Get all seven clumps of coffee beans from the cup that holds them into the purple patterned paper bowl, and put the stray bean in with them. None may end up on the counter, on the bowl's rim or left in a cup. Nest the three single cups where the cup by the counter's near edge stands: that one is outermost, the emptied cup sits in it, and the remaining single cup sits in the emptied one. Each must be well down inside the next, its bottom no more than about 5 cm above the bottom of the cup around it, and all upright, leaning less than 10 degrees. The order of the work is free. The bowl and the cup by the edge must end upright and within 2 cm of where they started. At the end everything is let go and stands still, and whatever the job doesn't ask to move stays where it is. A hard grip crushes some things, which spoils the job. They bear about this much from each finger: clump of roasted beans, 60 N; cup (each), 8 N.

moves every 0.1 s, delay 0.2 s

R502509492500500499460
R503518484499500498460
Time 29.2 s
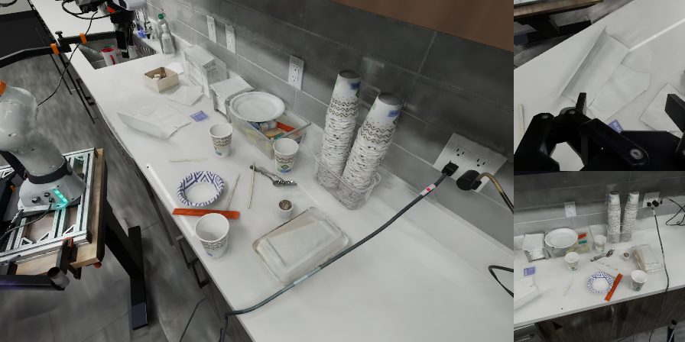C545 R384599502479597508488490599088e301536426

R505528474499501497460
R506534466499501496460
R506535462499500495464
R506535460499500495473
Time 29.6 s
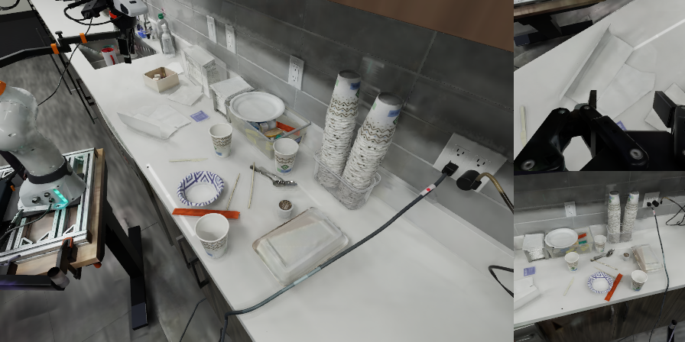C545 R385605499479598507490491599062e301536426

R505535459499500494482
R505534460499500494491
R505534459499500494500
R505534459499500494500
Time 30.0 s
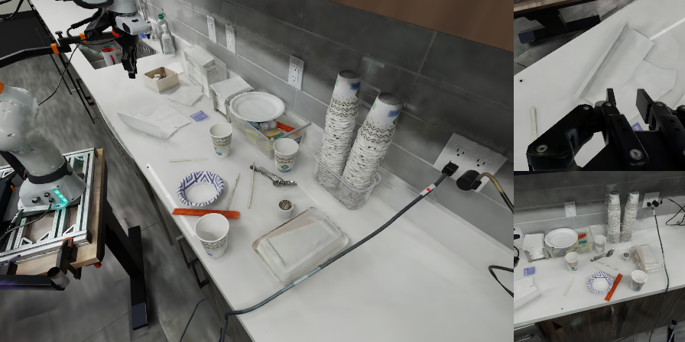C545 R387617489482598506491492599031e297537424

R505534460499500494500
R505534460499500494500
R505534460499500494500
R505534460499500494500
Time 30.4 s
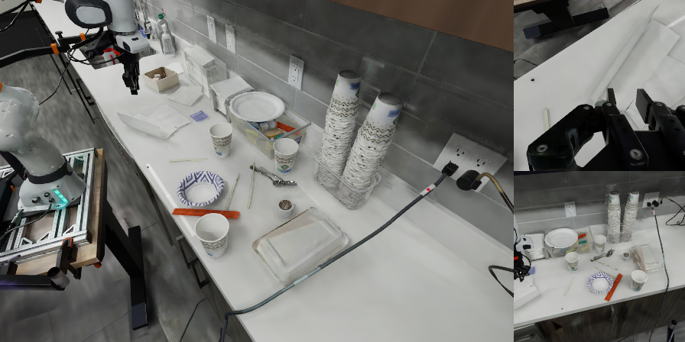C545 R389626480485599505492494599031e294538422

R505534460499500494500
R505534460499499494500
R505533461499499494500
R505533461498499495500
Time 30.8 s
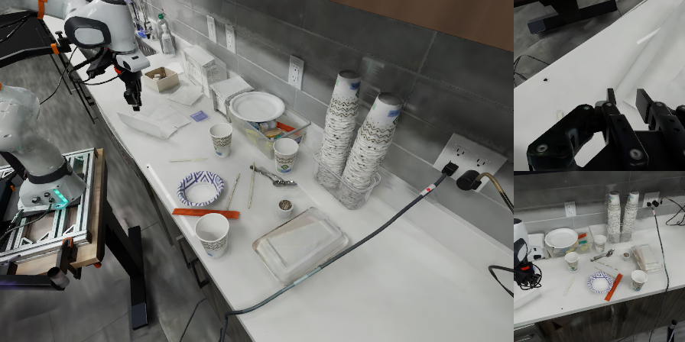C545 R391637470488599504493495600031e292538422

R506533461498500495500
R506532462498500495500
R506533462499500495500
R507534462499499495500
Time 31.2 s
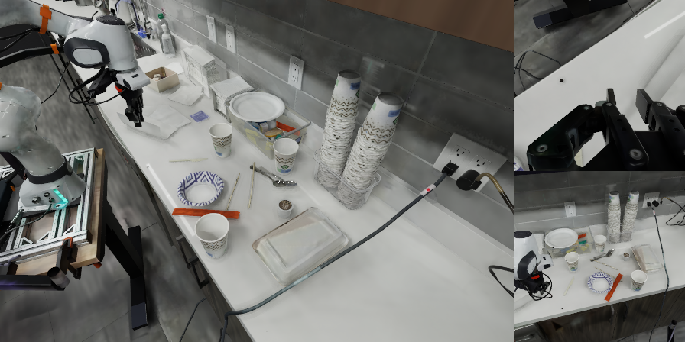C545 R392649459492600502494497600031e291539422

R507532464499499496500
R505524472499499497500
R505521476499499497500
R506517479498499497500
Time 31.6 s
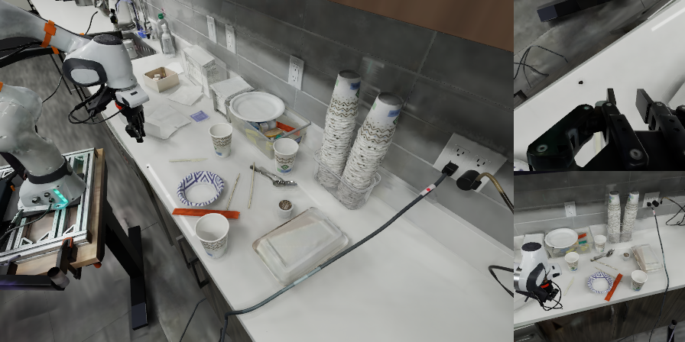C545 R394659450496600502495498600031e292538423

R505516480498499497500
R505514481
R504512483
R504510484
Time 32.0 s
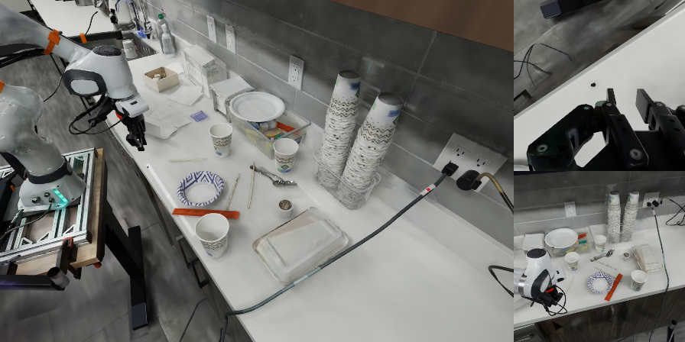C545 R394664446498600501495499600031e295537424

R504509486
R504508486
R504508487
R504507487499499498500
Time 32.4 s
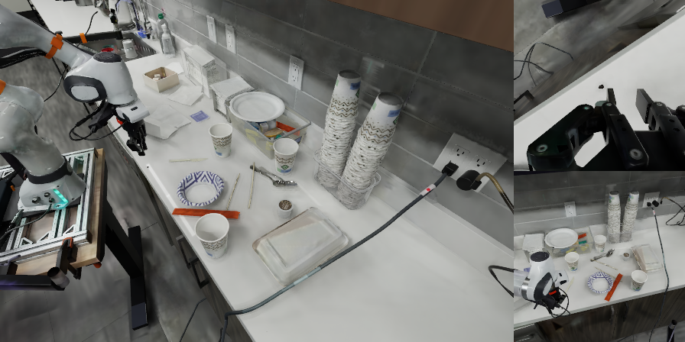C545 R395666444498600501495499600031e297537424

R503505489
R502503490
R502501492
R502500492
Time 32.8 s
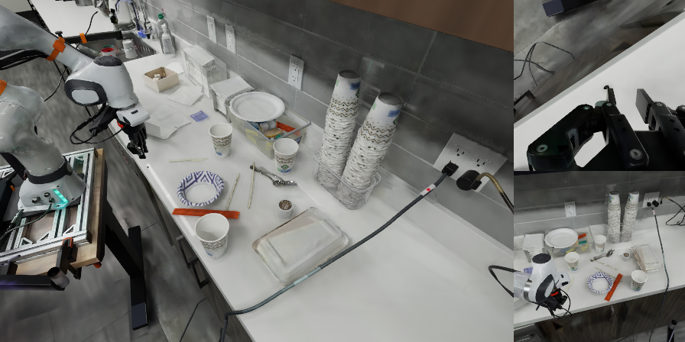C545 R395668442499600501496499600031e298537425

R502500493
R502500493
R501500494
R501500496
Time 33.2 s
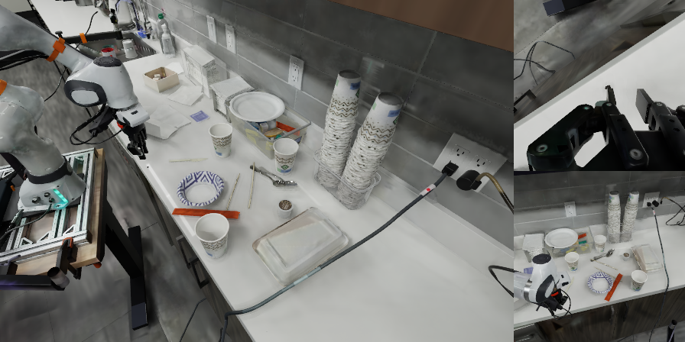C545 R396668441499600500495500600031e298537425

R500500498
hold
hold
hold
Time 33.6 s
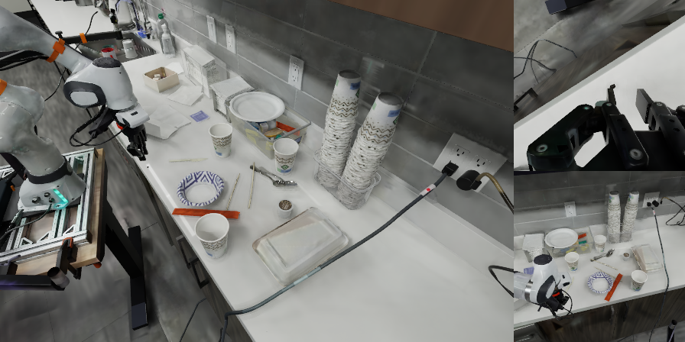C545 R396668440500600500495500600031e298536425

R500502500
R501505499
R501506499
R501509498
R502510497
R502510497
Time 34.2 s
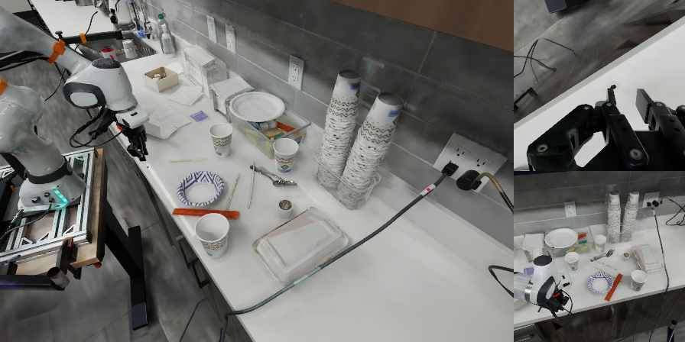C545 R396669440501600500494500600031e299536425

R502511498
R502511498
R502510498
R502511498
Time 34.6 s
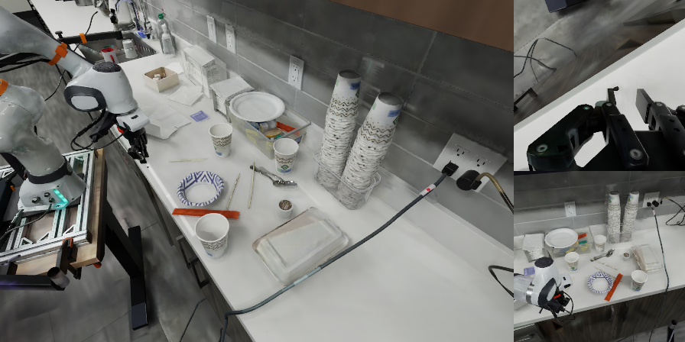C545 R396672439501600500494500600031e301536425

R503511498
R503511498
R503511499
R503510499
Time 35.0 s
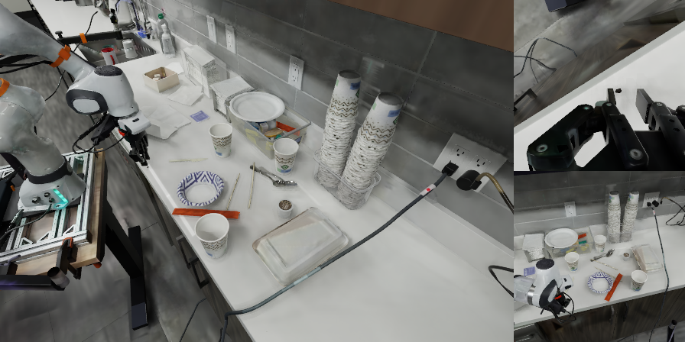C545 R397674439501600500494500600031e304535426

R503510499
R503509499
R503508500
R503508500
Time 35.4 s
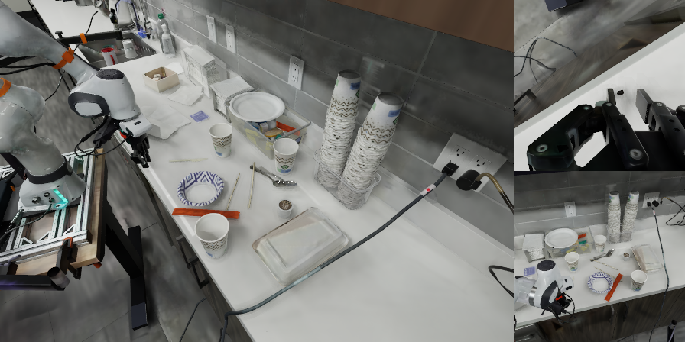C545 R397676438501600500494500600031e307535426

R504508500
R504507501
R504507501
R505507501
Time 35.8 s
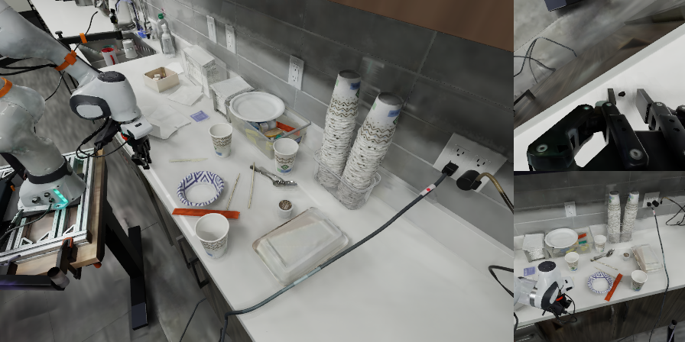C545 R397678438501600500494500600031e310535426

R505507501
R505508502
R506508502
R500500500500500500500
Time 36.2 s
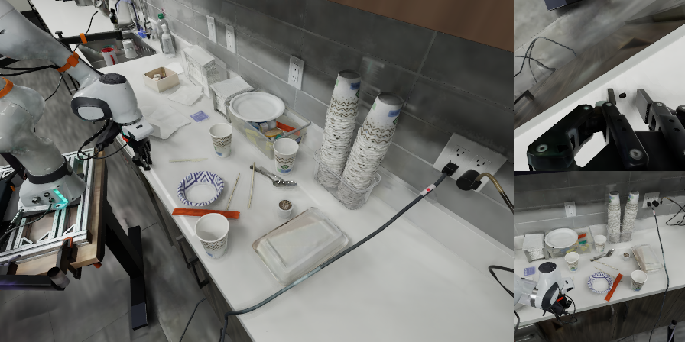C545 R397679438501600500494500600031e312535427

hold
hold
hold
R499501500500500500469
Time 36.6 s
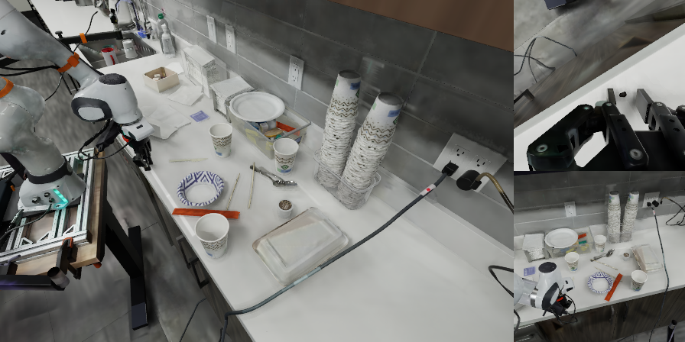C545 R398679438501600500494500600031e312535427

R499501500500500500469
R499501500500500500472
R499502500500500501481
R502490498500500501490
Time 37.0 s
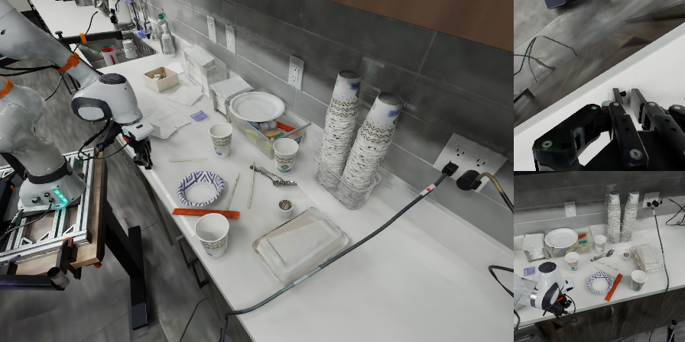C545 R398679438502600500494500600014e312535427

R506479495500500501493
R515459490500500500493
R525442485500500499493
R534443481500500496493
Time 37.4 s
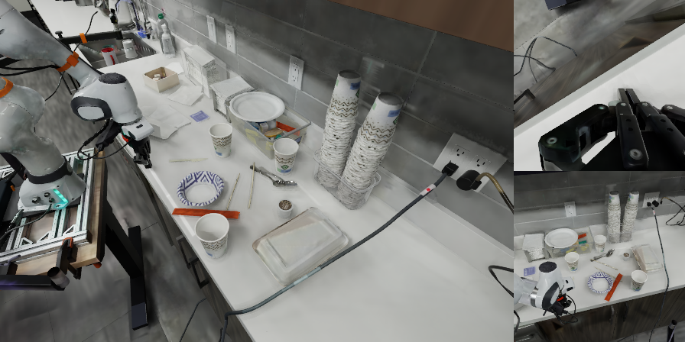C545 R399677437501600500494500600007e309535426

R537451479500500495493
R536463478500500495493
R538478478500500495493
R541487477500500495493
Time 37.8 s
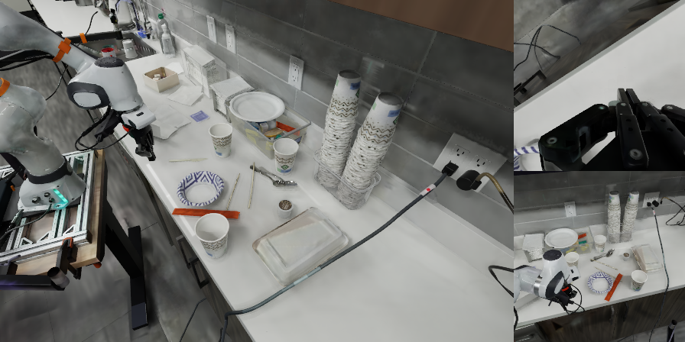C545 R409662431507600500494500600007e304536425

R544494476500500494493
R549499476500500493493
R551501475500500493493
R552502475500499493493
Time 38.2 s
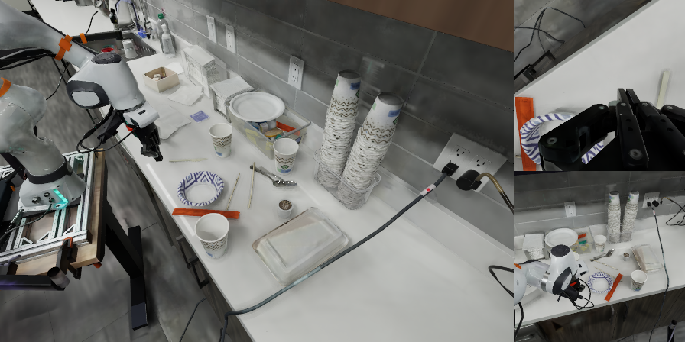C545 R418658425514599501495500600007e306535424

R552502476501499493493
R553502477501500492493
R553503478502500492493
R553507480502500492493
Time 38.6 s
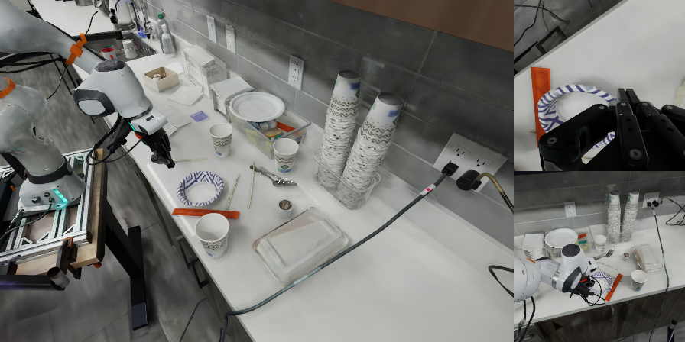C545 R432658415523597500494501600007e317535424

R553512481502500493493
R552515483501500493493
R544524488501500495493
R535530494
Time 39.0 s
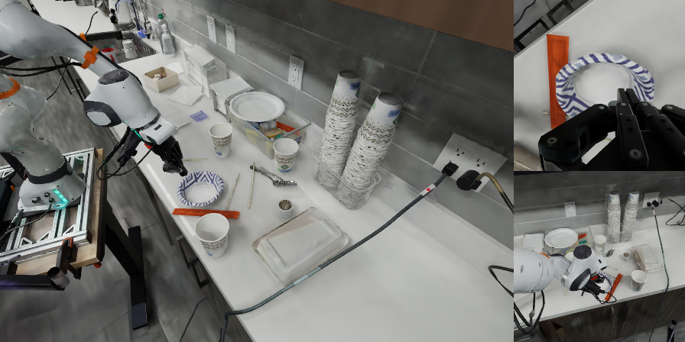C545 R442659408530595501494501600007e326535423

R528532498
R523527500
R519522503
R517518505
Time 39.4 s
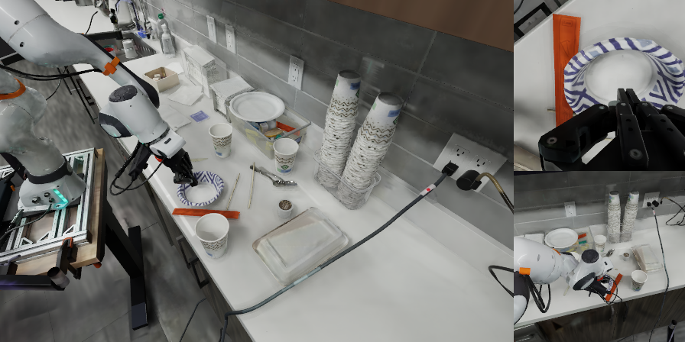C545 R449667403533594501494501600007e338538424

R514515508
R513513508
R512512507
R512511506
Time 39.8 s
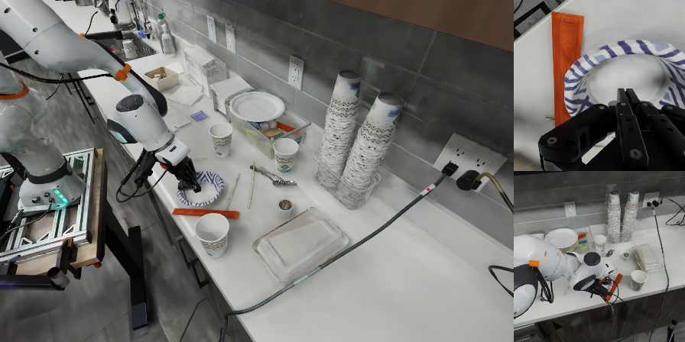C545 R451672402533594501494501600007e345540425

R511511506
R511510505
R510507506
R510505506
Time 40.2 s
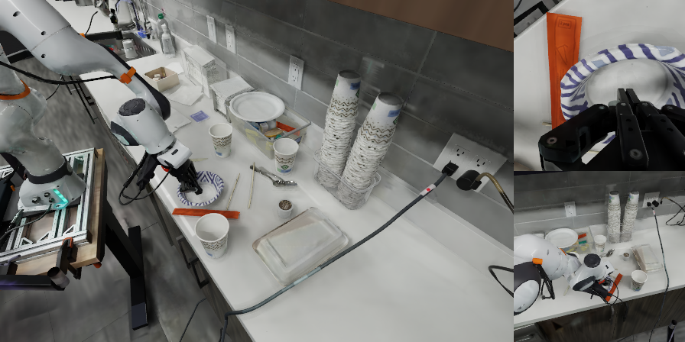C545 R451675403533594501494501600007e347541425

R510503506
R510502506
R510501506
R510501506
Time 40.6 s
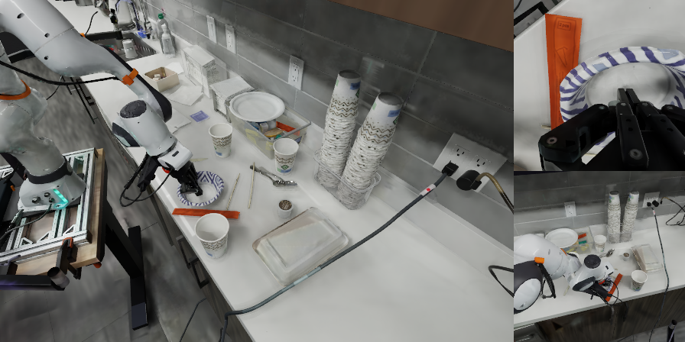C545 R452676402533594501494501600007e349541425

R508502506
R506502504
R503502501
hold
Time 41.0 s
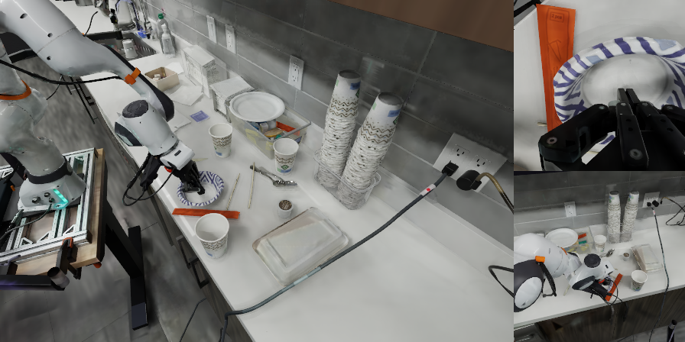C545 R454676404534594502494500600007e349542425

hold
hold
hold
R499499501
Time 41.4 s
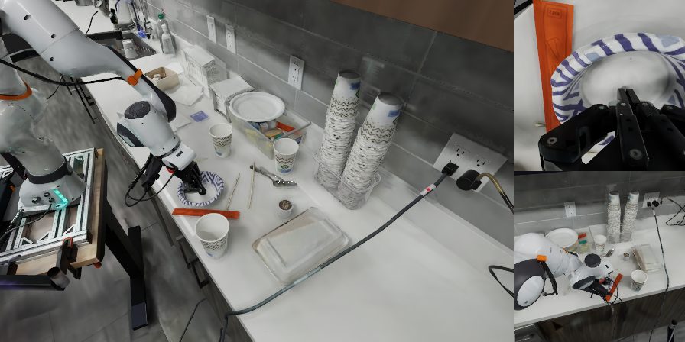C545 R454677404534594502494500600007e351542425

R499499501
R499499501
R499499501
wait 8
R499499501500500500514
R499499501500500500514
R499499501500500500513
R498499501500500500506
hold
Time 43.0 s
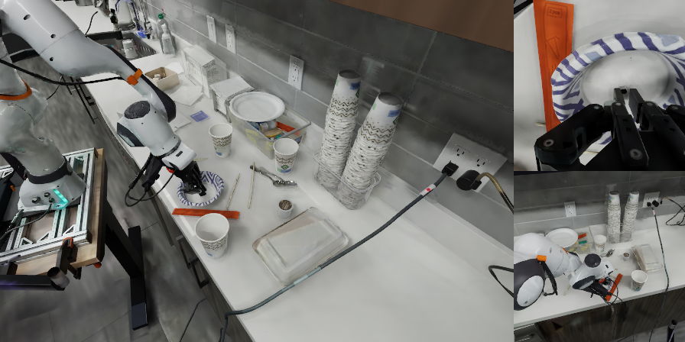C545 R454677404534594502494500600021e350542425

hold
hold
hold
hold
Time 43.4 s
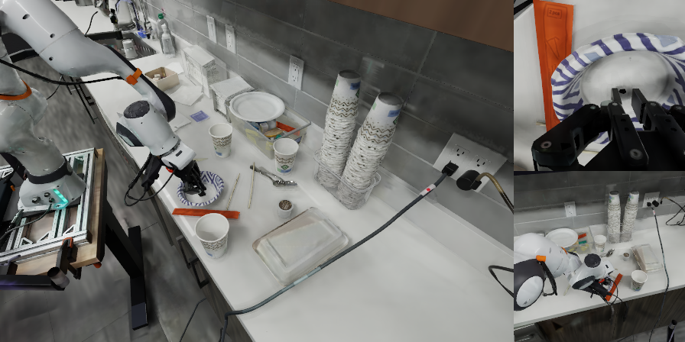C545 R454677404534594502494500600021e350542425

hold
hold
R506489500500500498512
R510479502501501497512
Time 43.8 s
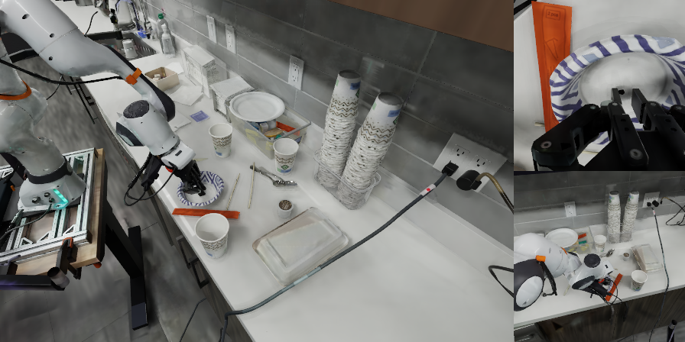C545 R454677404534594502494500600021e349542426

R519460504502501495509
R525445506503501493500
R532438508504501492500
R535436510505501492500
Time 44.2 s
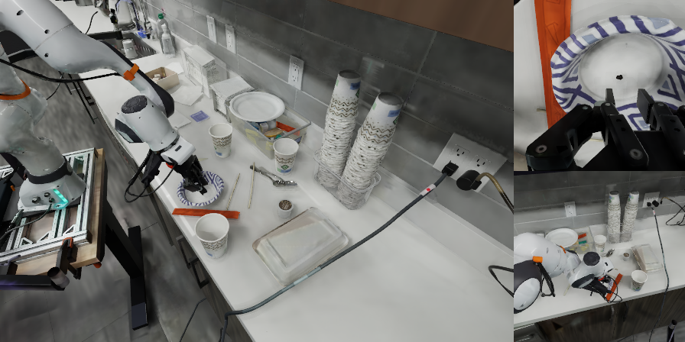C545 R457670405538593502494500600033e347541425

R542444512505501492500
R549452513505501492500
R552468514504502494500
R553481514505502495500
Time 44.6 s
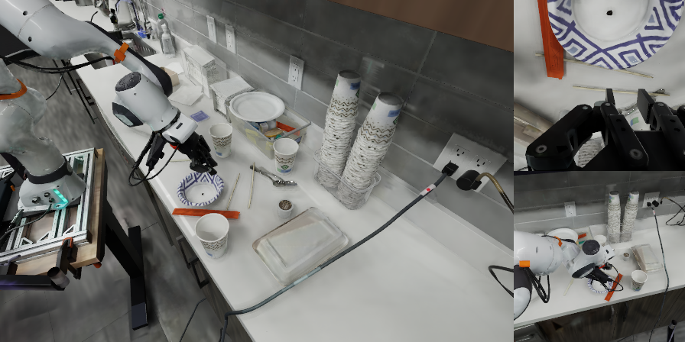C545 R468651408548587505495498600033e340538425

R553492514504502496500
R556501513504501496500
R558506513503501496500
R559508512503501495500
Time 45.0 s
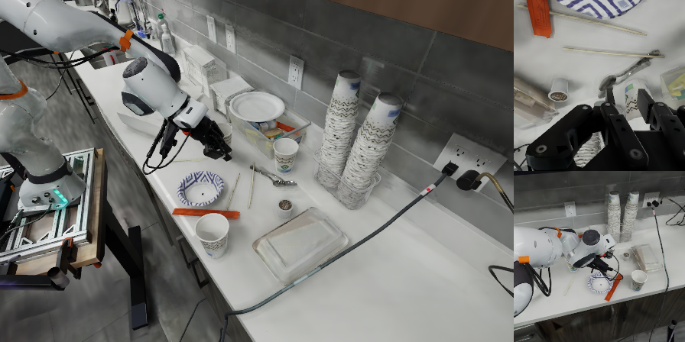C545 R480641412555583507496494600033e343539426

R561509510502501494500
R562509509502500494500
R561509508502500494500
R562508507502500494500
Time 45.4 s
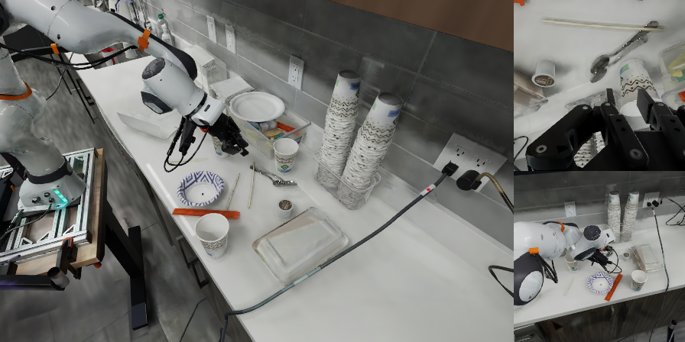C545 R495641418560579509496491600033e354544428

R562508507502500494500
R559508507502501494500
R548509505502501495500
R542510504502501496500
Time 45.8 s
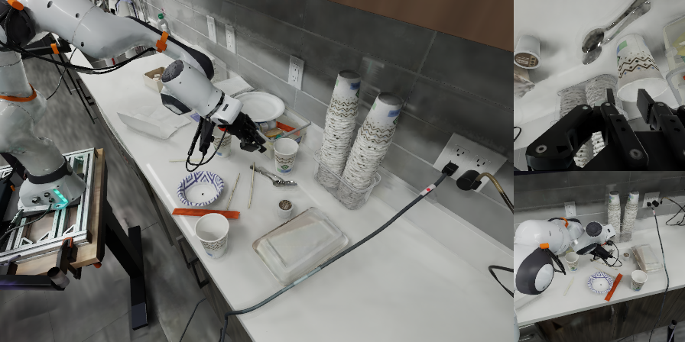C545 R507640421564576510496490599033e362549429

R538510503502500497500
R535508502502500497500
R532508502502501497500
R528509502502501498500
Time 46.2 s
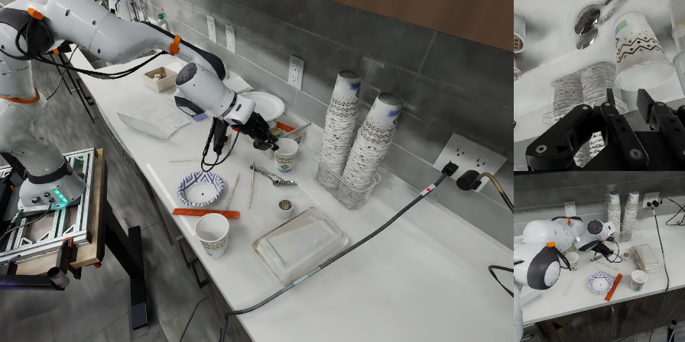C545 R517640423567573511496489599033e369554429

R525509501502501498500
R523509501
R521509501502501498500
R521510502502501498500
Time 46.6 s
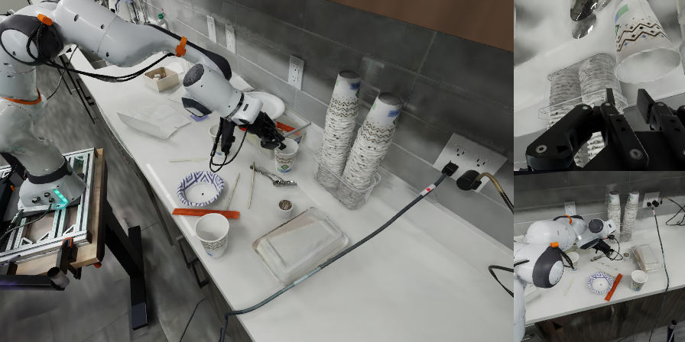C545 R521640424569572511495489599033e372557429

R519510501503501499500
R516510500
R514510499
R511510498
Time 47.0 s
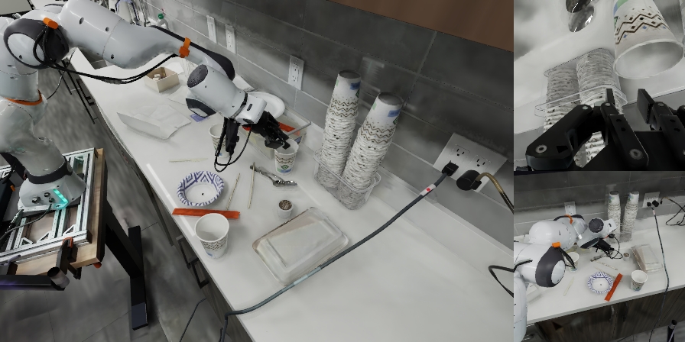C545 R524640425570571511495489599033e374559429

R510510499
R509510499
R509510499
R508509499
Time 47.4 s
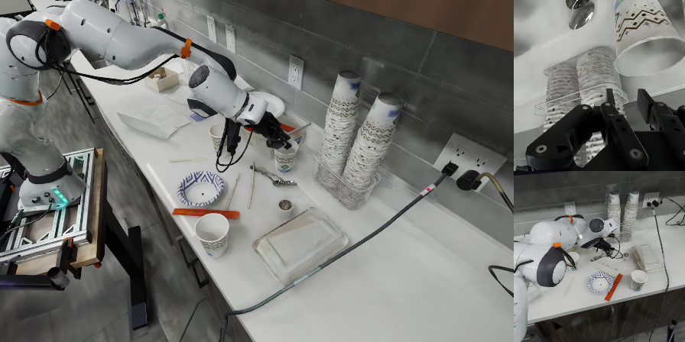C545 R526640425570570511495489599033e375560429

R506507500
R503504501
hold
R499498502
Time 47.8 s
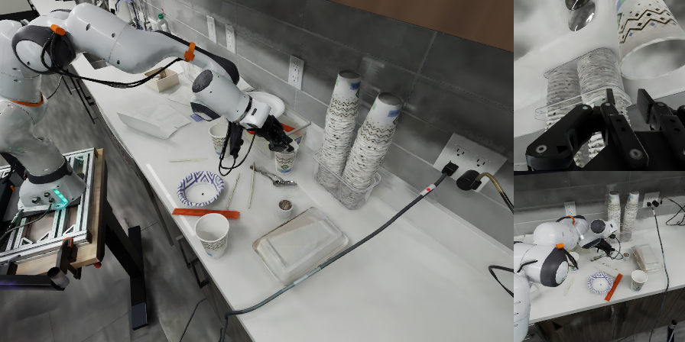C545 R528643424570570512496488599033e377562429

R498497501
R497498500
R497499500
R497500500
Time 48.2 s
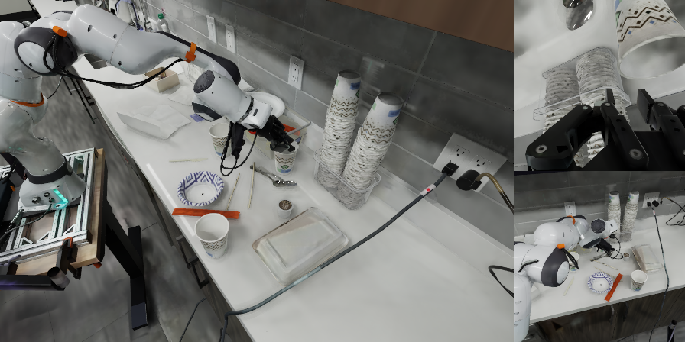C545 R528643424570570512496487599033e377562429

R497499500
R497499499
R497499499
R497499499
R497499500
R497500500
R497500500
R497501500
R497501500
hold
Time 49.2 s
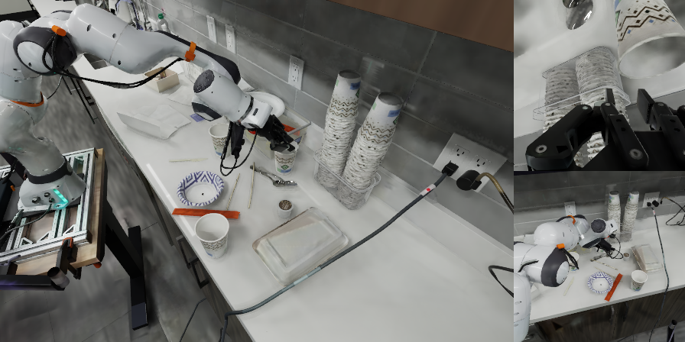C545 R528642424570570513496487599033e377562429

hold
hold
hold
hold
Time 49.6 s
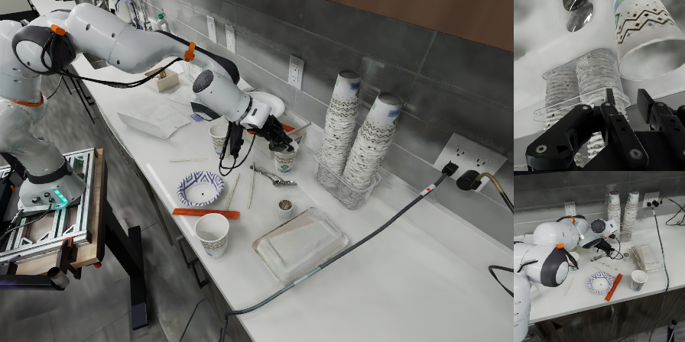C545 R527643424570571513496487599033e377562429

R501507500
R501513499
R501512499
R503514500
R505515499
R506515499498500497500
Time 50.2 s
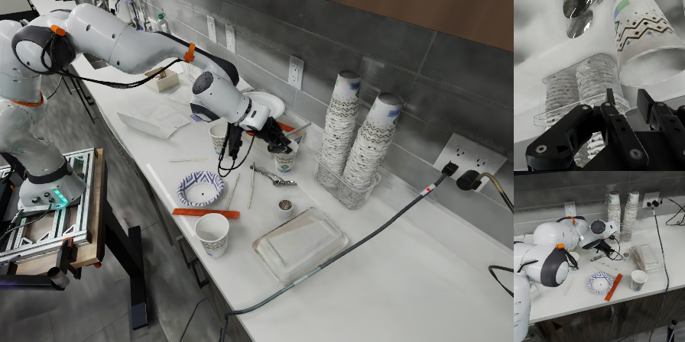C545 R526645425568572513496486599033e377562429

R507513498498500497500
R507513498498500497500
R507512498
R507512498
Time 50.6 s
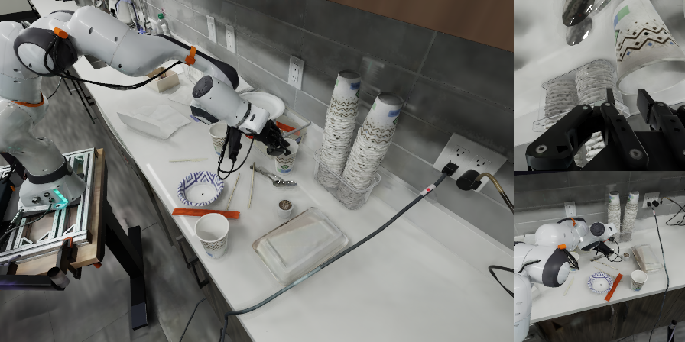C545 R526648425568572513496487599033e377562428

R507513498
R507511498
R508508497
R508505497
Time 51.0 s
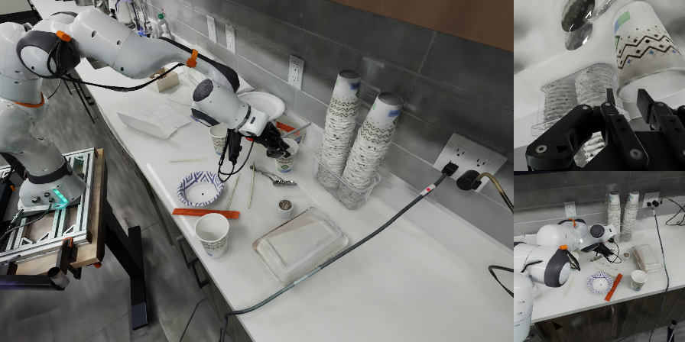C545 R525651426569572513495487599033e378563428

R508504497
R508503497
R508503497
R507503497
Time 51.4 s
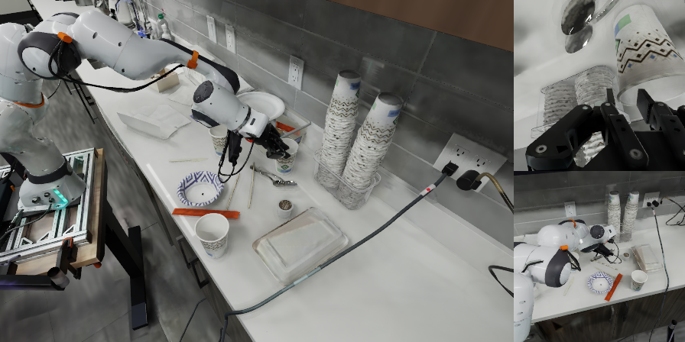C545 R525651426569572513495487599033e378564428

R507502498
R506501499
R505499500
R503499501
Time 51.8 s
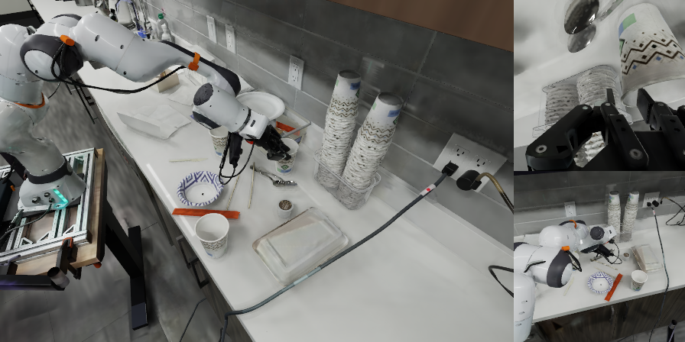C545 R527652425570571512496488599033e379565427

hold
hold
hold
hold
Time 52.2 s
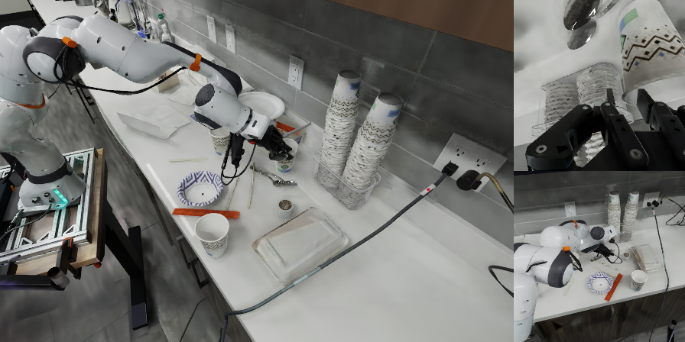C545 R528652425570570512495488599033e380566427

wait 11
R498501500500501501474
R498501500501501501474
R498501500501501501477
R499501499501501501486
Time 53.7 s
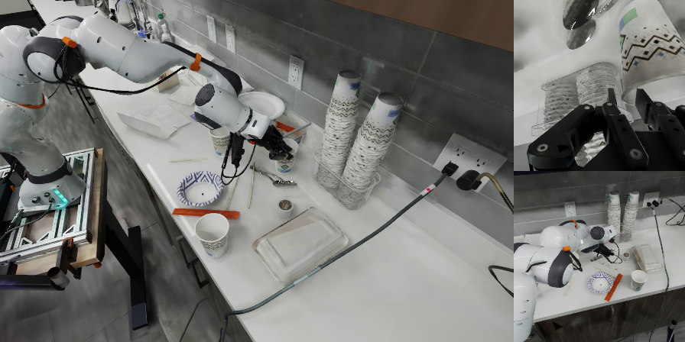C545 R528652425570570512495488599021e380566427

R499502499501501500495
R499504501
R499508503
R499511505
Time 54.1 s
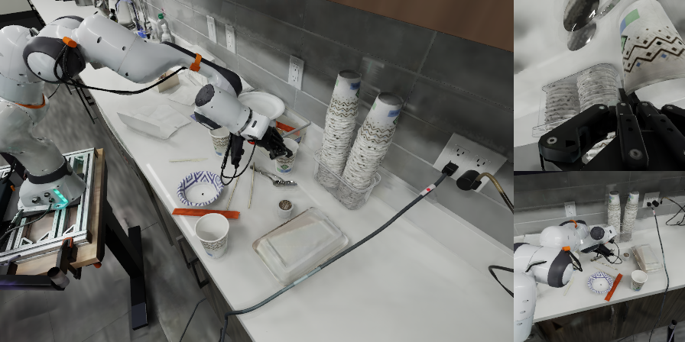C545 R527653425570570512496488599007e380566427

R499514507
R499518508
R498522510
R497527512
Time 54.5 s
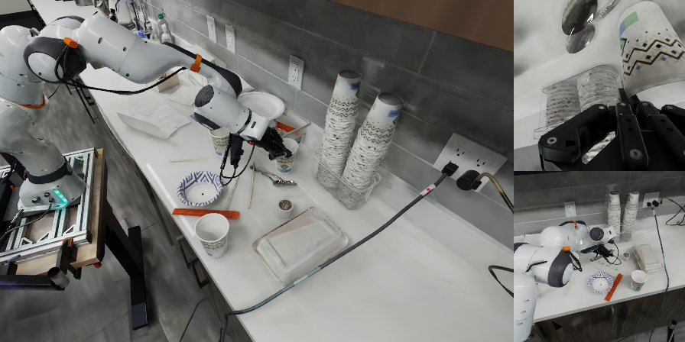C545 R527653425571570511497487599007e380566427

R497527512500497502500
R497526512500497502500
R498514506500497503500
R500502500500497503500
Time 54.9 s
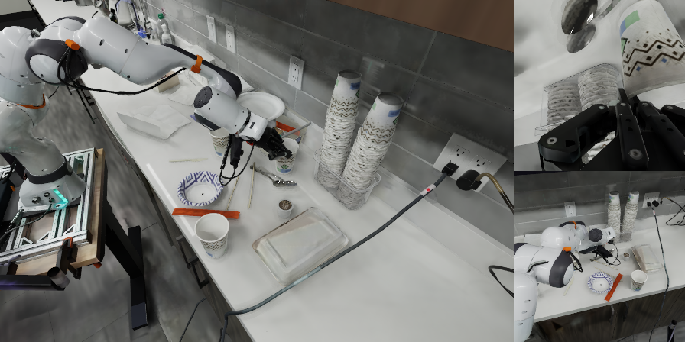C545 R527654425572569510498488599007e380566427

R500487500500497503500
R499473501500497502500
R500473501
R500478502
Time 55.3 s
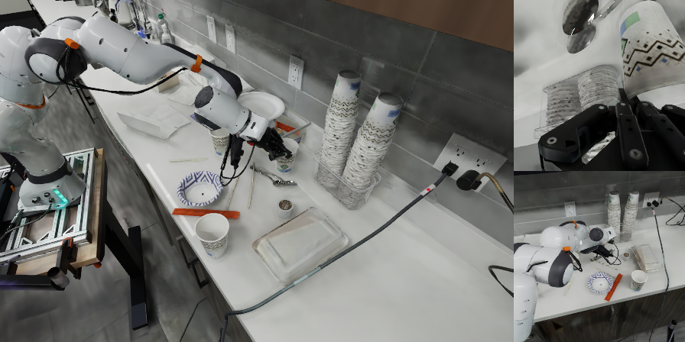C545 R527653425571570511497487599007e380566428

R499488502
R498495500
R498499500
R498499500
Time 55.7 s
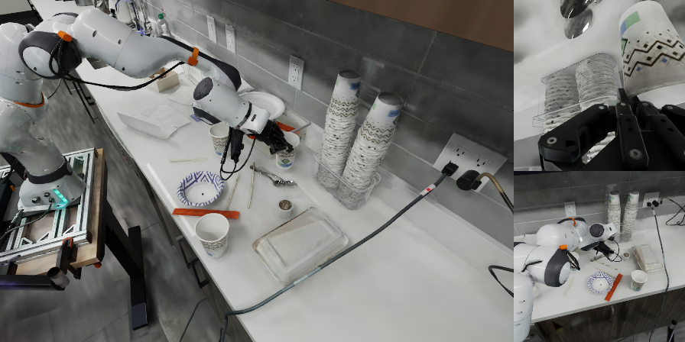C545 R528647425571569512496487599007e378564428

R498498500
R498498500
R498498500
R498499500
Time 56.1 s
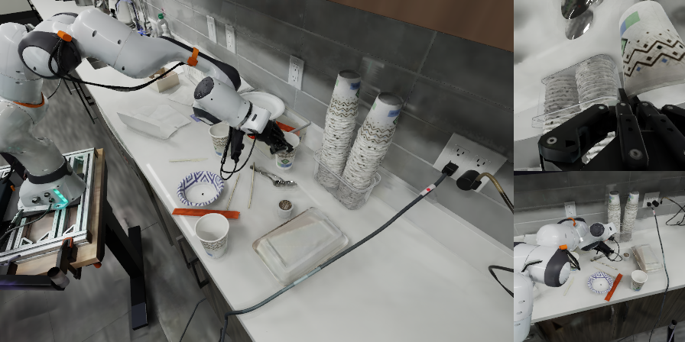C545 R528647425570570512496488599007e378563428

hold
hold
hold
hold
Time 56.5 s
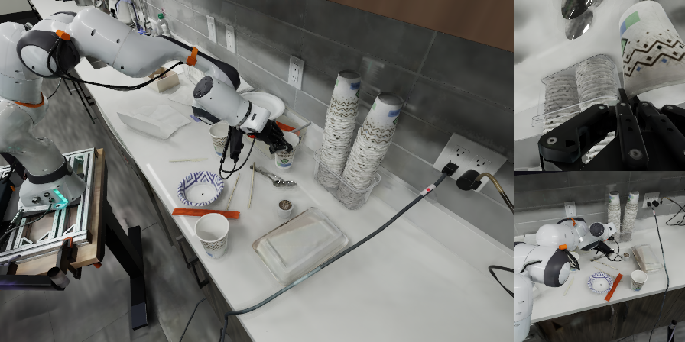C545 R527647425570570512496488599007e378563428

hold
R501487500
R501474500
R501453500
R501436501
R499426502
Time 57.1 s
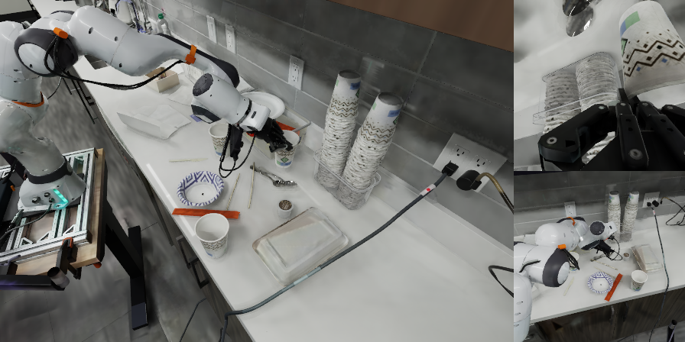C545 R527642425570570512496488599007e376561429

R498423503501501500500
R483432499501502502500
R469442495501503504500
R458464493501504506500
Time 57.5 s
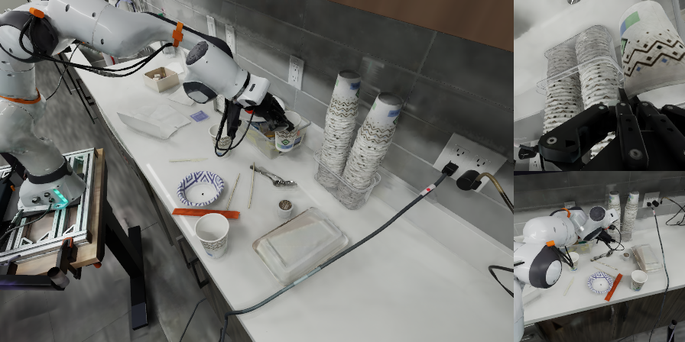C545 R526622424570571512496487599007e369555430

R451483492502505507500
R448496493502505507500
R462502497501503504500
R462503498501503504500
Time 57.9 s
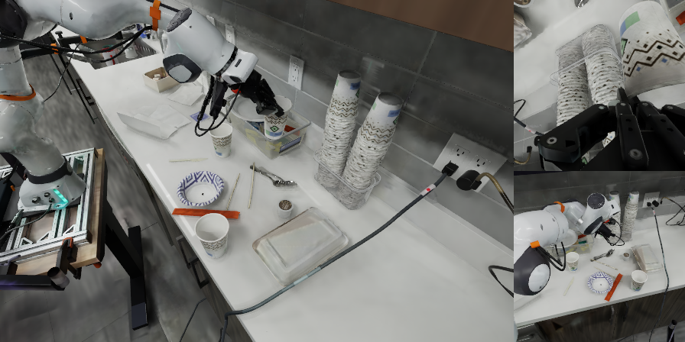C545 R514610420566575509503486599007e358546429

R460502497501503504500
R455501495501504505500
R465499498501502503500
R463497498501502503500
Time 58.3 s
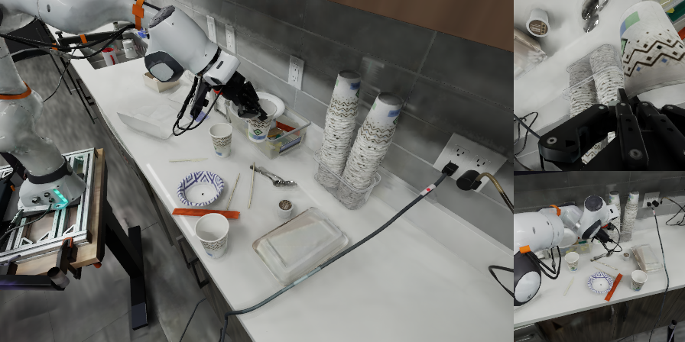C545 R502612417562578507508485599007e349542428

R461497497501503504500
R457498496501504504500
R468496498501502503500
R466496498502502503500
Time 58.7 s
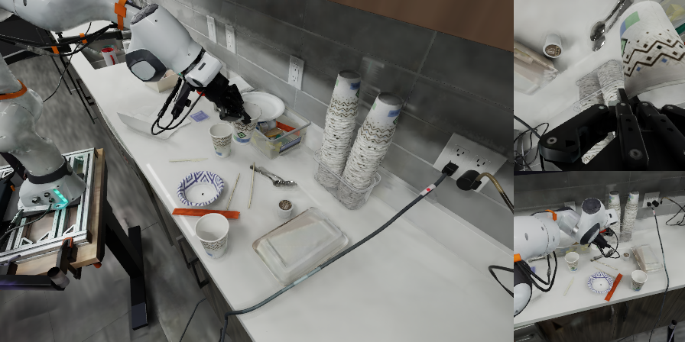C545 R490613414558582505512485598007e340538426

R463496496502503503500
R458496494501504504500
R469495496501503502500
R467494495501503502500
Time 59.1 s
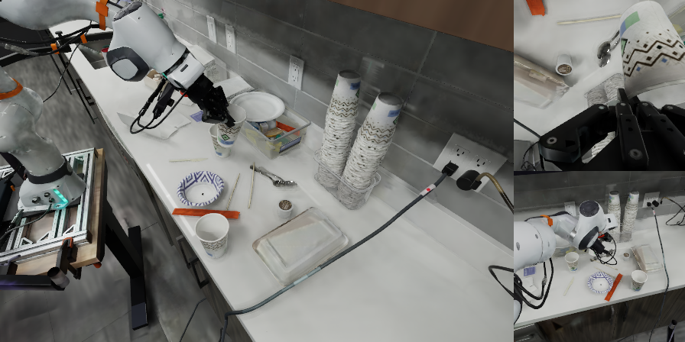C545 R479614412553585505517484597007e330536424

R465494493501503503500
R459495491501504504500
R470493494501503502500
R469492494501503501500
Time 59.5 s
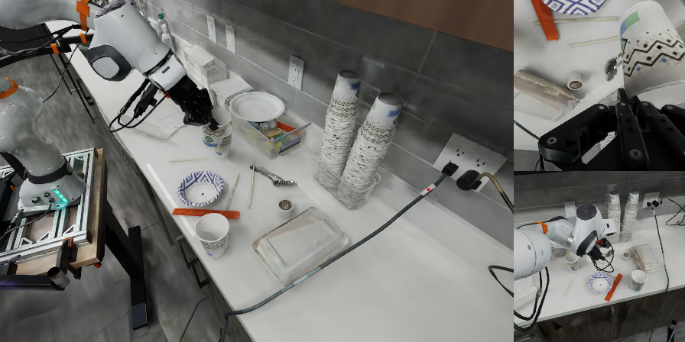C545 R467615410549587504521484596007e321535421

R466493494501503502500
R461494492501504503500
R472493494500503502500
R470494494501504503500
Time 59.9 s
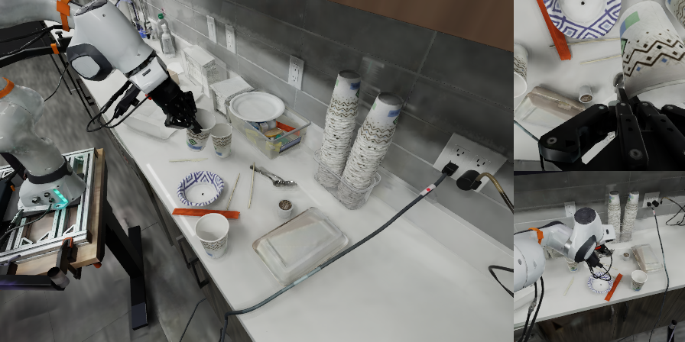C545 R456616407545589504526483595007e312535420

R468498494503506505500
R465500493503507506500
R468507494506510509500
R471512496508512511500
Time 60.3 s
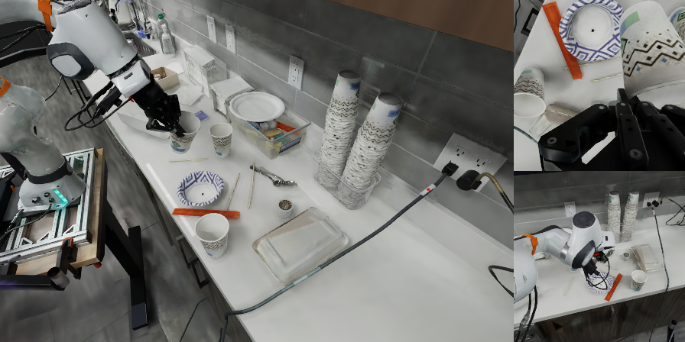C545 R446617405539592504531483594007e305536420

R482518499511514513500
R493522502513515513500
R504525505514516513500
R513528505515517514500
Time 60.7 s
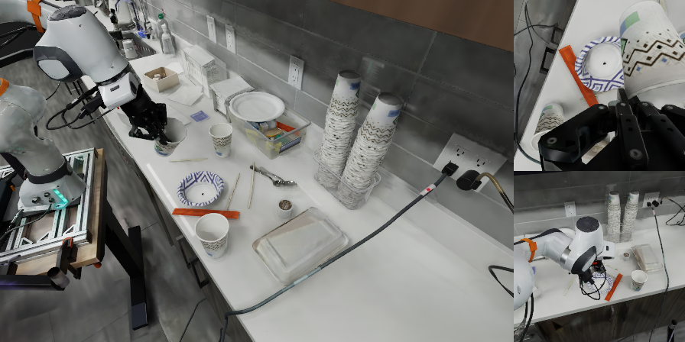C545 R433624404525596509546480586007e302536420

R519529504515517515500
R524528504515517515500
R526528504515516515500
R527529504515516515500
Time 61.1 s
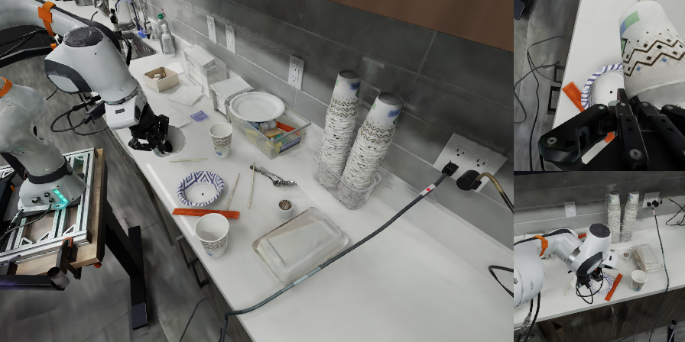C545 R430633406513597519562477575007e309535420

R527529504515516514500
R528529504515517514500
R528526504516517513500
R528524502517517512500
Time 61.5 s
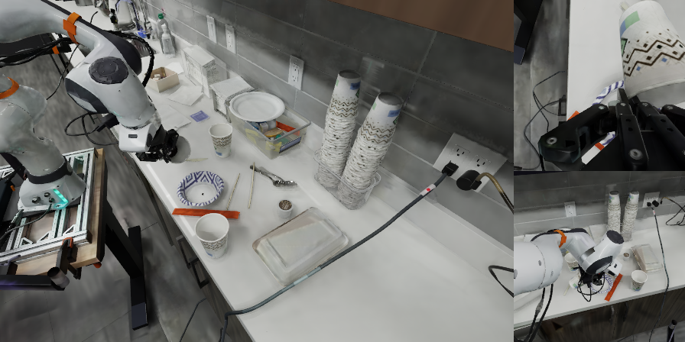C545 R431644408501594533577478560007e323535420

R528520500518517510500
R529517498519517509500
R529515497519517508500
R529514496519517507500
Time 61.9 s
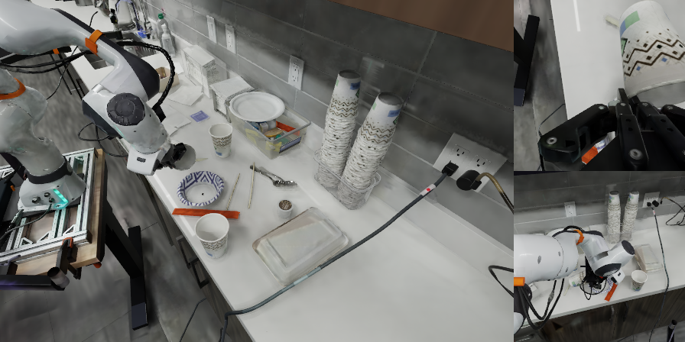C545 R432652411495587550588480543007e337538420

R528514496519516506500
R528514495519516506500
R527512495518514505500
R526510494517512503500
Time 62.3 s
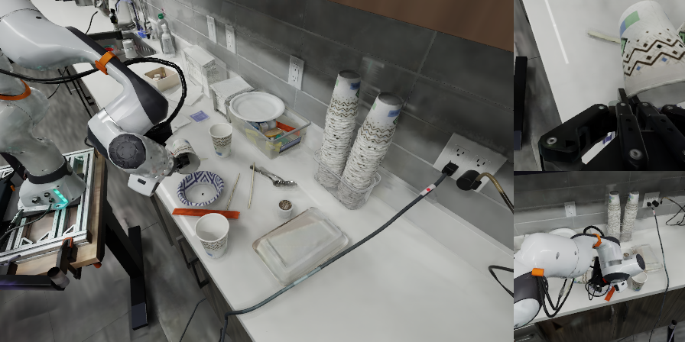C545 R434656412498573569596483521007e348542417

R525509494517510502500
R524508494517508501500
R523507493517507501500
R523507492517505500500
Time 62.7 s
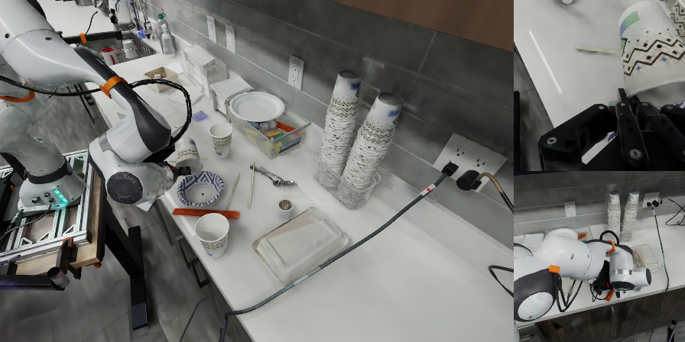C545 R435658412502559581599487507007e356546414

R523507491516504499500
R523507490516503499500
R522507490515502499500
R522506490515501498500
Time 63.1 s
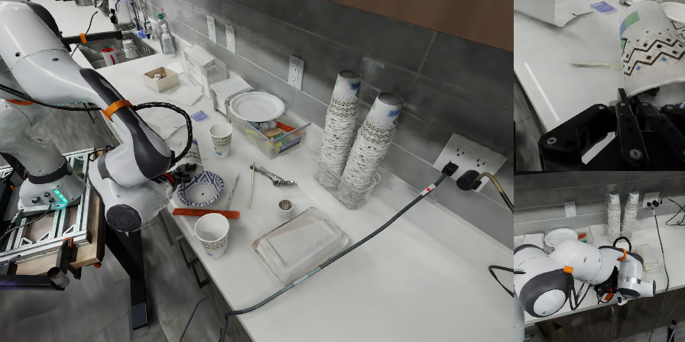C545 R436658411504544590600490500007e362552409

R522505489516501498500
R522504488518501498500
R521502487519501499500
R521501485520501499500
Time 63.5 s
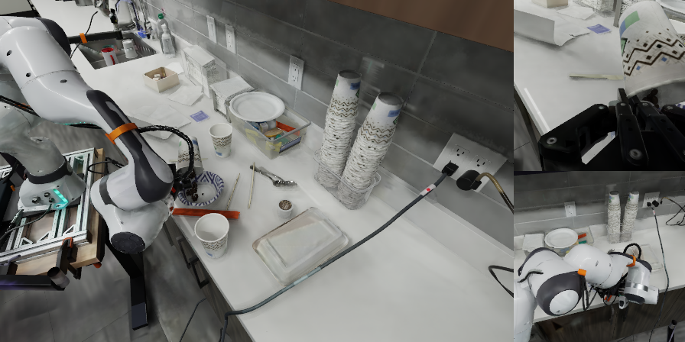C545 R436658410504531595600493498007e368557405

R520504487514501498500
R520506490508501498500
R520507493503501498500
R519505496
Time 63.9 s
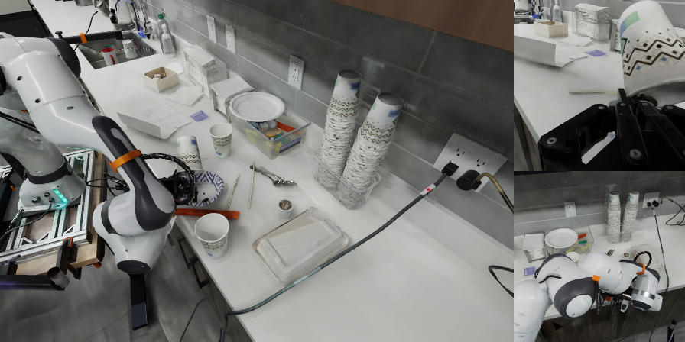C545 R437656408504513599600495496007e372565398

R519504497
R518504496
R514505496
R510506496
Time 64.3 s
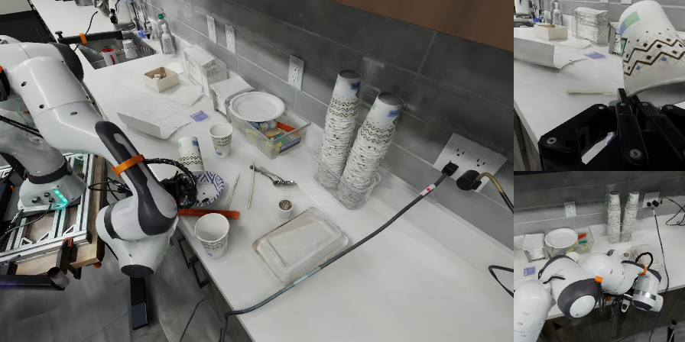C545 R439656408504512599600493497007e374567397

R505505497
R502503498
hold
hold
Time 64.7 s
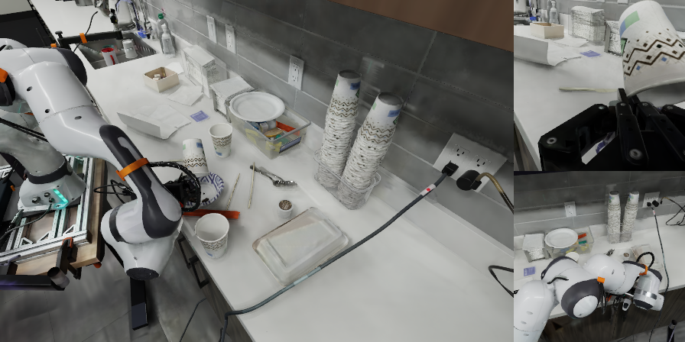C545 R441658407505512599600493496007e375569396

R500497501
R499497502
R499498502
R499498502
R499498501
R499498501
R499498501
R499498501
R498499501
R498499501
R498500501
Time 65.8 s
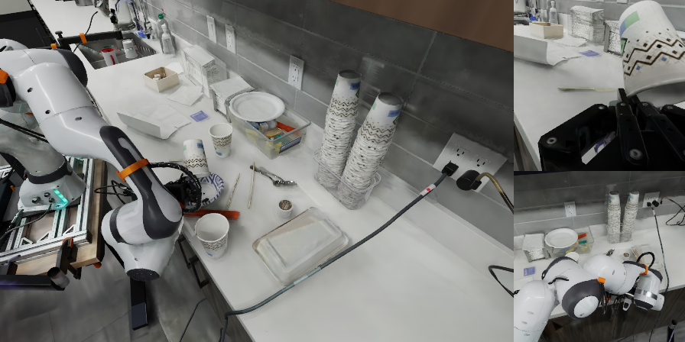C545 R442658406505512599600493496007e375569396

R498500501
hold
hold
hold
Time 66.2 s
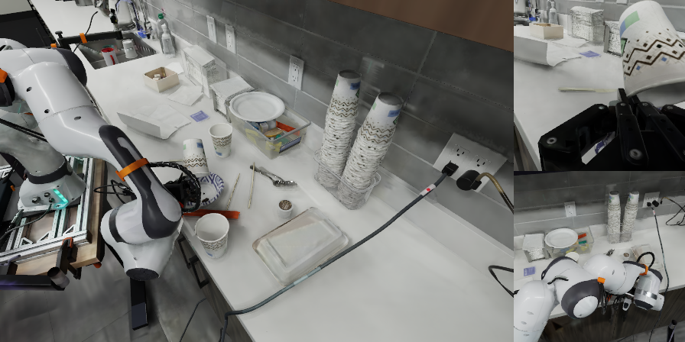C545 R441657407505511599600493496007e375569396

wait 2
R500497500495499499500
R500493501491498498500
R499486502484497496500
R497479503478496496500
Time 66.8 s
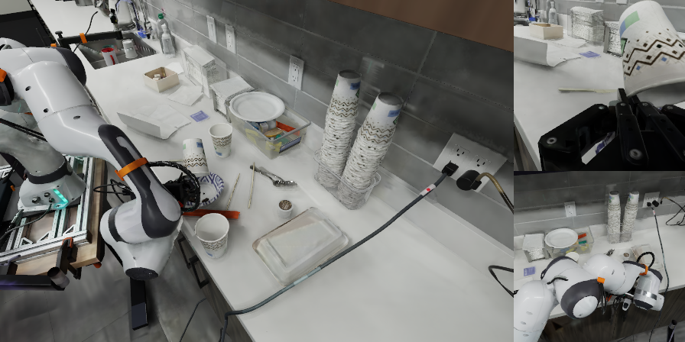C545 R442657407506513599600492495007e374566398

R495474503474495495500
R494471504472495495500
R493471502472495495500
R493473501473496495500
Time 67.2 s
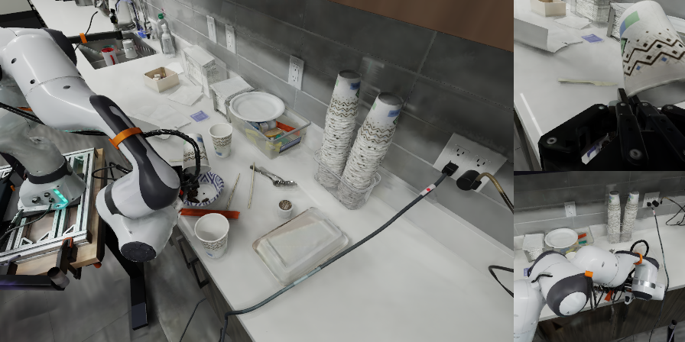C545 R443651407503534594599487502007e367557404

R494477497473496494500
R495480494474496494500
R497482489474496493500
R499483485474496492500
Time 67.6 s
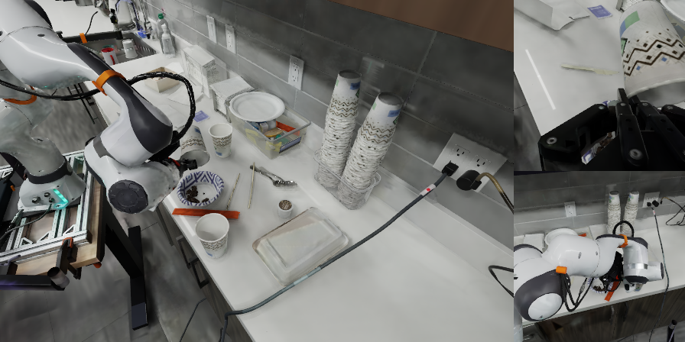C545 R443643407502556583598483509007e357547411

R502484480474496492500
R503485477475495491500
R506487472475495491500
R508489469475495490500
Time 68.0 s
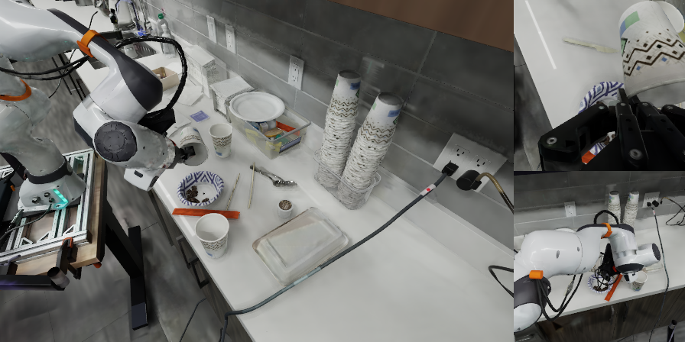C545 R444637402505577563596478519007e345541416

R509490467475495490500
R510490468476494490500
R510489468476494490500
R511489468475494490500
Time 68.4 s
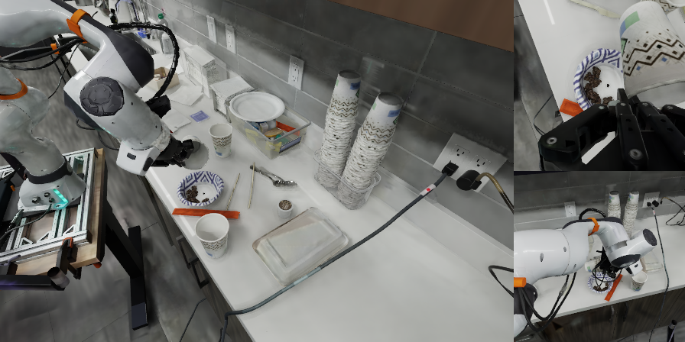C545 R447633392512590543592474528007e337538418

R511488468475494490500
R511488469475494490500
R511488469476494490500
R511488469476494490500
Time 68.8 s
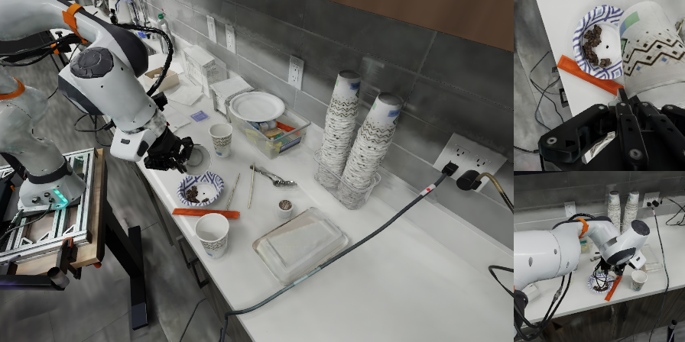C545 R450630383520595523588473538007e332537419

R511488469476494490500
R512487468475494490500
R512487469475494490500
R511487468475494490500
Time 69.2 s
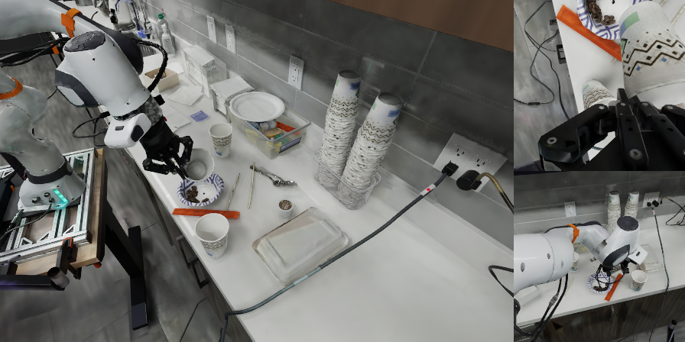C545 R454626373530595501584473548007e328536419

R511487467475494491500
R510488466475494491500
R511488466476494491500
R511489468477494492500
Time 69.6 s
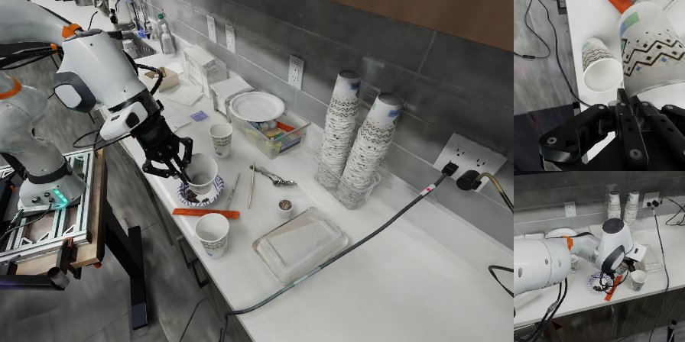C545 R459621362543587476578478559007e325535419

R508492476483495494500
R508498478487496497500
R508503480490497498500
R509505479491497499500
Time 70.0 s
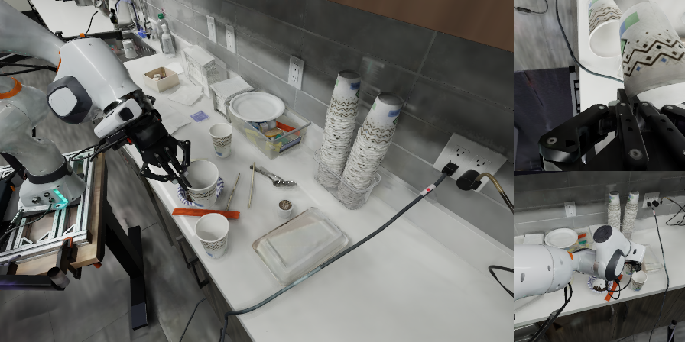C545 R460618355551577463574483566007e325535419

R510507480492498499500
R510508481492498500500
R510507483493498500500
R510506483493498501500
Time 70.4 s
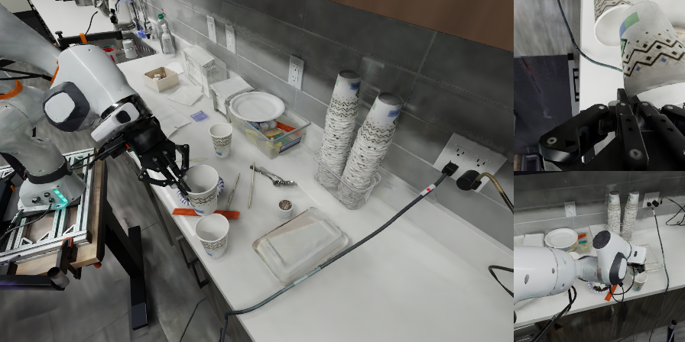C545 R461618352554573459572484567007e326536419

R511505482493498501500
R511504483494498501500
R511503485495499501500
R510502487496499501500
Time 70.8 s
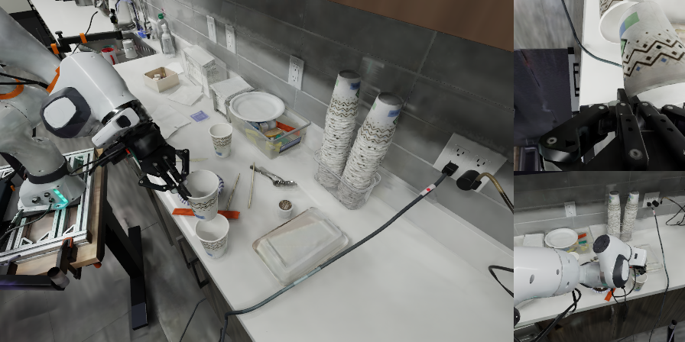C545 R461619350555571457571486569007e328536418

R510501488496499501500
R510501489496499502500
R509501489496499502500
R508502490497499502500
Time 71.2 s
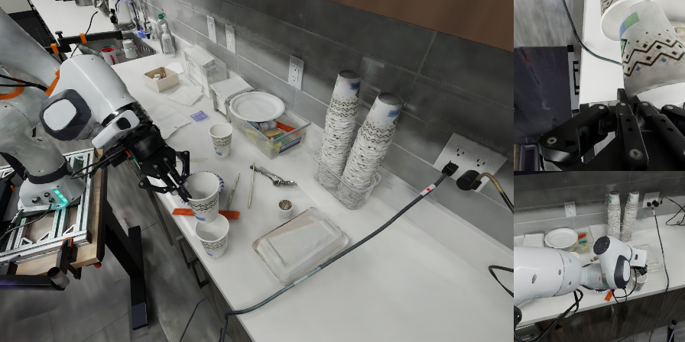C545 R461619349556571457571486569007e329536418

R506502493
R504502496
hold
hold
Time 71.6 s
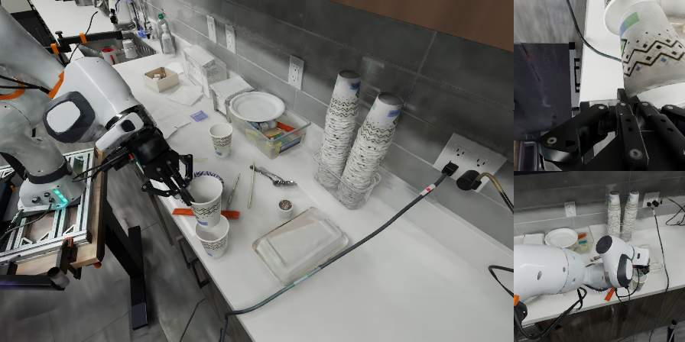C545 R464620347555570455571488569007e331537417

R497498501
R497498501
R497499501
R497499501
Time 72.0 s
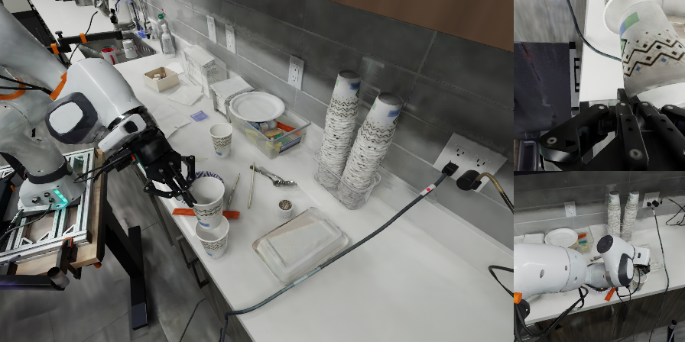C545 R464620346555570455571489570007e333537417

R497499501
R497499501
R497499502
R497499502
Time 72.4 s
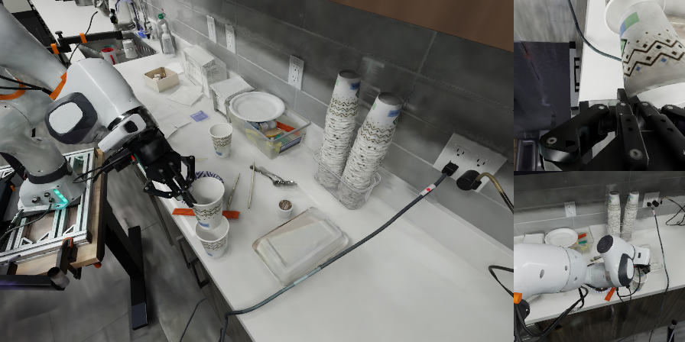C545 R464620346555570455571490570007e332537417

R497500502
R497501502
R497502502
R498502501
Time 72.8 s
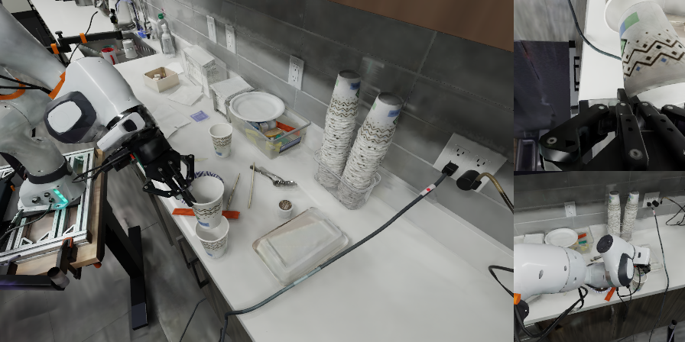C545 R464619346555570455570489570007e332537417

hold
hold
hold
hold
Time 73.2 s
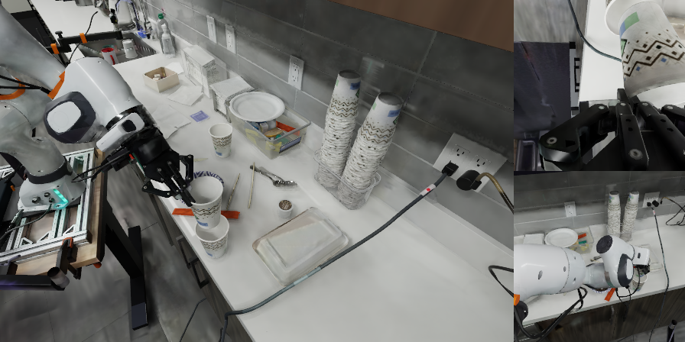C545 R464620346555570455571489570007e332537417

R502501497
R504503494
R506506492
R507510490
R507515491
R508519492
R509523494
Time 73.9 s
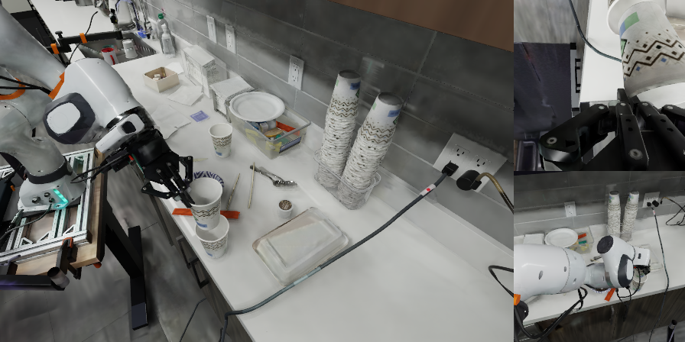C545 R463621346554571455571490570007e332537417

R509525494
R509532495
R509537495
R510530495500500497500
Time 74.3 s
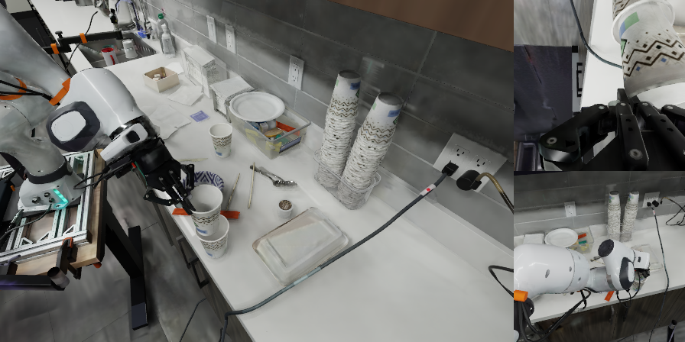C545 R463628345553572455571491570007e336538415

R512528496
R513525497
R514523498
R513521498
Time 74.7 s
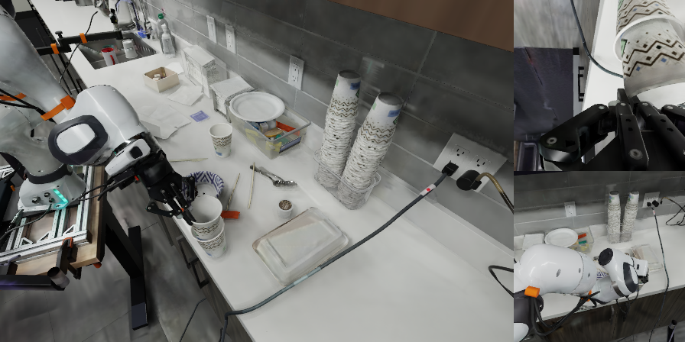C545 R462636344553571454571491570007e340539414

R513519498
R512517498
R512515499
R511515499
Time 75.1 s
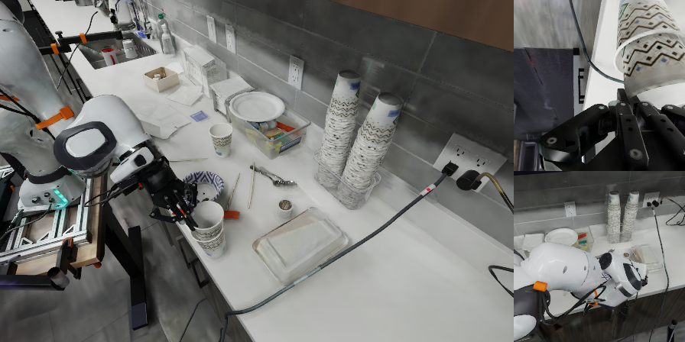C545 R462641344554571454571491569007e344541413

R510515499
R510515499
R510512499
R509509500
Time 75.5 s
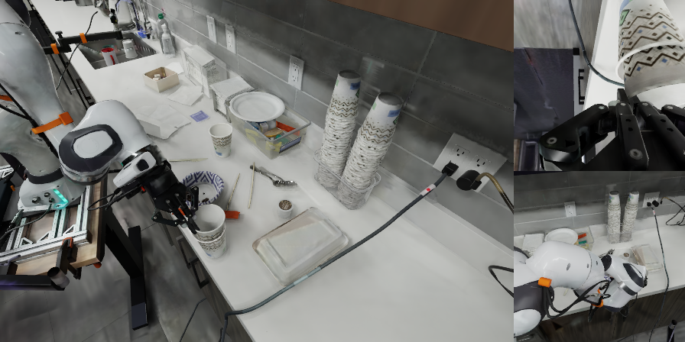C545 R463644344554570453572491569007e347542413

R509507500
R508506501
R507506501
R507506501
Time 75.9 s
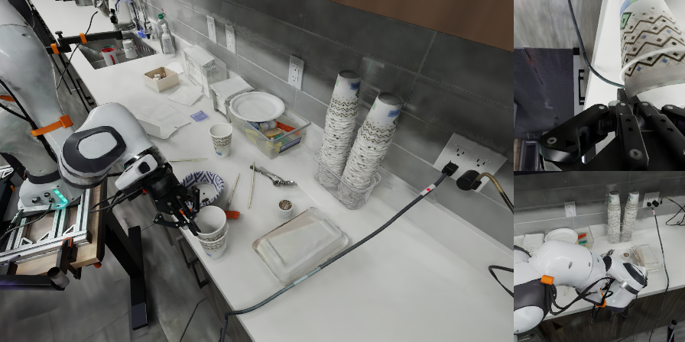C545 R463645344554570453572491569007e349543413

R506505500
R505504500
R504502500
hold
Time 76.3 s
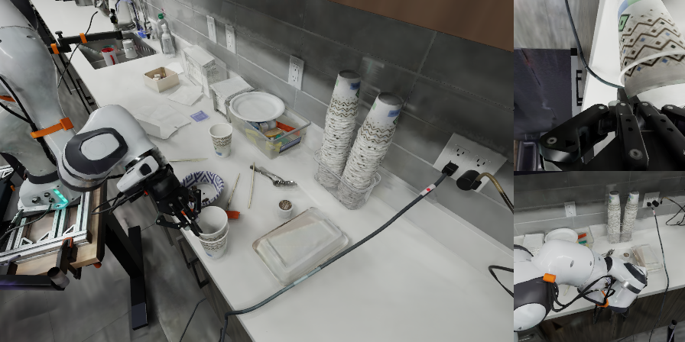C545 R465646344555570455571490570007e351544413

hold
hold
R498499500
R498499500
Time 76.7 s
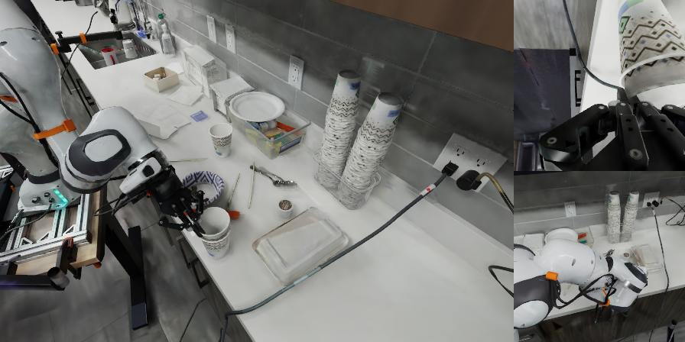C545 R466647344555570455571490570007e352544412

R498499501501501500514
R498499501501500500514
R498499501501500500511
R498500501
R497500500
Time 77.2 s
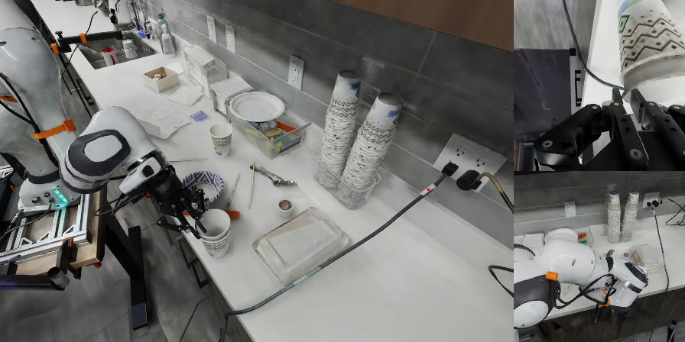C545 R466647344555570455571489570019e352544412

R497500500
R497500501
R497500501
R497500501
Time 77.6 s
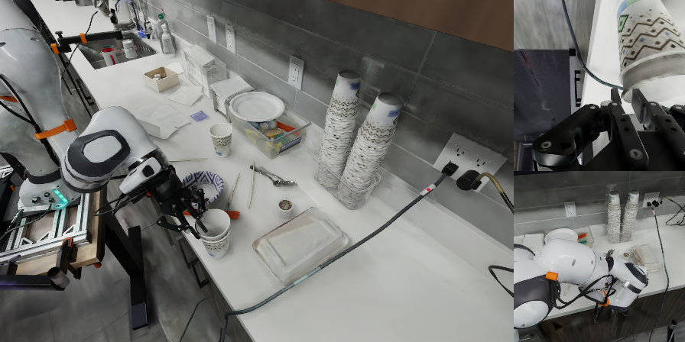C545 R466647344555570455571489570021e352544412

R498499501
hold
R499491500
R499484499
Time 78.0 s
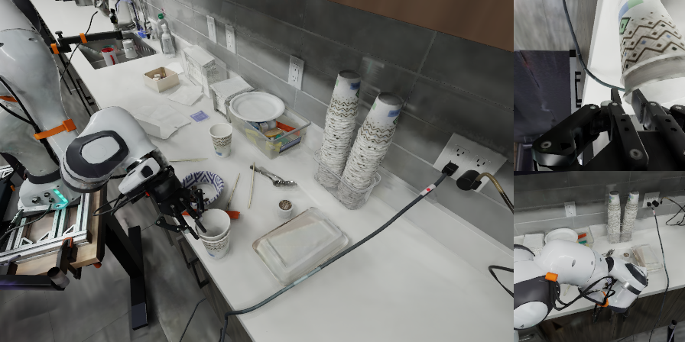C545 R465647344555571456571489570021e351544412

R498472505
R496464512499498501500
R494470527499496501500
R493480540499494502500
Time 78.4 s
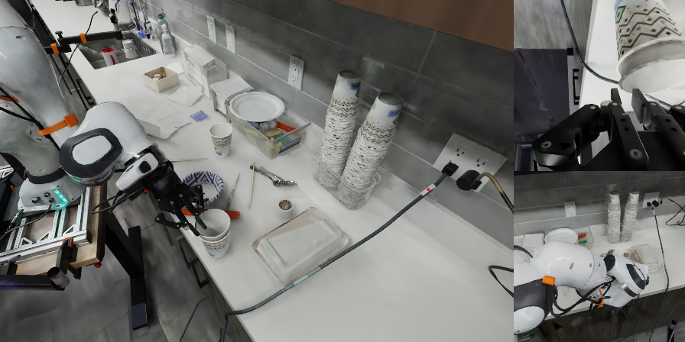C545 R467640344557570457569487571021e347542413

R492490546499494502500
R494498547500494502500
R496501548499493502500
R497502547499493502500
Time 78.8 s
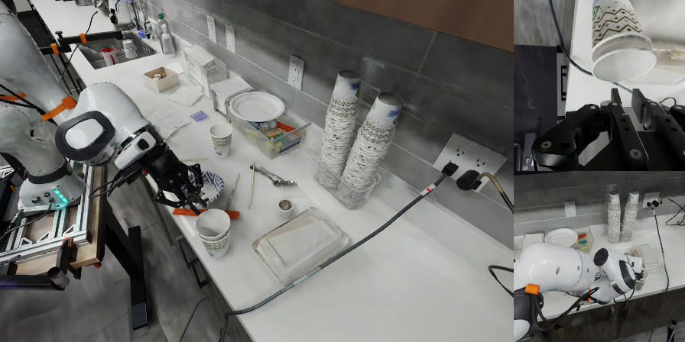C545 R466634357560570462563487576021e339539415

R498502547499494501500
R499502547500495501500
R499501547500495500500
R500501546500495500500
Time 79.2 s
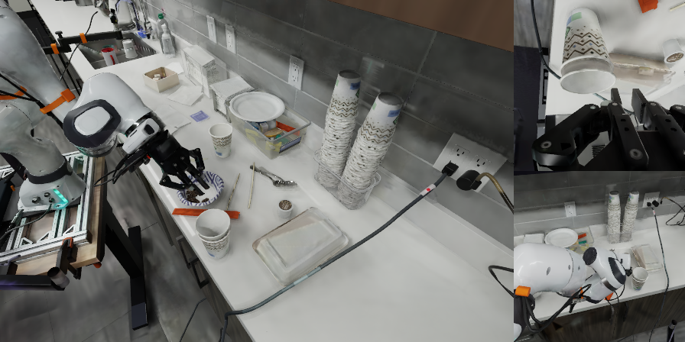C545 R466634372563570468555488583021e335537417

R500501546499495500500
R500501545499495500500
R501501545499495500500
R501501545500495500500
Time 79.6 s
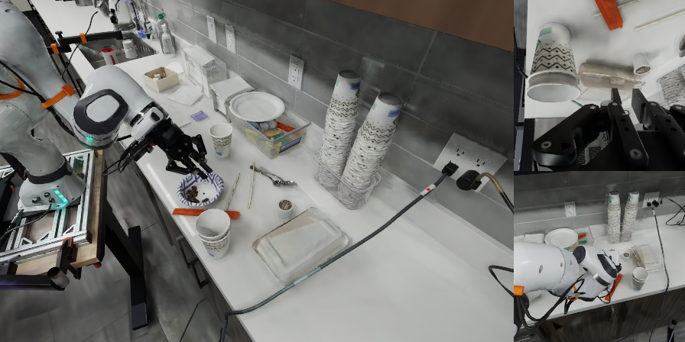C545 R466635387566570474547488587021e332537419

R501501545500495500500
R501501545500495500500
R501501545500495500500
R502501544499495500500
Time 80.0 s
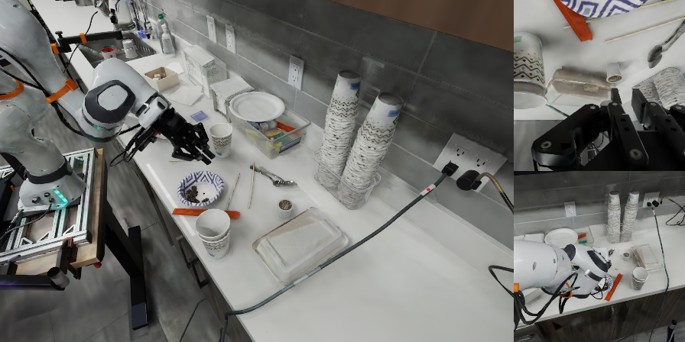C545 R467635403568571481539488591021e331536421

R502501544499495499500
R502501545499495499500
R503501544500496499500
R504503544500496499512
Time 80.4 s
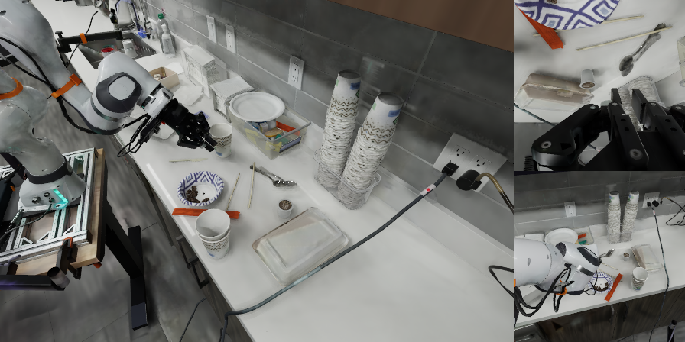C545 R466636418570571487530488595021e330536423

R504505544500495499512
R505507541500496499510
R507505528500498499500
R509507523500499499500
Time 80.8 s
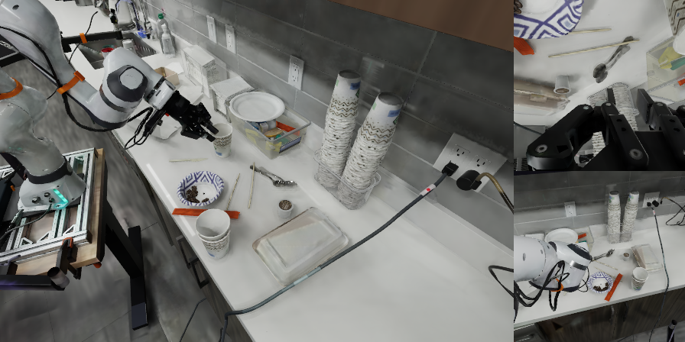C545 R466636431570571492523487596032e330536424

R511508519500499499500
R512509518500499499500
R513510517
R513509515500500499500
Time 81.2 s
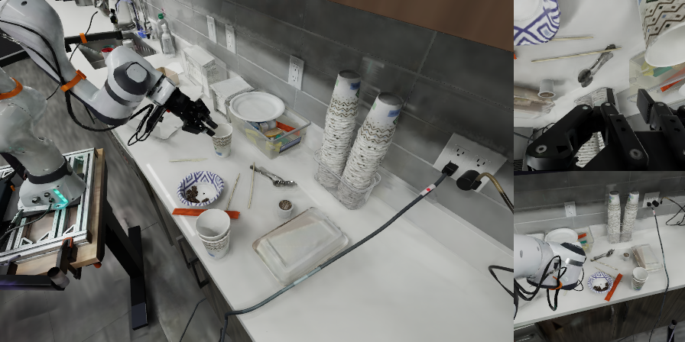C545 R464638439571571496518487597033e331536425

R514508513
R514507511500501499500
R513507510
R513507509500501499500
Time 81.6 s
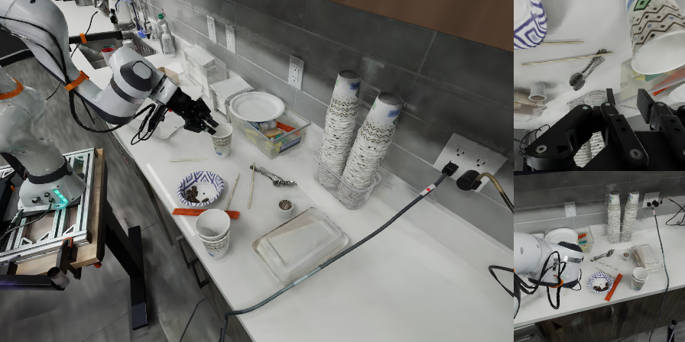C545 R465640443571571497516487598033e333536426

R513507509
R513506506
R513505504
R512504502
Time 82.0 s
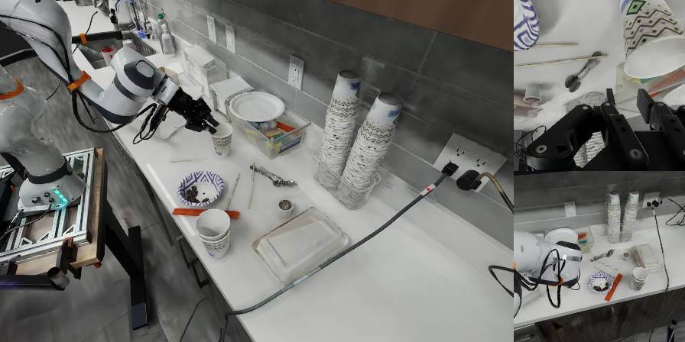C545 R465641446571571498515488598033e334537426

R512503501
R512503501
R511503502
R508503502
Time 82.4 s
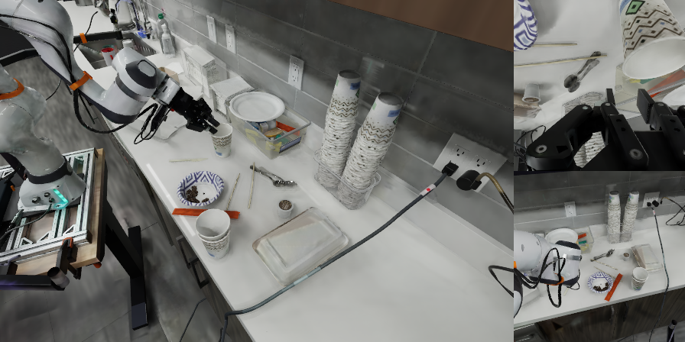C545 R466641446571570497516488598033e335537427

R505502501
hold
R499499498
R498498498
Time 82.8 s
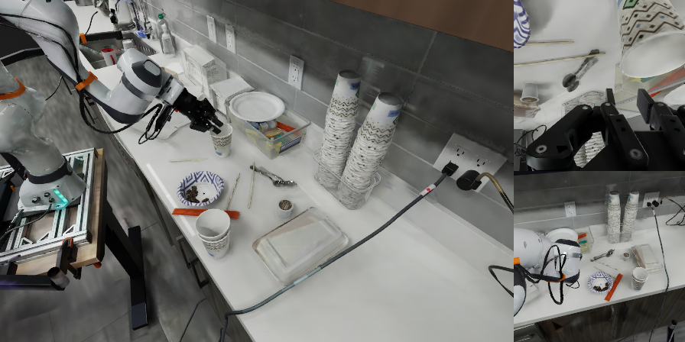C545 R468642447571570497517487598033e337537427

R497498498
R497498499
R497498500
R497498500
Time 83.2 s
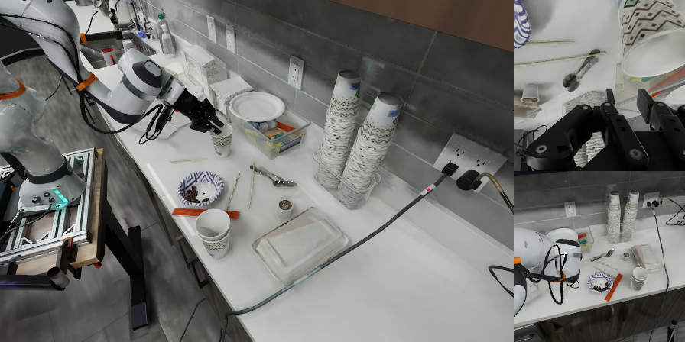C545 R469642446571570497517487598033e338538427

R497498500
R497498500
R497499500
R497500500
R497501500
R497501500
hold
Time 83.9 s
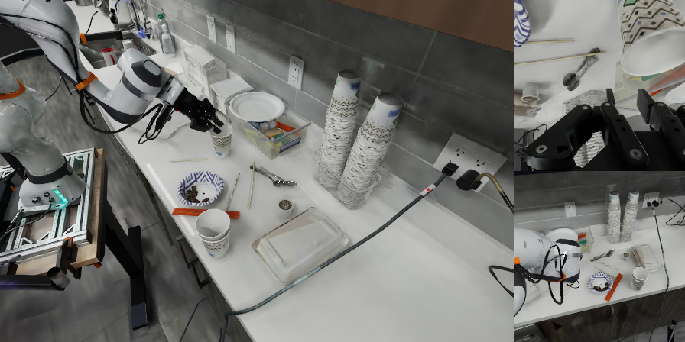C545 R468642446572570497517487598033e337537427

hold
hold
hold
hold
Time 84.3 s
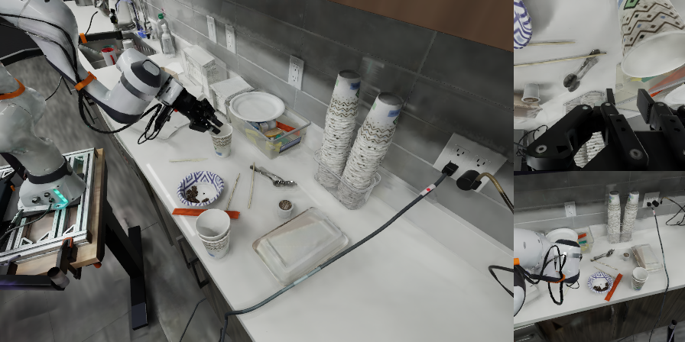C545 R468642446571570497517487598033e337537427

R500507501
R499513502500499500500
R500513502
R502515503
R505515504
R507516505
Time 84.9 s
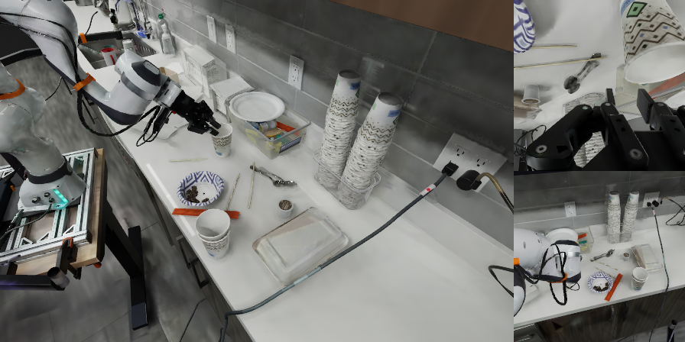C545 R466644446571570497516488598033e337537427

R509513505
R511512505
R511512505
R511512505
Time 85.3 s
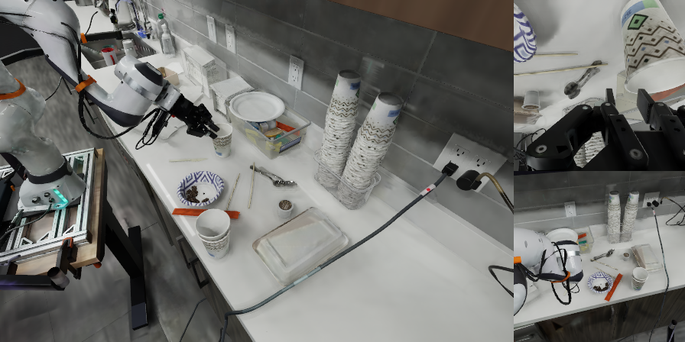C545 R465647446571570497515488598033e338538427

R512513505
R512511505
R512508505
R511506504
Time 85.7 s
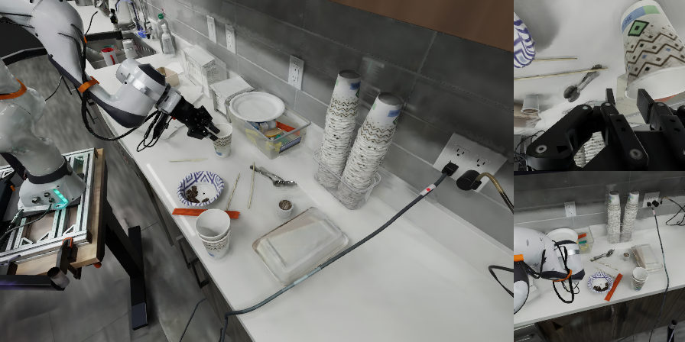C545 R465650447571571498515488598033e340538428

R511504503
R510504503
R510504503
R509504503
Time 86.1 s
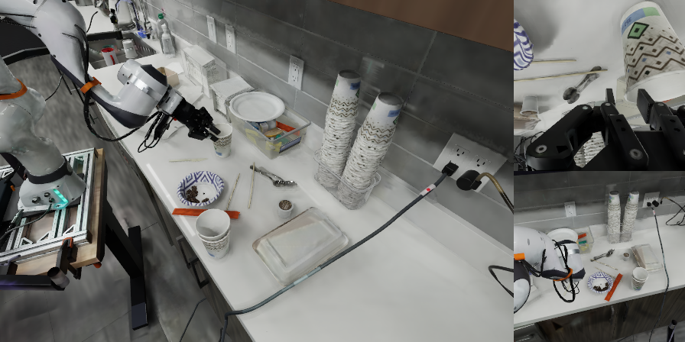C545 R465650447571570497516488598033e341539428

R506504502
R504502500
R501501498
R500499498
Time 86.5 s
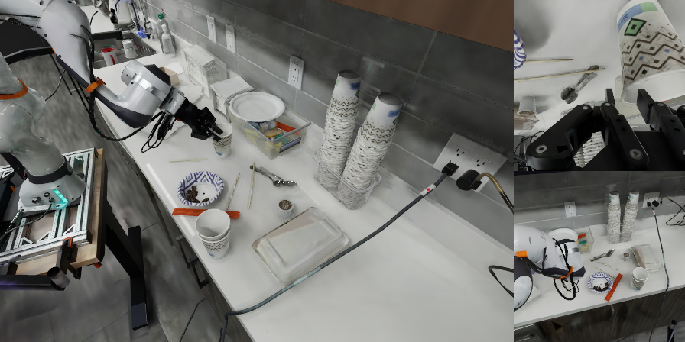C545 R467651448571570497516487598033e343539429

R498498498
R498498499
R498498500
R498498501
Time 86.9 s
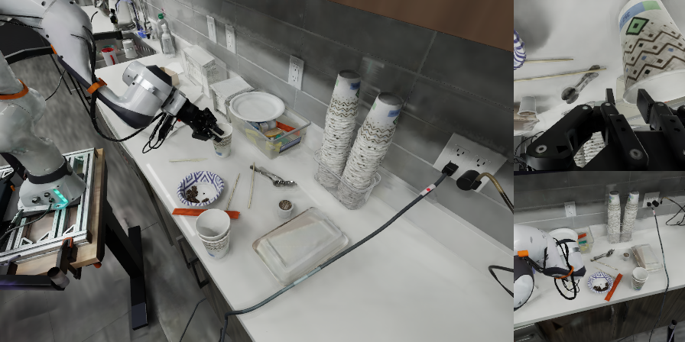C545 R468652448571570497517487598033e344540429

R498498501
R498498500
R498498500
R498498500
R498499500
R498499500
R497500500
R497501500
R497501500
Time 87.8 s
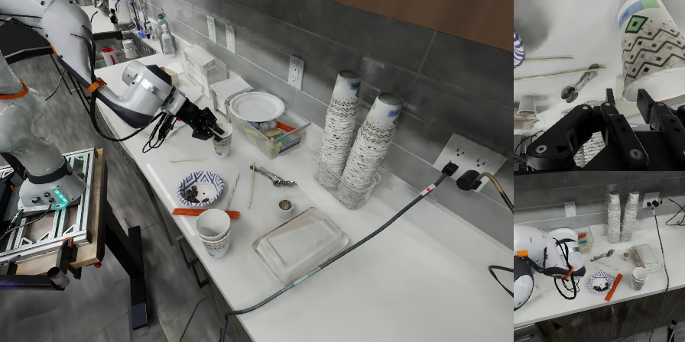C545 R468651448572570497516487598033e344539429

R498501499
hold
hold
R500501500500499501474
R500501500500499501474
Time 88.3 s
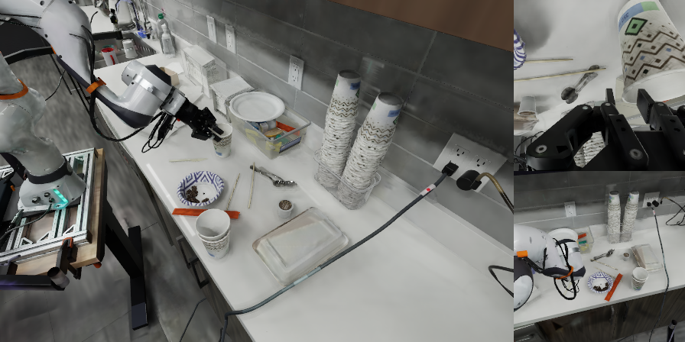C545 R467651448571570497516487598033e343539429

R500501500500500500477
R501502500500500500486
R501503500500500500495
R501505500
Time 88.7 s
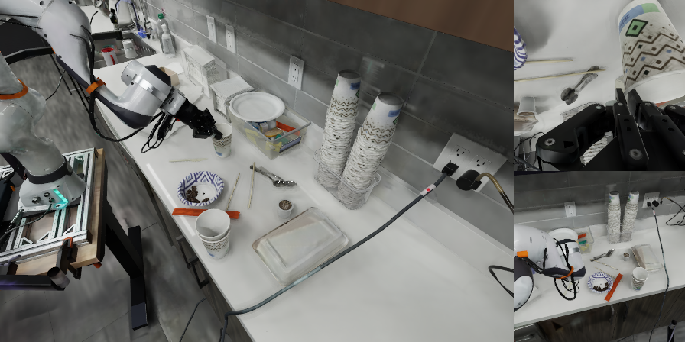C545 R467652448571570498516487598009e343539428

R501509502
R501512504
R502515507
R503518508
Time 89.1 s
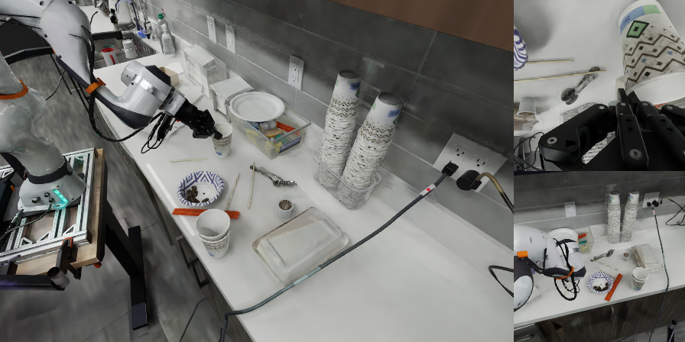C545 R467652448571570498515488598007e343539429

R505520508
R505522508
R504522508
R504522508
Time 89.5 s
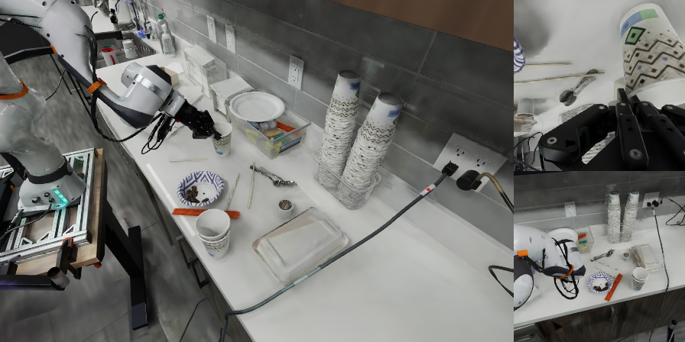C545 R466653449572569498515488598007e344540429

R503512502
R503502496
R503487496
R503472497
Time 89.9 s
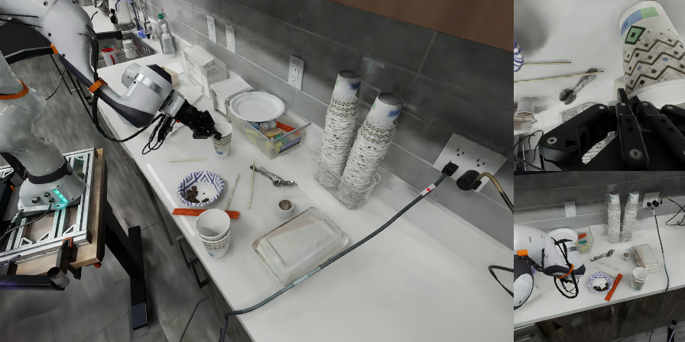C545 R467653449572569497515488598007e343539429

R503473498
R500480499
R497492500
R496499501
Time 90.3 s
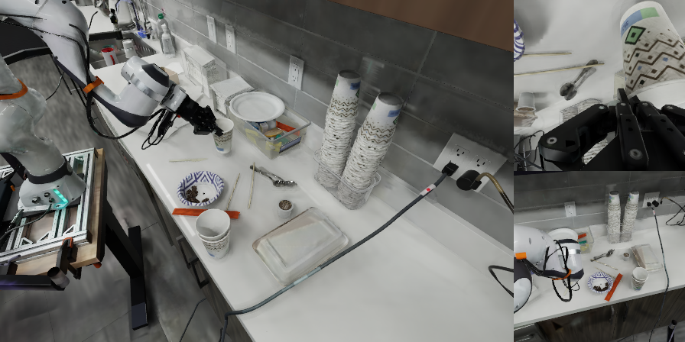C545 R468646448571570498516487598007e341539428

R498502501
R499502501
hold
hold
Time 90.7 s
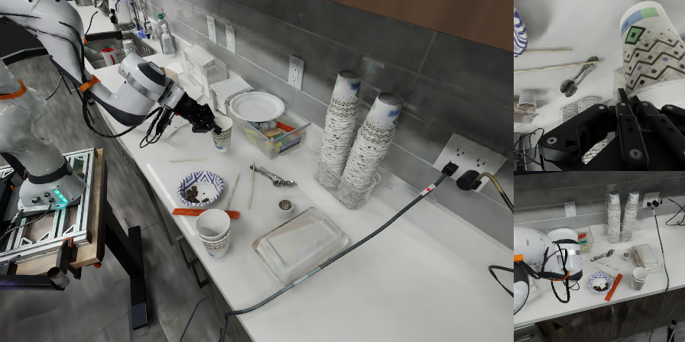C545 R467646448571570498515487598007e340538428

hold
hold
hold
hold
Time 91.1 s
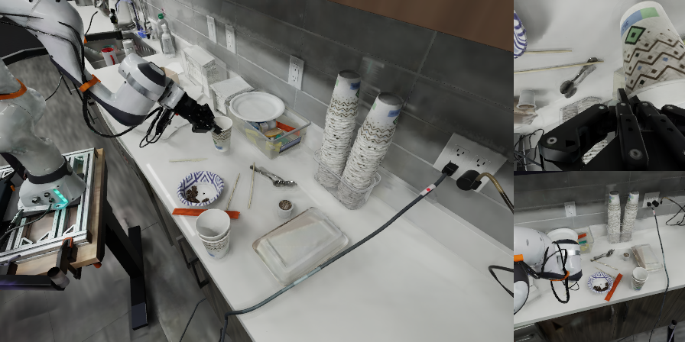C545 R467646448571570498515487598007e340538428

R501493491
R501485482499501500500
R500473466500502500500
R497463455500502500500
R494459450500502500500
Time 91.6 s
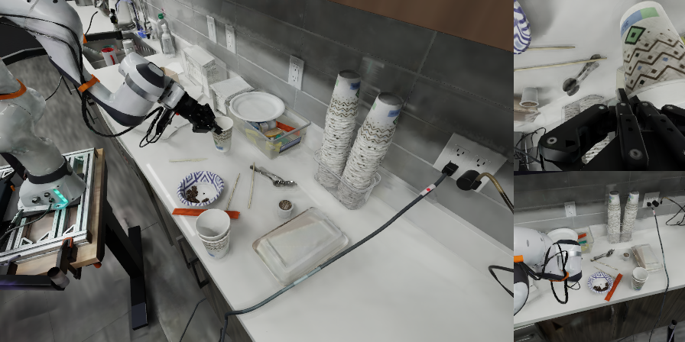C545 R469643444571571497517488598007e338538427

R492468460
R490470463499501500500
R490479475
R491474470499500500500
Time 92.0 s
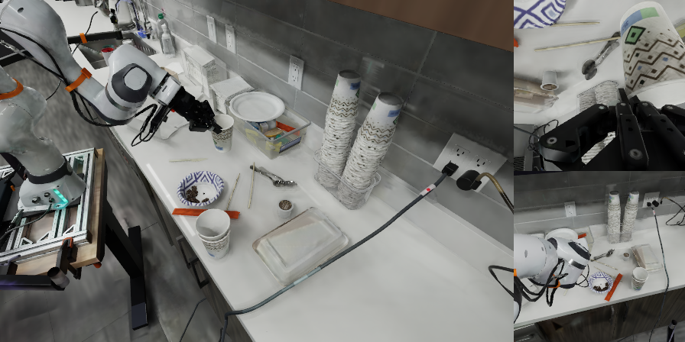C545 R469632430571570494520487597007e331536424

R492468464499501500500
R493462455
R492459450498502501500
R492464454
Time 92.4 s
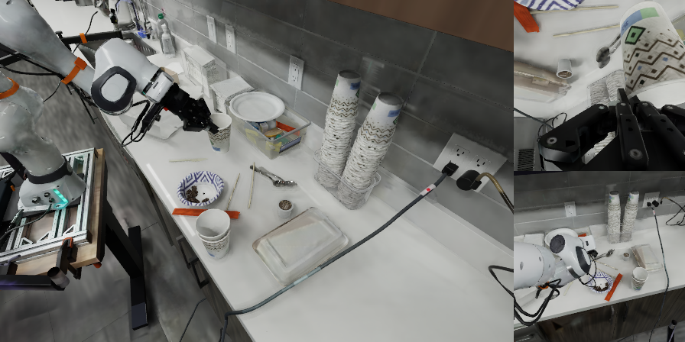C545 R469625420571570494521487597007e324535421

R494469458499502502500
R497474463
R501478462499502501500
R503481460
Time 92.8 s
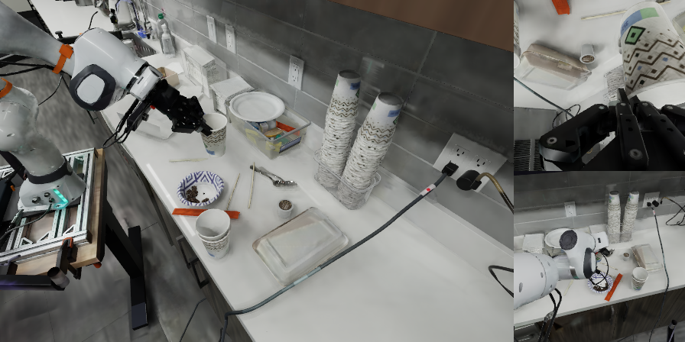C545 R467615405571570491524488596007e316536414

R505483460
R506487457498502501500
R507488456
R507490457498502501500
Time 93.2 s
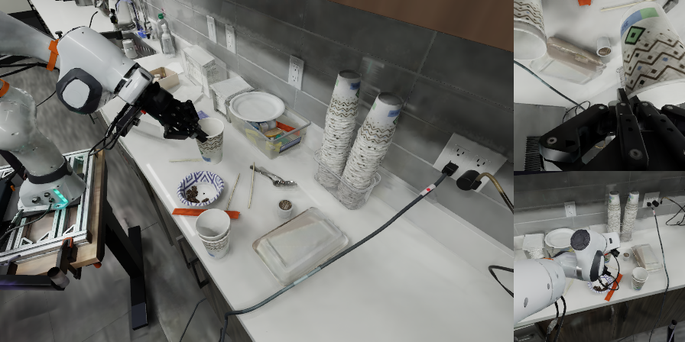C545 R466611390571570490526488596007e313537409

R508491456
R509492455498502501500
R510492456498502501500
R510491455497502501500
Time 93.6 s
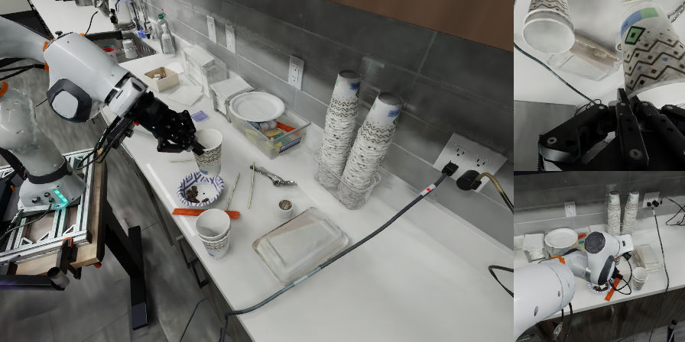C545 R466611376570570488529487595007e314537405

R511491453497502501500
R512491453497502501500
R512492454497502501500
R512491457496502500500
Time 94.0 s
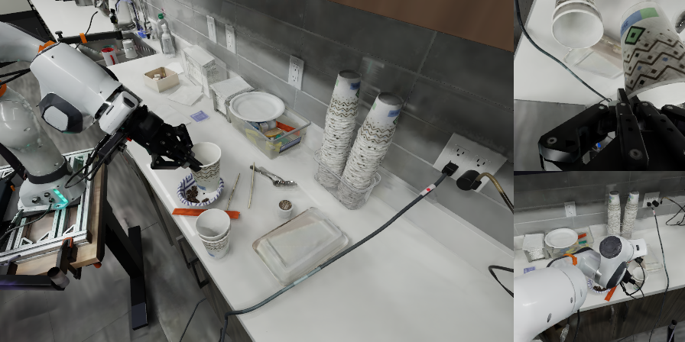C545 R466612364570571487531487594007e316538402

R512490462496501500500
R512489468496501500500
R511487478496501500500
R510488483497500500500
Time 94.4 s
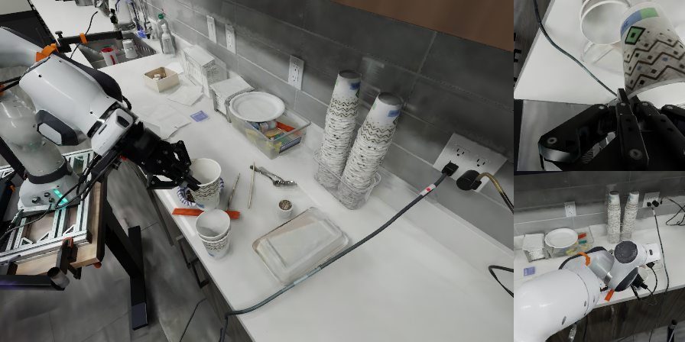C545 R467614351569571486532487594007e319540398

R510489485497500500500
R509490485497500500500
R509489486497500499500
R509487487497500499500
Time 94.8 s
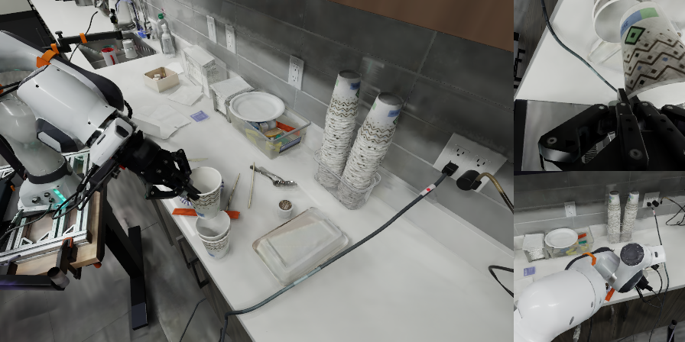C545 R467616347568571485533488594007e321541396

R510486487497500498500
R510485487497500498500
R510485488497500498500
R510483491497500498500
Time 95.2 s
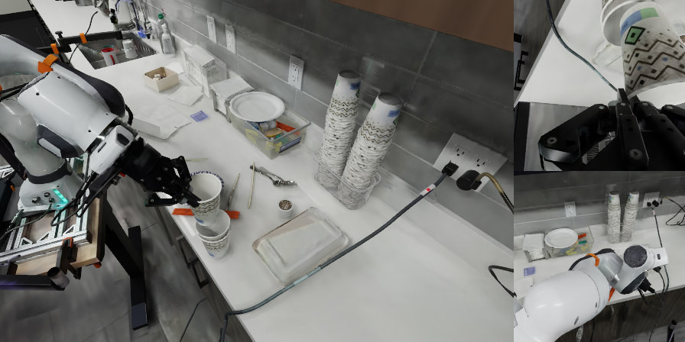C545 R467619345567572485533489594007e323541395

R510481493497499497500
R510479494497499497500
R510479495498500497500
R510479495498500497500
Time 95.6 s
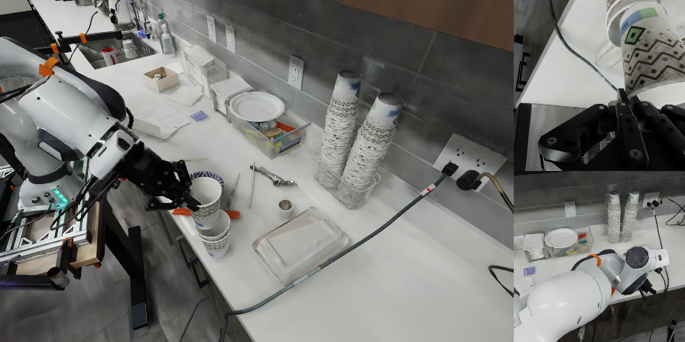C545 R467620344567573484533489594007e323541395

R510479495498500497500
R509482496498500497500
R506488497
R502495499
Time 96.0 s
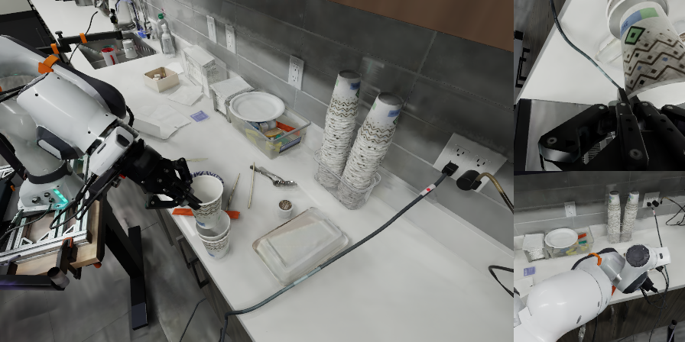C545 R469616342569571483533490594007e324541395

hold
hold
hold
hold
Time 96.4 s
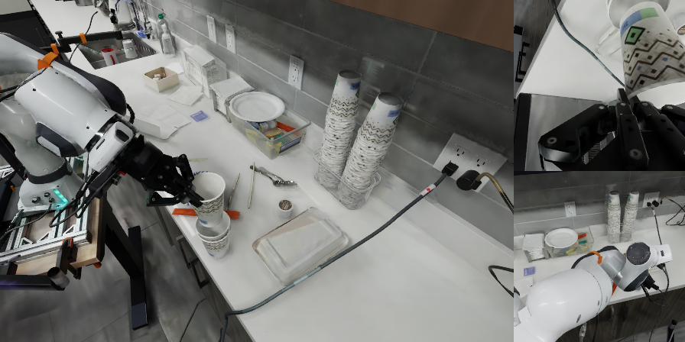C545 R470614342569570483533490594007e324541395

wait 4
R500506500
R501511500500500501500
R501515500
R502517500
R502519500
R502522500
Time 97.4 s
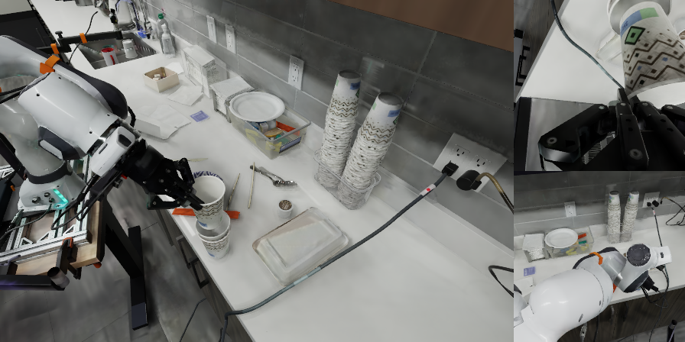C545 R470618342568571483534490594007e325542394

R502528500
R502532500
R503525500
R503523500
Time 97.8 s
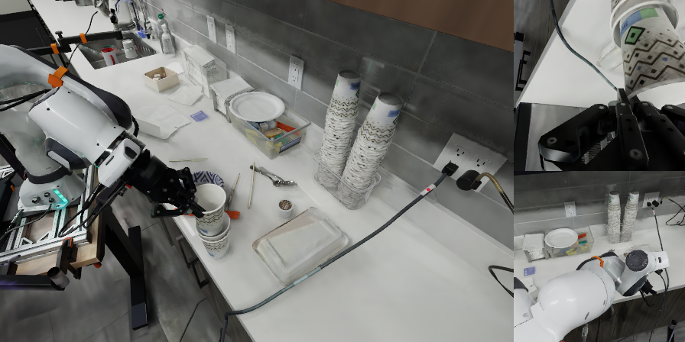C545 R469625342568572483534490594007e327543393

R503519499
R503517498
R503514498
R504511498
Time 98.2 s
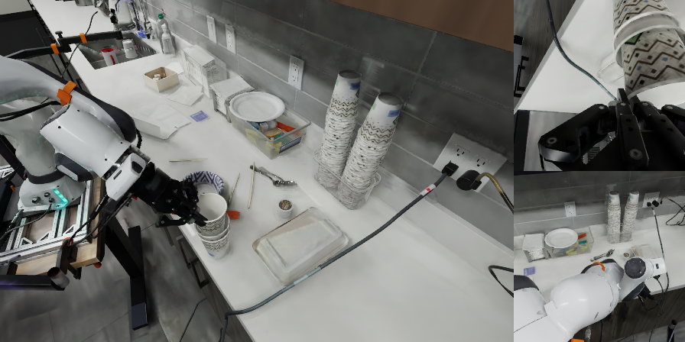C545 R469633343568572484533490594007e330545390

R504508498
R503506497
R503505497
R503504497
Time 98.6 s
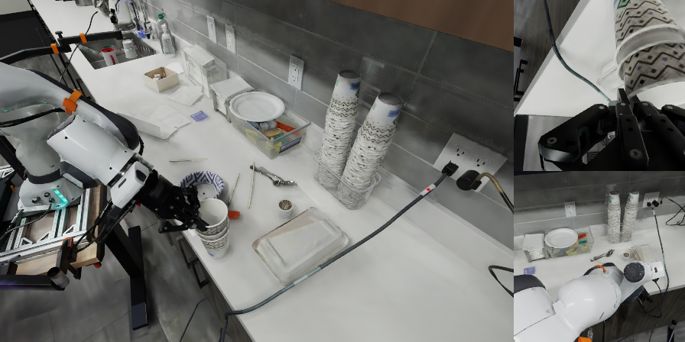C545 R469639343568572484533490594007e333546389

R503504497
R503501497
R503498497
R503496496
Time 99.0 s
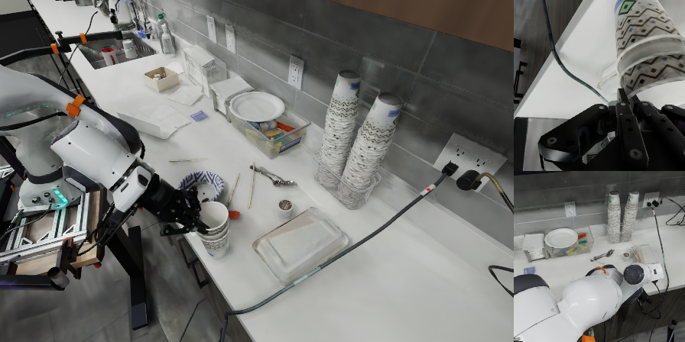C545 R469642343568572484533490594007e334547388

R503494496
R502495497
R502496498
R501497498
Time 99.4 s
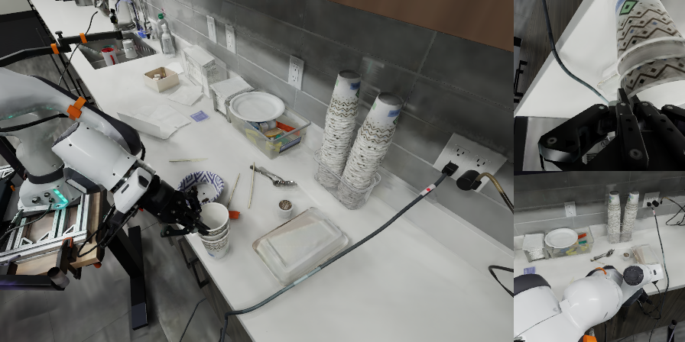C545 R470642343568571484533490594007e334547387

R501497499
R501498499
R501498499
hold
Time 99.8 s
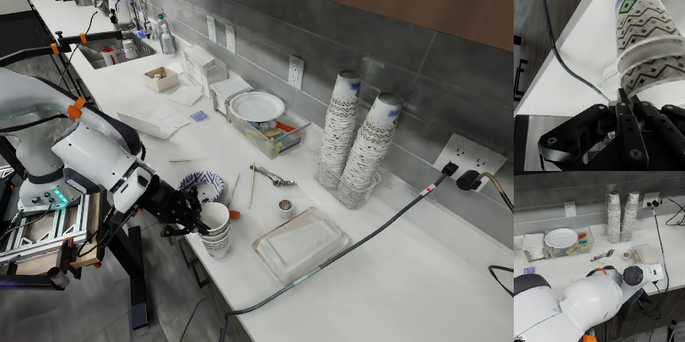C545 R470641342569571483533490594007e334547387

hold
hold
hold
hold
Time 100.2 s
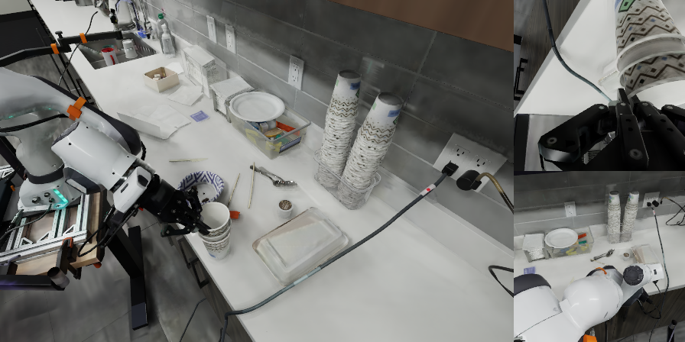C545 R470641342569570483533490594007e335547387

R499500500500500501514
R499500500500500501514
R499500500500500501511
hold
hold
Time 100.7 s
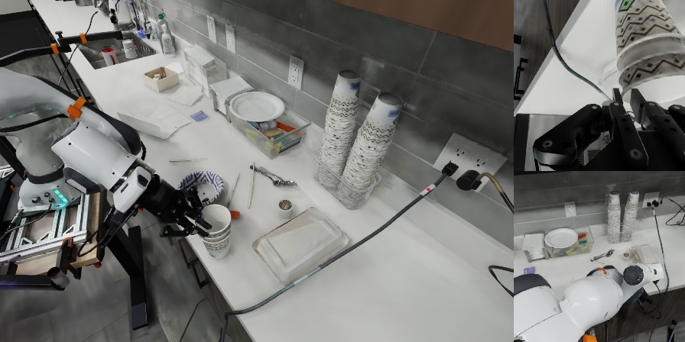C545 R470641342569570483533490594019e335547387

hold
hold
hold
hold
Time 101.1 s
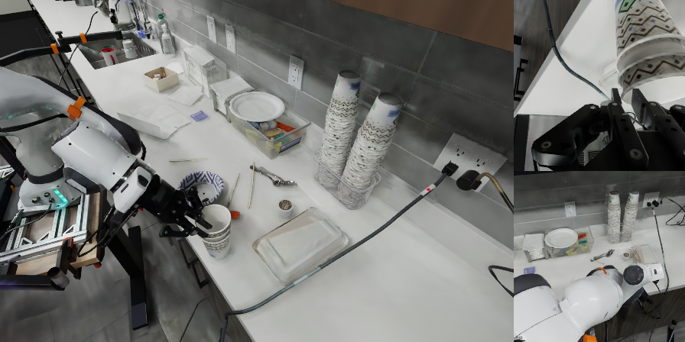C545 R470641342569571483533490594021e334547388

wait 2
R499494500
R499488499
R498477498
R496469497
R488461498500500499540
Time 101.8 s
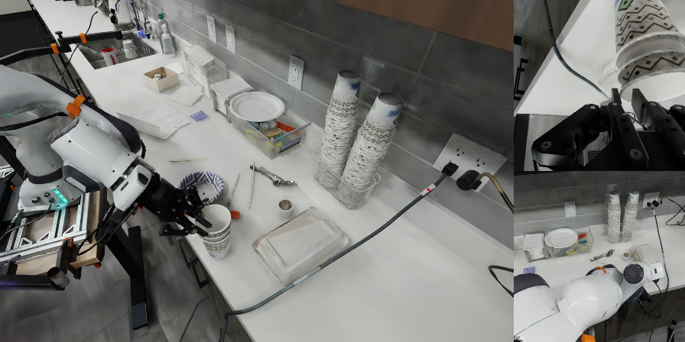C545 R470638342568571483533490594021e333546389

R481457500500500500540
R471457503500500500540
R463459506500500500540
R470475506500500500540
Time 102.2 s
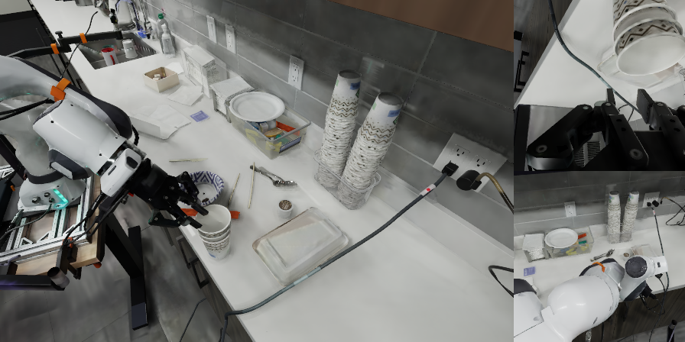C545 R468627342569571483533490594036e326544391

R480490505500500500539
R490500505501499500530
R495503506501499500522
R497502505501499499514
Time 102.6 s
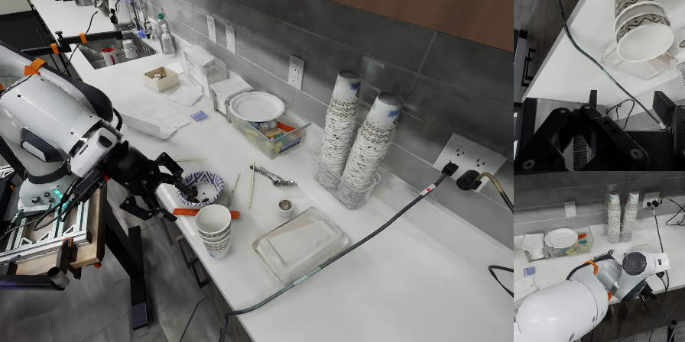C545 R461618342568571482534491594075e317541395

R498501504501499499505
R498501502
hold
hold
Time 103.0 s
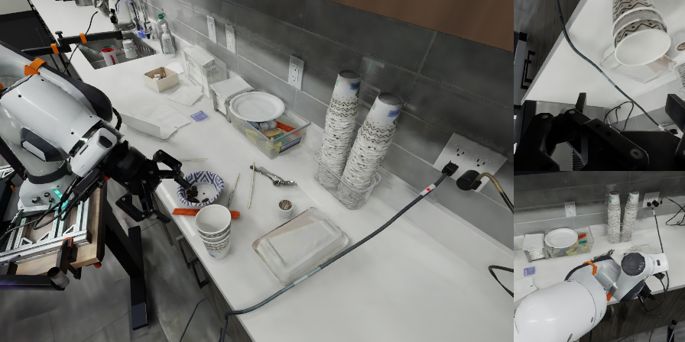C545 R460619343568571483534490594088e316541396

hold
R501498501
R501498501
R501498501
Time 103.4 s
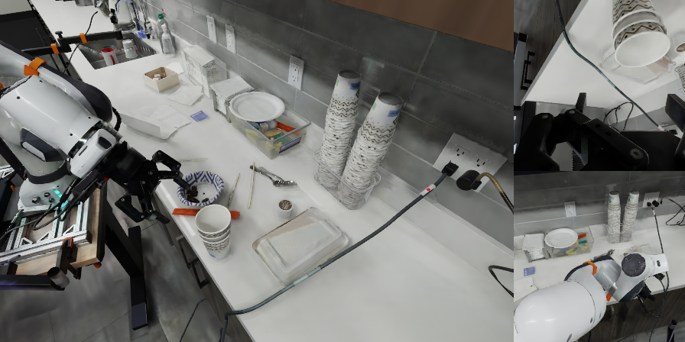C545 R460619343568571483533490594088e316541396

hold
hold
hold
hold
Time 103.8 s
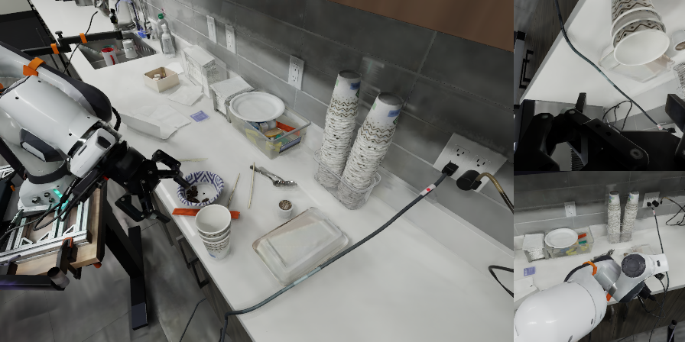C545 R460618343569571484533490594088e316541395

hold
hold
hold
hold
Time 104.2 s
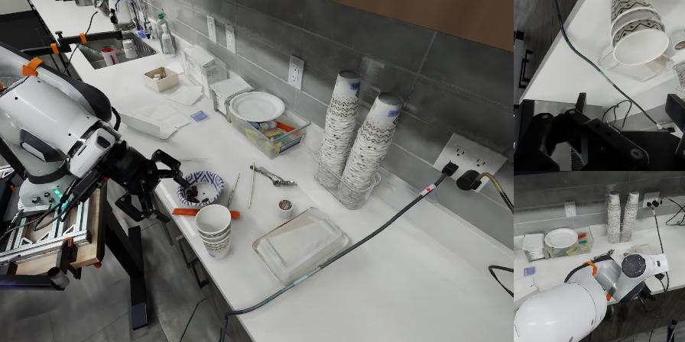C545 R460618343569571484533490594088e316541395

hold
hold
hold
hold
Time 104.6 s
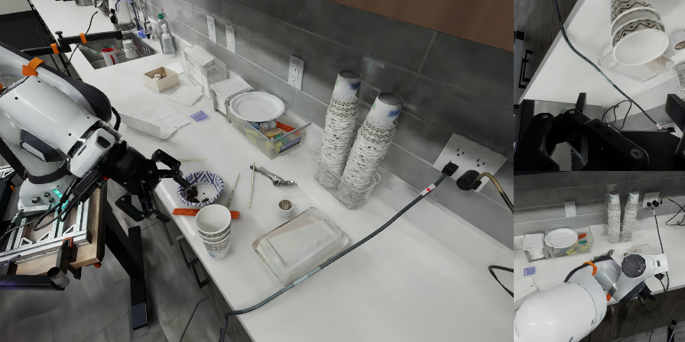C545 R460618343569571484533490594088e316541395

hold
hold
hold
hold
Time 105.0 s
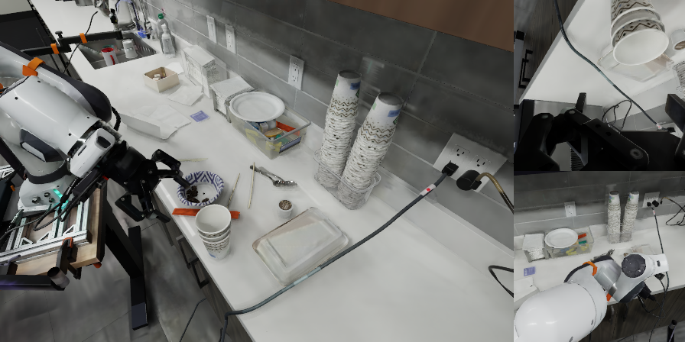C545 R460618343569571484533490594088e316541395

done
